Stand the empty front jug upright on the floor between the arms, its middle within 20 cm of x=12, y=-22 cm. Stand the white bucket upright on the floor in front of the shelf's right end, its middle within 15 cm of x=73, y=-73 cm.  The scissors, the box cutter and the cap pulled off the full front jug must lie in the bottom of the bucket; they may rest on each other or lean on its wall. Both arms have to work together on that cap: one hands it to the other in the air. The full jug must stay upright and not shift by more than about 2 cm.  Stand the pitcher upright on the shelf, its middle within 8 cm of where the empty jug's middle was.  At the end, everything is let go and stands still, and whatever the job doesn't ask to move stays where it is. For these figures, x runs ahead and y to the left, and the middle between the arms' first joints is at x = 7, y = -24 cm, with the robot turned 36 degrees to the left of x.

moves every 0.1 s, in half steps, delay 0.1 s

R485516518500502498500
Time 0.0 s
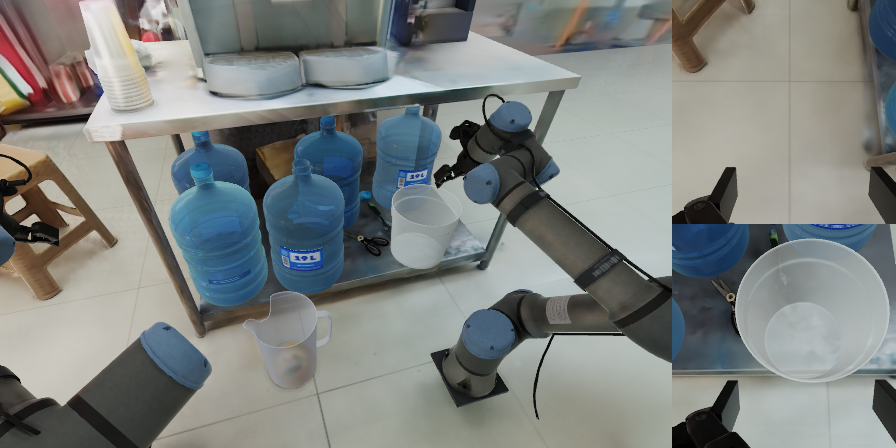C541 R586648468485588546596502527087 L324645397486587547596501528087

R447560558501508496500
R397618602503516492500
R360668618506522491500
R351684600510524490500
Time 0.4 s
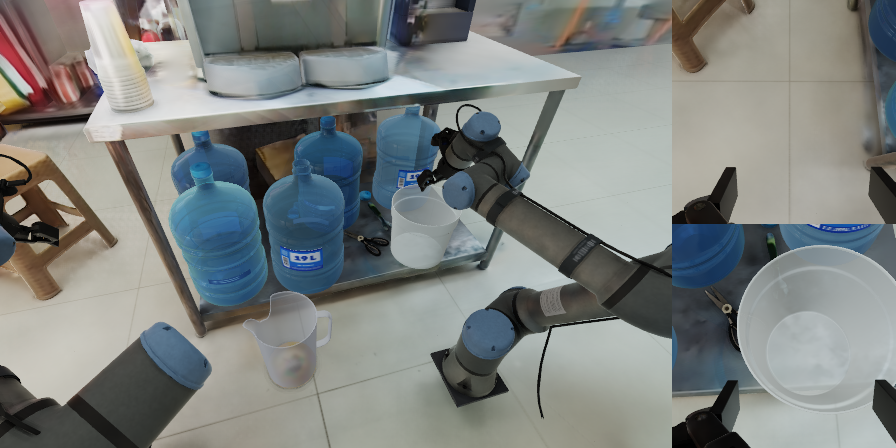C541 R574662480491588548598499521087 L324645397486587547596501528087

R369666566512520492500
R413614533509512495500
R459554511504506499500
R491514503
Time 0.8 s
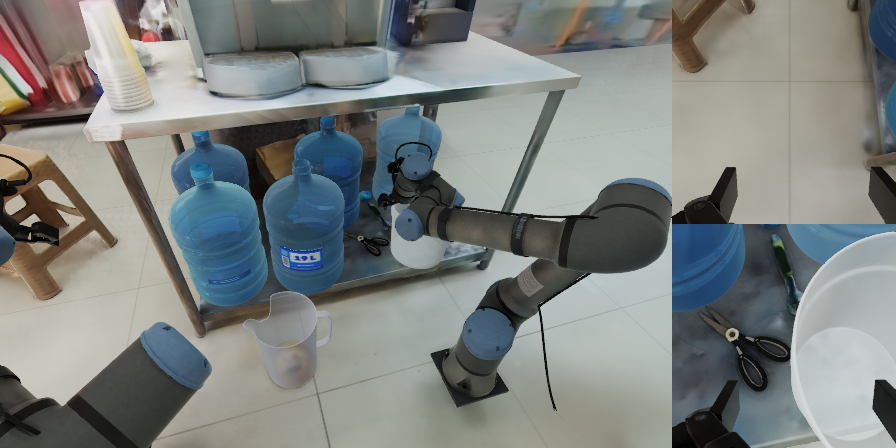C541 R553688491500585553599493510087 L324645397486587547596501528087

hold
hold
hold
R499510508500500498462
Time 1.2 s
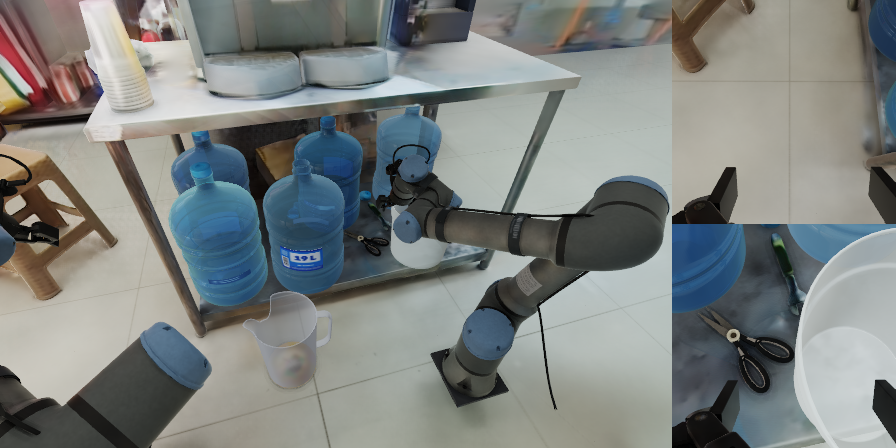C541 R553689491501585553599493509087 L324645397486587547596501528087

R498520514500500498462
R499526518500500500462
R501528518500500500478
R499526516500498500494
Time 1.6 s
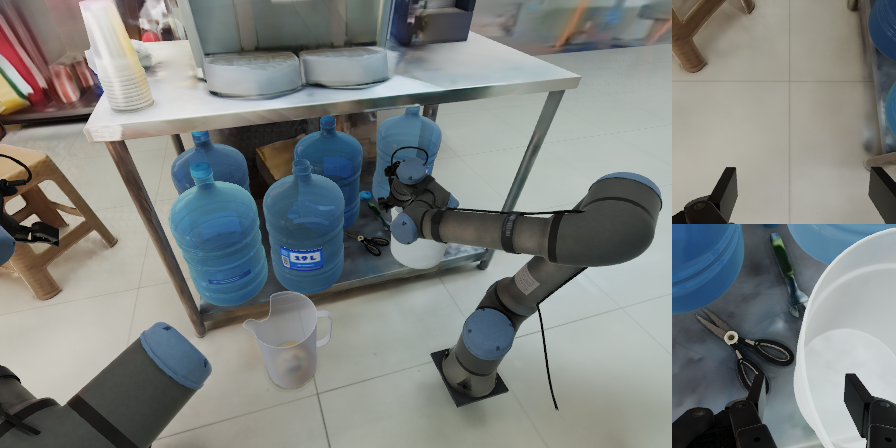C541 R553692493501585553599493509052 L324645397486587547596501528087

R499526518
R499526518
R499528518
R499528518
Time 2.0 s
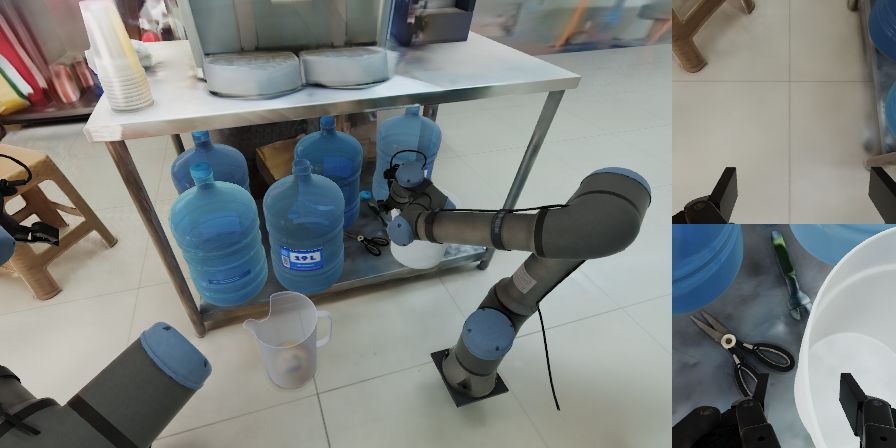C541 R552697497501584554599493510049 L324645397486587547596501528087

R499526516
R500518512500500500460
R499512506500500500460
R499504504500500500460
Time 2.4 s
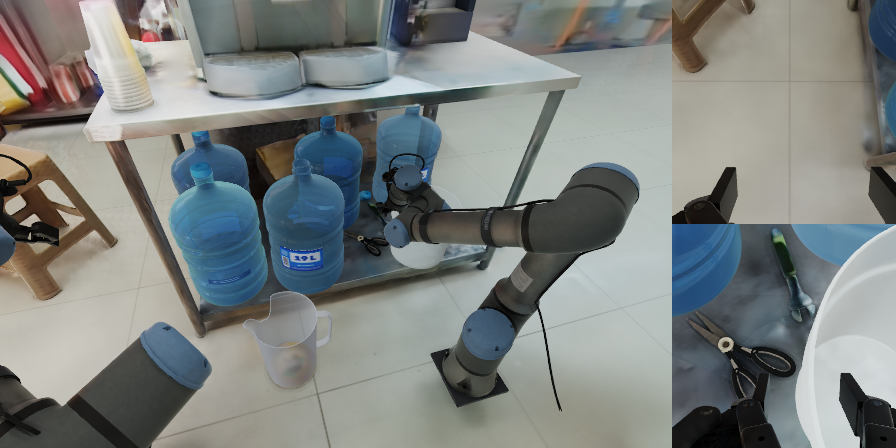C541 R552701499501584553599492510041 L324645397486587547596501528087

R500502502498500500466
R500500500500500500482
R500500500500500500490
R500500500500500500493
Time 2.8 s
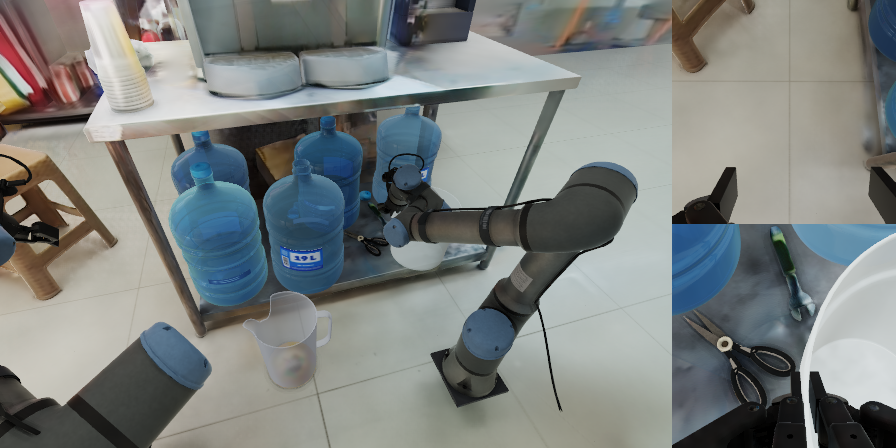C541 R552701500501585553599492510007 L324645397486587547596501528087

R500500500500500500493
R500488500500500500493
R500476502
R500442500
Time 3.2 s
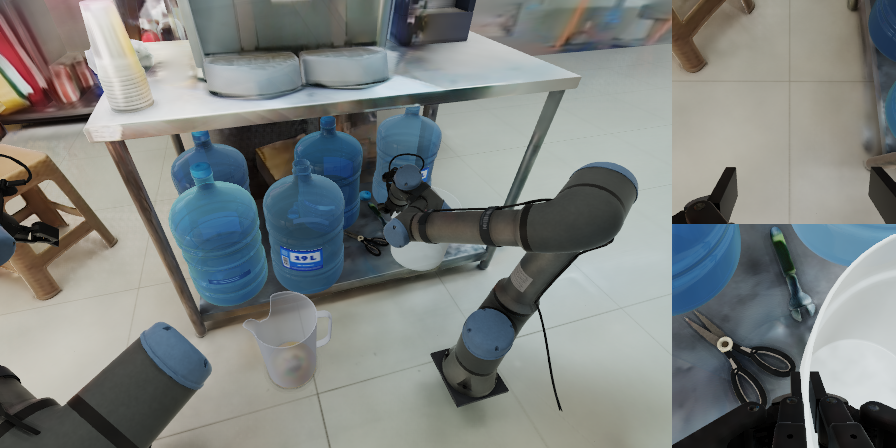C541 R552701500501585553599492510007 L324645397486587547596501528087

R498418502
R501398496
R502400490
R510416467500504500493
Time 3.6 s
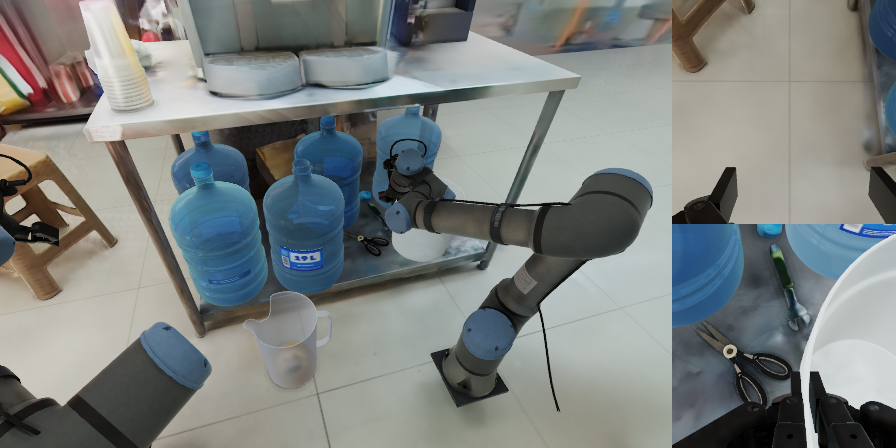C541 R552687499501585553599492510007 L324645397486587547596501528087

R513434447500508502493
R524440423500510502493
R527430413502510500493
R531424404502510500493
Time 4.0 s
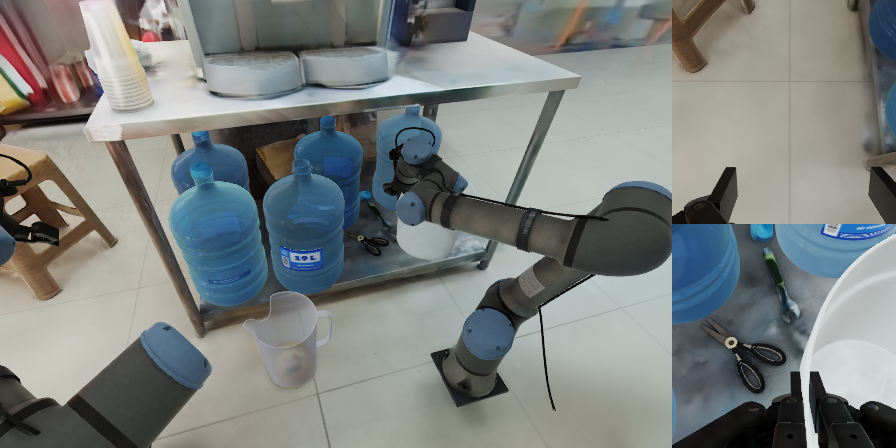C541 R556674489503585552600493506007 L324645397486587547596501528087

R529424406502512500493
R529426404500512500493
R529426406500512500493
R527430413500510500493
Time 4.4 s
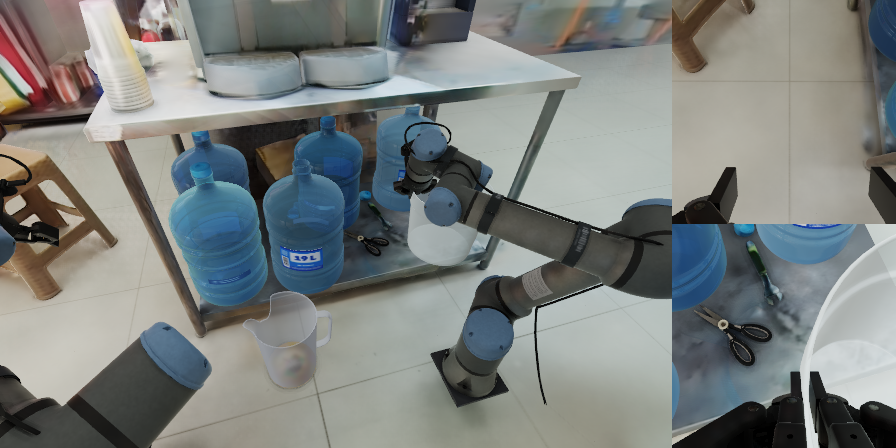C541 R561661472508585552600492498007 L324645397486587547596501528087

R526436421502508502493
R518454444502506500493
R513470462
R505486485
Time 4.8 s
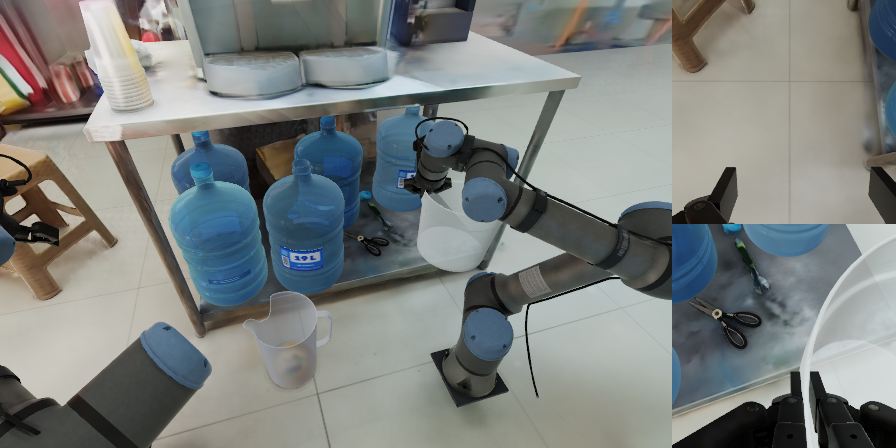C541 R565651459510585552599492493007 L324645397486587547596501528087

R501494492
R500498500
hold
hold
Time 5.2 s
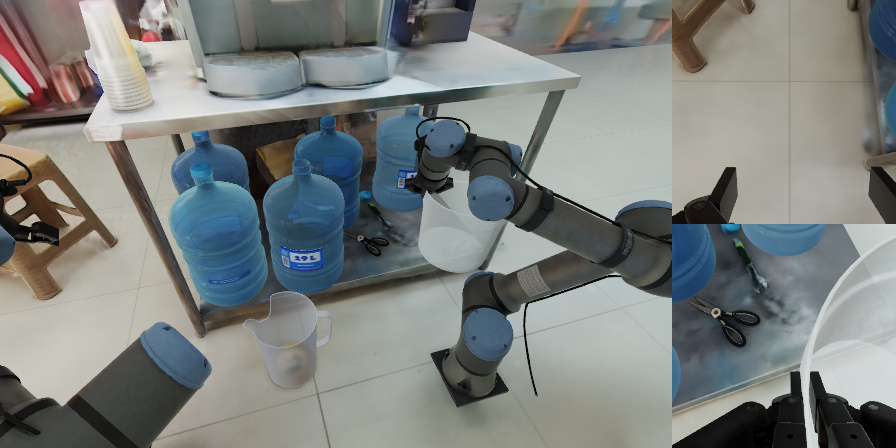C541 R566650457510585552599492493007 L324645397486587547596501528087

hold
R501504504500504500493
R505522517500508500493
R510548536500518500493
R523578555500524500493
R541602568500532500493
R564624574500538500493
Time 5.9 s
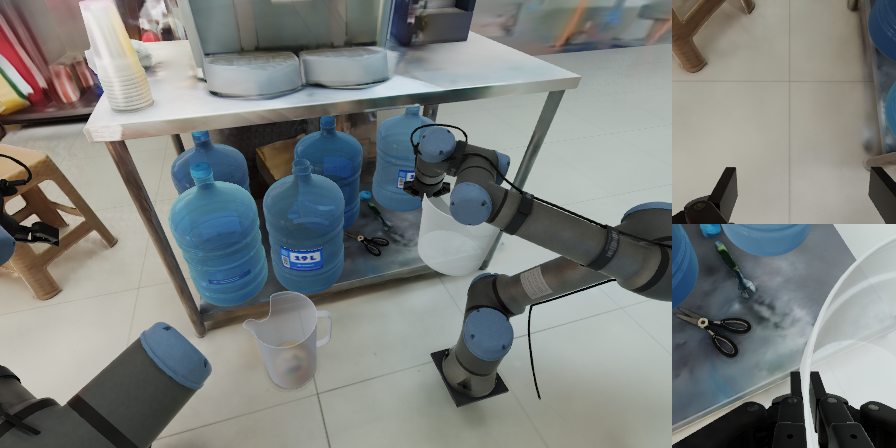C541 R568659464516584551598493482007 L324645397486587547596501528087

R590640575498542500493
R616652569498544500493
R641656555498546500493
R656656535500546500493
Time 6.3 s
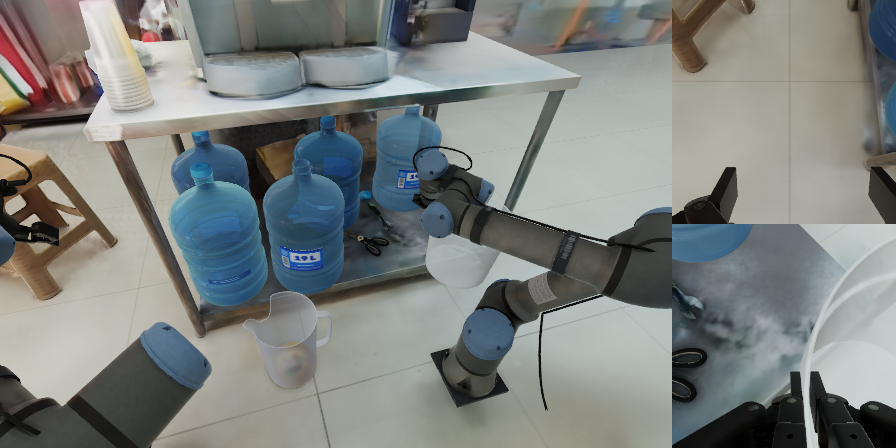C541 R585684477528585545590493457007 L324645397486587547596501528087

R664648512500544500493
R660634489500540500493
R649616473500536500493
R626594463500530500493
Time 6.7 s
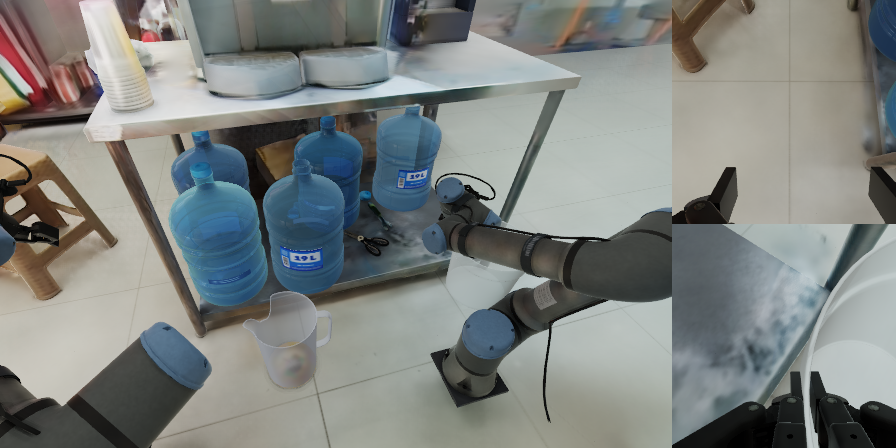C541 R614710479540585536575493434007 L324645397486587547596501528087

R596572464500524500493
R557544473500514500493
R526520488500506500493
R507504497
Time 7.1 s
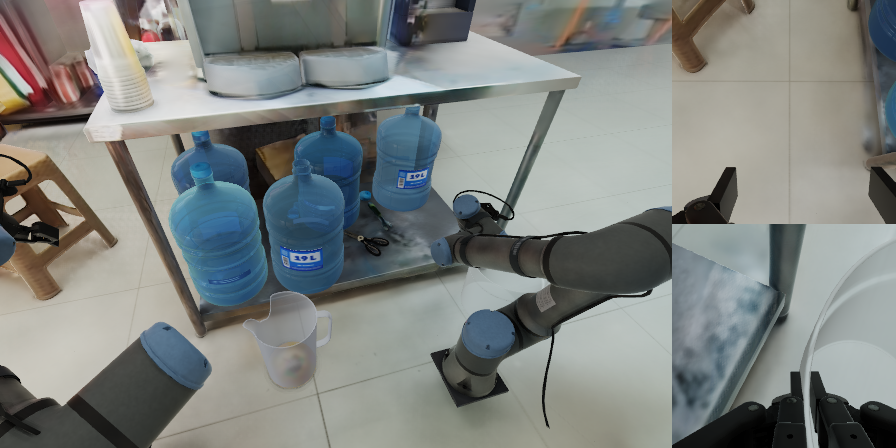C541 R630722474544585530565493425007 L324645397486587547596501528087

hold
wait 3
R500510502
R500518502500502502493
R500520500
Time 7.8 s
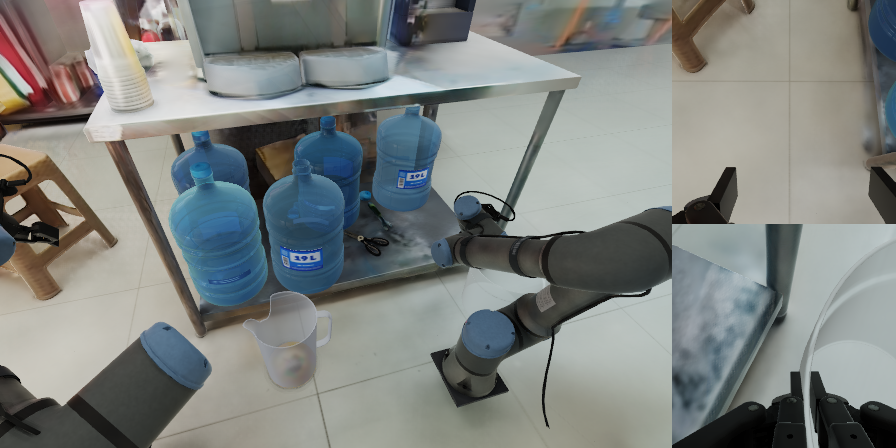C541 R631723474544585530565493424007 L324645397486587547596501528087

R500514498
R500508498498500500540
R500506498498500500540
R500504498500500500540
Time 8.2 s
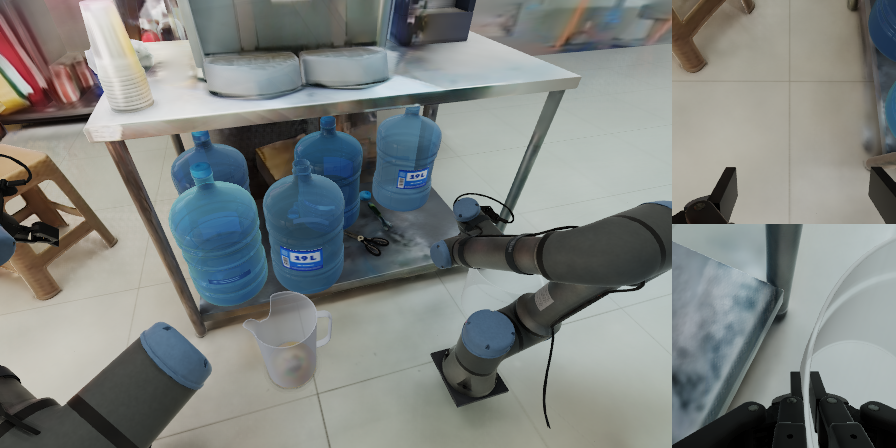C541 R631725474544585530565493424012 L324645397486587547596501528087

R500502500500500500540
R495490495500500500540
R489478492500500500527
R471450481500496500515
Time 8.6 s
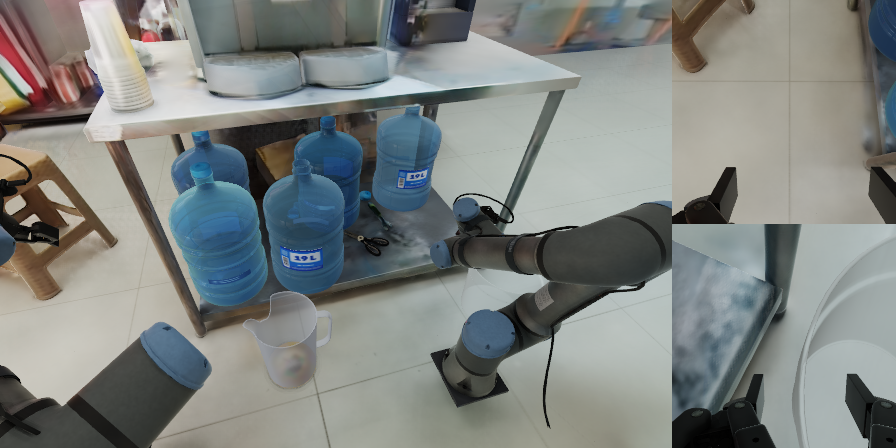C541 R630724473544585529565493424063 L324645397486587547596501528087

R458432472498492500500
R440422461494478501500
R434428458490468500500
R431438455486460502500
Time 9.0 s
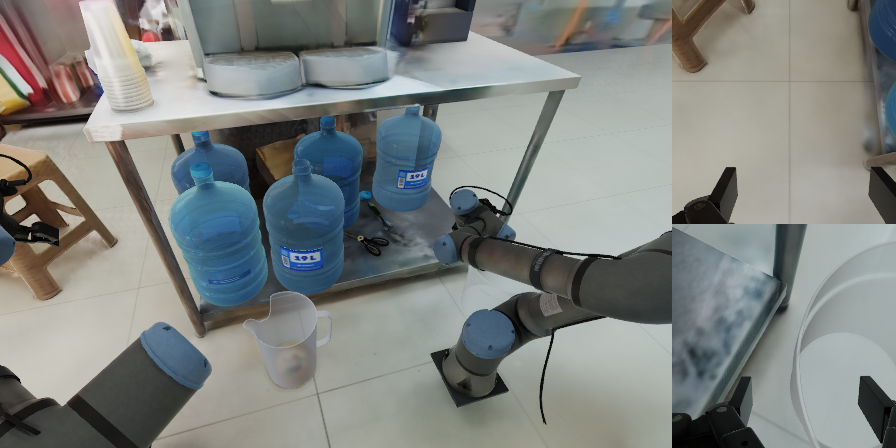C541 R622713468542586531571491430072 L324645397486587547596501528087

R434444458486460500500
R436448458486458500500
R434448458486458500500
R435448456486458502500
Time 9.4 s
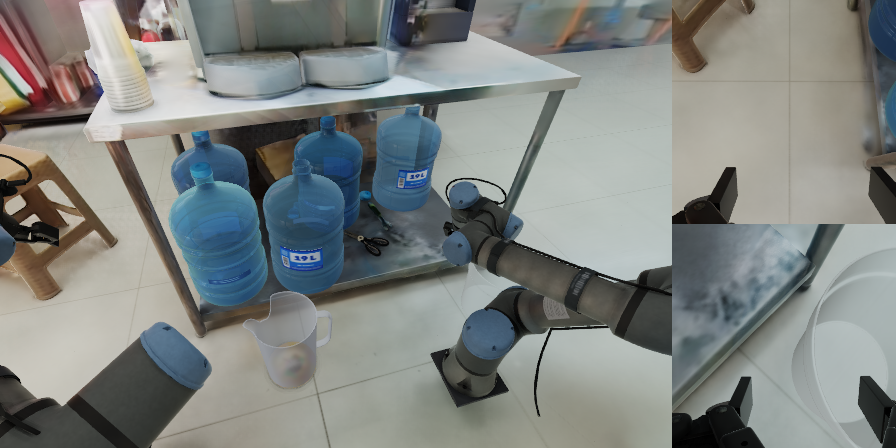C541 R610702460534588533586485451072 L324645397486587547596501528087

R435448456486458502500
R435448456486458502500
R434448458486458500500
R435448456486458500500
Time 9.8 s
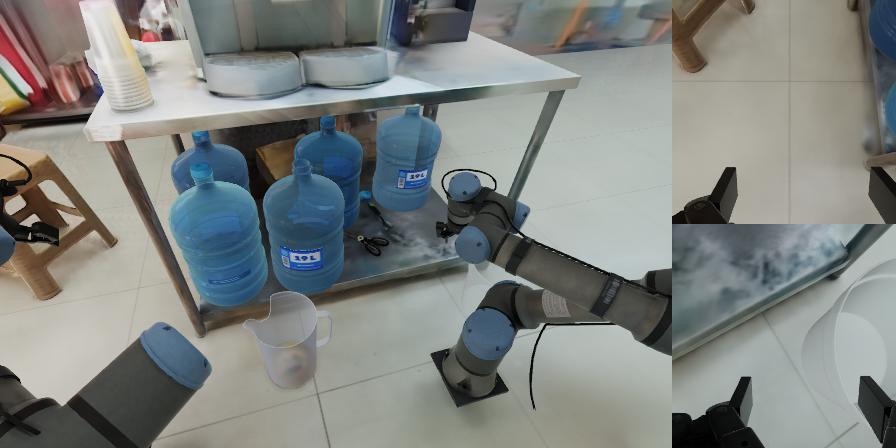C541 R599693452525591532596482477072 L324645397486587547596501528087

R435448456486458500500
R435448456486458502500
R435448456486458502500
R437448456486458502500
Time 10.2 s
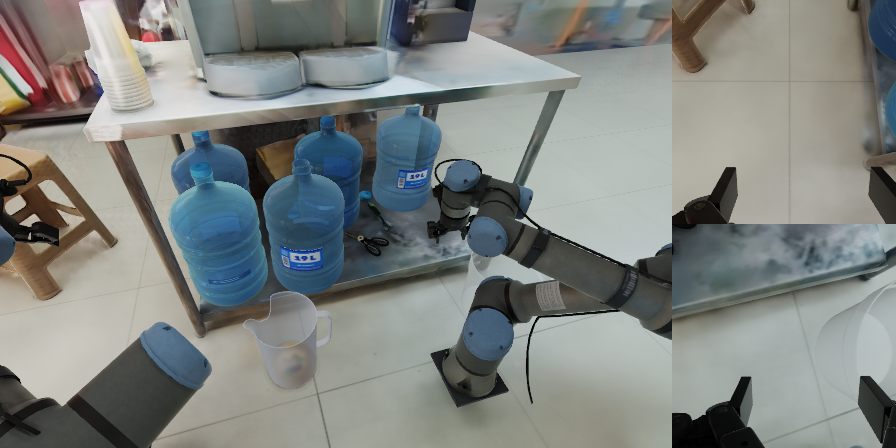C541 R587683444517594529598481504072 L324645397486587547596501528087

R435448456484458499500
R435448456484458499500
R435448454484458499500
R437448454486458502500
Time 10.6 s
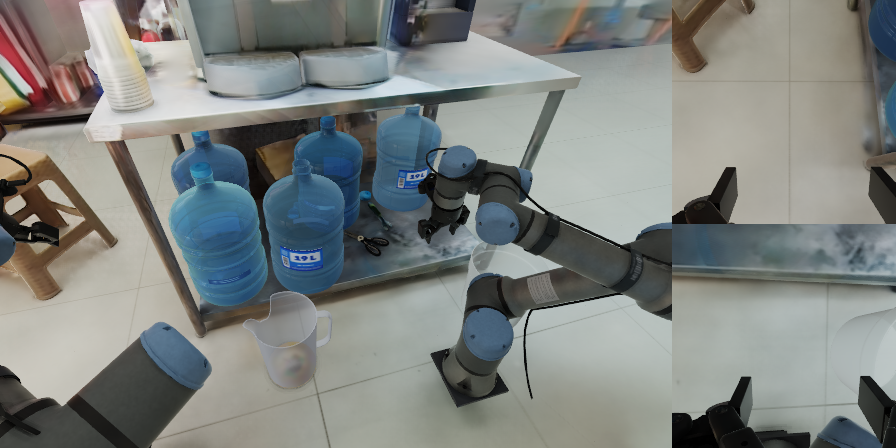C541 R575673436510597523593483532072 L324645397486587547596501528087

R435448454486458502500
R435448456486458500500
R435448456486458500500
R437448456486458500500
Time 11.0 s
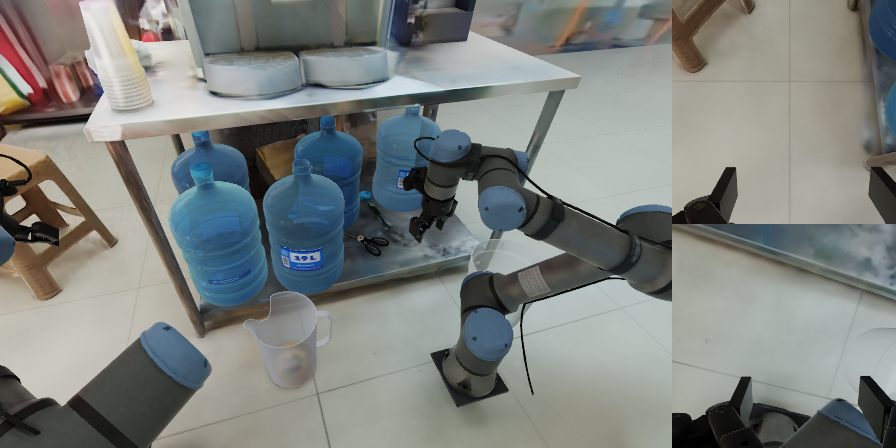C541 R564664428504599516582487556072 L324645397486587547596501528087

R435448454486458502500
R435448454484458499500
R435450454484458499500
R440452459486460500500
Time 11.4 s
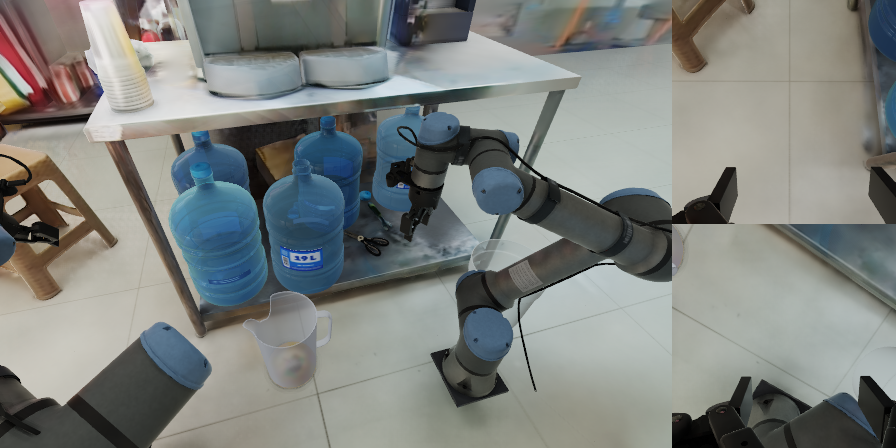C541 R552654420501600508564494577072 L324645397486587547596501528087

R446456462488464500500
R460468473492474501500
R473480479494482501500
R488492490498492502500
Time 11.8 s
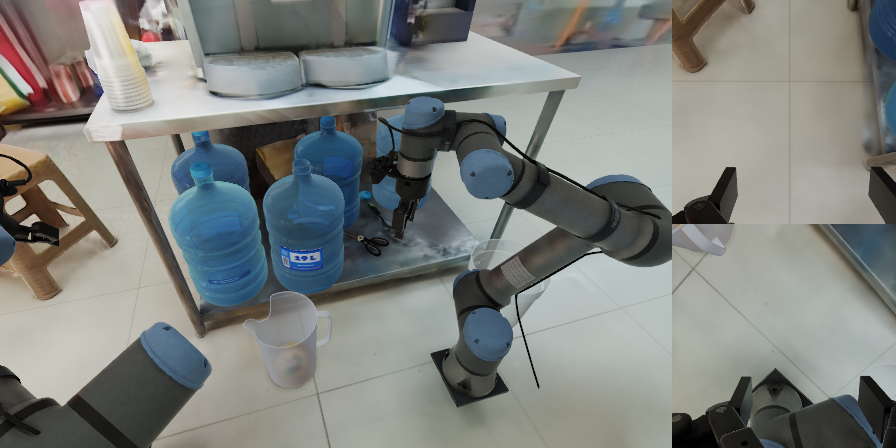C541 R543647414500600501547499588072 L324645397486587547596501528087

R495496495
hold
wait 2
L530514503500506500500
L605552504502520500500
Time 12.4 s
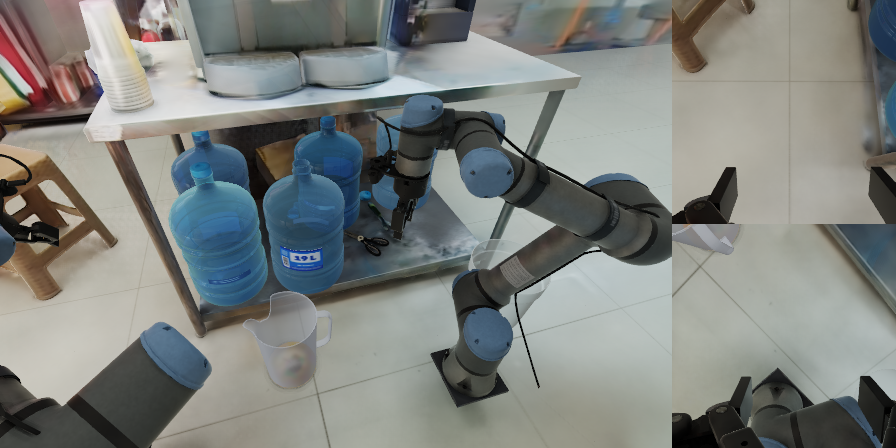C541 R542646413500600500545500589072 L324645397486587547596501527087

L695604498504538501500
L756646476506552499500
L674604478504538499500
L661608461504538499500
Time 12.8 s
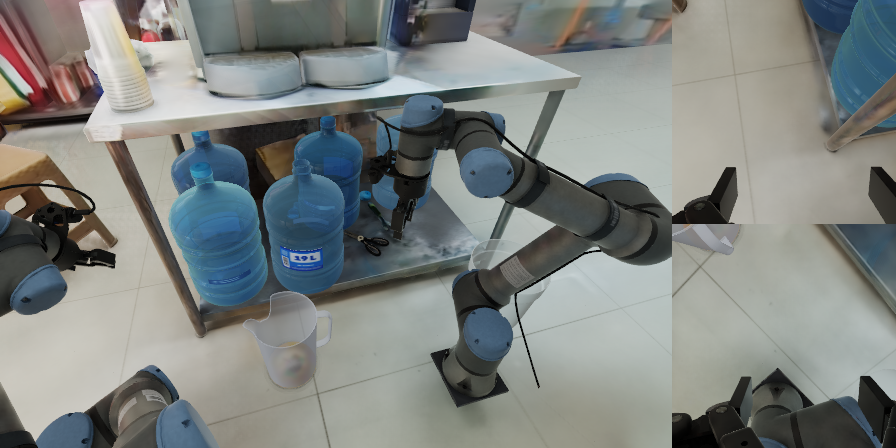C541 R542646413500600500545500589072 L357664395497586551600500505087

L642606454502534500500
L647612447502536500500
L564550473502516500500
L514512492
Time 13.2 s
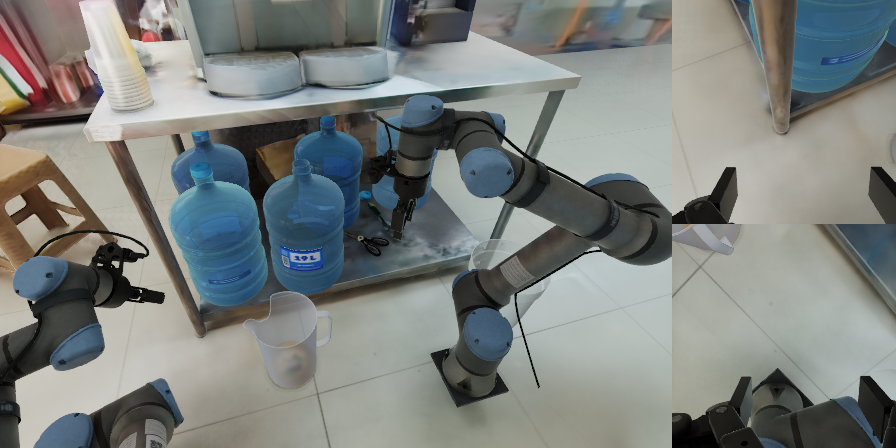C541 R542646413499600500545500589072 L381681388508585552599500484087

hold
hold
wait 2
L509494508502498500500
L516486515506496501500
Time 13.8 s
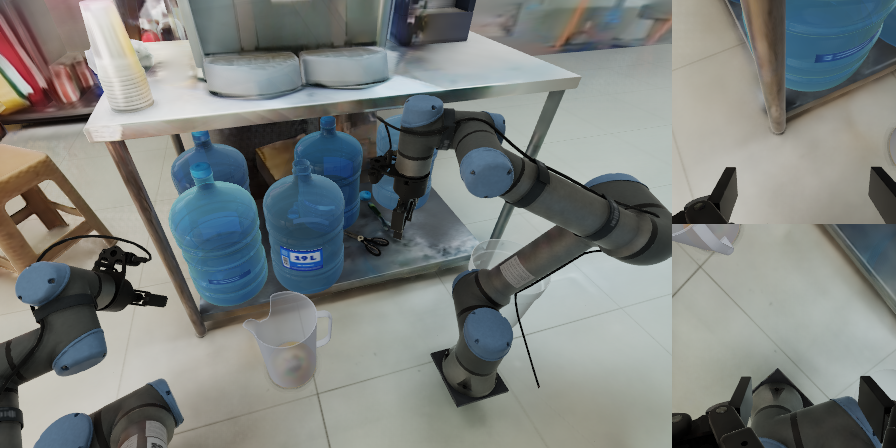C541 R542646413499600500545500589072 L382682387509585553599500484087

L537468535516488503500
L550456549522482504500
L572442565530478505500
L575436570532476506500
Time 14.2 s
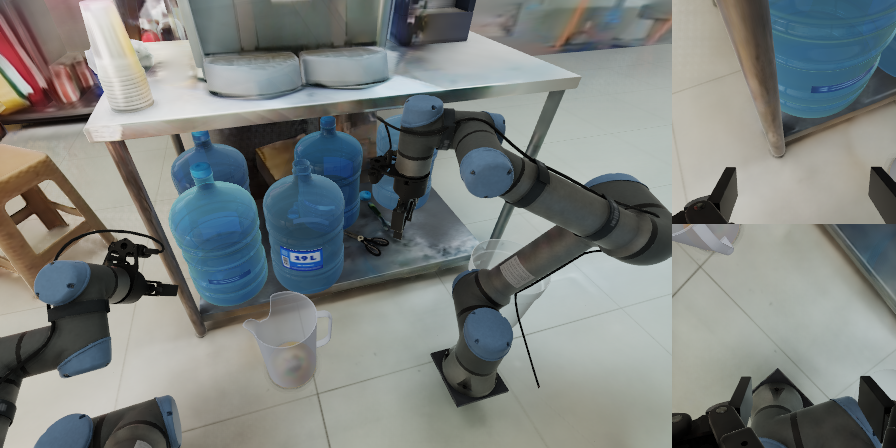C541 R542646413499600500545500589072 L389676394502579561600503491087

L578428575533476506500
L578428577533476506500
L571428579533476506500
L567426581535474506500
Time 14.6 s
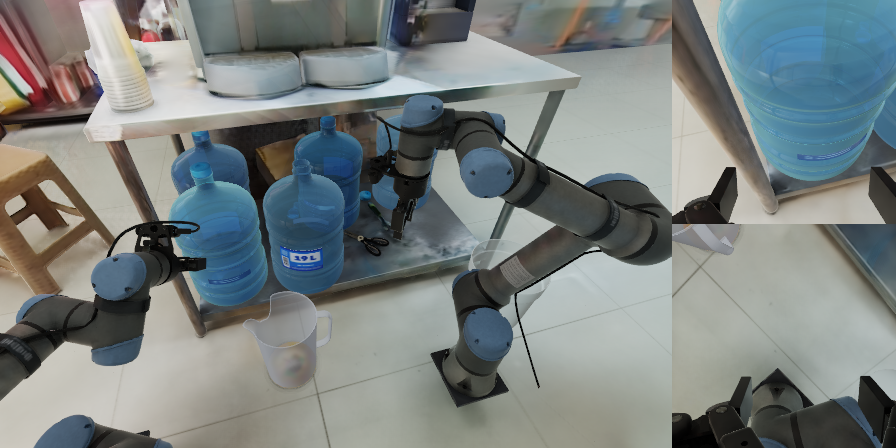C541 R542646413499600500545500589072 L403664407489564576599508508087

L552426584535474506500
L546426587535474506500
L529426592535474506500
L522426593535474506500
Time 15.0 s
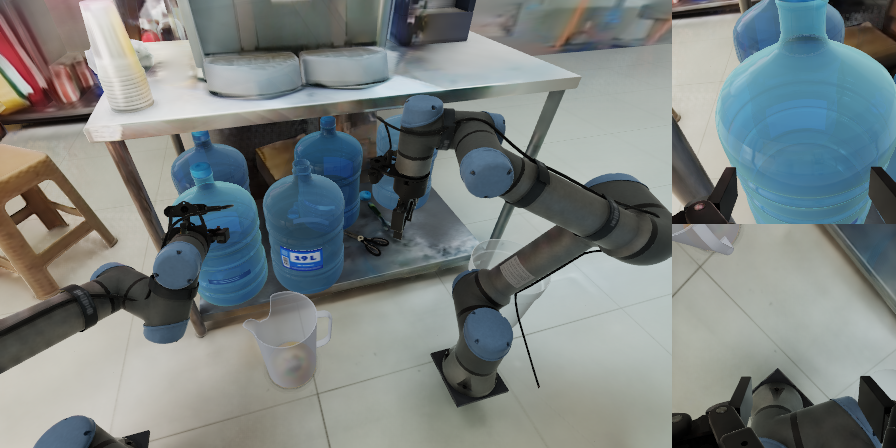C541 R542646413499600500545500589072 L412650423474546585596508526087

L507426597535474506500
L499426599533474506500
L487432595532476506500
L481438588530478505500
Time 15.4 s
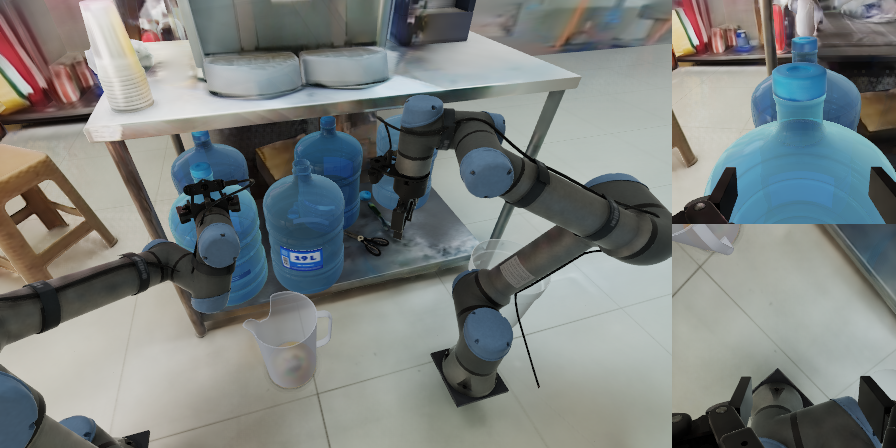C541 R542646413499600500545500589072 L413637440458525587591504542087

L483458562522486504500
L488472543514490502500
L495490517506496501500
L498494510
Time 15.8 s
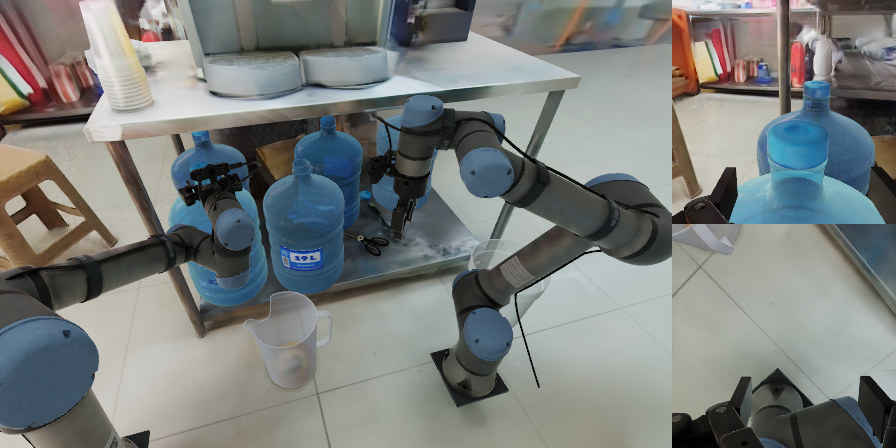C541 R542646413499600500545500589072 L411629451450513586587500550087

hold
hold
hold
hold
L494500511500500502488
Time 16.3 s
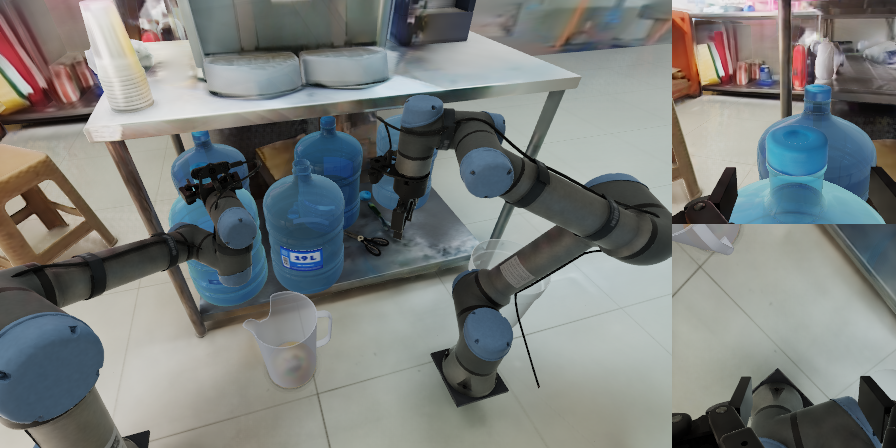C541 R542646413499600500545500589072 L411629451450513586586500551087

L486502520500500502488
L483502529500500500489
L483502529
L486500524
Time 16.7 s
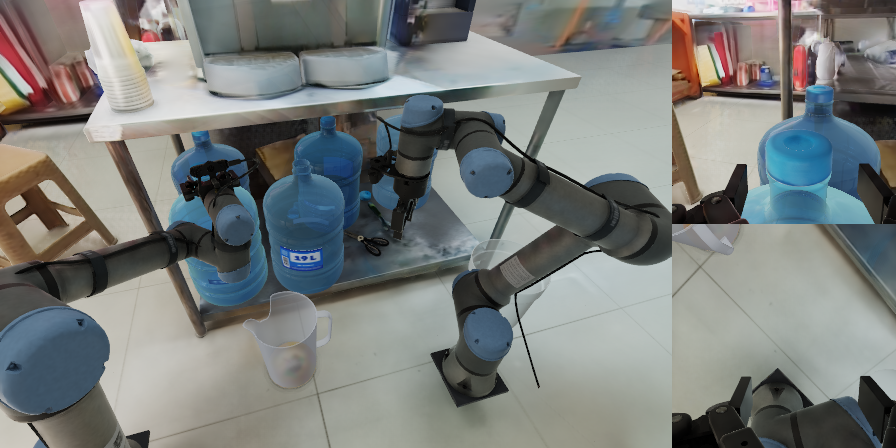C541 R542646413499600500545500589072 L408629455450513585586500551075

L486500524
L485500526
L485500530
L485502526
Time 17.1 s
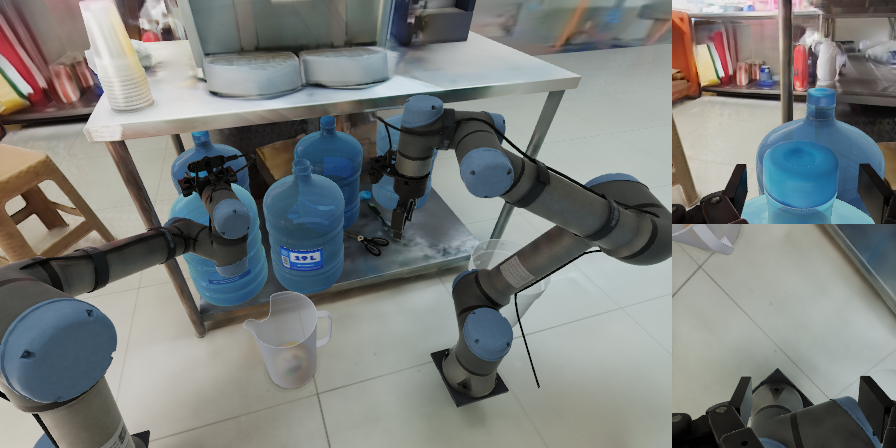C541 R542646413499600500545500589072 L406629460450513585586500551075

L488500522
L491500515
L494500509500500502460
L497500508500500502460
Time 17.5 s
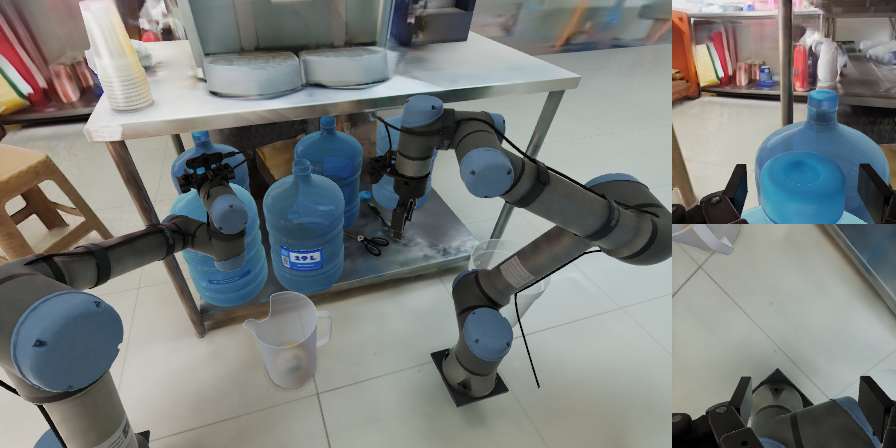C541 R542646413499600500545500589072 L404629463450513585586500551075

L497500506500500500460
L500500502500500500460
L500500502500500500460
L500500502500500500460
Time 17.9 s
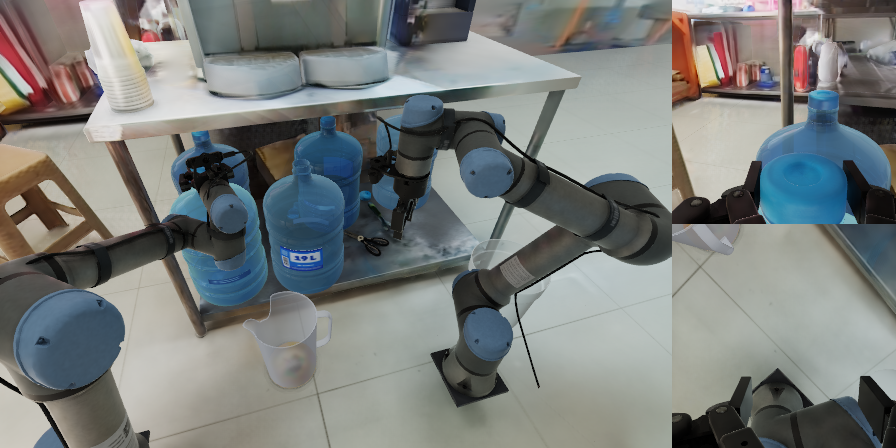C541 R542646413499600500545500589072 L403630464449512585586501551056

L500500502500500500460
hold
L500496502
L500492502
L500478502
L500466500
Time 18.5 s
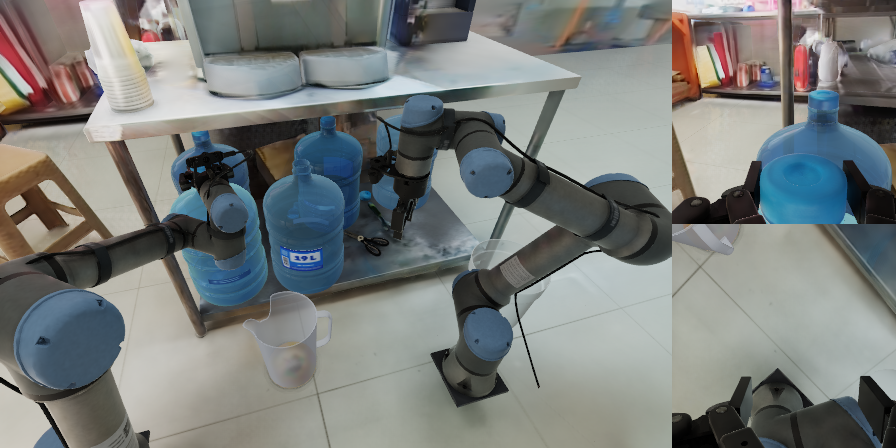C541 R542646413499600500545500589072 L403629464449513585586501551056

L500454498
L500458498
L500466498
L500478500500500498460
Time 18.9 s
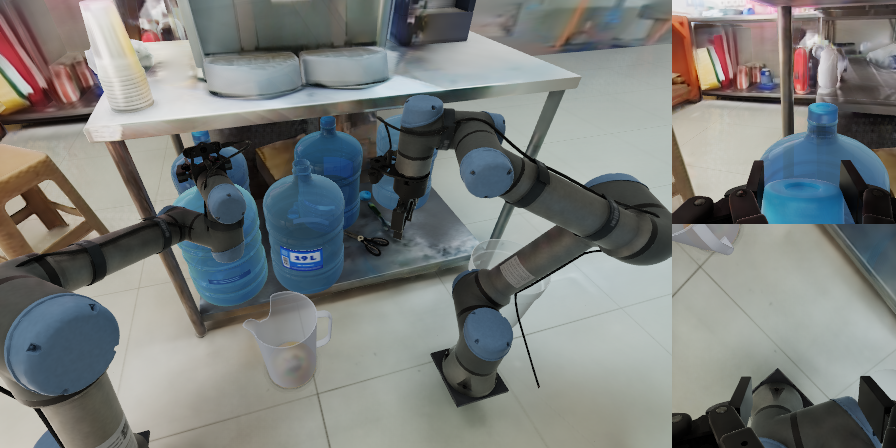C541 R542646413499600500545500589072 L403622464449513585586501551049

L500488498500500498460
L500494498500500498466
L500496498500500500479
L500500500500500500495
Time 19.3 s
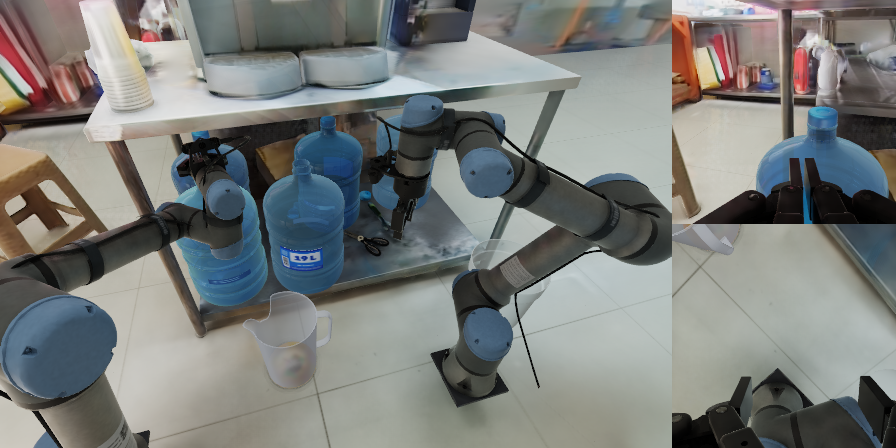C541 R542646413499600500545500589072 L403621464449513585586501551002

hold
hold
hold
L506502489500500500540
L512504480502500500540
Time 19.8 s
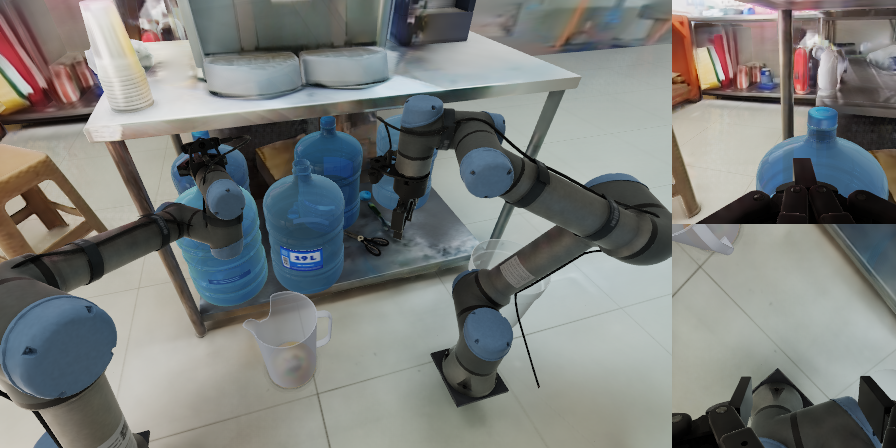C541 R542646413499600500545500589072 L403621464449513585586501551001

L517504471502500500540
L515502474502500498540
L514502476500500500540
L512502476500500500540
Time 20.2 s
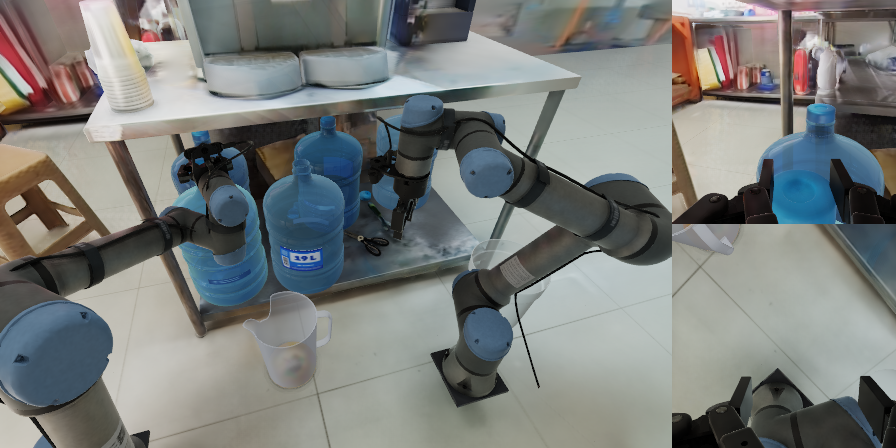C541 R542646413499600500545500589072 L406622460449512585586500551047

L514502476500500500533
L512500476500500498520
L511500482500500500507
L507504483
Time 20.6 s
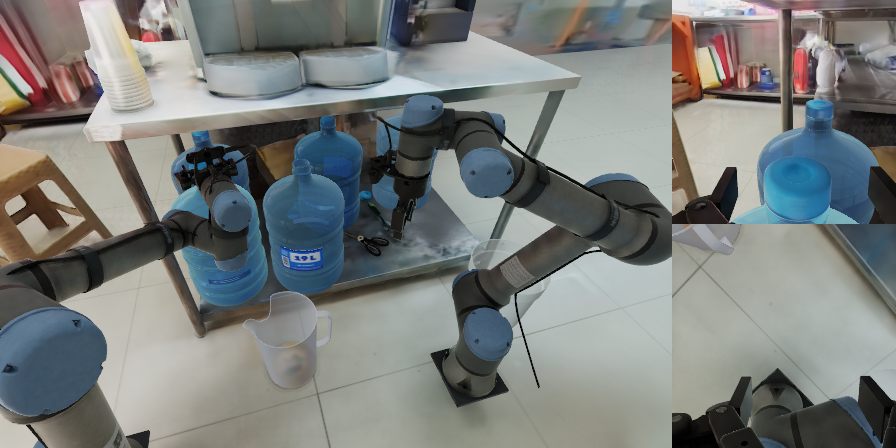C541 R542646413499600500545500589072 L408622456449513585586500551087

L507506485
L507508485
L508504487
L506504487
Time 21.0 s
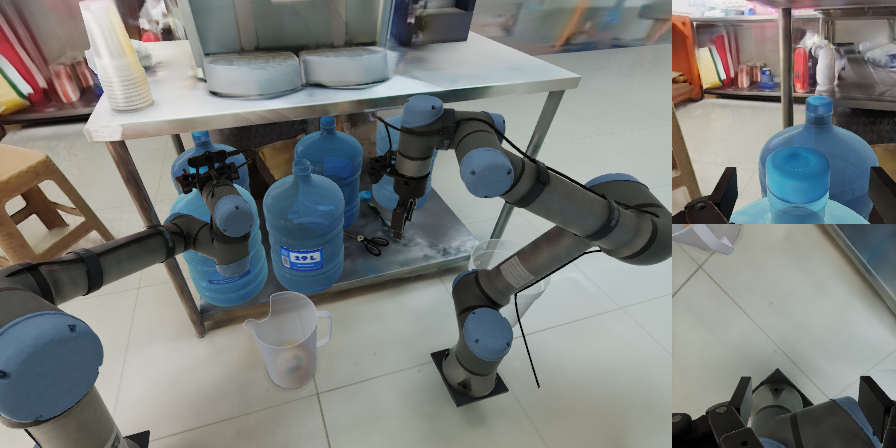C541 R542646413499600500545500589072 L409623454449513585586501551087

L506504489
L504504489
L503502492
L503504492
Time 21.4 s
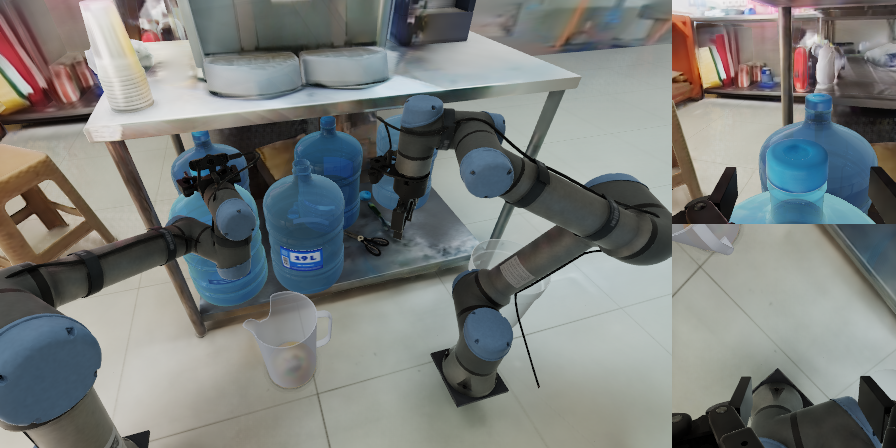C541 R542646413499600500545500589072 L410624452449513585586501551087

L503504494
L503506494
L503506496
L503506496
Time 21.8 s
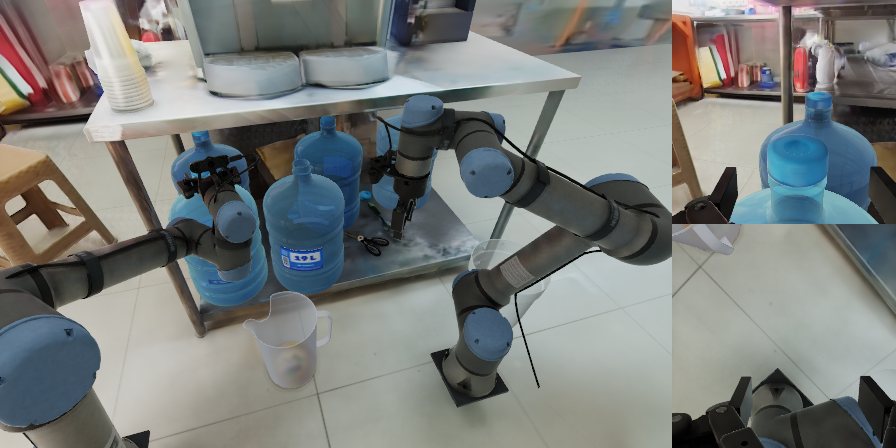C541 R542646413499600500545500589072 L411625451449512585586501551087

L503506496
L501506496
L503506496
L503506496
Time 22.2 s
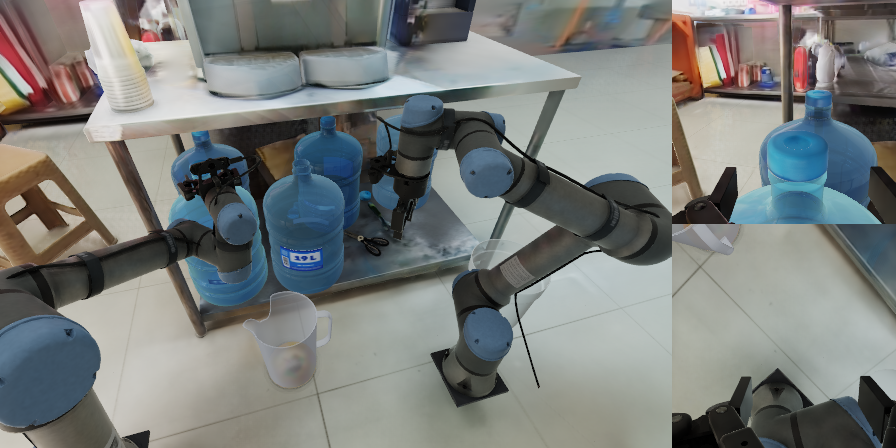C541 R542646413499600500545500589072 L411626451449512585586501551087

L503504496
L503506496
L503506496
L503506496
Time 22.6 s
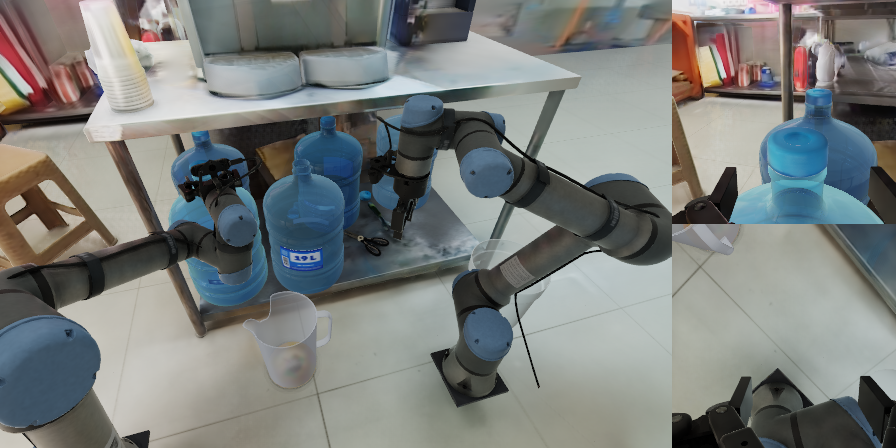C541 R542646413499600500545500589072 L411627450449512585586501551087

L501506496
L502504498
hold
hold
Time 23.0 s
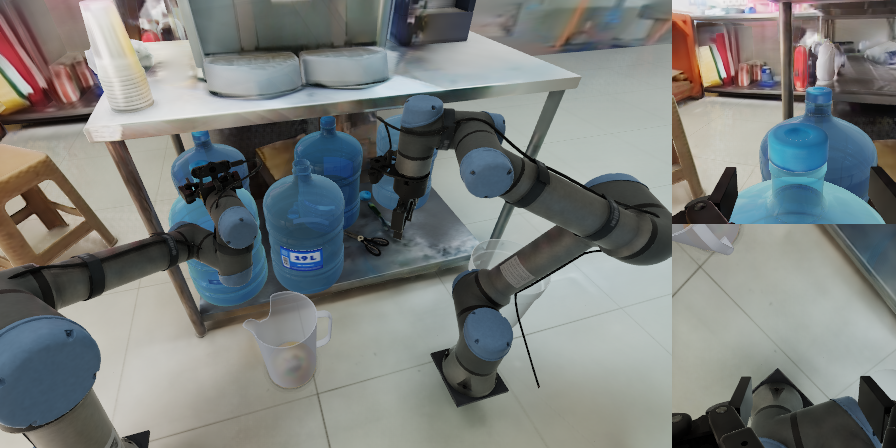C541 R542646413499600500545500589072 L411628450449512585586501551087

hold
hold
L494500509500500498489
L488502520500500498489
L483504529500502500489
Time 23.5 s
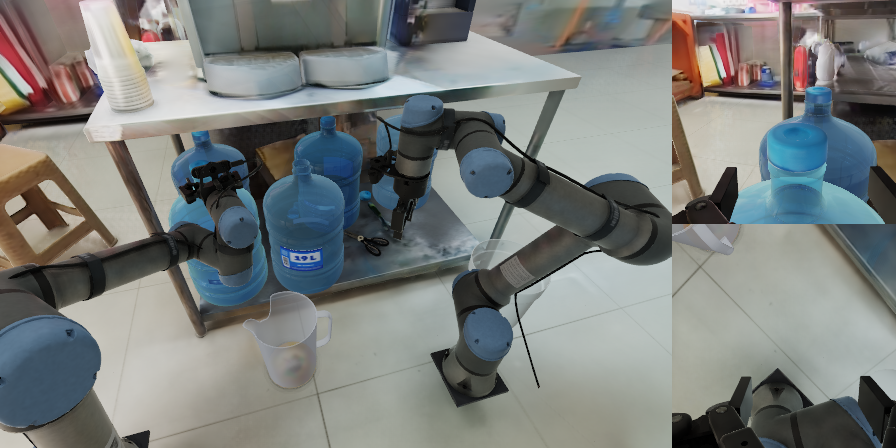C541 R542646413499600500545500589072 L411628451449513585586500551081

L483504529
L483502527
L488502520
L489502518
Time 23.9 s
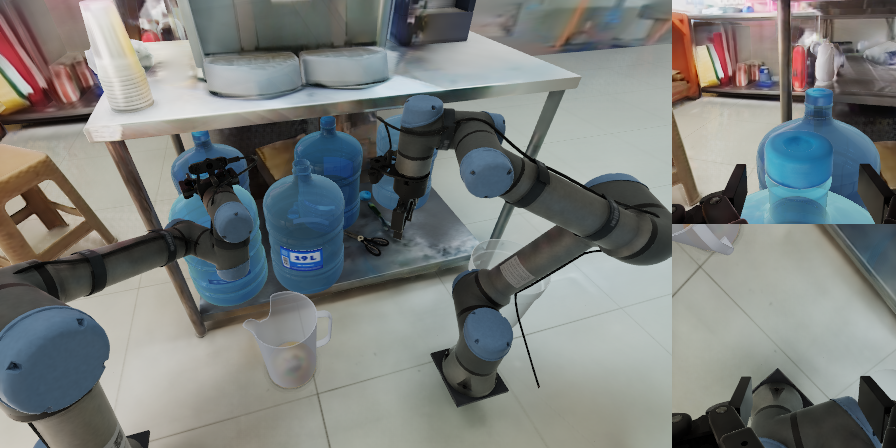C541 R542646413500600500545500589072 L408628456450512586586500550075

L489502518
L486502522
L488502520
L491502519
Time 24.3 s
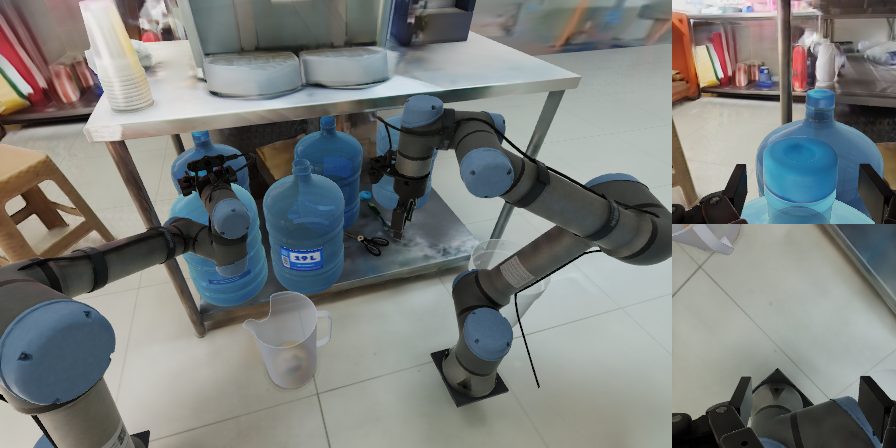C541 R542646413500600500545500589072 L406629459450512586586500550075

L491502517500500498500
L491502515
L492502513
L494502511
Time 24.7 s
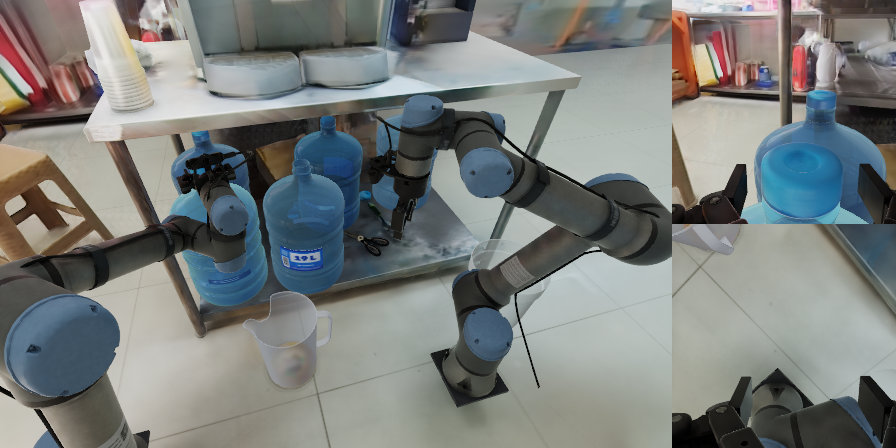C541 R542646413500600500545500589072 L405629462450513586586500550075

L494500509
L494500509500500500460
L494500509500500500460
L497502506500500500460
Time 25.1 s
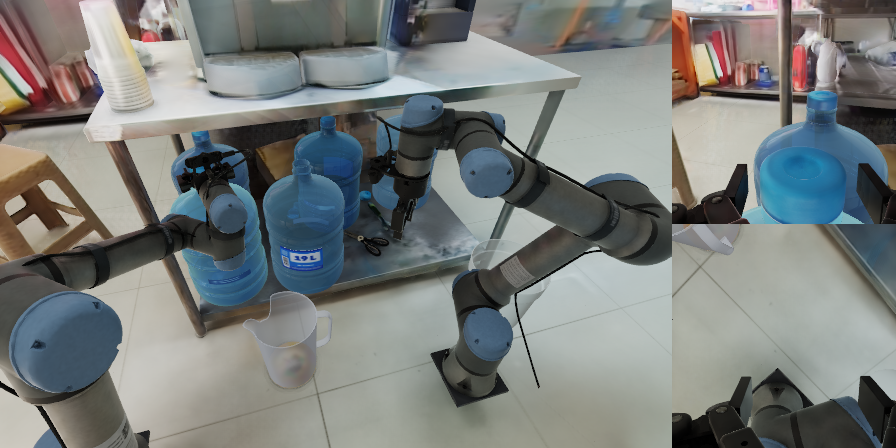C541 R542646413500600500545500589072 L404629463450513586586500550066

L498500502500500500460
L500500500500500500460
L500500500500500500460
L500500500500500500460
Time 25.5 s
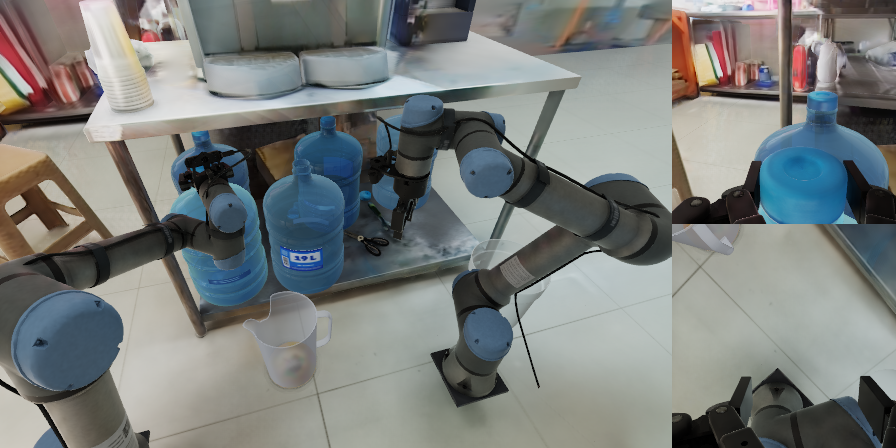C541 R542646413500600500545500589072 L403629464450513586586499550056

hold
L500498500
L500494500
L500490500
L500486500
L498482500
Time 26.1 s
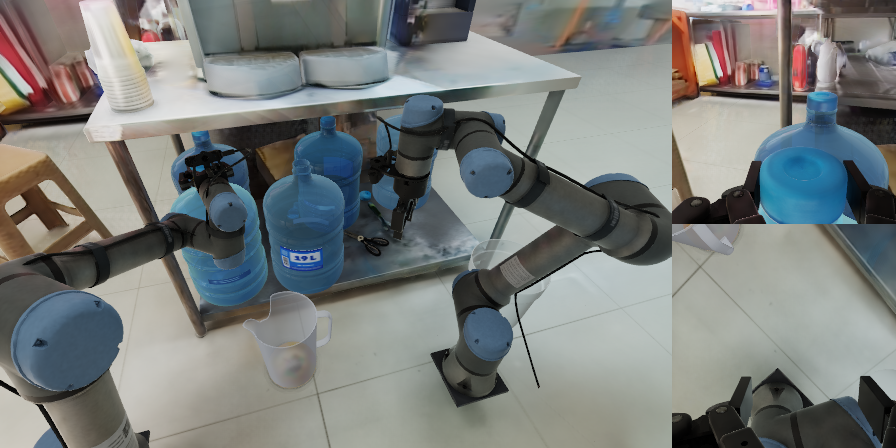C541 R542646413500600500545500589072 L403628464450513586586500550056

L498480500
L498484500
L500492500
L500496500
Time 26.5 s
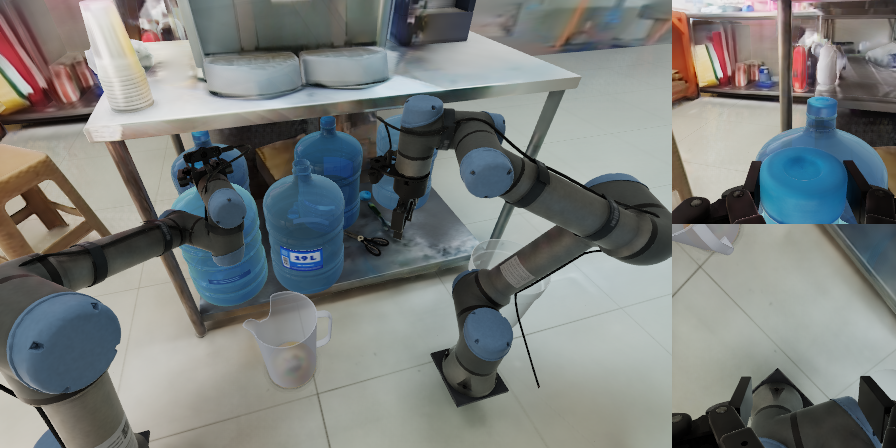C541 R542646413500600500545500589072 L403626464450513586586500551056

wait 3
L500490498
L500484498502500502490
L500476498
L500474498
L500478500
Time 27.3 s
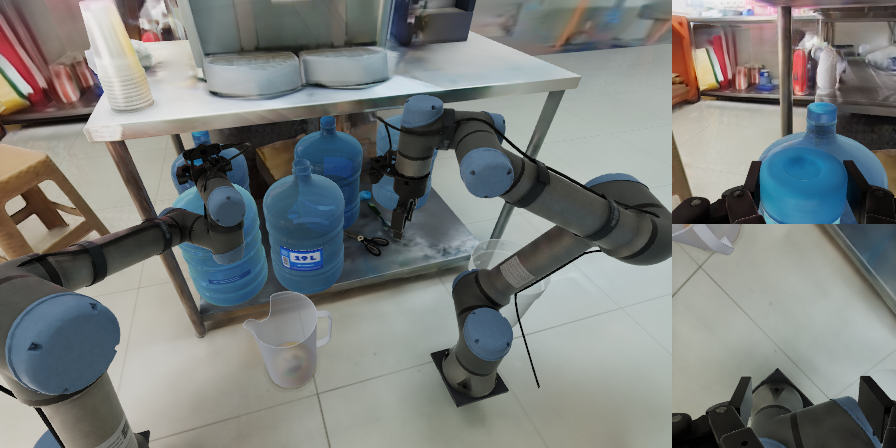C541 R542646413500600500545500589072 L403623464450512586586500551056

L500480498
L498488498
L498492498
L500496498
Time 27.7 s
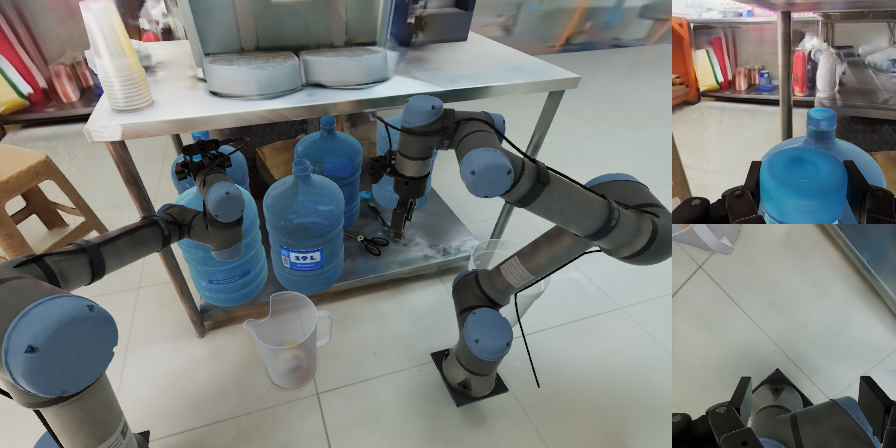C541 R542646413500600500545500589072 L403621464450512586586500551056

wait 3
L530506503500506500490
L616528508500524500490
L737560503500548500490
L851594476498570500490
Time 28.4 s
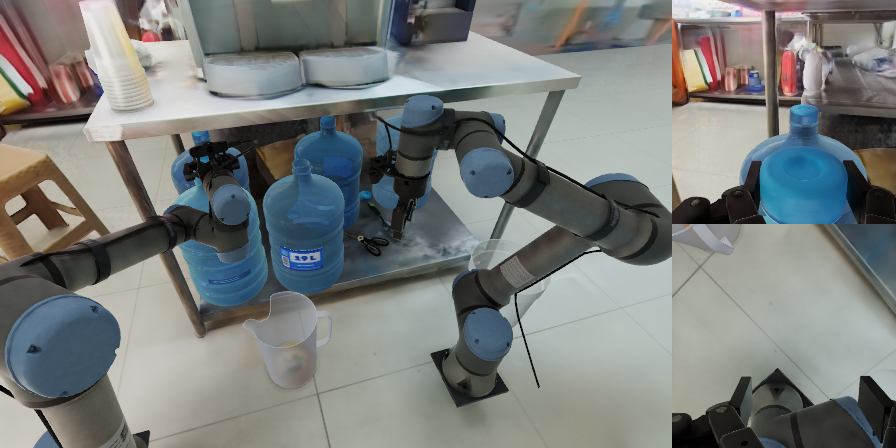C541 R542646413500600500545500589072 L415623465457512590590500543056

L755570471498550500490
L788584431498558500490
L828602377500566500490
L794590385500560500490
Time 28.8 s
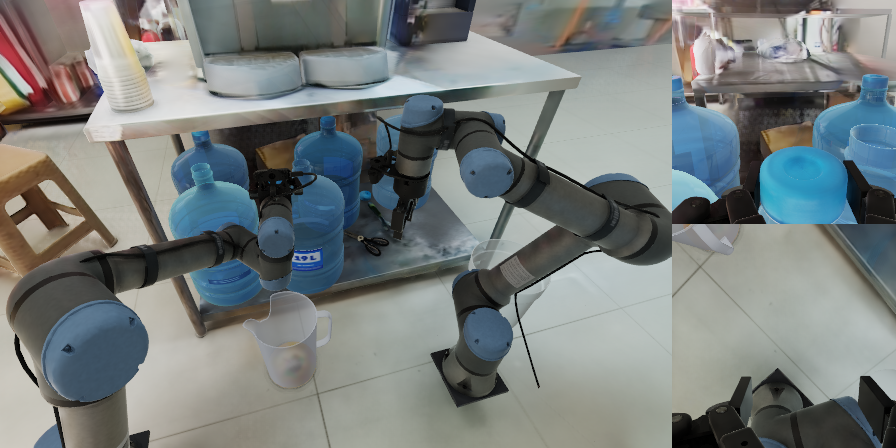C541 R542646413500600500545500589072 L469638456493513599600500507056

L763590353500556500490
L750592324500556500490
L721582340500550500490
L651562366500536500490
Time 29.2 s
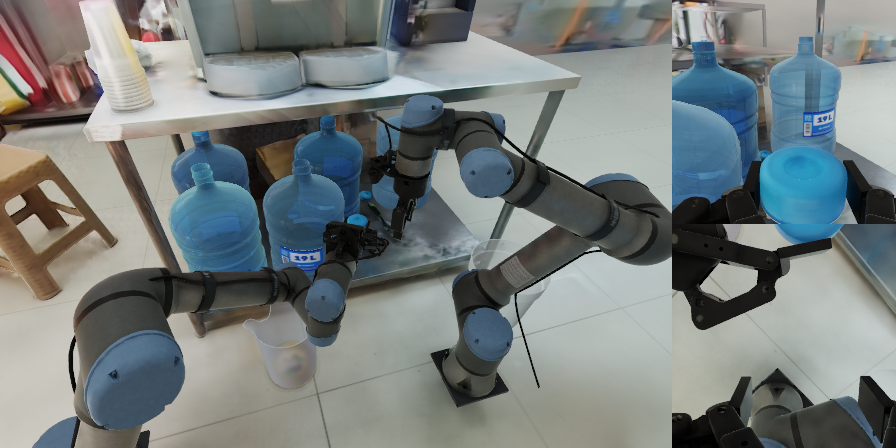C541 R542646413500600500545500589072 L521655427531512594595500469056

L591542408500524500490
L579536420500520500490
L520512481
hold
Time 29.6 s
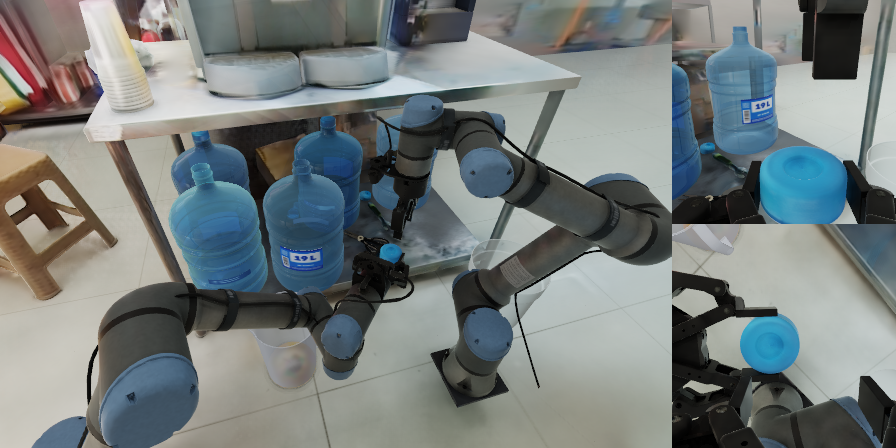C541 R542646413500600500545500589072 L538662411544512589590500455056

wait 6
R494510497
R491522492
R486530489
R488530488
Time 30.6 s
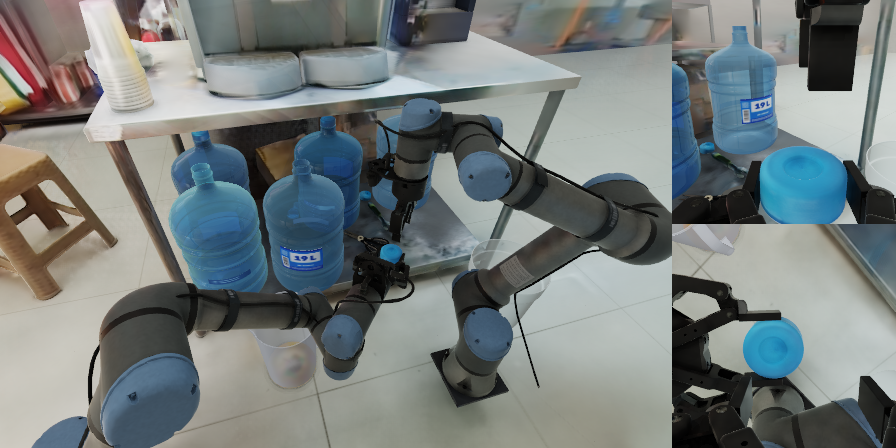C541 R541648413500600500545500589072 L538663412544512589590500455056

R488528490498500498500
R488528490
R486528489
R486530487
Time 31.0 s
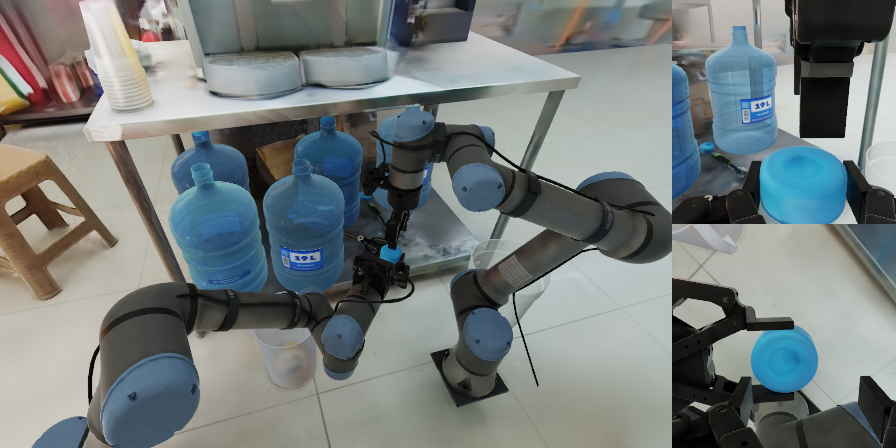C541 R539653411501600499545500589072 L538663412544512589590500455056

R488530488
R488528488
R493530493
R496532497
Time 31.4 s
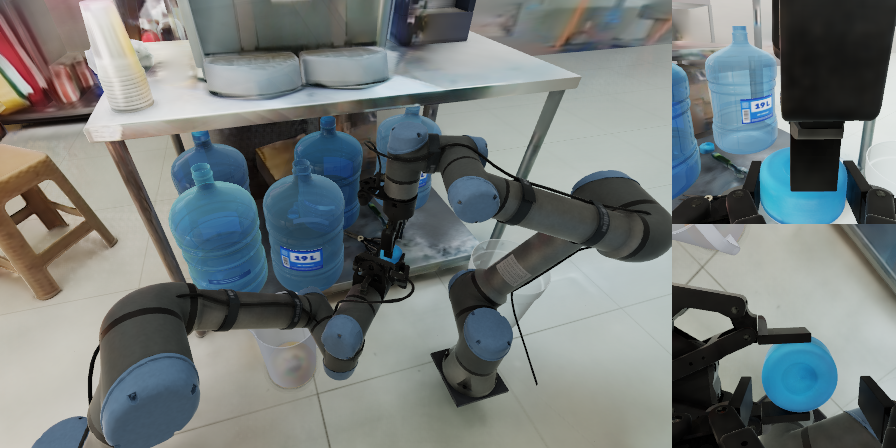C541 R537659409501600499545500589072 L538663412544512589590500455056

R500534500
R500530500
R500520500500500500460
R500512500500500500460
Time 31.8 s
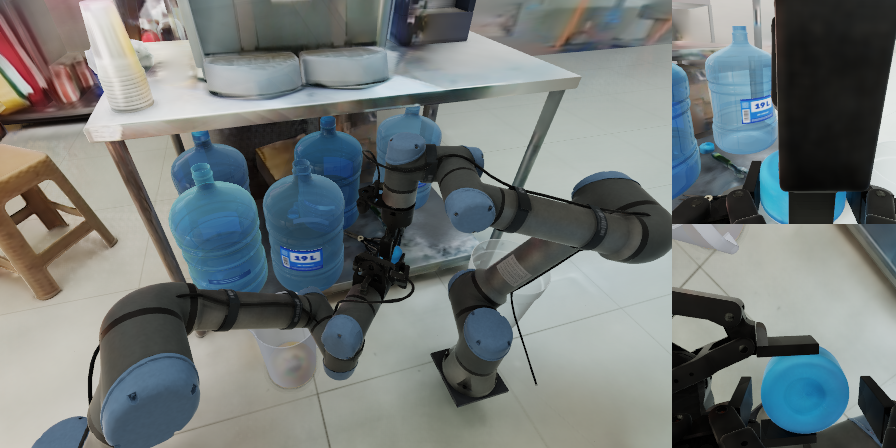C541 R537664409501600499545500589072 L538663412544512589590500455056

R500506500500500500460
R500504500500500500460
R500502500500500500460
R500502500500500500460
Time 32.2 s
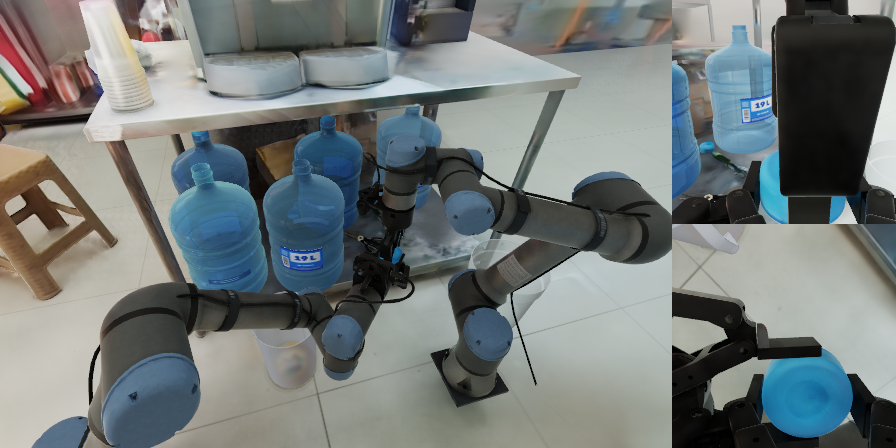C541 R537665408500600499545501589056 L538663412544513589590500455056

hold
hold
R500500500 L498496500500500500521
R500498500 L498494500500500500521
L498494500500500500521
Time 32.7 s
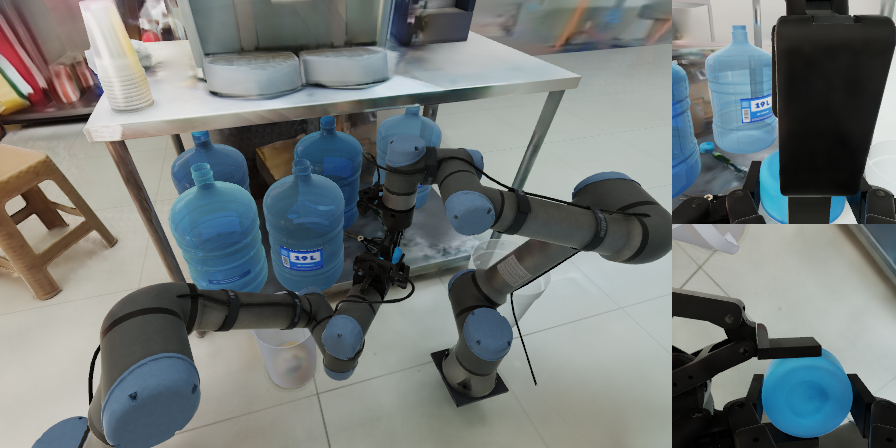C541 R537665408500600499545501589056 L538663412544513589589500455059

L500498500500500500515
R500488500 L495496493
R500476500 L491490482
R504444503 L479474460
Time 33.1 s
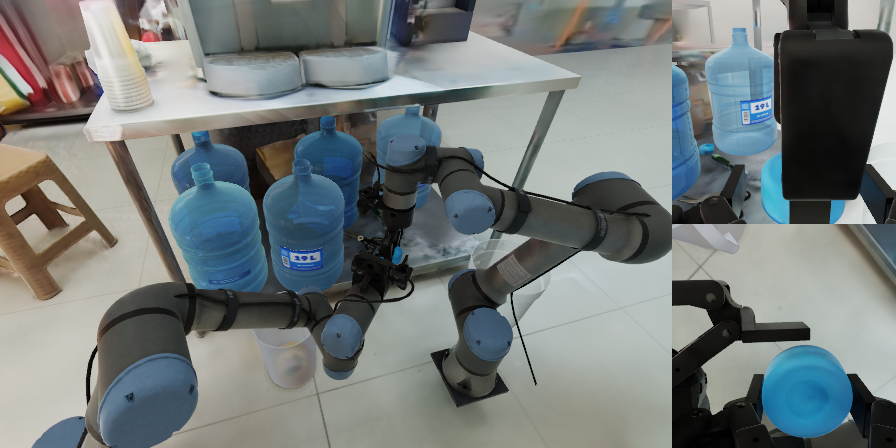C541 R537664408500600499545501589056 L537661411545512589589500455077

R508424503 L472462442
R536412512500508500490 L448448436
R563420521500516498490 L433444440500496502500
R588426530500524500490 L419440488498492502500
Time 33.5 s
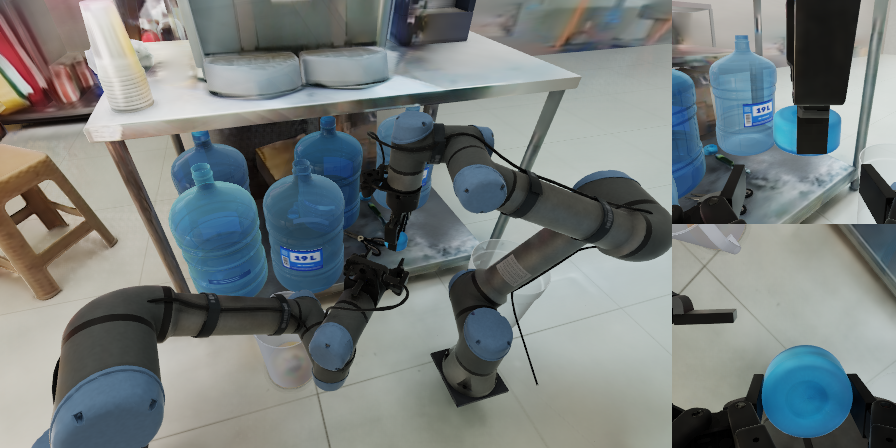C541 R541651410501600499547500588056 L531653401544512589589500455077

R596430531502526500490 L419438533498488502500
R600432532502528500490 L424436576498486502500
R602432532500526500490 L433436582497486504500
R600432534500526500490 L440436587495486503500
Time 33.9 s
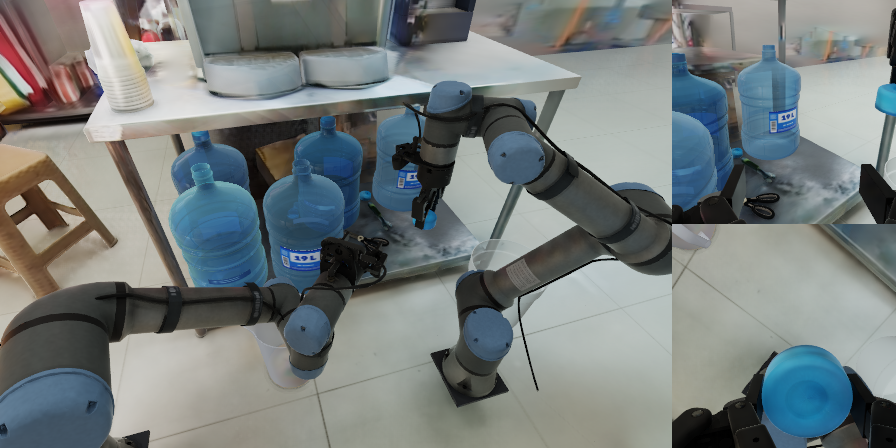C541 R558638415501600500561500580056 L517642406538514591592500462077

R602432532500526500490 L440434587495486503500
R600432532500526500490 L440434589496484501500
R600432532500526500490 L438434589498484502500
R600432534500526500490 L438436589498488502500
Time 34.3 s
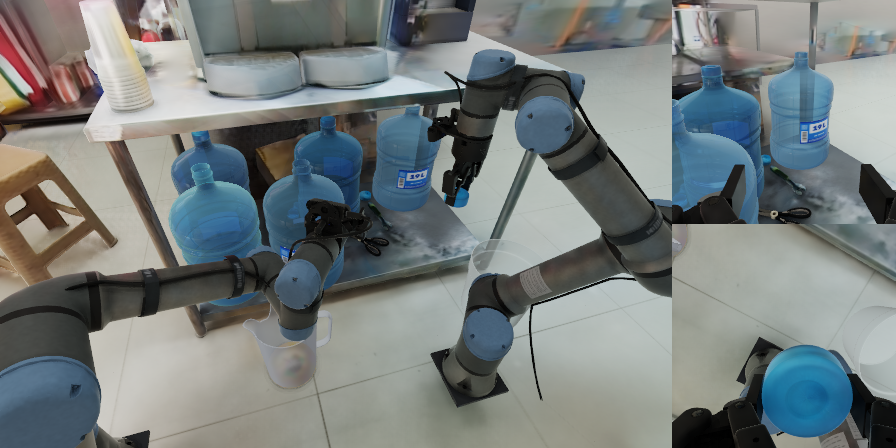C541 R576626421501600500573500568056 L506630422529516594595500470077

R600432532500526500490 L438436587498492502500
R592438530500524500490 L445440580
R585444527500522500490 L450444575
R559460521500516500490 L464462553
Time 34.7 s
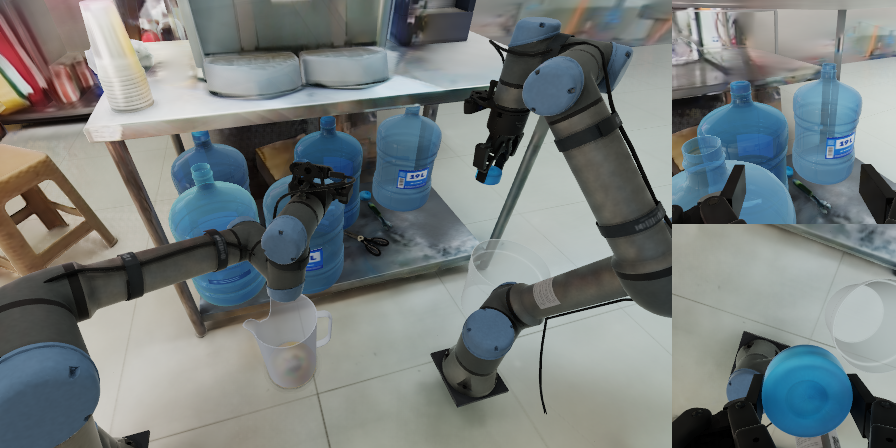C541 R594614427500600500583500556056 L496618437525518595597500475077

R542472513500510500490 L473474536
R517488505 L489490514
R508496501 L494496509
hold
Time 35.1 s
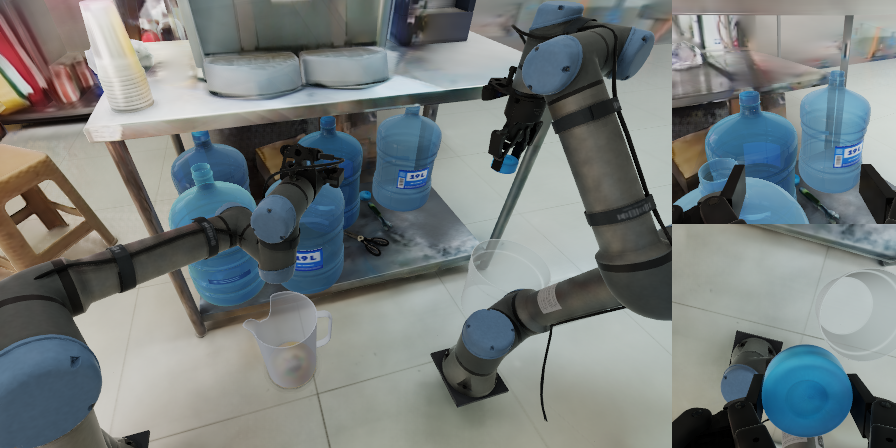C541 R601609429500600500586500551056 L492613443525518595597500475077

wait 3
R499504506500502500490
R501520518500508500490
R504544535500516500490
R509572552500524500490
R517594564500532500490
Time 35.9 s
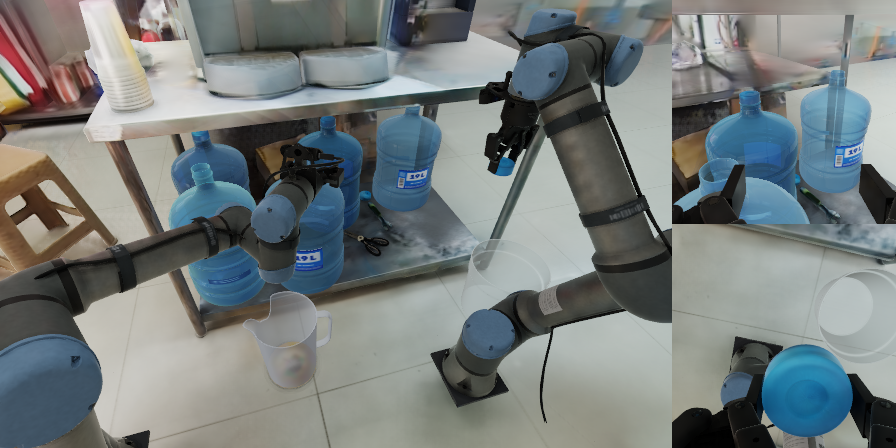C541 R601614433500600499589500546056 L492614443525518595597501475077

R532618571500538500490
R548640571500544500490
R566660564500546500490
R580674551500550500490
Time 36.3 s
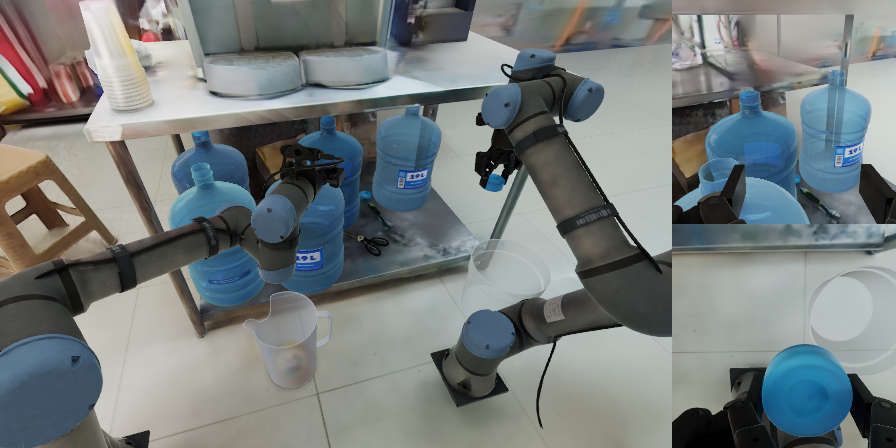C541 R607636446500600500597500523056 L492614443525518595597501475077

R594684533500550500490
R602690512500550500490
R604686488500548500490
R599678469500546500490
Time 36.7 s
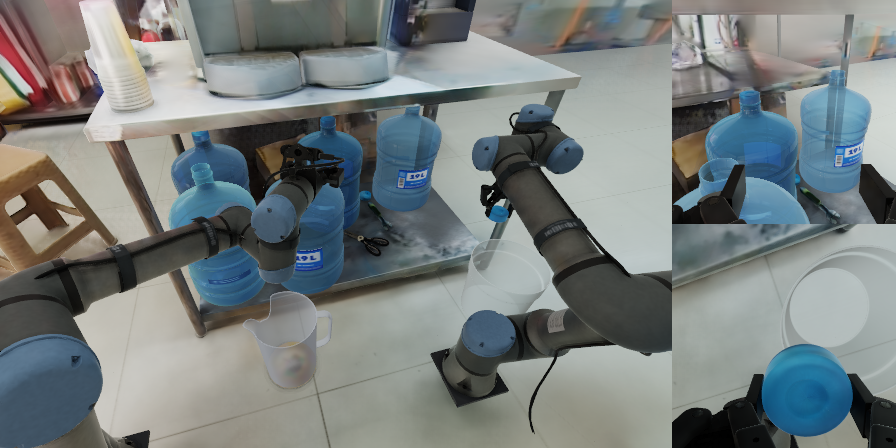C541 R624670451500600500600500492056 L492614443525518595597501475077

R589662453500542500490
R574644446500538500490
R558618445500532500490
R542586455500524500490
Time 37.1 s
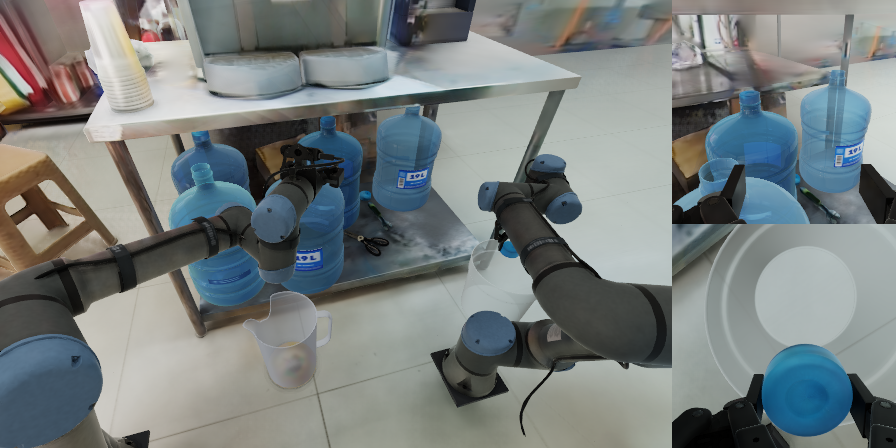C541 R639699443500600500594500467056 L492614443525518595597501475077

R526552470500514500490
R511522486
R503506496
hold
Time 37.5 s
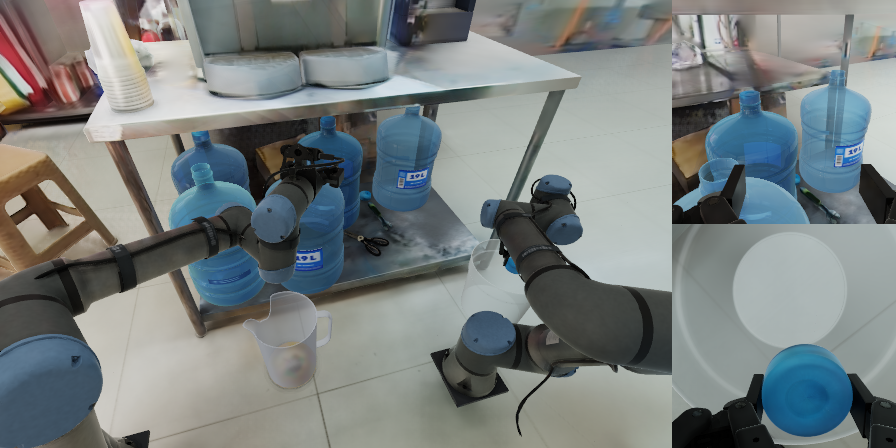C541 R643708438500600500591500459056 L492614443525518595597501475077

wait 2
R502506502
R502524511
R502552523
R502580533
R502602535
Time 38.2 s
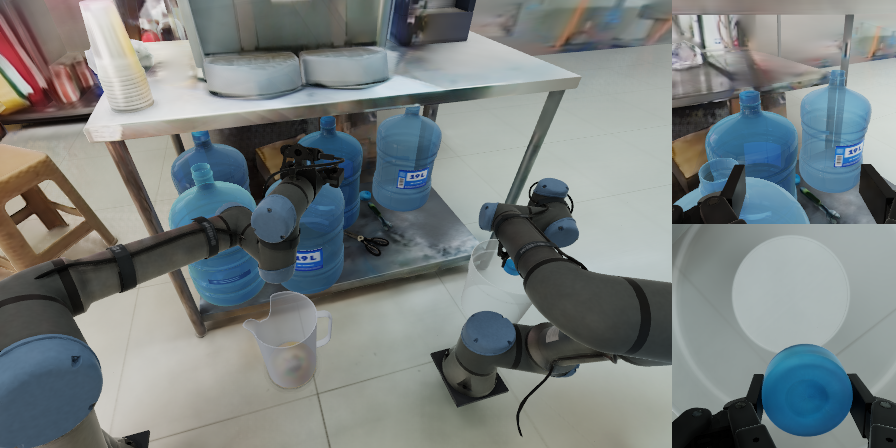C541 R644713441500600500591500459056 L492614443525518595597501475077

R501620531
R498632522
R496636511
R492634497
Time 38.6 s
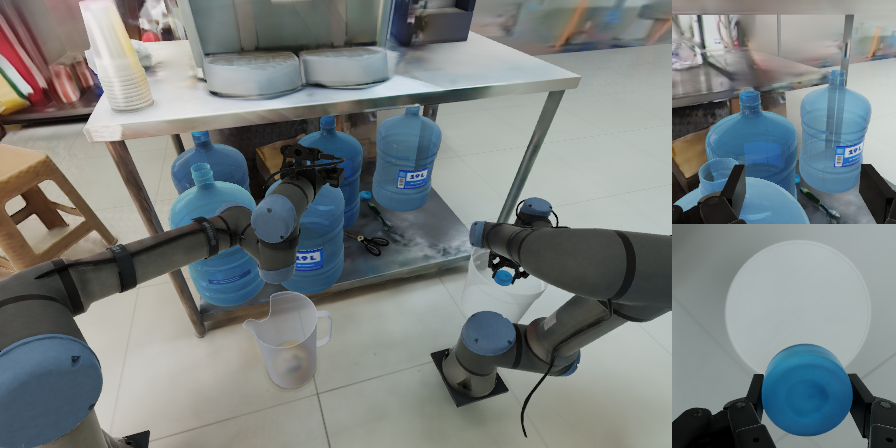C541 R644735446500600500591500459056 L492614443525518595597501475077

R491626482
R489616472
R490600466
R488582461
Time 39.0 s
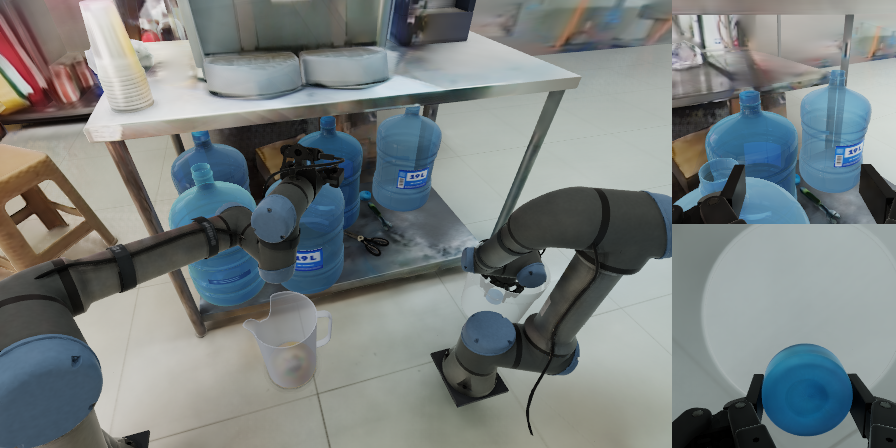C541 R642757443500600500591500459056 L492614443525518595597501475077

R490562464
R491544470
R495528481
R497512491
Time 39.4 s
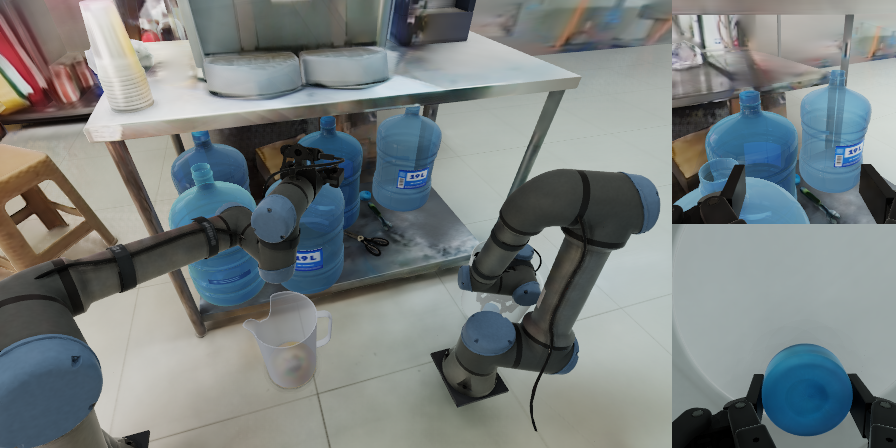C541 R641768437500600500591500459056 L492614443525518595597501475077

R500504498
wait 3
R500504500
R500510500
R500512500
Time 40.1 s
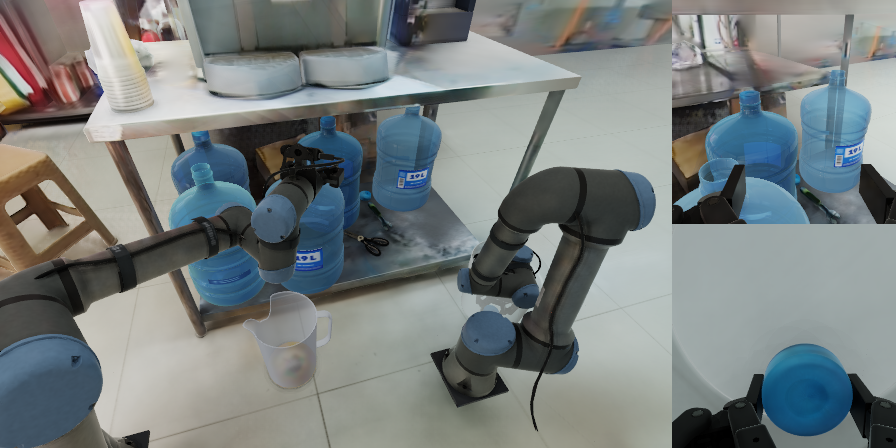C541 R641769436500600500591500459056 L492614443525518595597501475077

R500512498
R500506498500500500515
R498504498500500500515
R500500498500500500515
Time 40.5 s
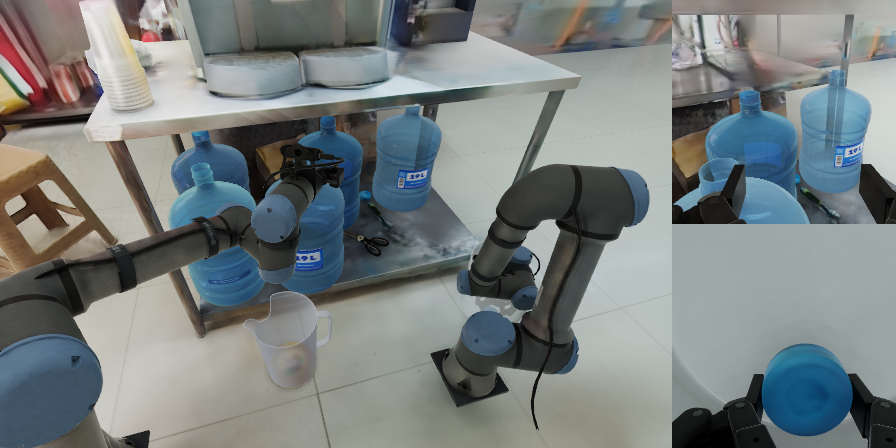C541 R641771436500600500591500459057 L492614443525518595597501475077

R500500500500500500513
R500488500
R500474500
R501440504502492500496
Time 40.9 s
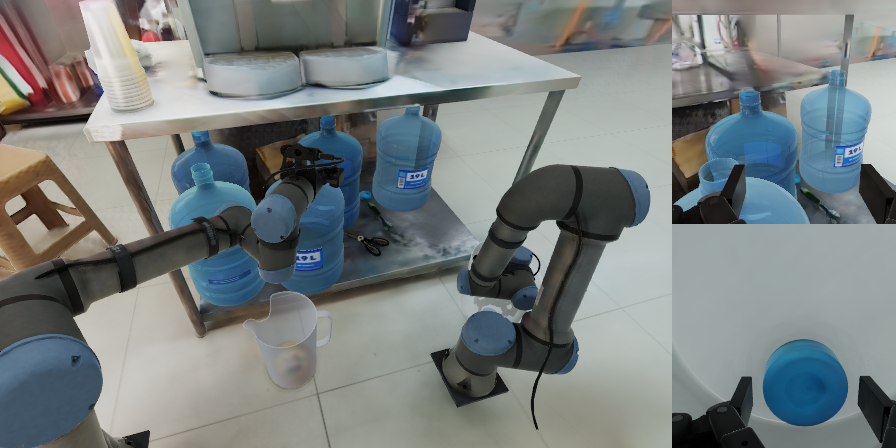C541 R641770436500600500591500459071 L492614443525518595597501475077

R503414509502486500500
R505388517504476499492
R507378519504470499495
R510374522506462499491
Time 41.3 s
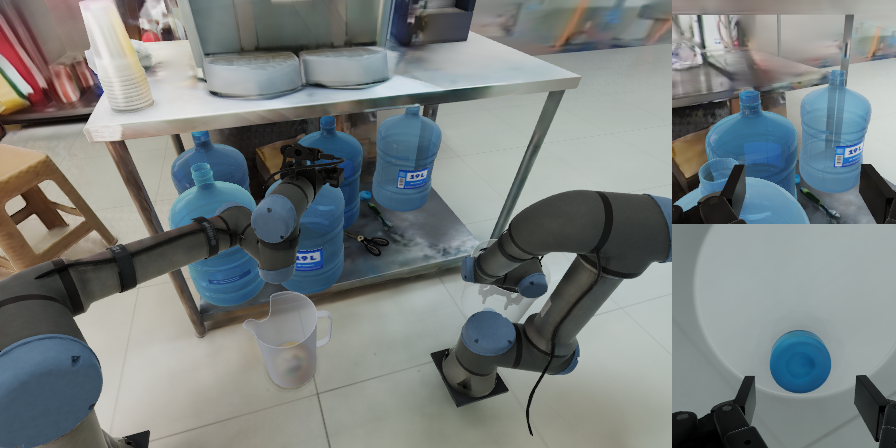C541 R641755438500600501595500468066 L492614443525518595597501475077

R510372524506460501495
R505376527506460501491
R501374531506462499500
R482384544506460499492
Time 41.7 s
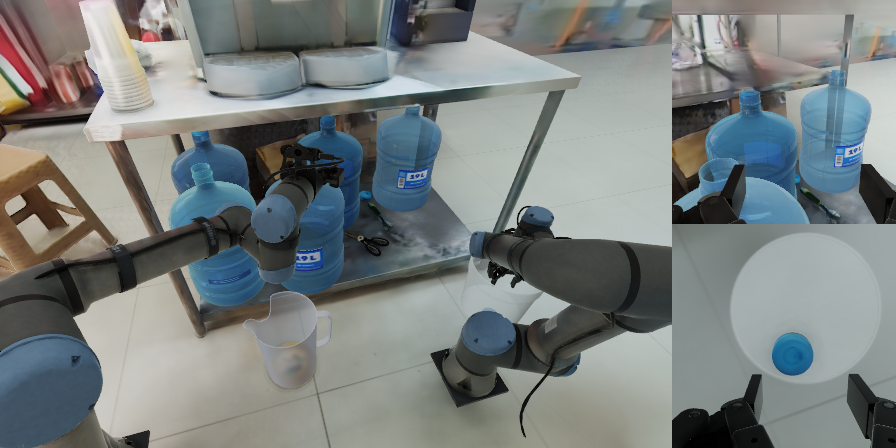C541 R643732442500600504600501492057 L492614443525518595597501475077

R464392555506460499500
R449410560504462501493
R449422558504468501500
R460446544502476500500
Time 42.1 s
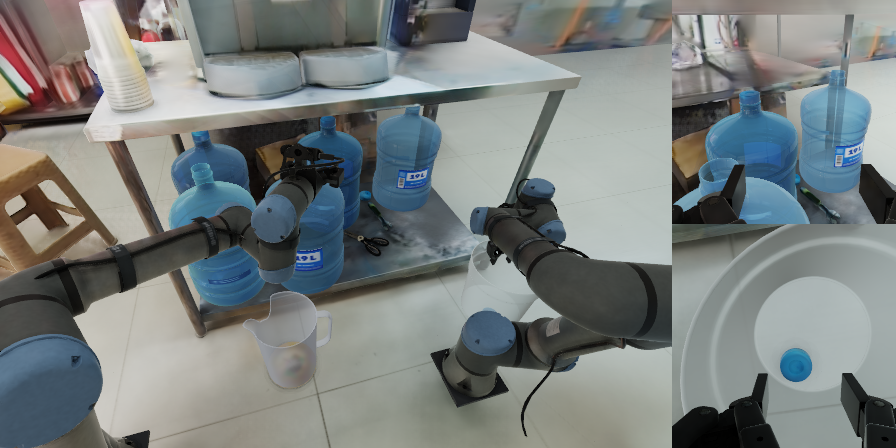C541 R637713452499600507599500516049 L492614443525518595597501475077

R472464530502484500500
R488486512500492500500
R495494505
hold
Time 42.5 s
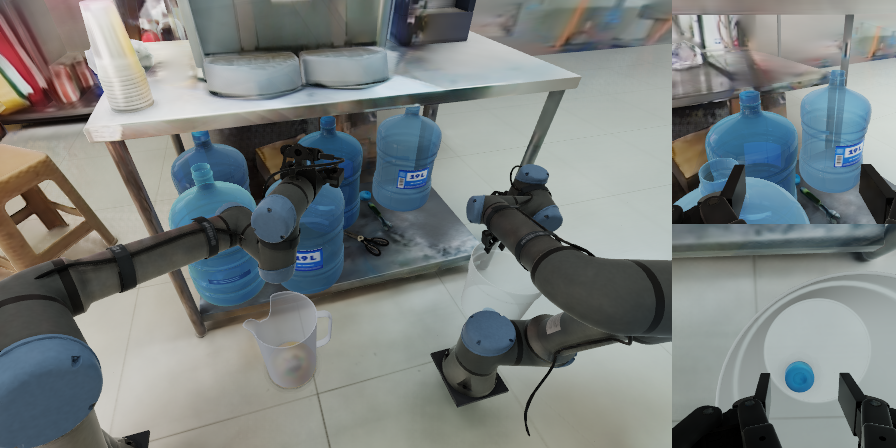C541 R633707457498600508597500525048 L492614443525518595597501475077

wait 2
L483528529500490500500
L439594593502470498500
L392654640504452499500
L391650625504454499500
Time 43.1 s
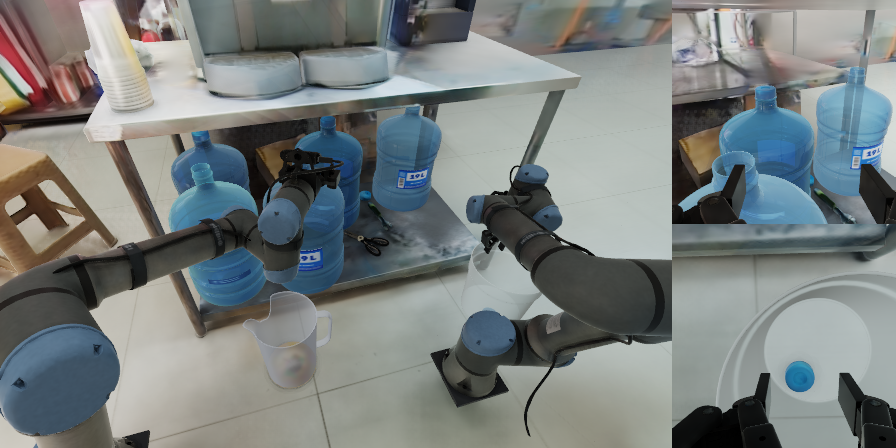C541 R632707457498600508597500525048 L486623453514517598599500486077

L438582562502476500500
L483524515500494500500
hold
hold
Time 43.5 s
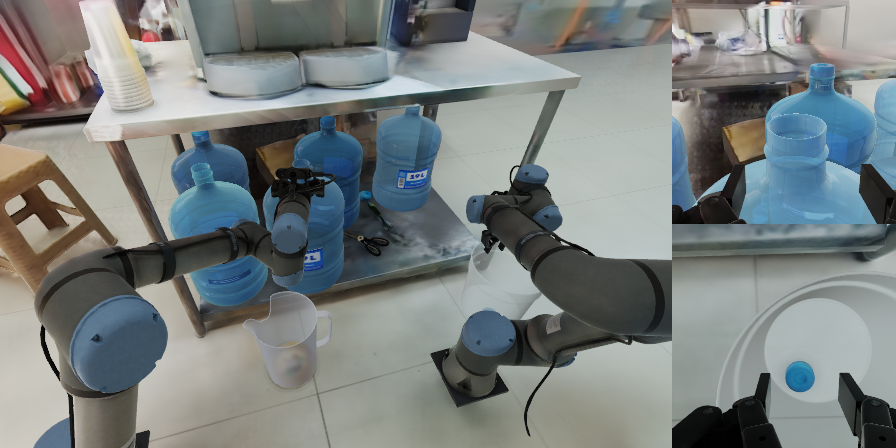C541 R632707457498600508597500525048 L475638465499516599600501501077

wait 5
L500502512
L500504524
L500504535
L500508535
L500508535
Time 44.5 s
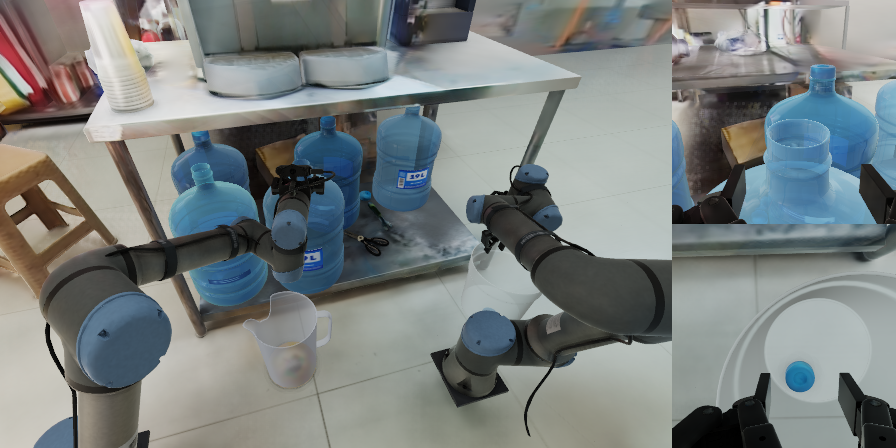C541 R632707457498600508597500525048 L475638468499516599600500501077

L500506524
L502506525
L501506527
L500508535
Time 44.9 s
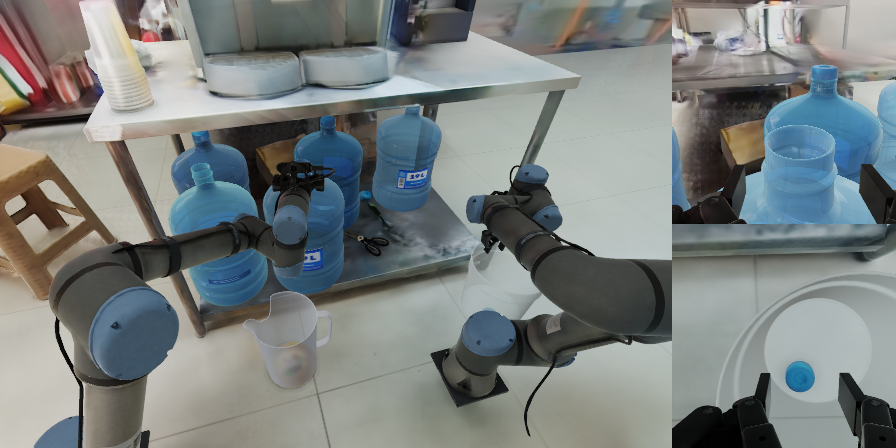C541 R632707457498600508597500525048 L475638473499516599600500500077

L500508535
L500508536498498500500
L502506525
L501504516500500498460
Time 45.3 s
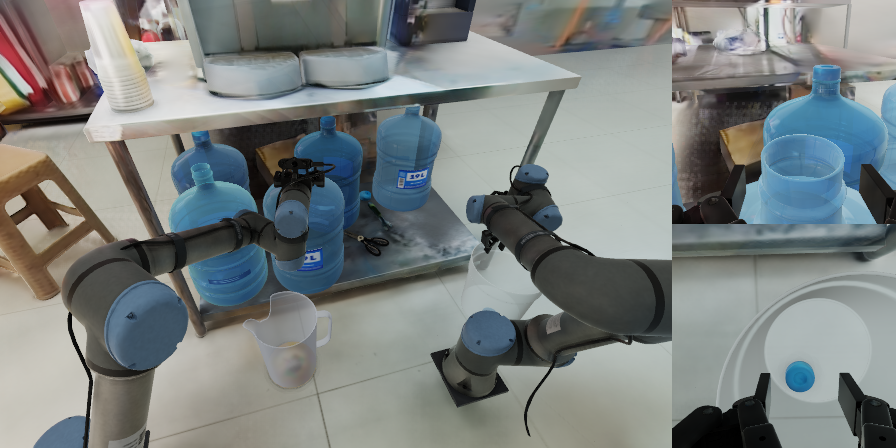C541 R632707457498600508597500525048 L475639479499516599600500501077

L501504508500500500460
L501504508500500500460
L501504504500500500460
L500504502500500500460
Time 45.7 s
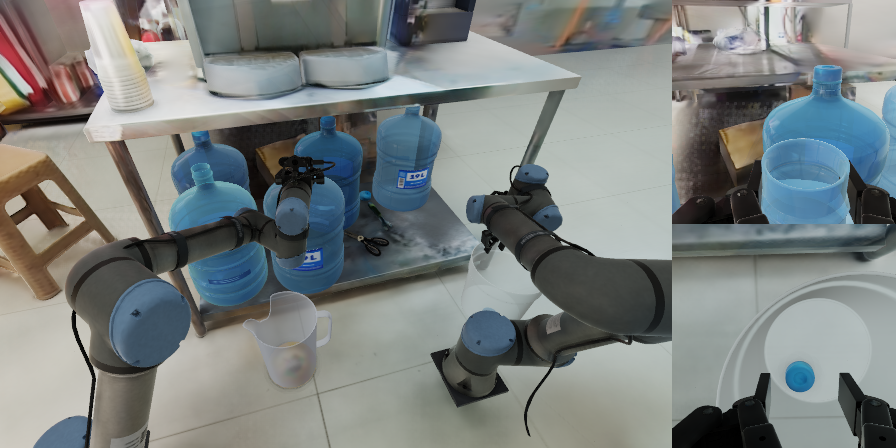C541 R632707457498600508597500525048 L475639480499516599600500501052

L500504502500500500460
L500504502500500502460
hold
L500494502
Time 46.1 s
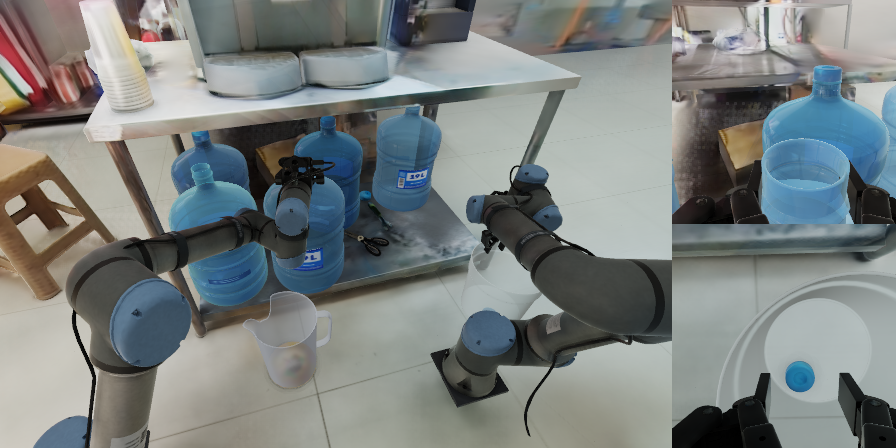C541 R632707457498600508597500525048 L475639480499516599600500501052

L500484502
L500460500
L500436498
L511424484
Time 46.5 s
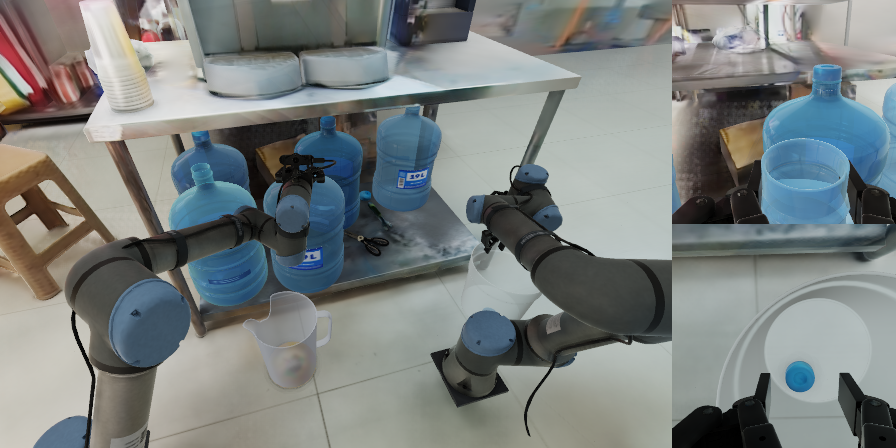C541 R632707457498600508597500525048 L475637481499517599600501501052

L524432470
L544434445502504498490
L555428430
L567420418502506498490
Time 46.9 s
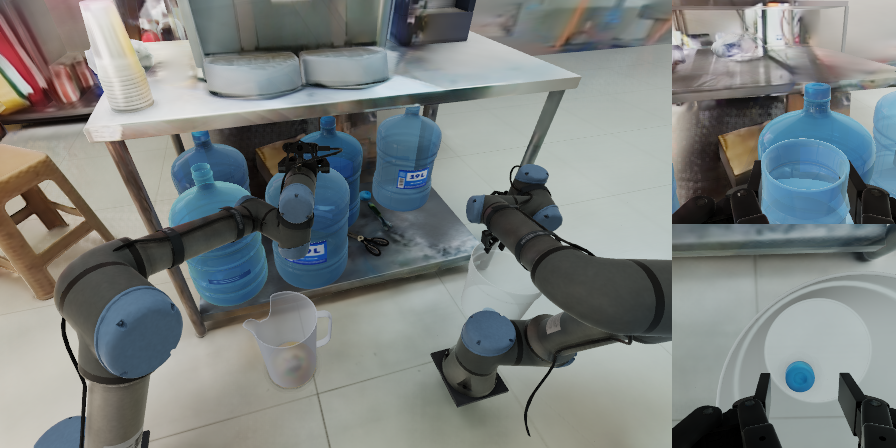C541 R632707457498600508597500525048 L480626475500517599600501500052

L570418415502504498490
L572416413500506498490
L572416411501506496490
L572416413503506496490
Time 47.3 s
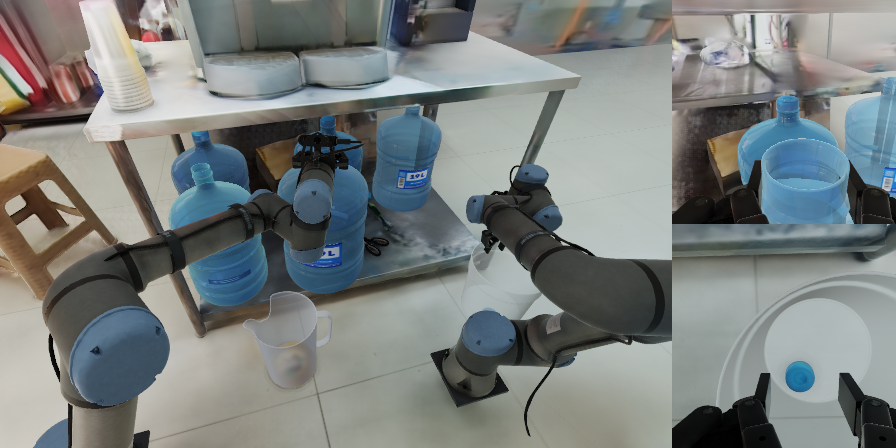C541 R632707457498600508597500525048 L493614460503517598600501497052

L570416413502506498490
L570418413
L572424415500504500490
L574422413502504498490
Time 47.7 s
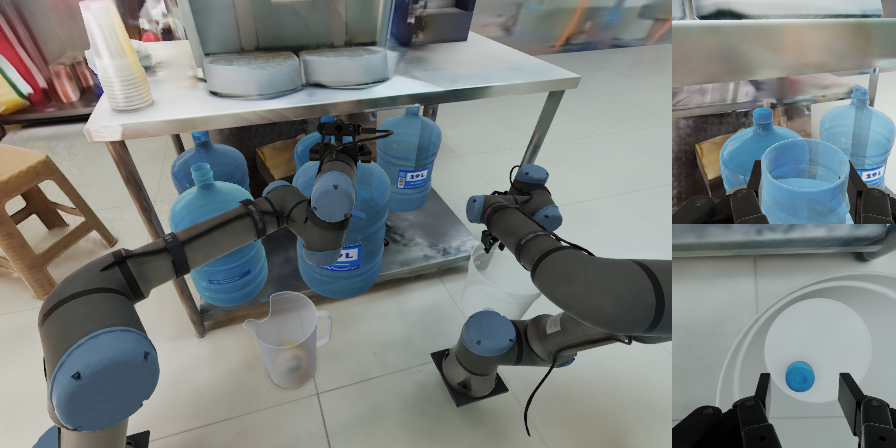C541 R632707457498600508597500525048 L506600444507517598600501493052

L572424415502506498490
L572426415500506498490
L569428419
L559436429500504498490
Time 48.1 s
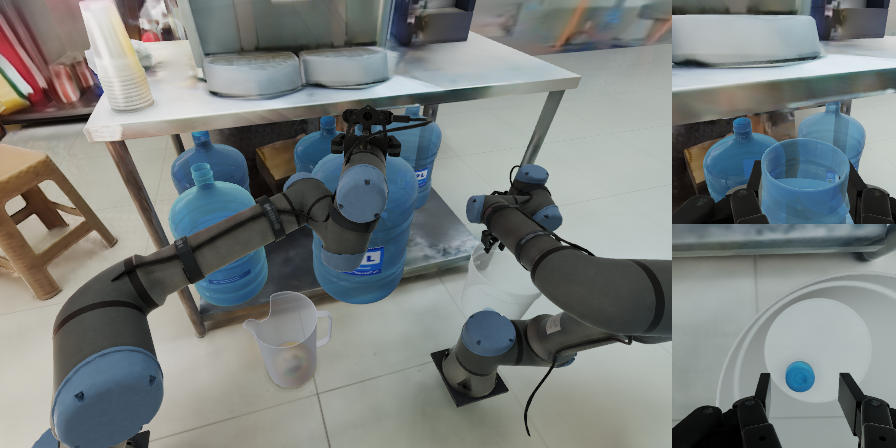C541 R632707457498600508597500525048 L520587429510517598599500490052

L549446442
L531464461
L523474474502502498490
L508488487
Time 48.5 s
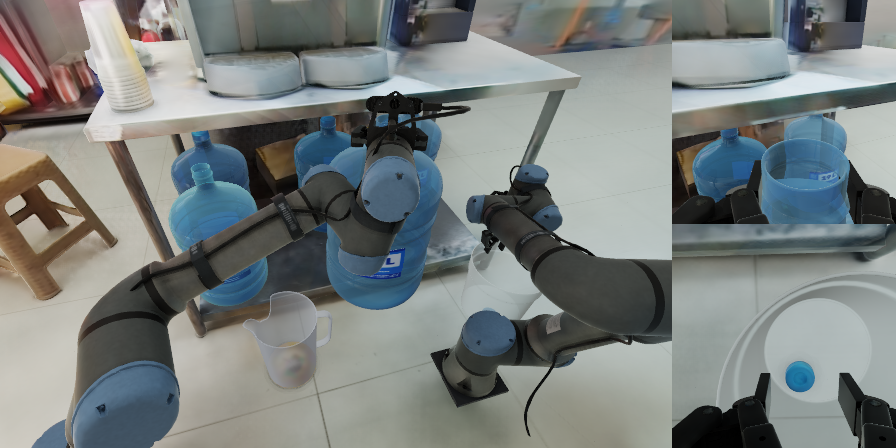C541 R632707457498600508597500525048 L528579420512517598599500488052

L503492494
L498494498
L498494498
L498494498
L498496498
L498496498
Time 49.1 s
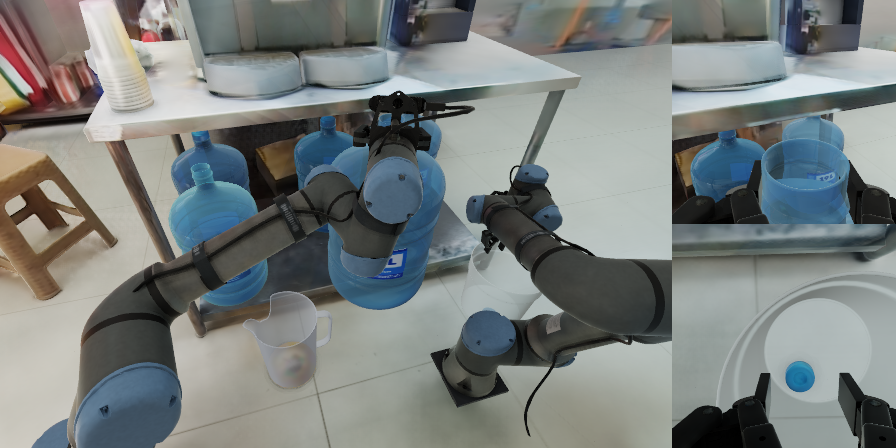C541 R632707457498600508597500525048 L529578419512516598599500488052

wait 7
L504506499
L512522490498504500490
L526546476498508500490
L539574462498512500490
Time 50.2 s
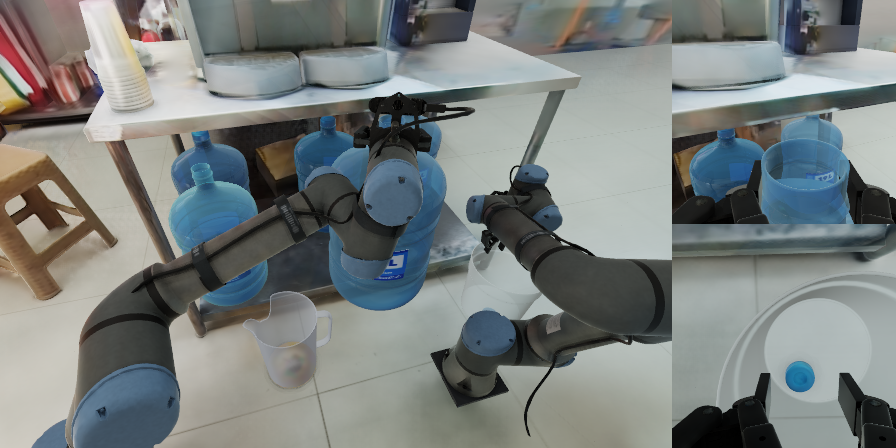C541 R632707457498600508597500525048 L530580417513516598599500486052

L544590447500514500490
L542610432500516500490
L539626417500520500490
L531638406500522500490
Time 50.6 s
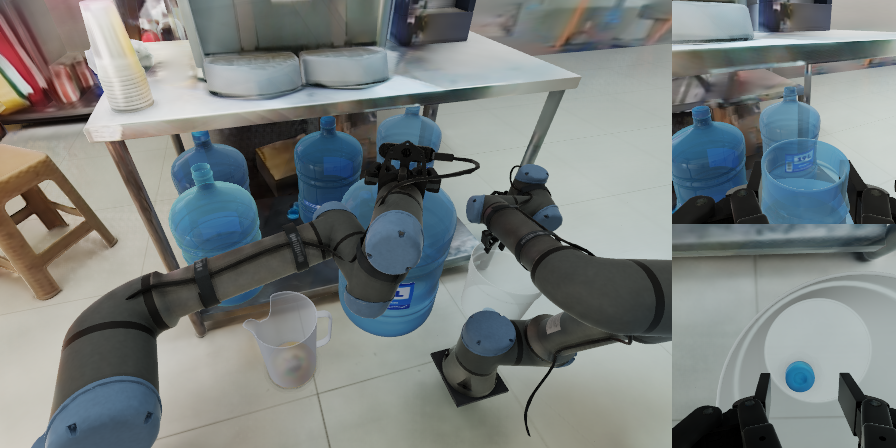C541 R632707457498600508597500525048 L537597407522516596597500478052

L518646396500524500490
L504650387500524500490
L486650382500524500490
L470644381502524500490
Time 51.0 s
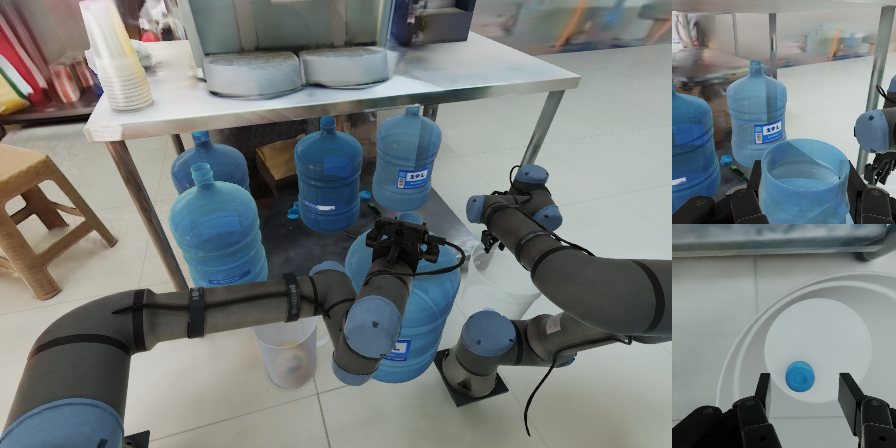C541 R632707457498600508597500525048 L540623388536517592593500464052

L457634385502522500490
L446622391500520500490
L440606400500518500490
L440590412500518500490
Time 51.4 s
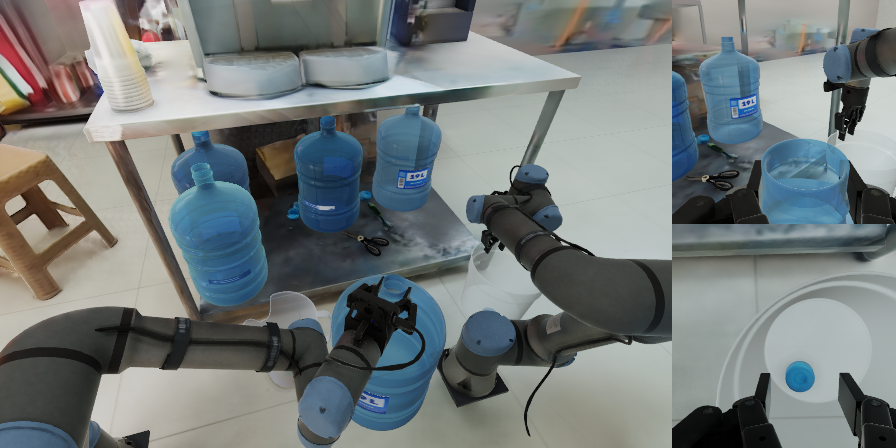C541 R632707457498600508597500525048 L532648368548516586587500451052

L447570430500516500490
L456552448500512500490
L471530469500506498490
L488512486
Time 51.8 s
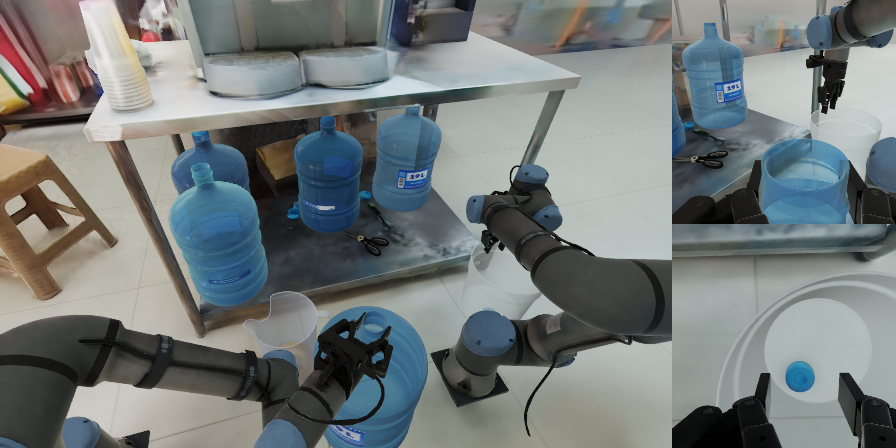C541 R632707457498600508597500525048 L522660355555516582583501444052

hold
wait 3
L502512500
L502522500
L500524500
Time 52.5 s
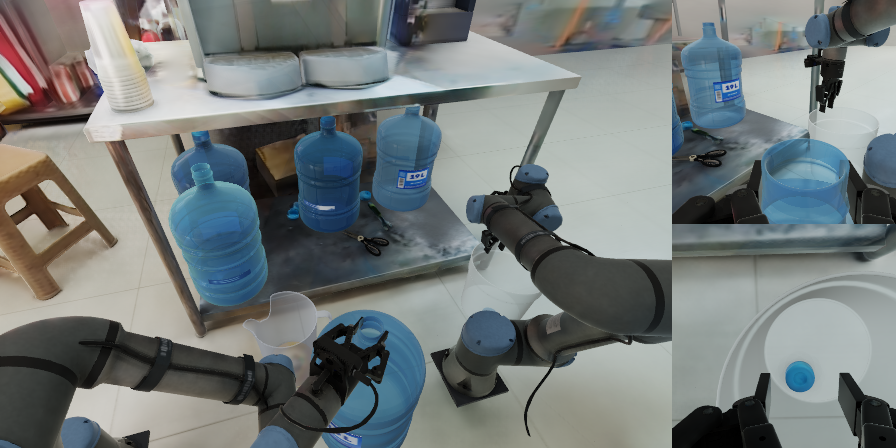C541 R632707457498600508597500525048 L521661354556515581582500443052

L500518500
L500510500500500502521
L500508500500500502521
L502508498500500502521
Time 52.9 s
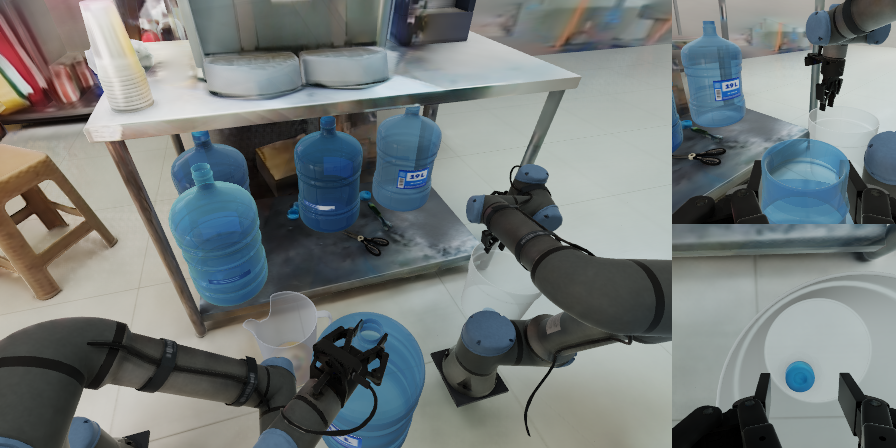C541 R632707457498600508597500525048 L521663354556515581582500443055

L500508498500500502515
L495502491
L490494486
L473472469498500502500
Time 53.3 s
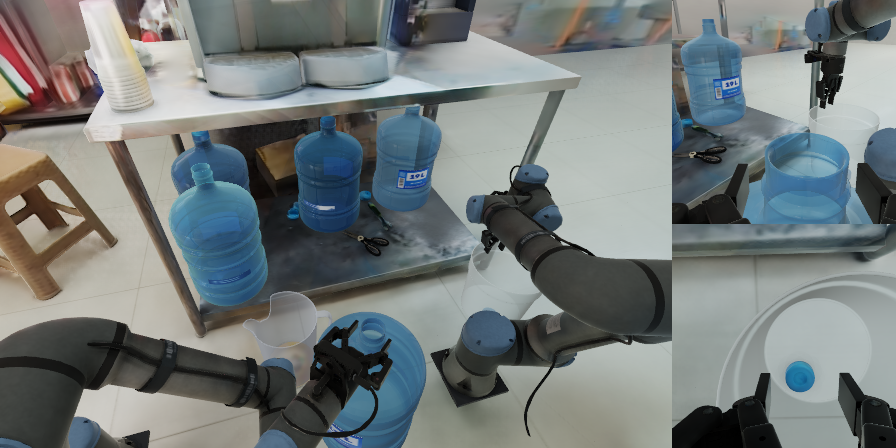C541 R632707457498600508597500525048 L521663353556516581582500443073

L461460459495502503500
L450454471488504508500
L450458493481506513500
L446460519474508520500
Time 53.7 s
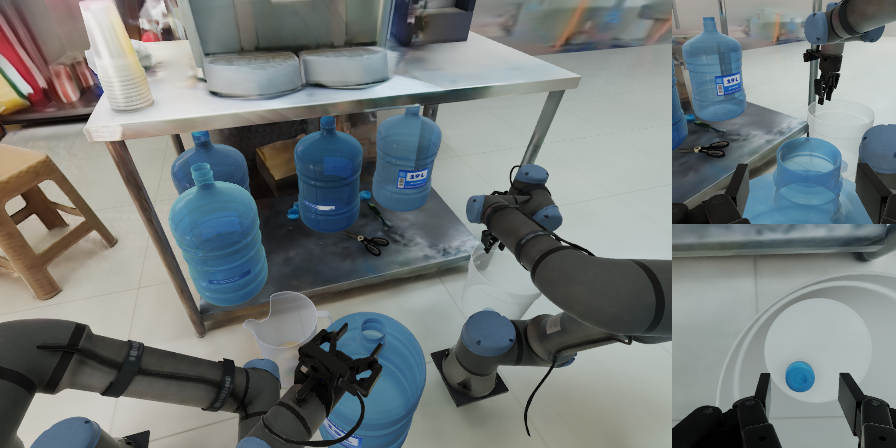C541 R632707457498600508597500525048 L514657348556521580582500442073

L444460529470508523500
L448464531472508521500
L453468526475508518500
L468478519481506513500
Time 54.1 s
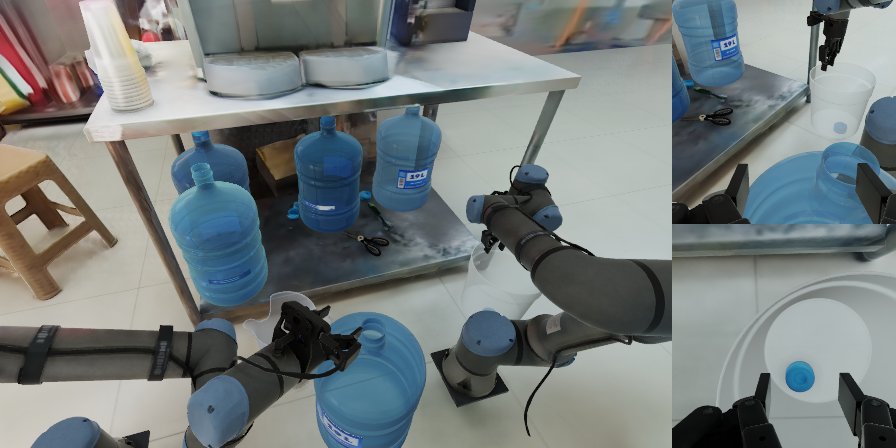C541 R632707457498600508597500525048 L505650353556542571578501438073

L477484514486504510500
L493492507495500505500
L495496503
hold
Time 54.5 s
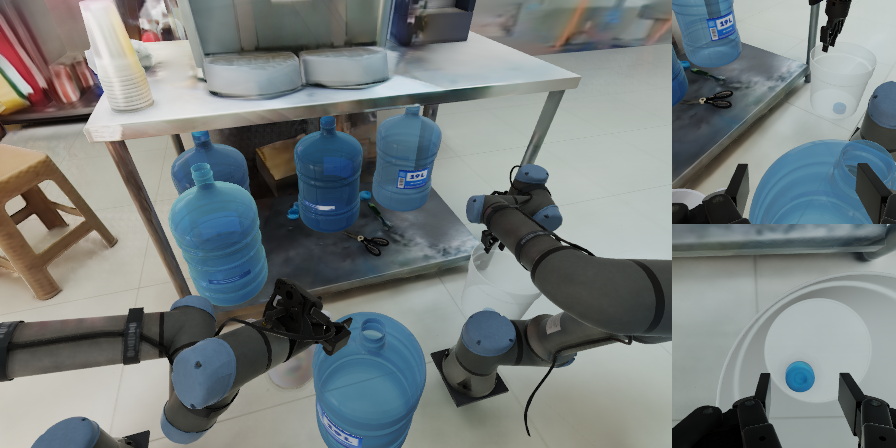C541 R632707457498600508597500525048 L501647355555550567577500436073

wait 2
R496500511
R486500544504498499500
R471504594511496498500
R449508641515494497500
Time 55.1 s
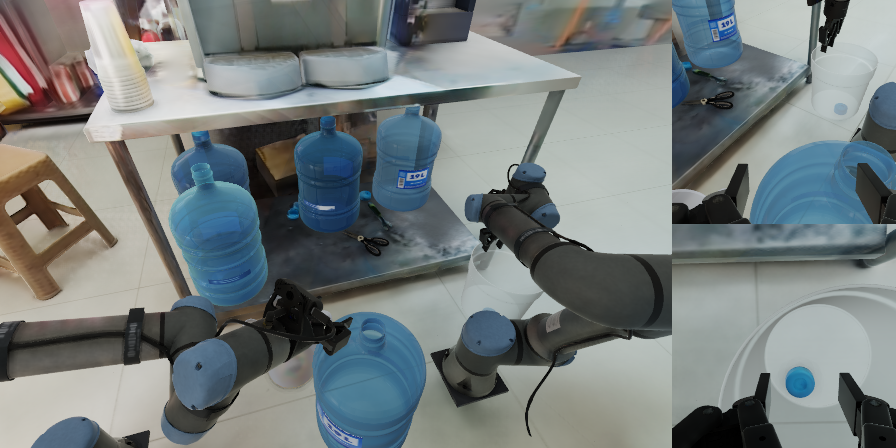C541 R631707461498600510597499526048 L501647355555550567577501437073

R424518678519494497500
R396528701521494498500
R370542711522492500500
R341556710524492502500
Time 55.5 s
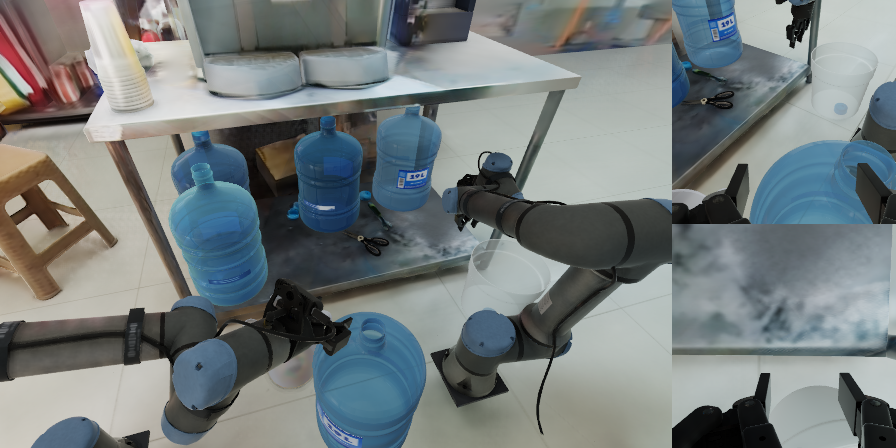C541 R616711493499598522595494530048 L501647355555550567577501437073

R322568696526490504500
R309580674525492506500
R308584645523492506500
R318586614519494507500
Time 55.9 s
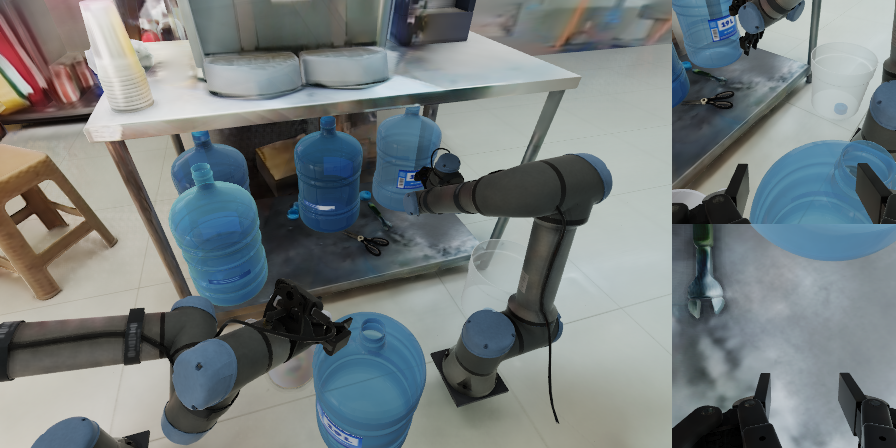C541 R584723528494593537594492534048 L501647355555550567577501437073

R341576584515494507500
R376562558511496506500
R423540531507496505500
R465520514
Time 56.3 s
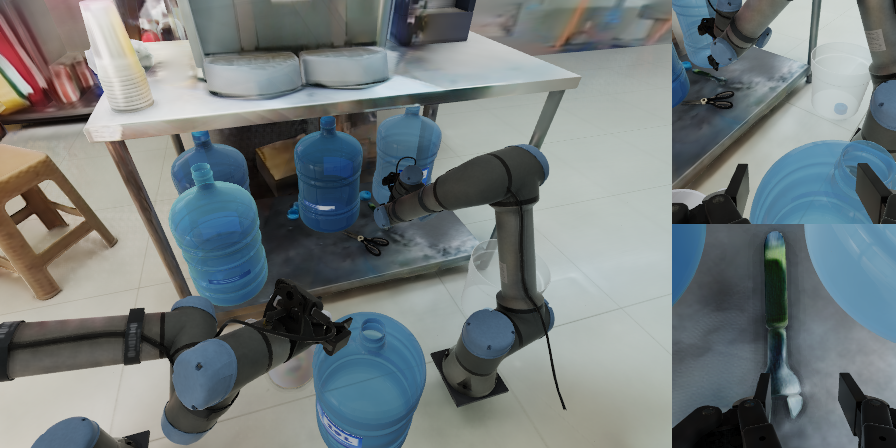C541 R557736543489589545593493537048 L501647355555550567577501437073

R491506503
hold
hold
hold
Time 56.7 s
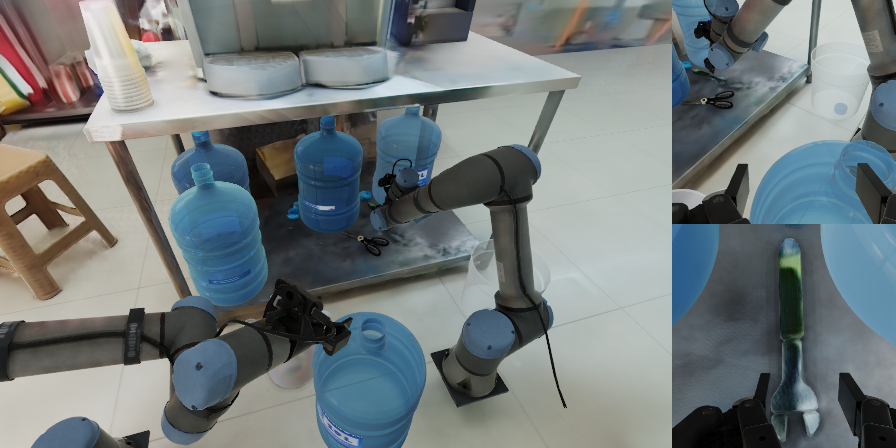C541 R554737544488588546593493537048 L501647355555550567577501437073

R499512504
R496524510500500502500
R494530513499498504500
R495530515
R498528514497498504500
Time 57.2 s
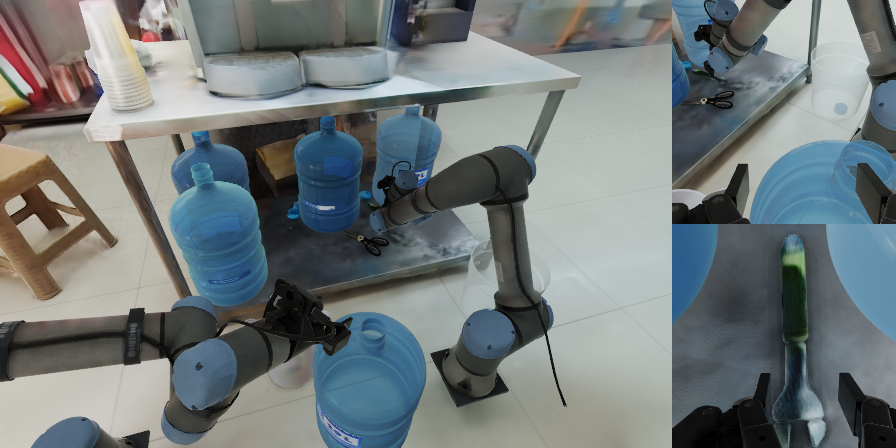C541 R553741545487588545592495538048 L501647355555550567577501437073

R498528514497498504500
R496528513
R496530513499498504500
R496530513499498504500
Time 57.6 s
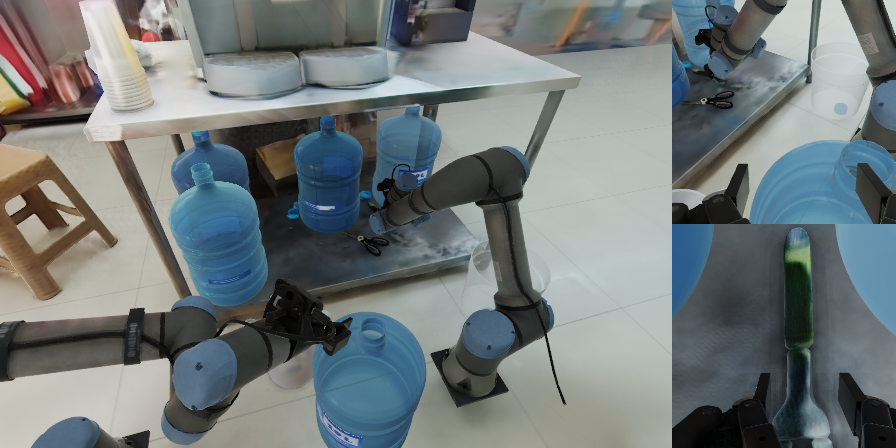C541 R552746547484588544592497539048 L501647355555550567577501437073

R498528512497498506500
R498520510498498502460
R499512508500500502460
R500506502500500500460
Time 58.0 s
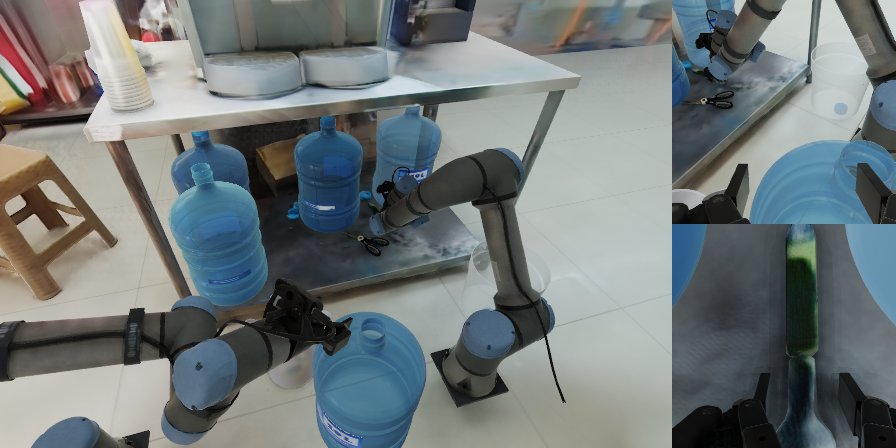C541 R551750549481588543592500540040 L501647355555550567577501437073

R502506500500500500468
R503506496498500500469
R503506496498500500469
R503506496498500500469
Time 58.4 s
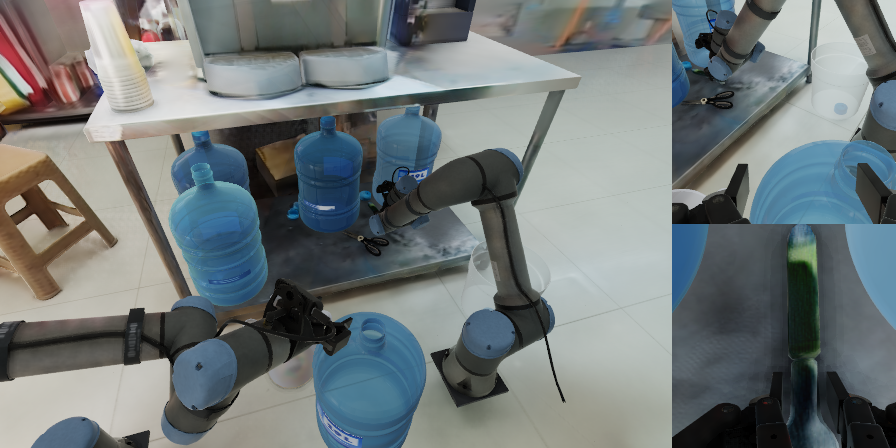C541 R551750550481588543591500540031 L501647355555550567577501437073

R502506498
R502494498
R503482496
R503450496
R502422500
R507416493496494497490
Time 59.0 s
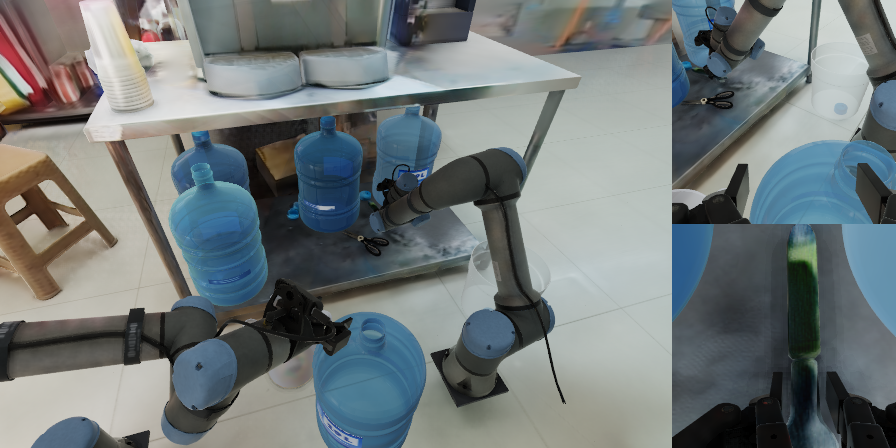C541 R551745549481589542591500540031 L501647355555550567577501437073

R513428486493490495490
R523446474488480490490
R528456466484476487490
R533464461482472487490
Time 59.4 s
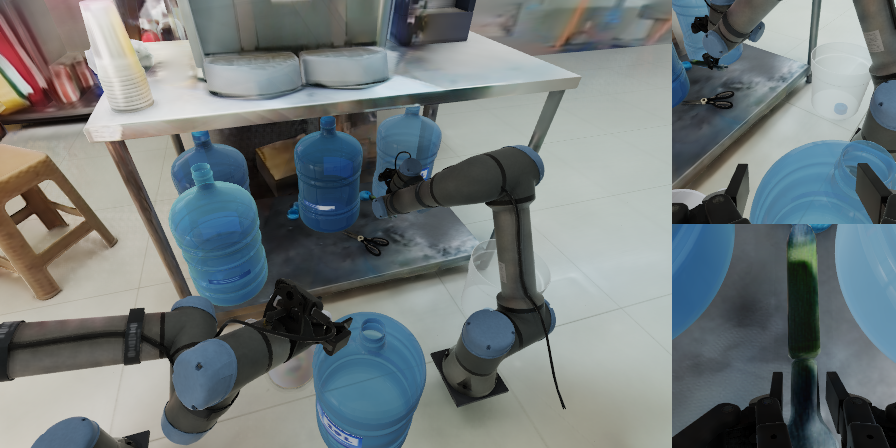C541 R554734546482592536588498548031 L501647355555550567577501437073

R531466463482474489490
R523474474487480492490
R515482484491488494490
R507490495496496497490
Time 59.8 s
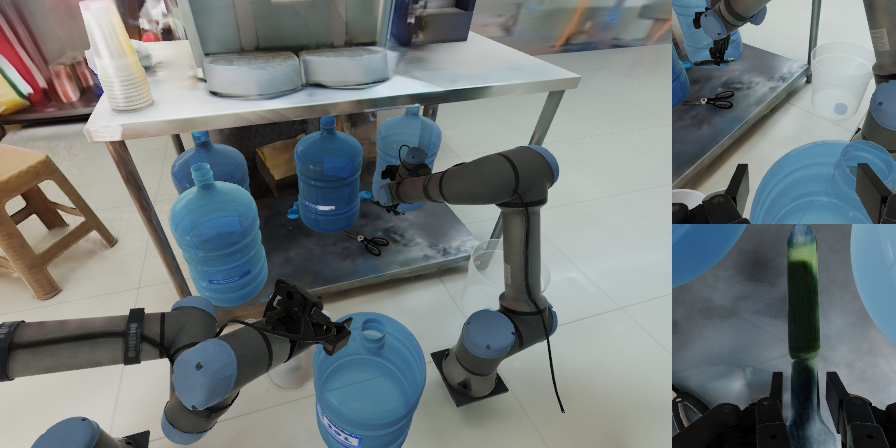C541 R559729540484596523579498561031 L501647355555550567577501437073

R504494499
R502496502
R502496502
R502496502
R502496500
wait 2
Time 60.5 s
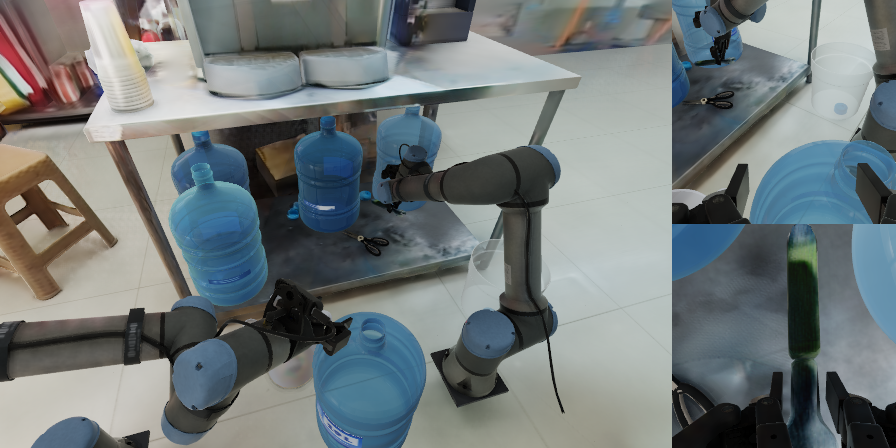C541 R559728539485596522579498562031 L501647355555550567577501437073

hold
hold
R515494495
R560472480500498498490
R624442453499496496490
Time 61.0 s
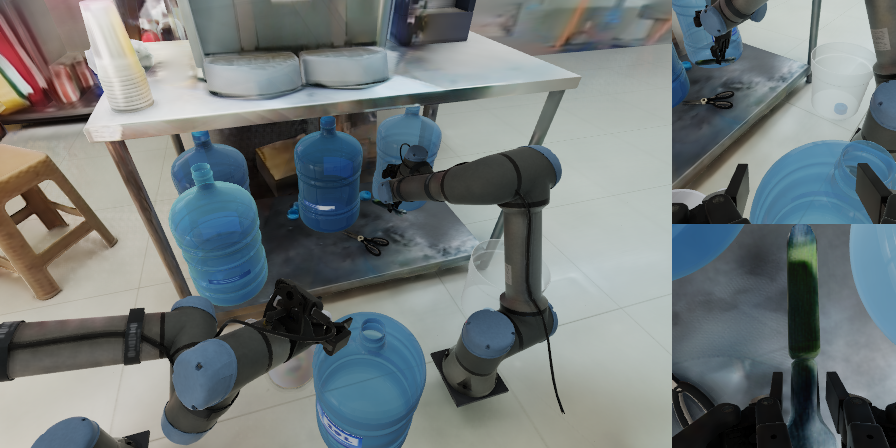C541 R561727539485596522579498562031 L501647355555550567577501437073

R685416419497494493490
R725404377495494493490
R744400334493494495490
R659436380494496497490
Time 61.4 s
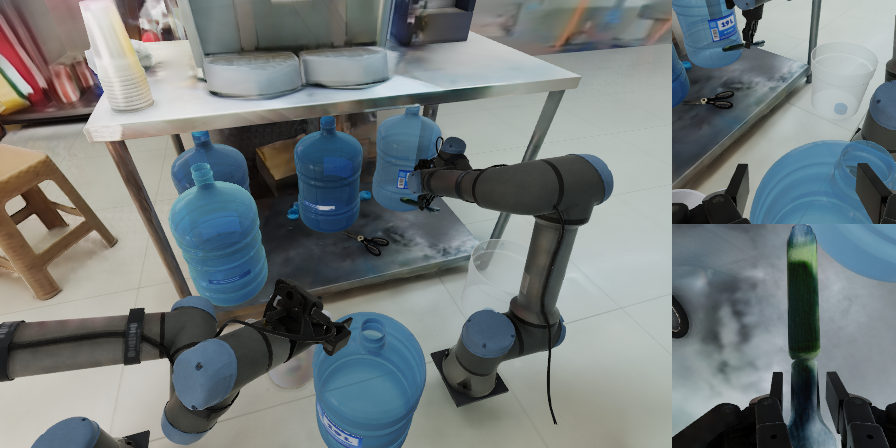C541 R594713522488597520577497564031 L501647355555550567577501437073

R651442356496494497490
R652446315494494497490
R637452333496496497490
R608464326496496499490
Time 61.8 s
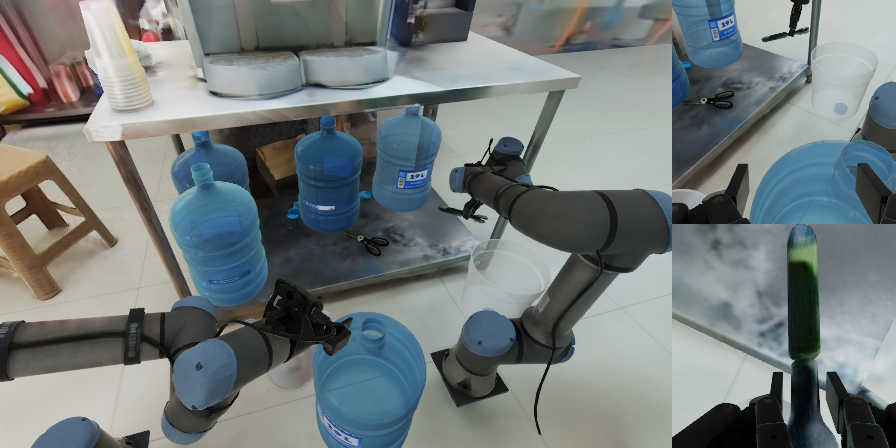C541 R625701492489598516574497567031 L501647355555550567577501437073

R593476303496494499490
R610476233494492499490
R568494262496492501490
R537506301498494502490
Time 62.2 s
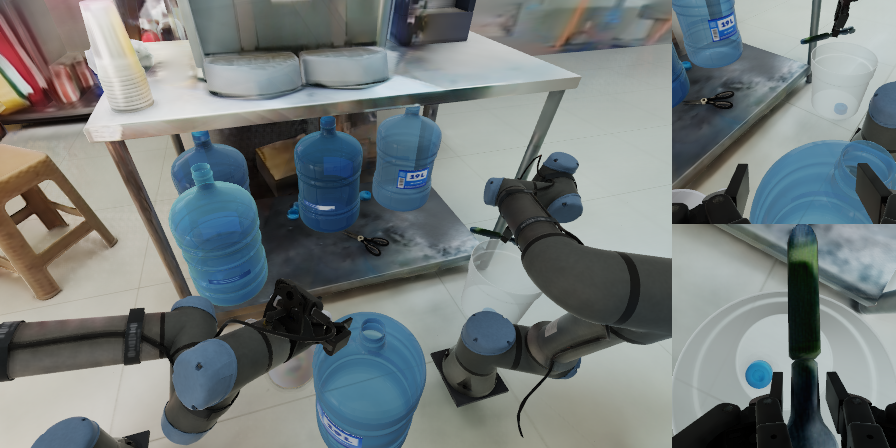C541 R643696455489599513572499570031 L501647355555550567577501437073

R516510352
R504508409500498502490
R501504460
R500502490
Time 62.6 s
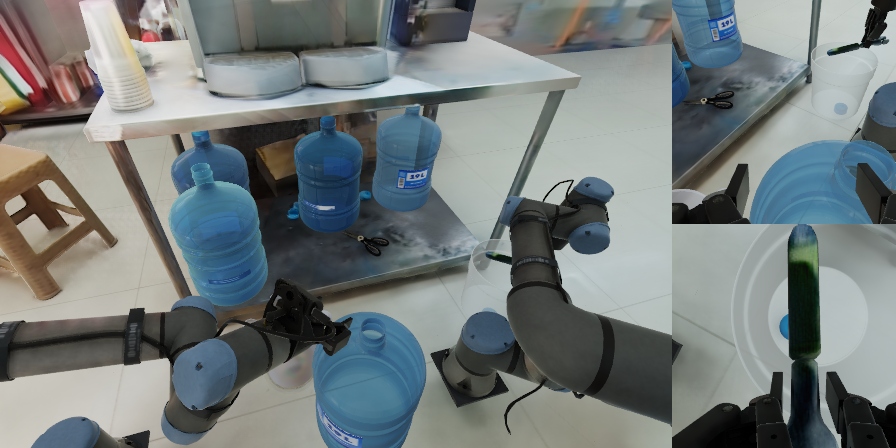C541 R646697430488598513570500571031 L501647355555550567577501437073

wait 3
R501506504
R505522515
R513544533
R520570546
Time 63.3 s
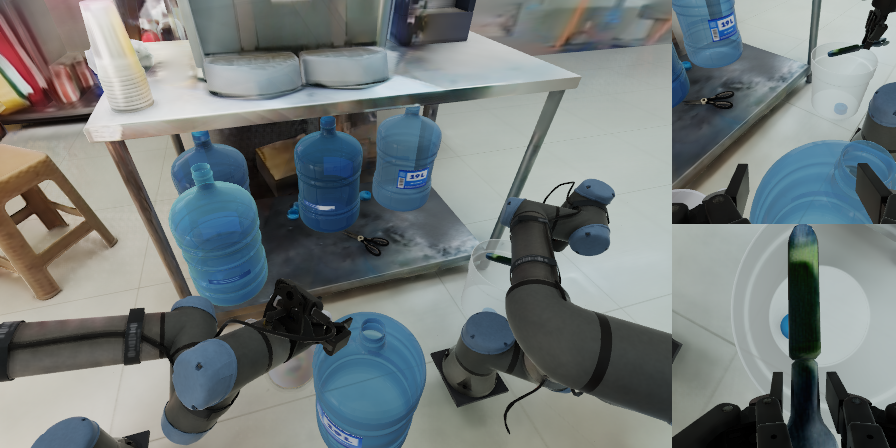C541 R647700431487598512570500571031 L501647355555550567577501437073

R523590555
R523608555
R521622552
R519632544
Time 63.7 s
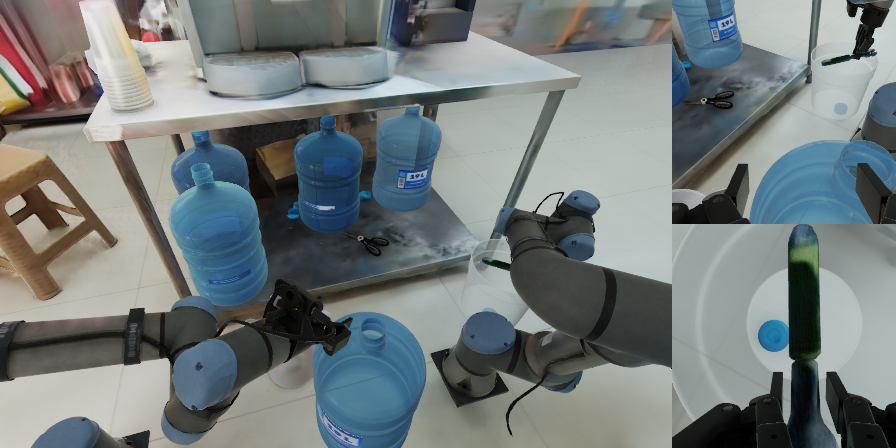C541 R651716440487598513570500571031 L501647355555550567577501437073

R515636533
R509632518
R503626507
R501614496
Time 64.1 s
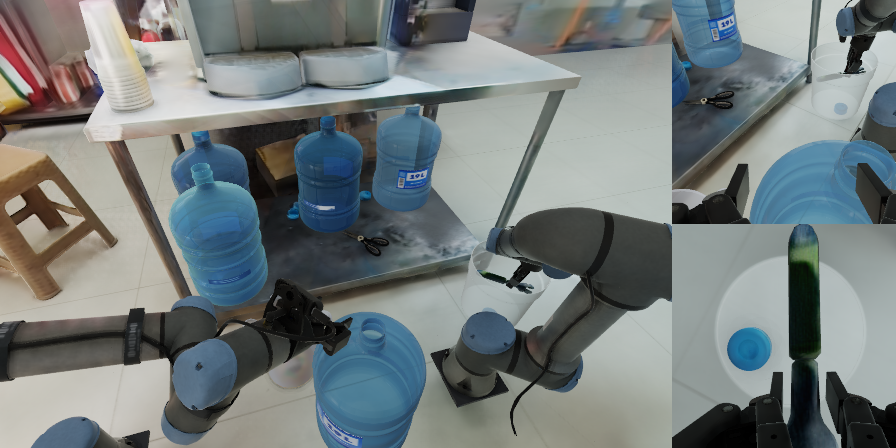C541 R653740446487598512570500571031 L501647355555550567577501437073

R497598491
R496580487
R494558487
R496536489
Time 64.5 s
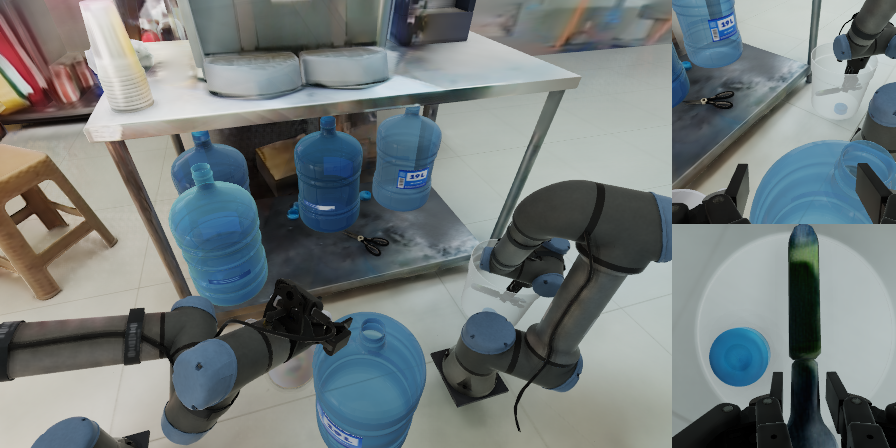C541 R653757445487598512570500571031 L501647355555550567577501437073

R499516496
R500506498
hold
hold
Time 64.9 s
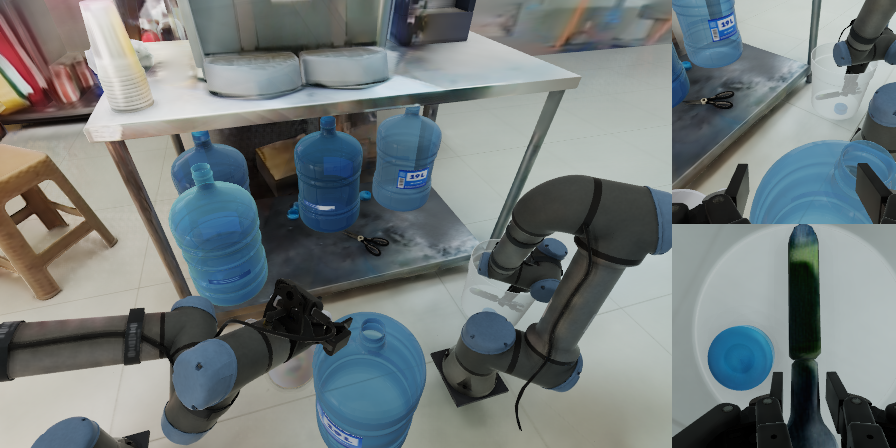C541 R652760444487598512570500571031 L501647355555550567577501437073

hold
R500512500
R500524500
R500532500498500498490
R500524500
R500516500
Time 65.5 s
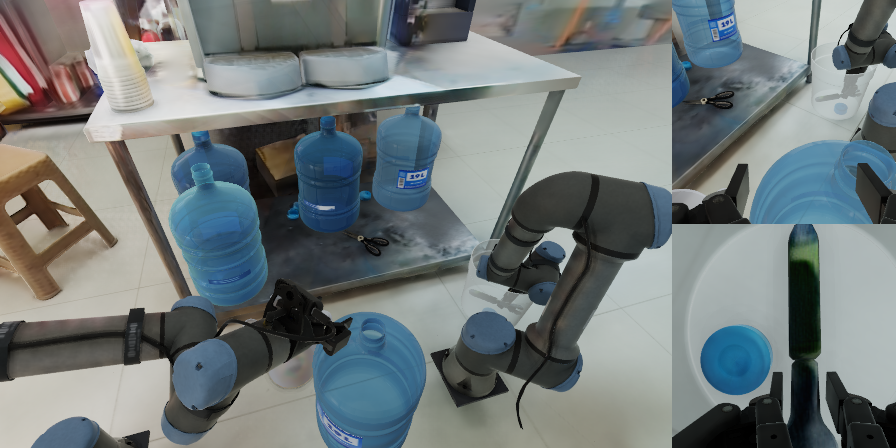C541 R653764444488599512570500571031 L501647355555550567577501437073

R498506500500500500516
R498504500500500500516
R498500500500500500516
R500500500500500500512
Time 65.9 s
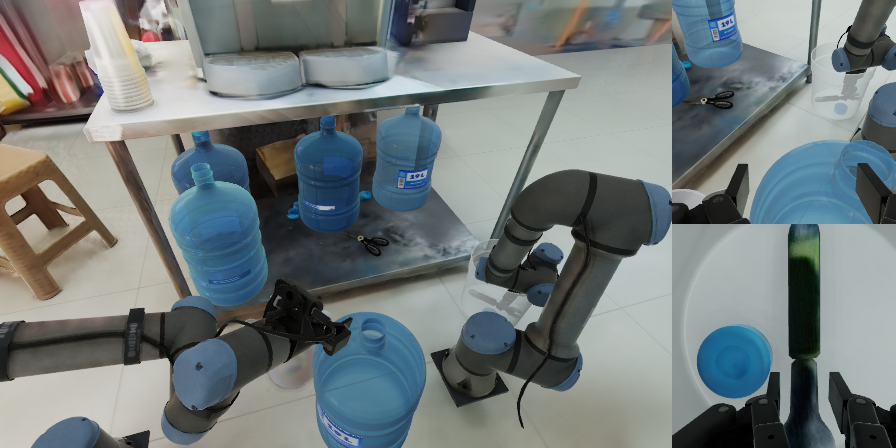C541 R653765444488599512570500571041 L501647355555550567577501437073

R500486500
R500474500
R497436504500498500500
R495410505498496500500
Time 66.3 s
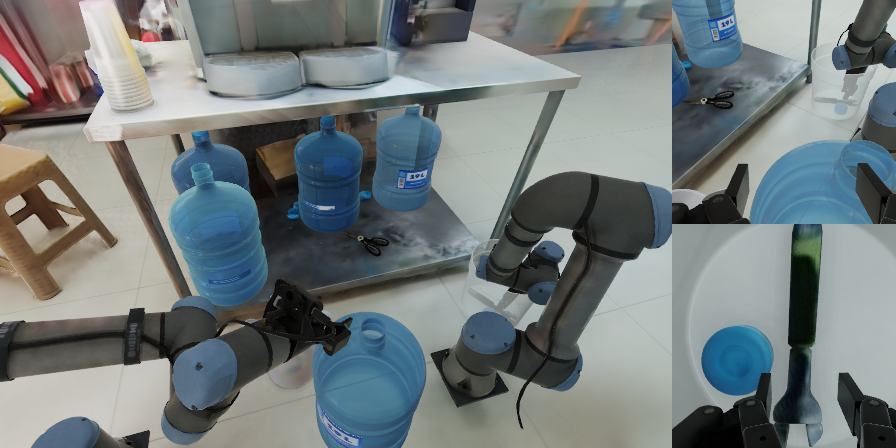C541 R652762443488599511570500571047 L501647355555550567577501437073

R492380511498492498500
R492374513499490496500
R487368514499490496500
R485370514497490495500
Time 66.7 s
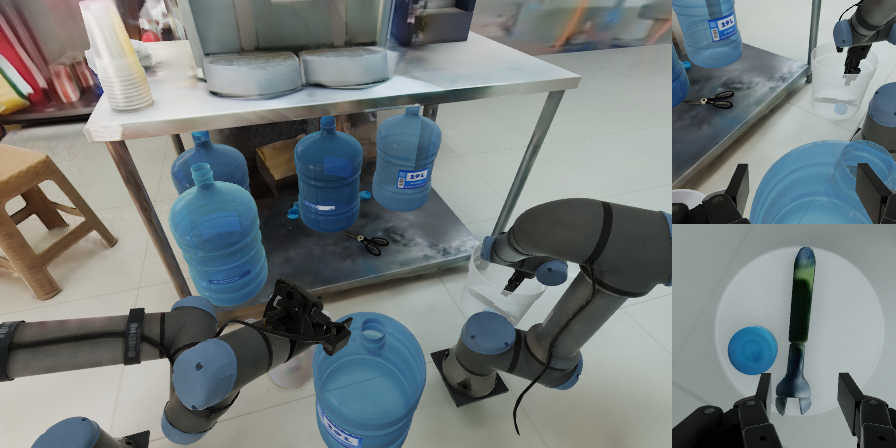C541 R651742445489599510567500574047 L501647355555550567577501437073

R470376523496490497505
R456382531497490495505
R432396543497490495505
R421406547497490495500
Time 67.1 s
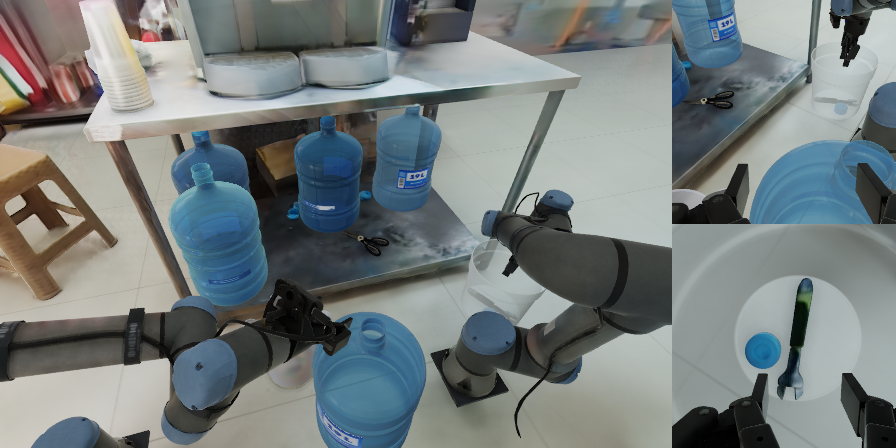C541 R645720449491599507562500579051 L501647355555550567577501437073

R416420548498490498500
R423426543498492498500
R446446531498494498500
R464462522
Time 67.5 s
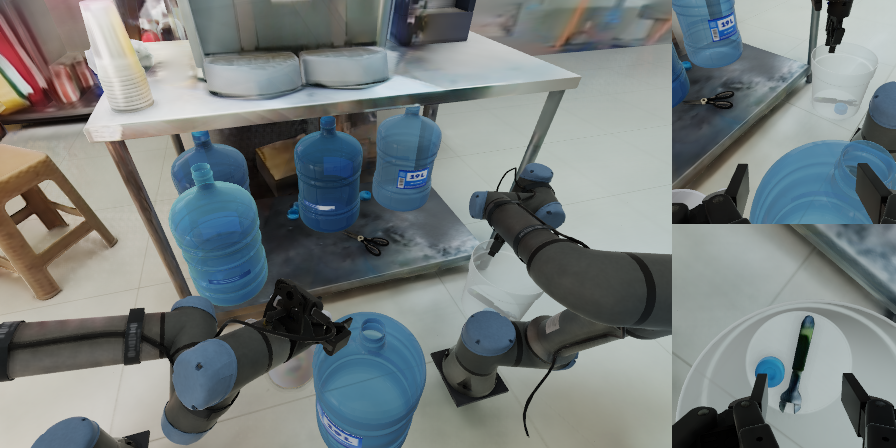C541 R631706457493600505557500582051 L501647355555550567577501437073

R486484510
R493492505
hold
hold
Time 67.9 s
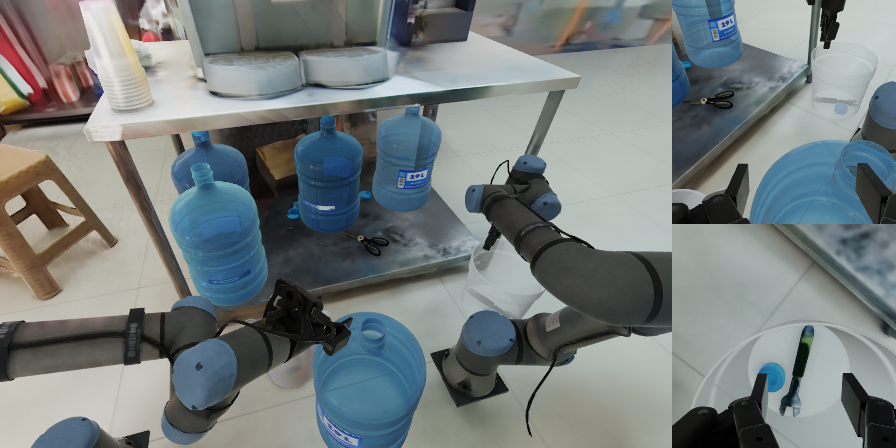C541 R628702459493600504557500582051 L501647355555550567577501437073

R494502509
R477508537504500501500
R450518577508500503500
R417530613511500506500
R385540636513500508500
R354552647514500511500
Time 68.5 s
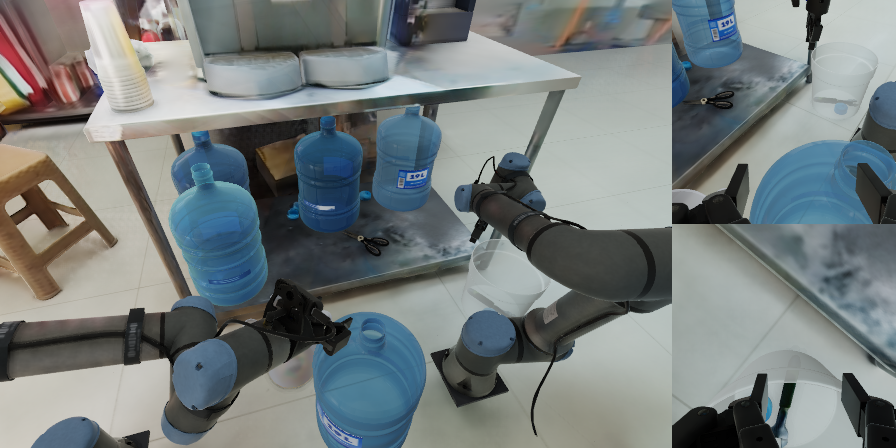C541 R618706474491599509557497582051 L501647355555550567577501437073

R326562648516500515500
R304572636513500517500
R287578617513500520500
R283582592511498520500
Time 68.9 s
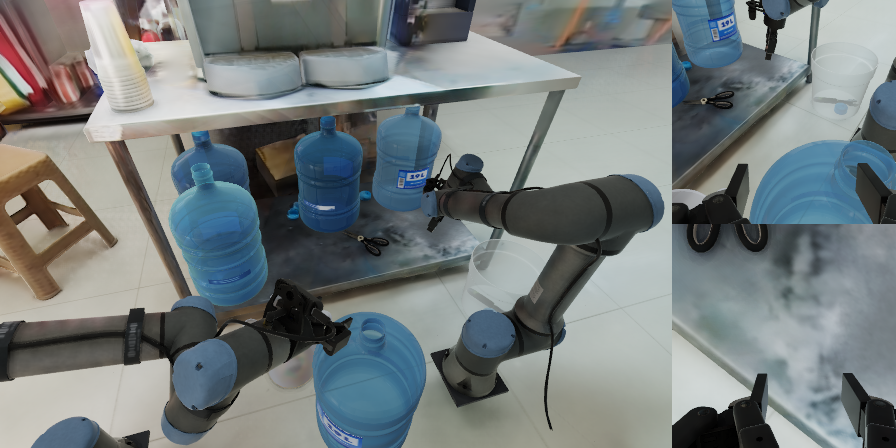C541 R586717500482597519557495582051 L501647355555550567577501437073

R287582566508498522500
R306576541505498519500
R334568522503498517500
R373552508502498513500
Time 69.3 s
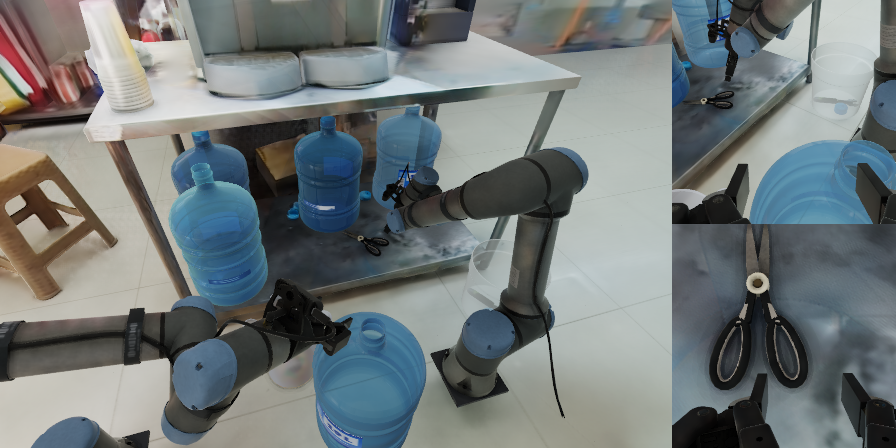C541 R549731511470593523557498582051 L501647355555550567577501437073

R418534502501498508500
R464514500
R490506498
hold
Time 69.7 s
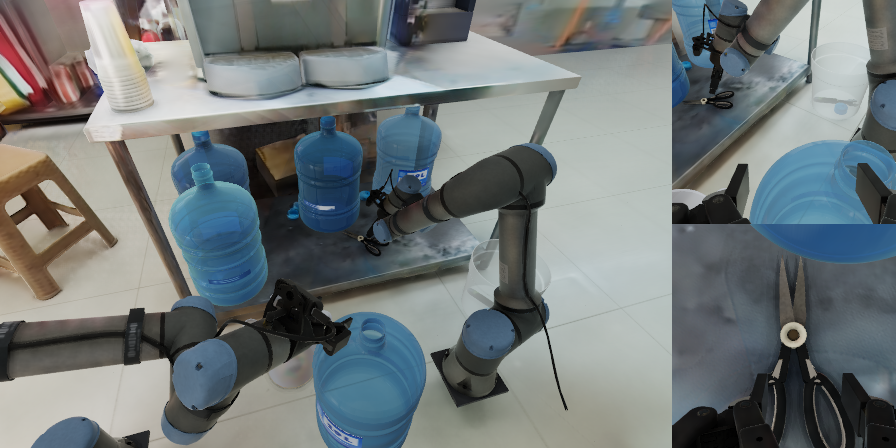C541 R536737512465591523556500583051 L501647355555550567577501437073

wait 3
R494512501
R487522502
R483528503
R481526505
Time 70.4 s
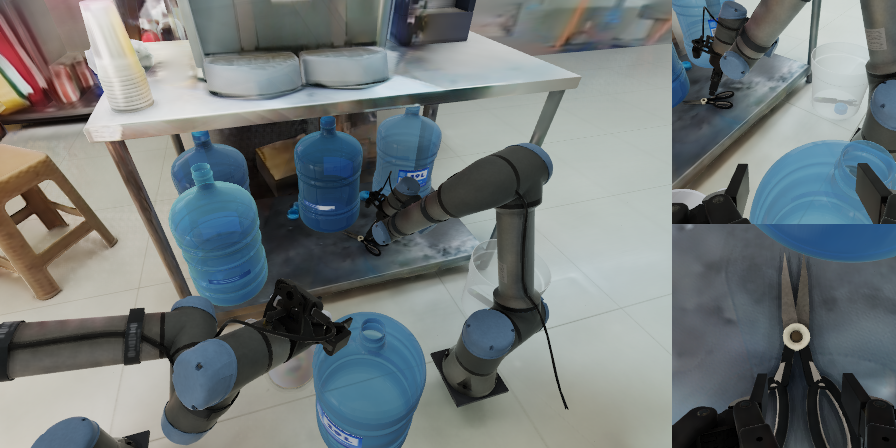C541 R534740512465591523556500583051 L501647355555550567577501437073

R483526505
R487522506
R489522506
R488524508
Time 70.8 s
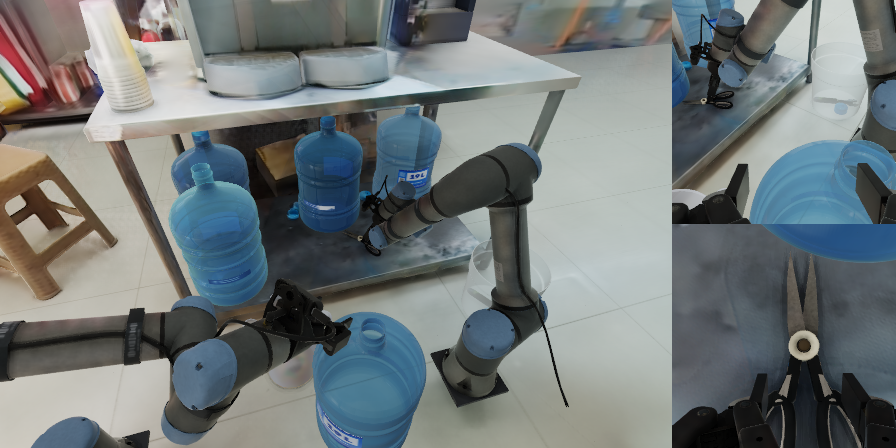C541 R532744513465591523556500583051 L501647355555550567577501437073

R488530510
R488530510
R490524508
R493516505502500500460
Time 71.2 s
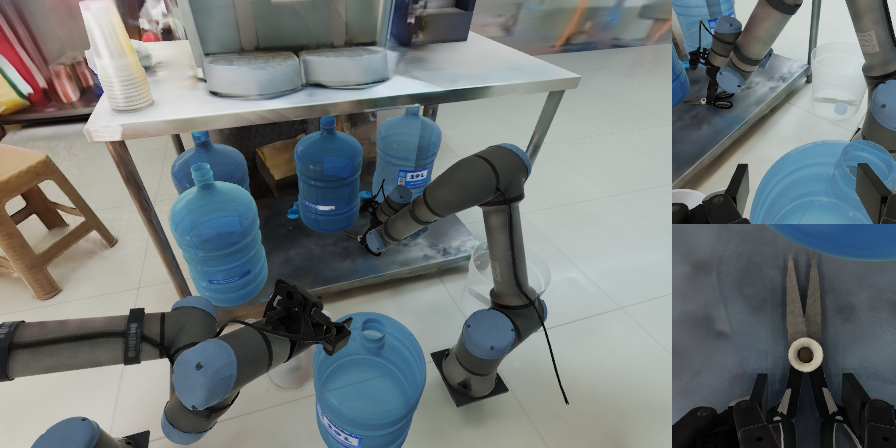C541 R530749514465591523556500583051 L501647355555550567577501437073

R495508503502500500460
R498504502500500500460
R500504500498500500463
R500504500498500500466
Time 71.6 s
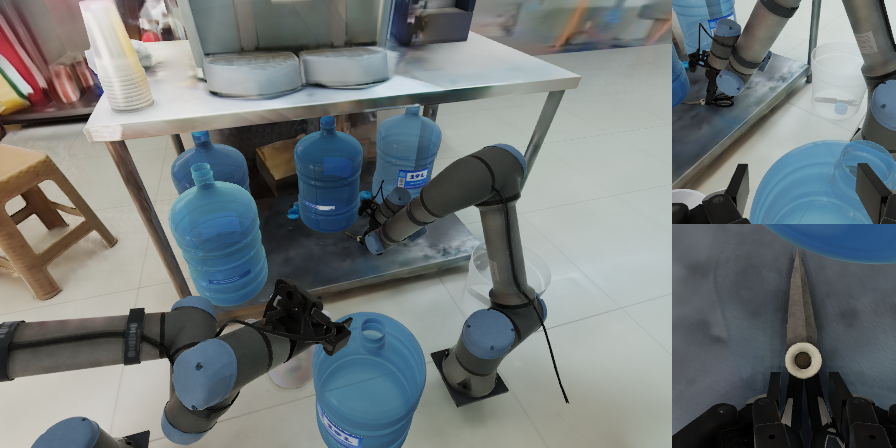C541 R529750515465591524556500583034 L501647355555550567577501437073

R502504498500500500466
R502504498500500500466
R502504498
R505494495
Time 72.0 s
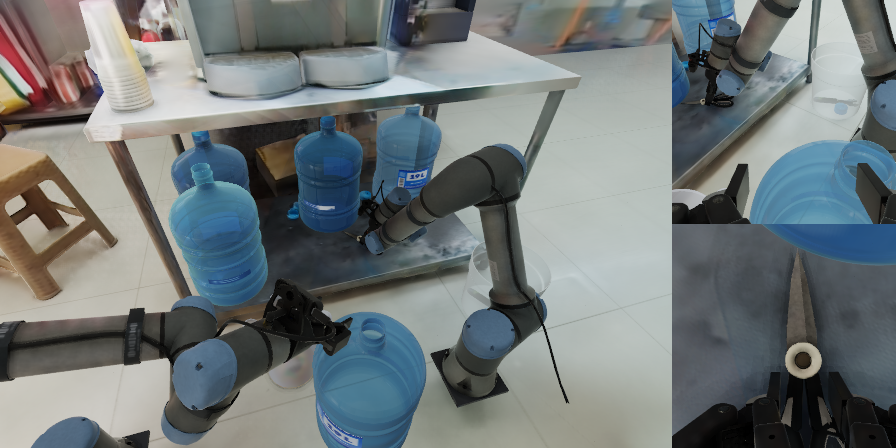C541 R528750515464590524556500583034 L501647355555550567577501437073

R506482491
R512450480
R515422474
R518406467500502500490
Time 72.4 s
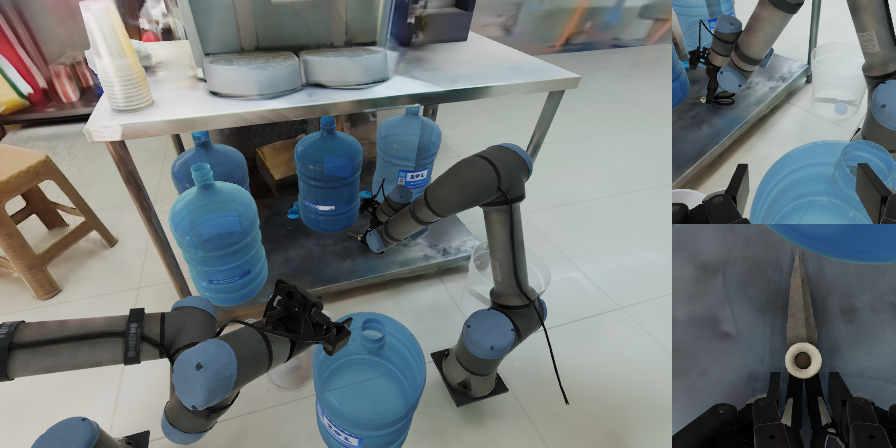C541 R530745512465591523556500583034 L501647355555550567577501437073

R520406467498504500490
R524428470494514497490
R527450474492522497490
R533468475489532494490
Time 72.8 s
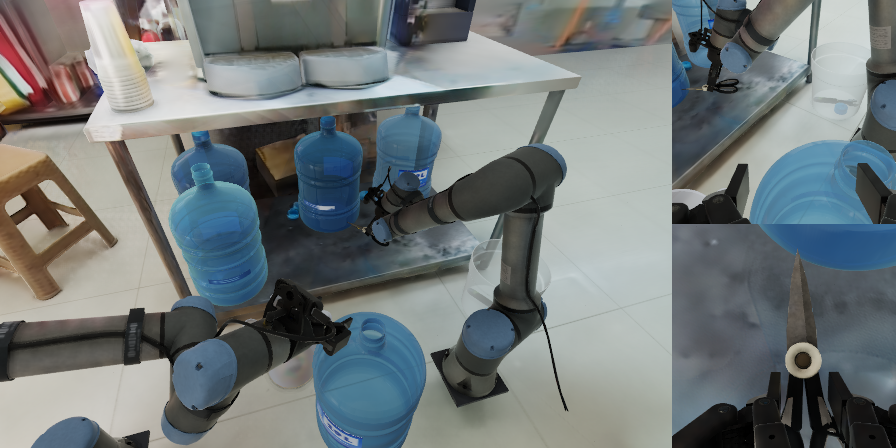C541 R534731507467591523560502580034 L501647355555550567577501437073

R537468474489536496490
R537470474487536496490
R535474476489534496490
R525480482490524496490
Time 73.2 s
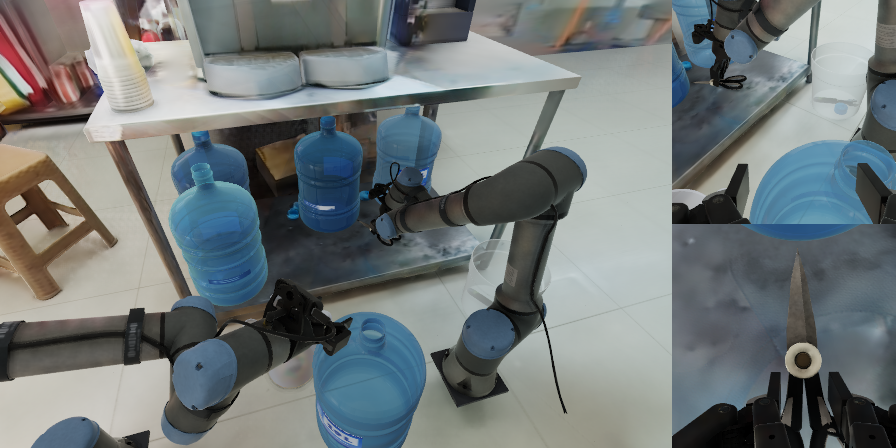C541 R540725502474594522576505565034 L501647355555550567577501437073

R516484489496516497490
R507494495498506498490
R504496499
hold
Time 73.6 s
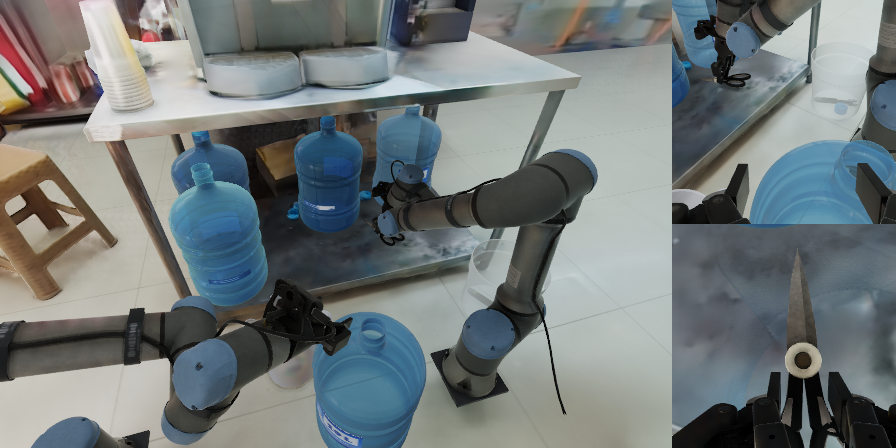C541 R543723500478595522582506557034 L501647355555550567577501437073

hold
hold
R514494502500502500490
R553482501498510498490
R610466497494520497490
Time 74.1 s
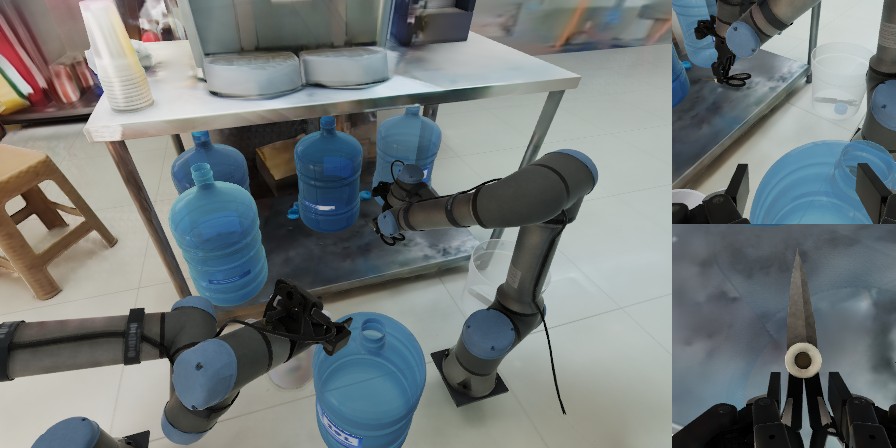C541 R544723500479595522582506557034 L501647355555550567577501437073

R668452483491530494490
R712442462487538492490
R737436432486544489490
R749434399483550491490
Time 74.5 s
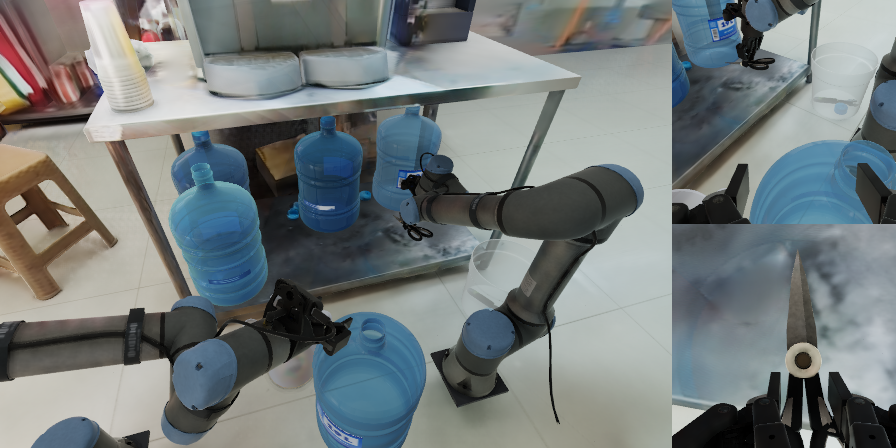C541 R575714496486597519592505540034 L501647355555550567577501437073

R745438366483554493490
R727442339483554493490
R698450319483552495490
R663458311483548495490
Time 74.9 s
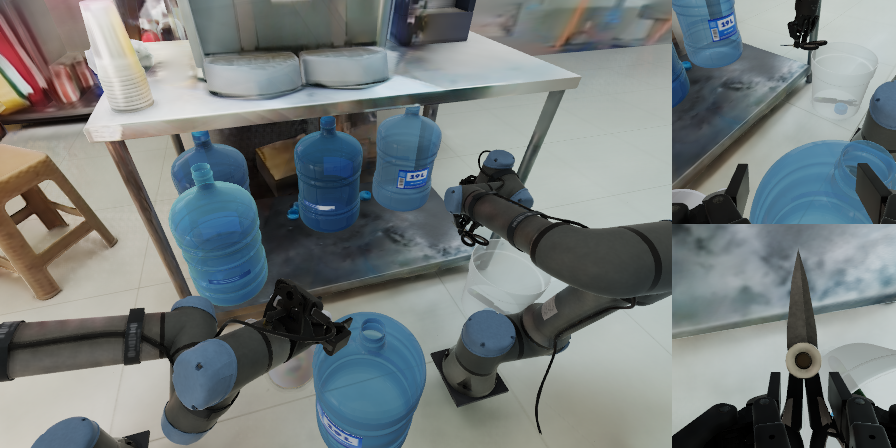C541 R617703471496599511600503507034 L501647355555550567577501437073

R625468317484544497490
R591478337486538498490
R559486372490530500490
R533492418492518501490
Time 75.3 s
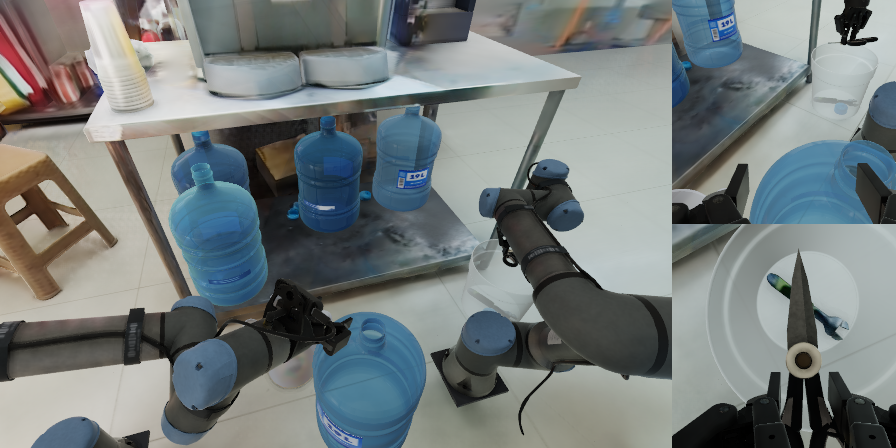C541 R640697440500600502598500481034 L501647355555550567577501437073

R512496464496508499490
R504500490
hold
hold
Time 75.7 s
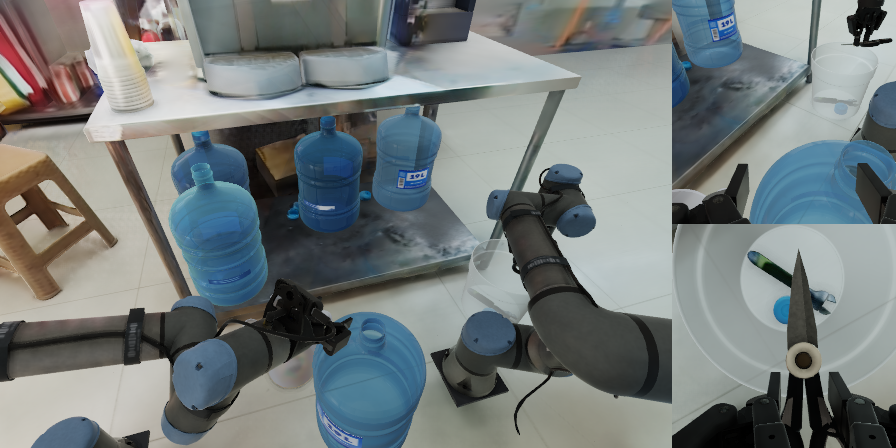C541 R642696432500600500597500475034 L501647355555550567577501437073

hold
R501508506
R505524519
R508550538
R511578551
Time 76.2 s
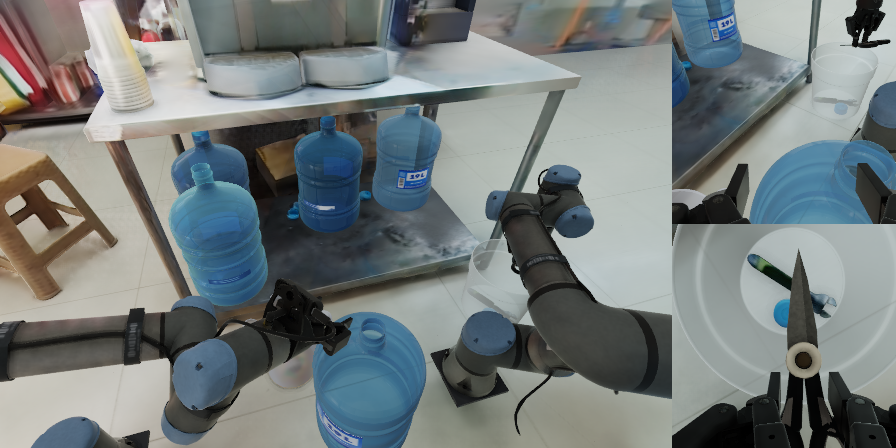C541 R643699435500600500597500475034 L501647355555550567577501437073

R512602559
R514622557
R513634551
R512642539
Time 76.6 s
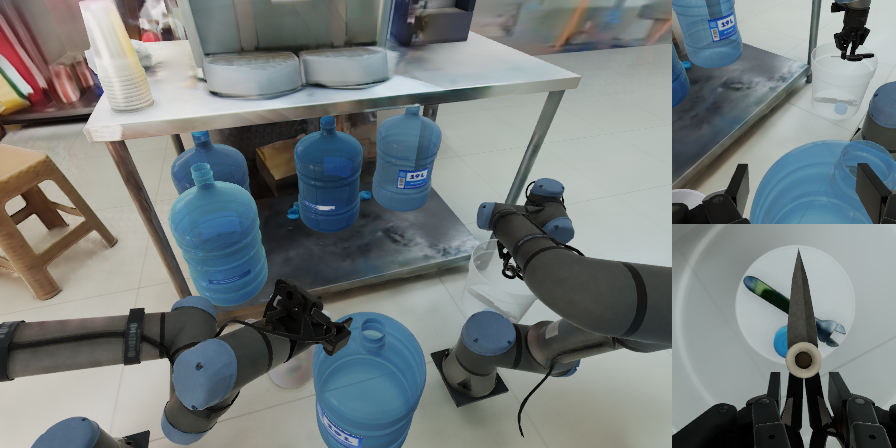C541 R645717445500600500597500475034 L501647355555550567577501437073

R508642526
R506638511
R504626499
R502608488
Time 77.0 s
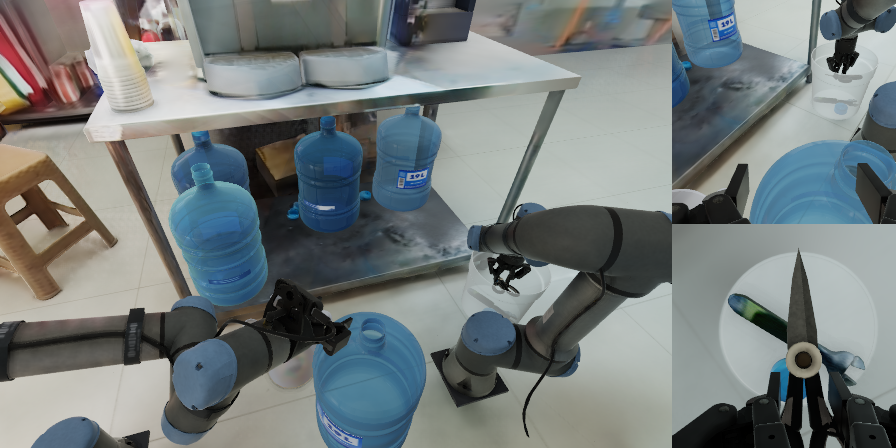C541 R646742449500600500597500475034 L501647355555550567577501437073

R501588484
R499566484
R500540488
R499518494
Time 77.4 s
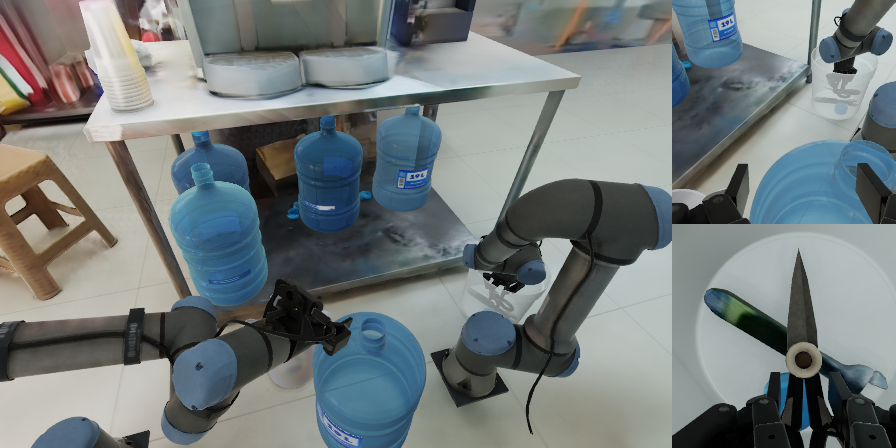C541 R646758447500600500597500475034 L501647355555550567577501437073

R500504498
hold
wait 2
R500512500
R502524500500498502490
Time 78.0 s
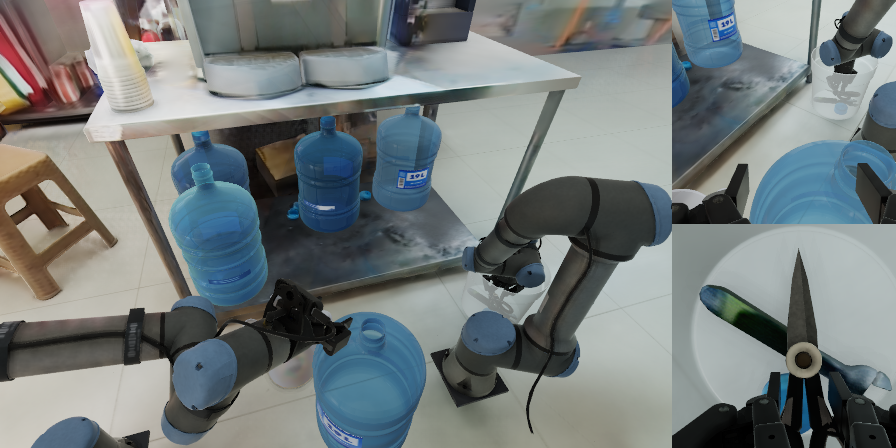C541 R646759447500600500597500475034 L501647355555550567577501437073

R502524500
R500514500
R500508500
R498506500500500500520
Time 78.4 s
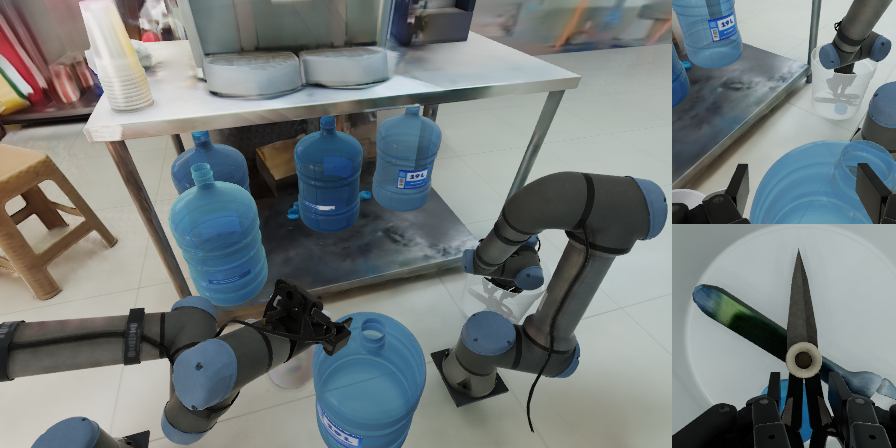C541 R647762447500600500597500476034 L501647355555550567577501437073

R498504500500500500520
R498500500500500500520
R500500500500500500515
R500490500
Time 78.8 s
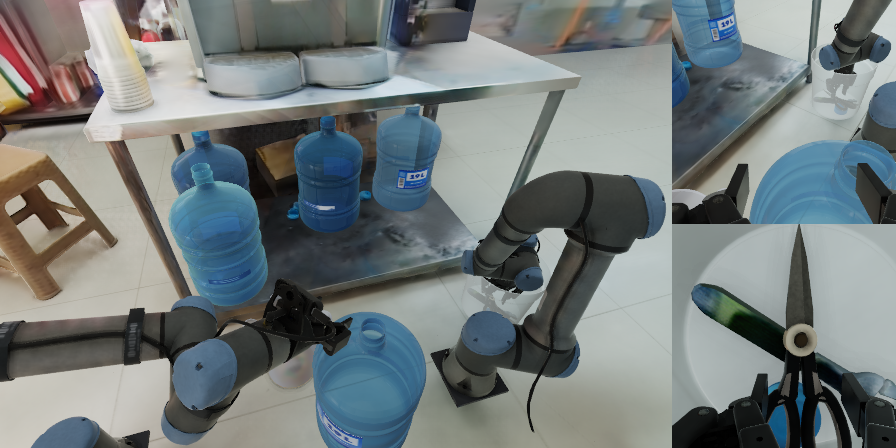C541 R646763446500600499597500476052 L501647355555550567577501437073

R500478502
R502446502
R501424504
R501396504
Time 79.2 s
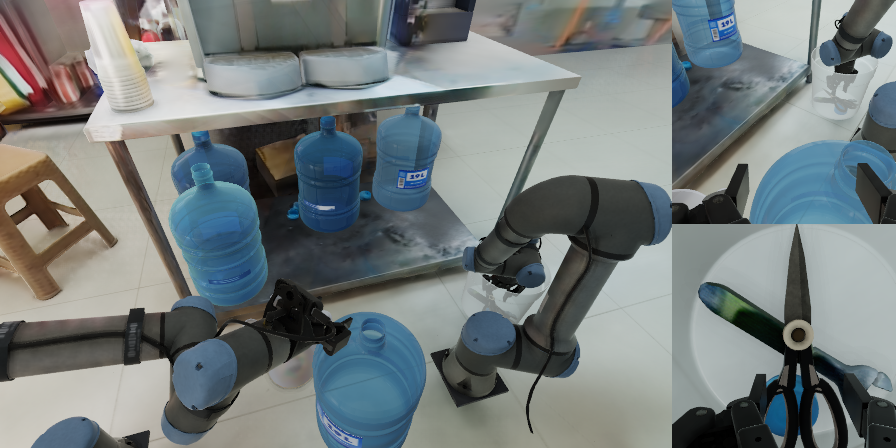C541 R646757446500600499597500476053 L501647355555550567577501437073

R502386502
R502378502
R502380502
R502380502
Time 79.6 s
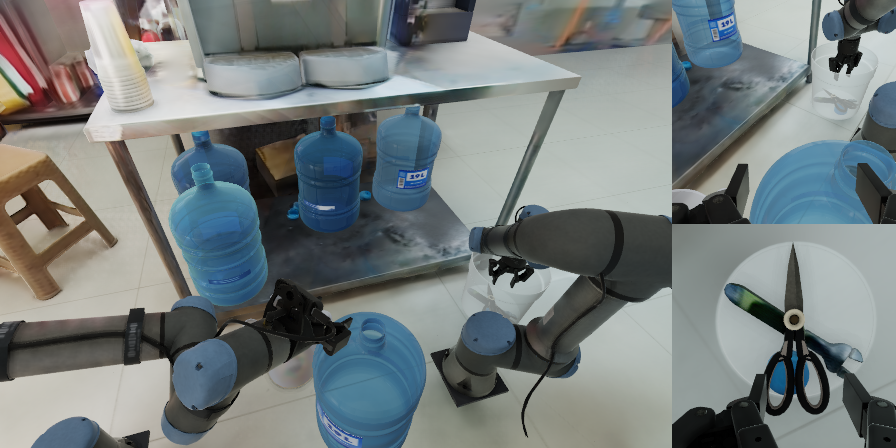C541 R647737447500600499597500476053 L501647355555550567577501437073

R502378502
R502388502
R500400502
R500430502
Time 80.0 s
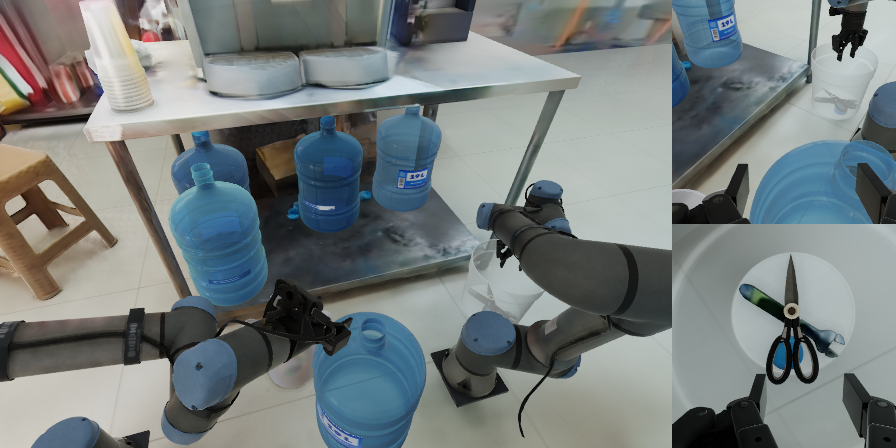C541 R647716447500600499597500476053 L501647355555550567577501437073

R500452502
R500480502
R500490502
hold
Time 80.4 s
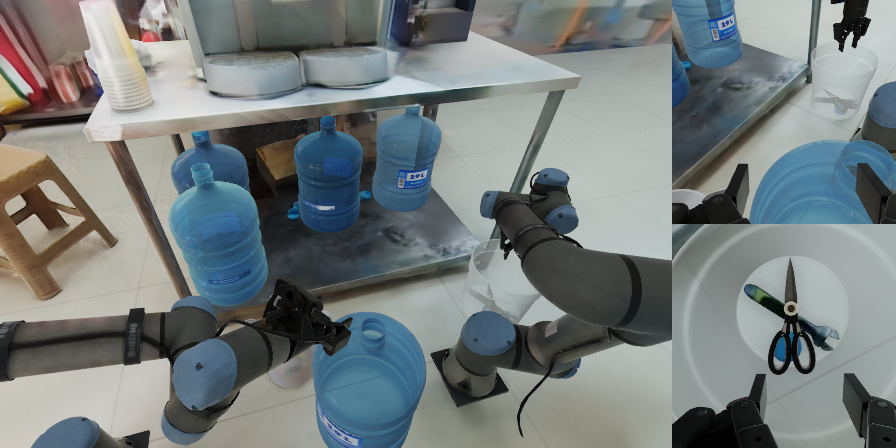C541 R647708447500600499597500476053 L501647355555550567577501437073

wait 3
L500504502498500500500
L497512508492496499500
L491528517484490497500
L485542528476482498500
L478556535470474497500
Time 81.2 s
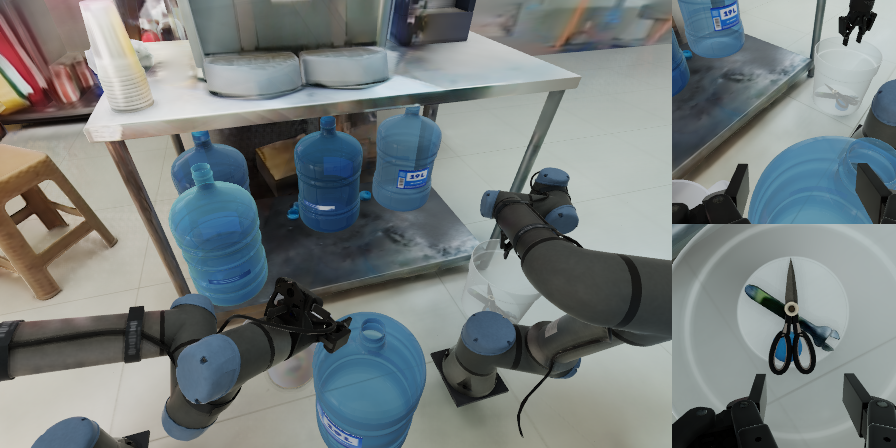C541 R647708447500600500597500476053 L500650357552554566580496440073

L473566540466468496500
L464576542460460495500
L456584545456454496500
L446590543454448496500
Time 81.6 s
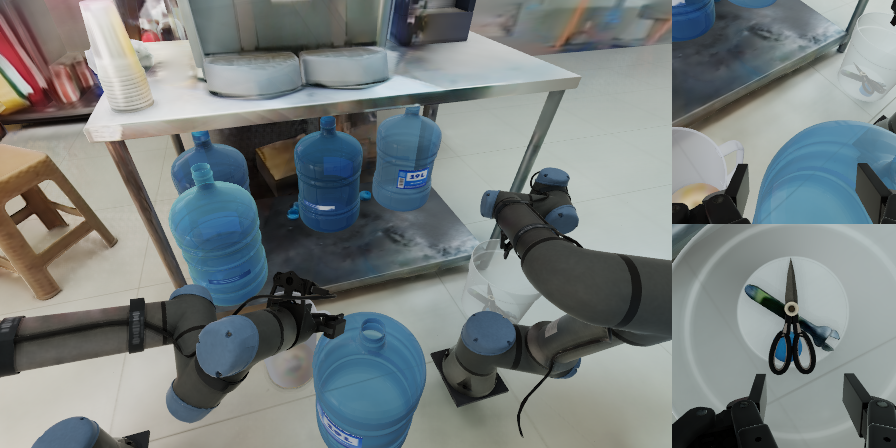C541 R647708447500600499597500476053 L495663364540567562590483460073

L440588542454444494500
L433590537454438494500
L426588530454434496500
L421586523458432499500
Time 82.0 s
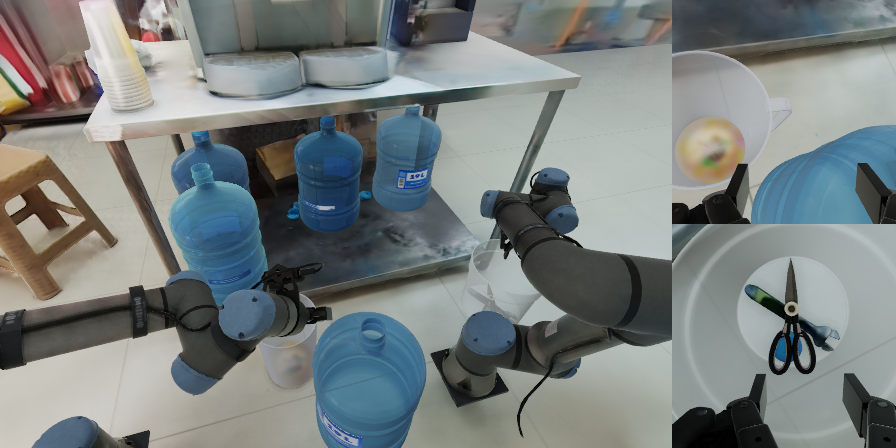C541 R647708447500600499597500476053 L484679371522583551597474501073

L418576516460430499500
L419570508463430502500
L421562500465432502500
L429550498471436503500
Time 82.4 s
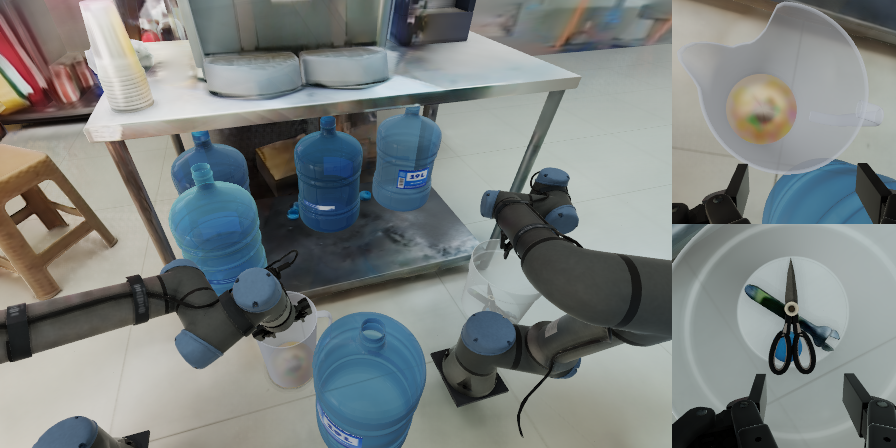C541 R647708447500600499597500476053 L469693373503594534585480548073

L434542495475442504500
L443534490479448506500
L453526490483458505500
L467518492487468504500
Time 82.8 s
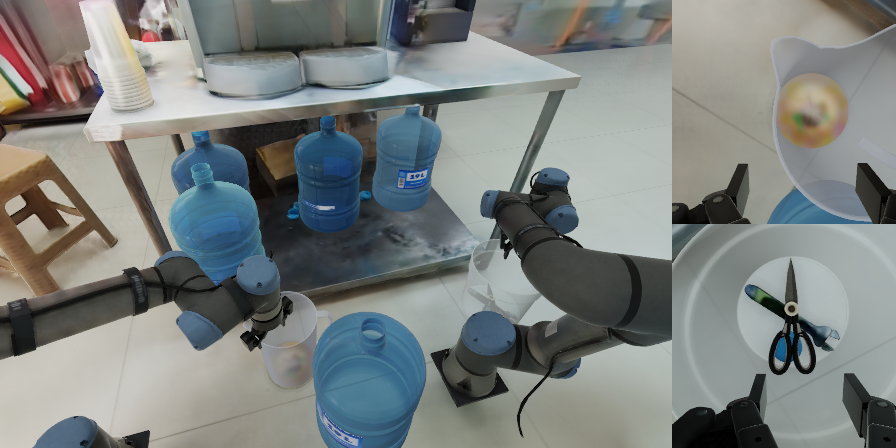C541 R647708447500600499597500476053 L457700372490598518563492577073

L480510497493480503500
L490504498496490501500
hold
hold
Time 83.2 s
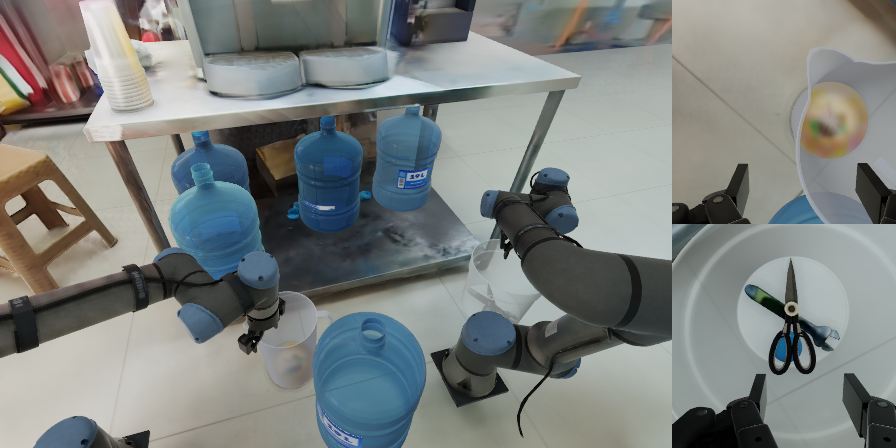C541 R647708447500600499597500476053 L454702371487598512554497584073

hold
hold
L498512502500500500476
L495524503500502500476
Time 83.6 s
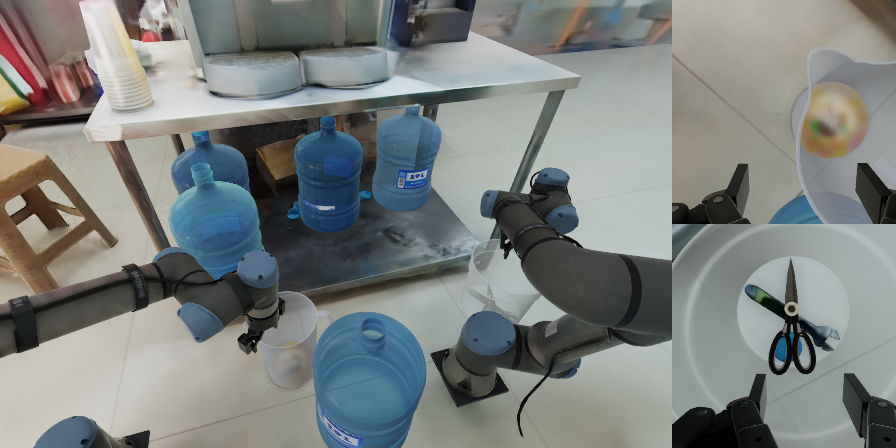C541 R647708447500600499597500476053 L454702371487598512553497584073

L495534505500502500477
L495534505500500500494
L495534505
L495526503
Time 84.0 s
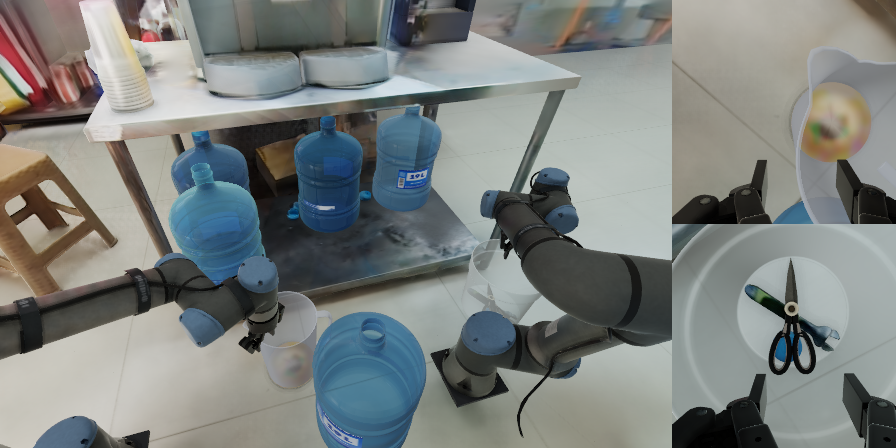C541 R647708447500600499597500476053 L453707372488598512554497584049

L495526503
L495528503
L493534505
L493534505
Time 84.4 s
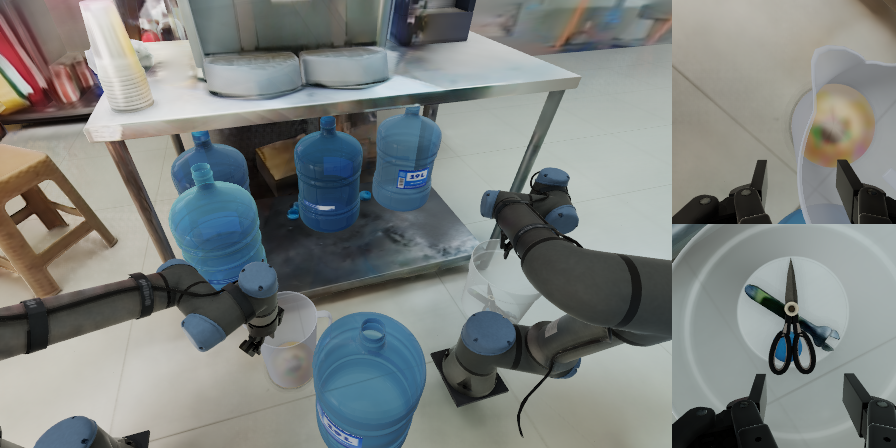C541 R647708447500600499597500476053 L452712373488598512554496584049

L493534505
L495526503
L498518502500502500460
L498510502500502500460
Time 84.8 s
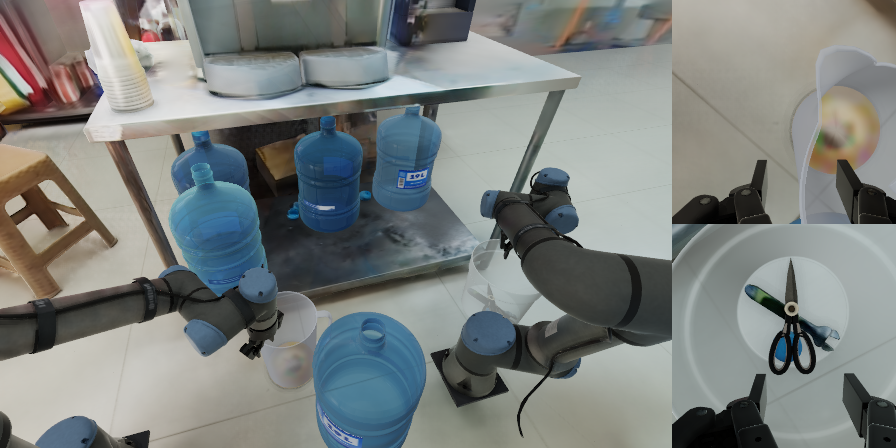C541 R647708447500600499597500476053 L451717374488598512554496584048

L498508500500500500460
L498504500500500500468
L500504500500500500485
L500502500500500500491
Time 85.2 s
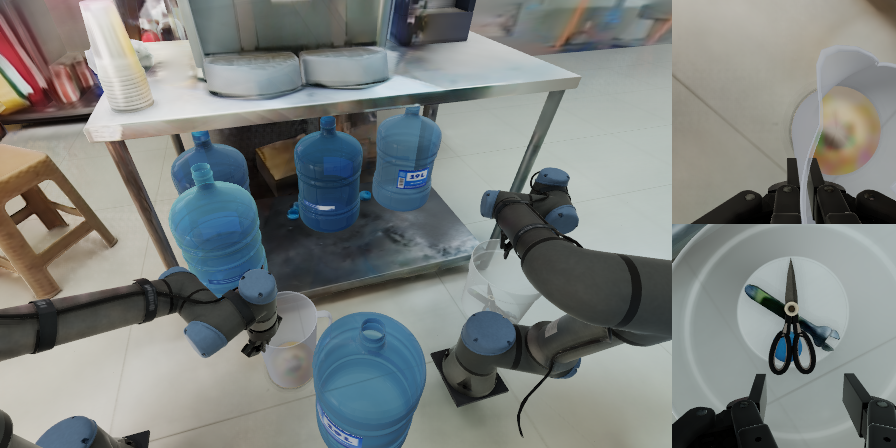C541 R647708447500600499597500476053 L451717374488598512554496584007

L500502500500500500493
L498502500500500500493
L498492500500500502493
L498482498
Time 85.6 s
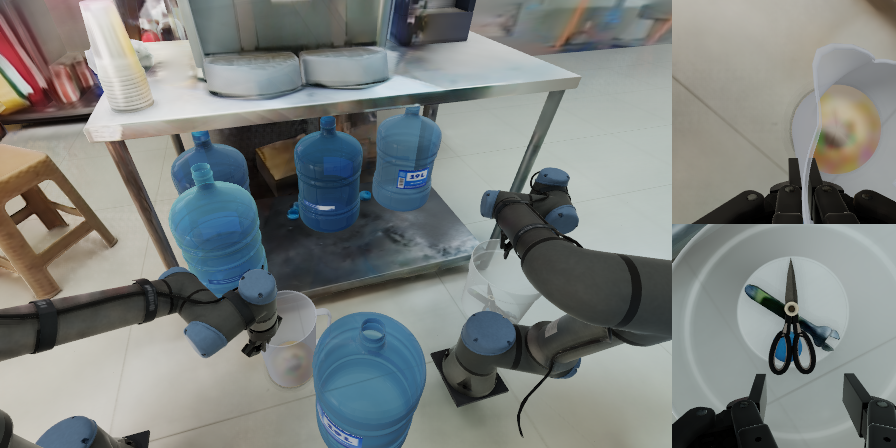C541 R647708447500600499597500476053 L451718374488598513554496584006

L500454500
L504430503
L506410523
L507404540
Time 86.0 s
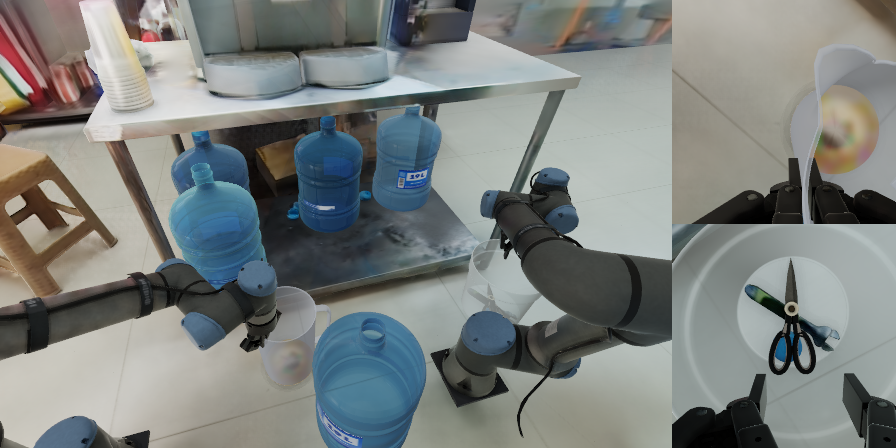C541 R647708447500600499597500476053 L451709374487598512554497584006

L512404561
L513406567
L513420565
L510428557
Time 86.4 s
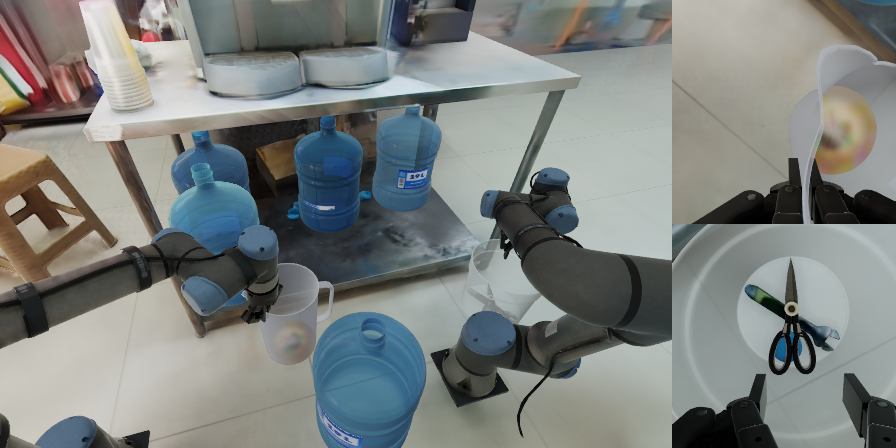C541 R647708447500600499597500476053 L453693384487598512554497584006

L508452538
L505466527
L502486513
L501492508
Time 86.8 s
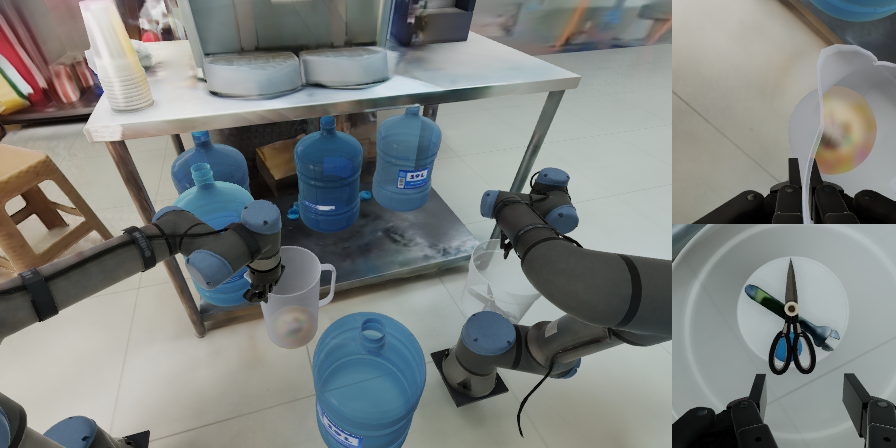C541 R647708447500600499597500476053 L454685391487598512554497584006

hold
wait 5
L505498515
L519492554
L536490610
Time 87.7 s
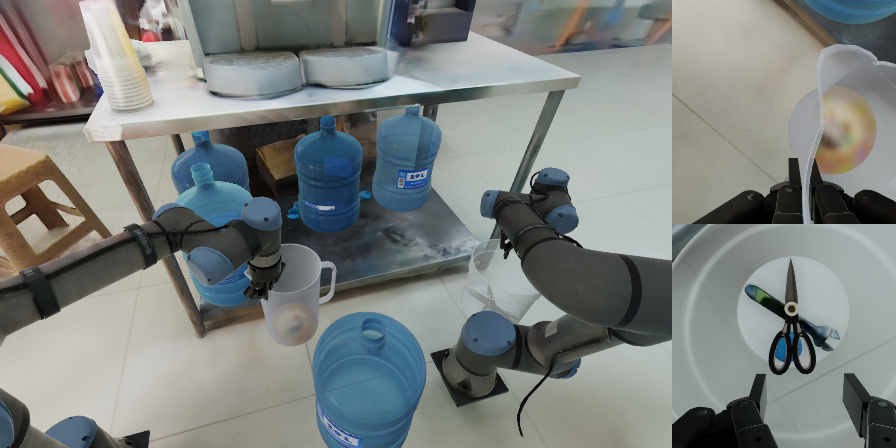C541 R647708447500600499597500476053 L455684393487598512554497584006

L547492662
L549504697
L542518714
L532532713
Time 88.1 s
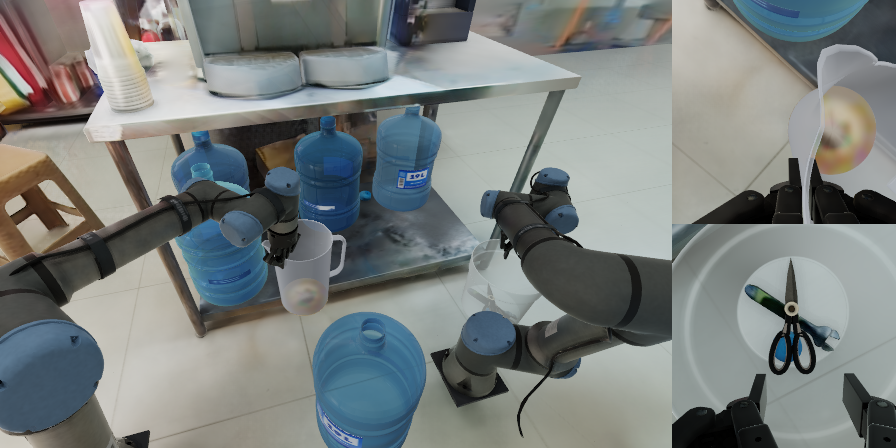C541 R647708447500600499597500476053 L463683422487598513554496584006

L519542692
L508542652
L502532596
L501516541
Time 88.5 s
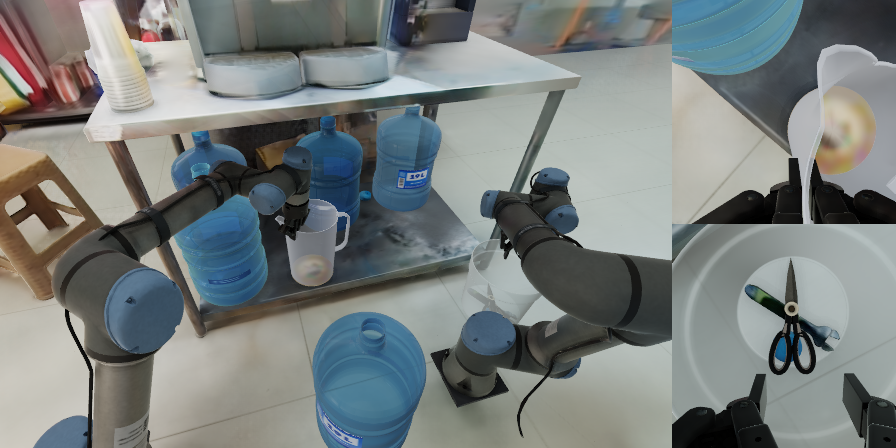C541 R647708447500600499597500476053 L466689455487598513554496584006

L501504508
hold
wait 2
L500512498498498498493
L500522498
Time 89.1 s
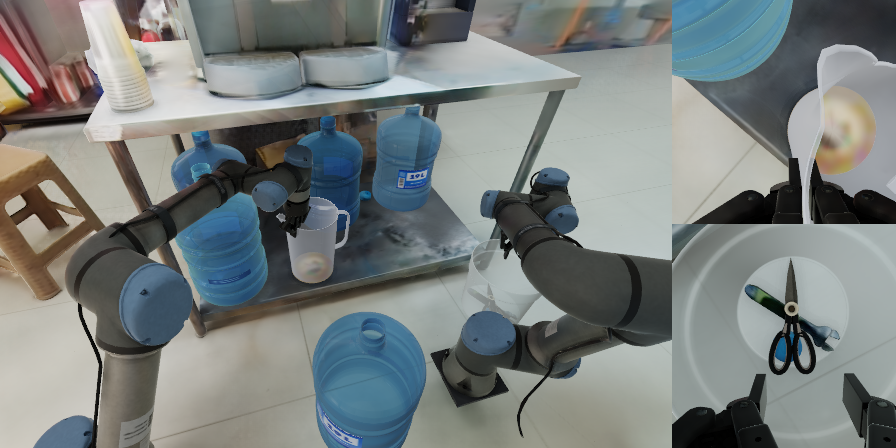C541 R647708447500600499597500476053 L466691458487598512554497584006

L500522498
L500514498
L500508498500500500540
L500504498500500500540
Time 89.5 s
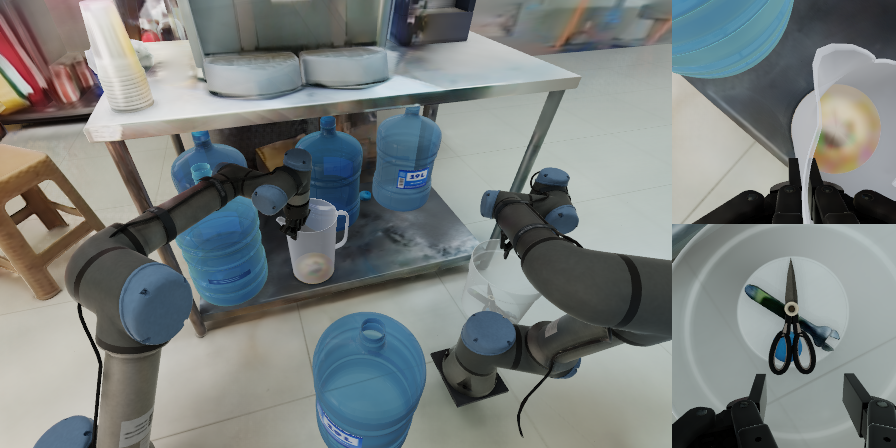C541 R647708447500600499597500476053 L466694458488599512553496584006

L500504498500500500540
L500502498500500500530
L502490498500500500517
L503478496
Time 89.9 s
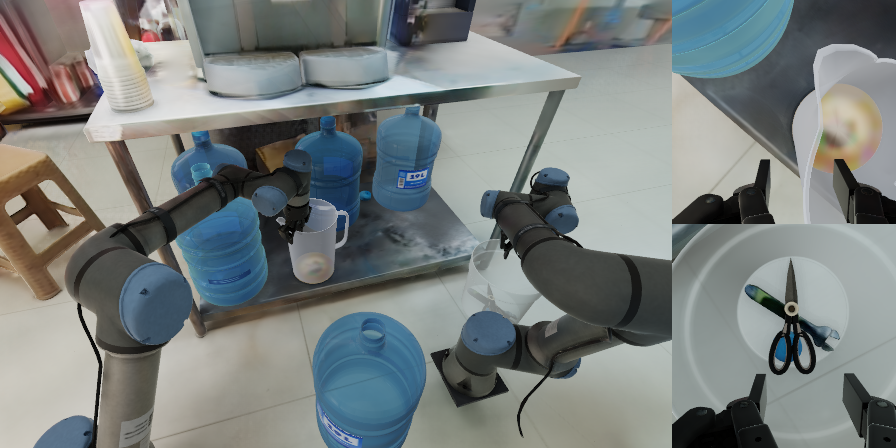C541 R647708447500600499597500476053 L466694458488599512553496584047

L508448491
L508428487
L511418470
L510428455
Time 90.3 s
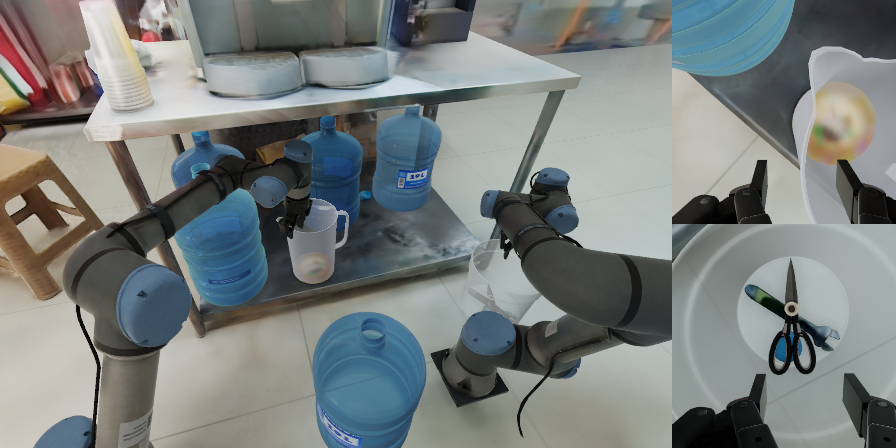C541 R647708447500600499597500476053 L468685456488599512553496584049

L508450455
L504466466
L501486484
L499496492
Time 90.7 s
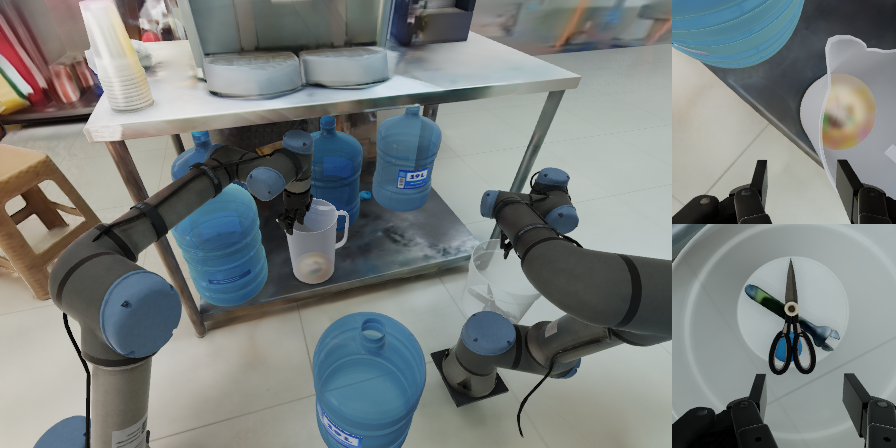C541 R647708447500600499597500476053 L469676450488599512553496584049

hold
hold
hold
hold
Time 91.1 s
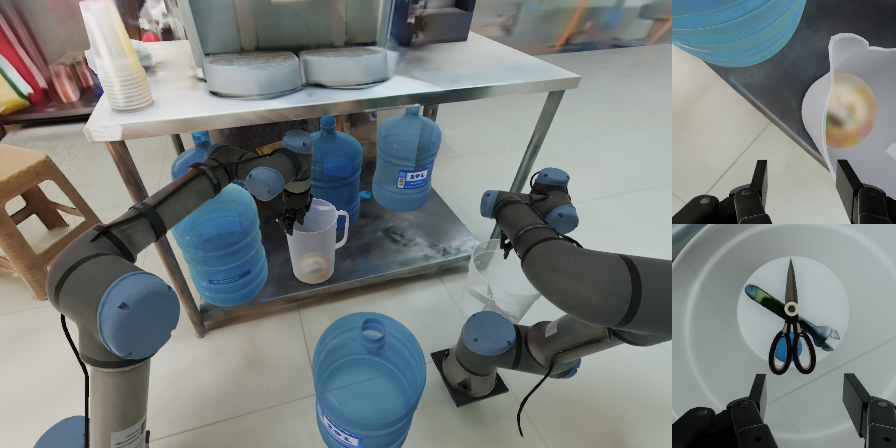C541 R647708447500600499597500476053 L469676449488599512553496584049

hold
hold
hold
hold
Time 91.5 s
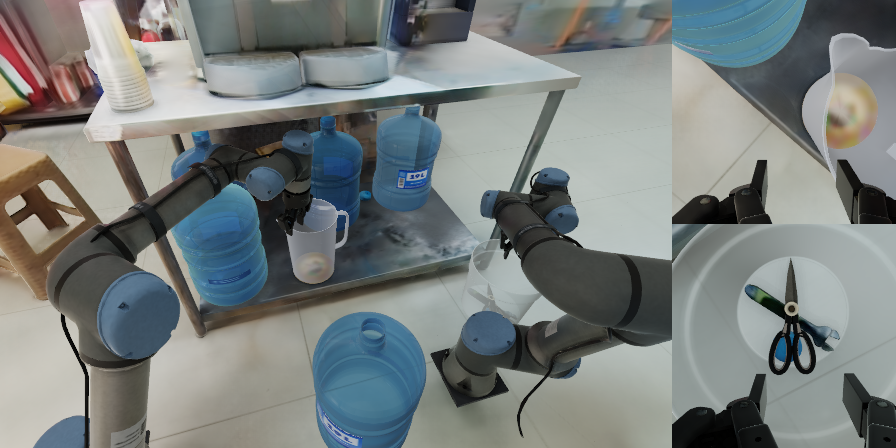C541 R647708447500600499597500476053 L469676449488599512553496584049

hold
hold
hold
hold
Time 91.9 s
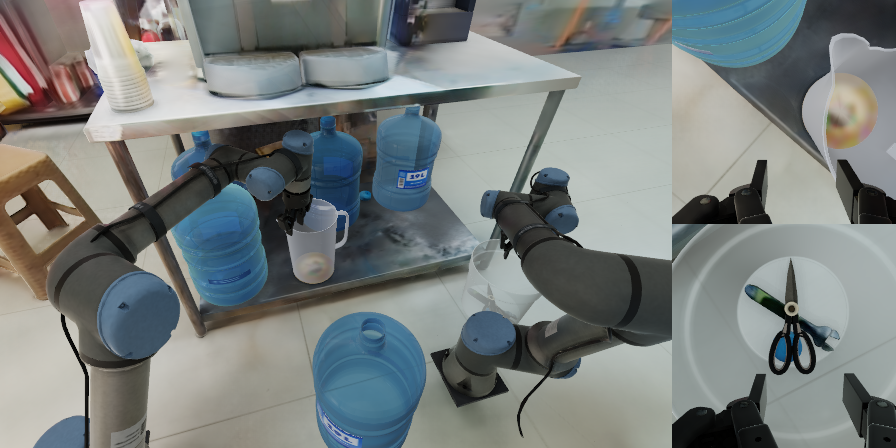C541 R647708447500600499597500476053 L469676449488599512553496584049

done
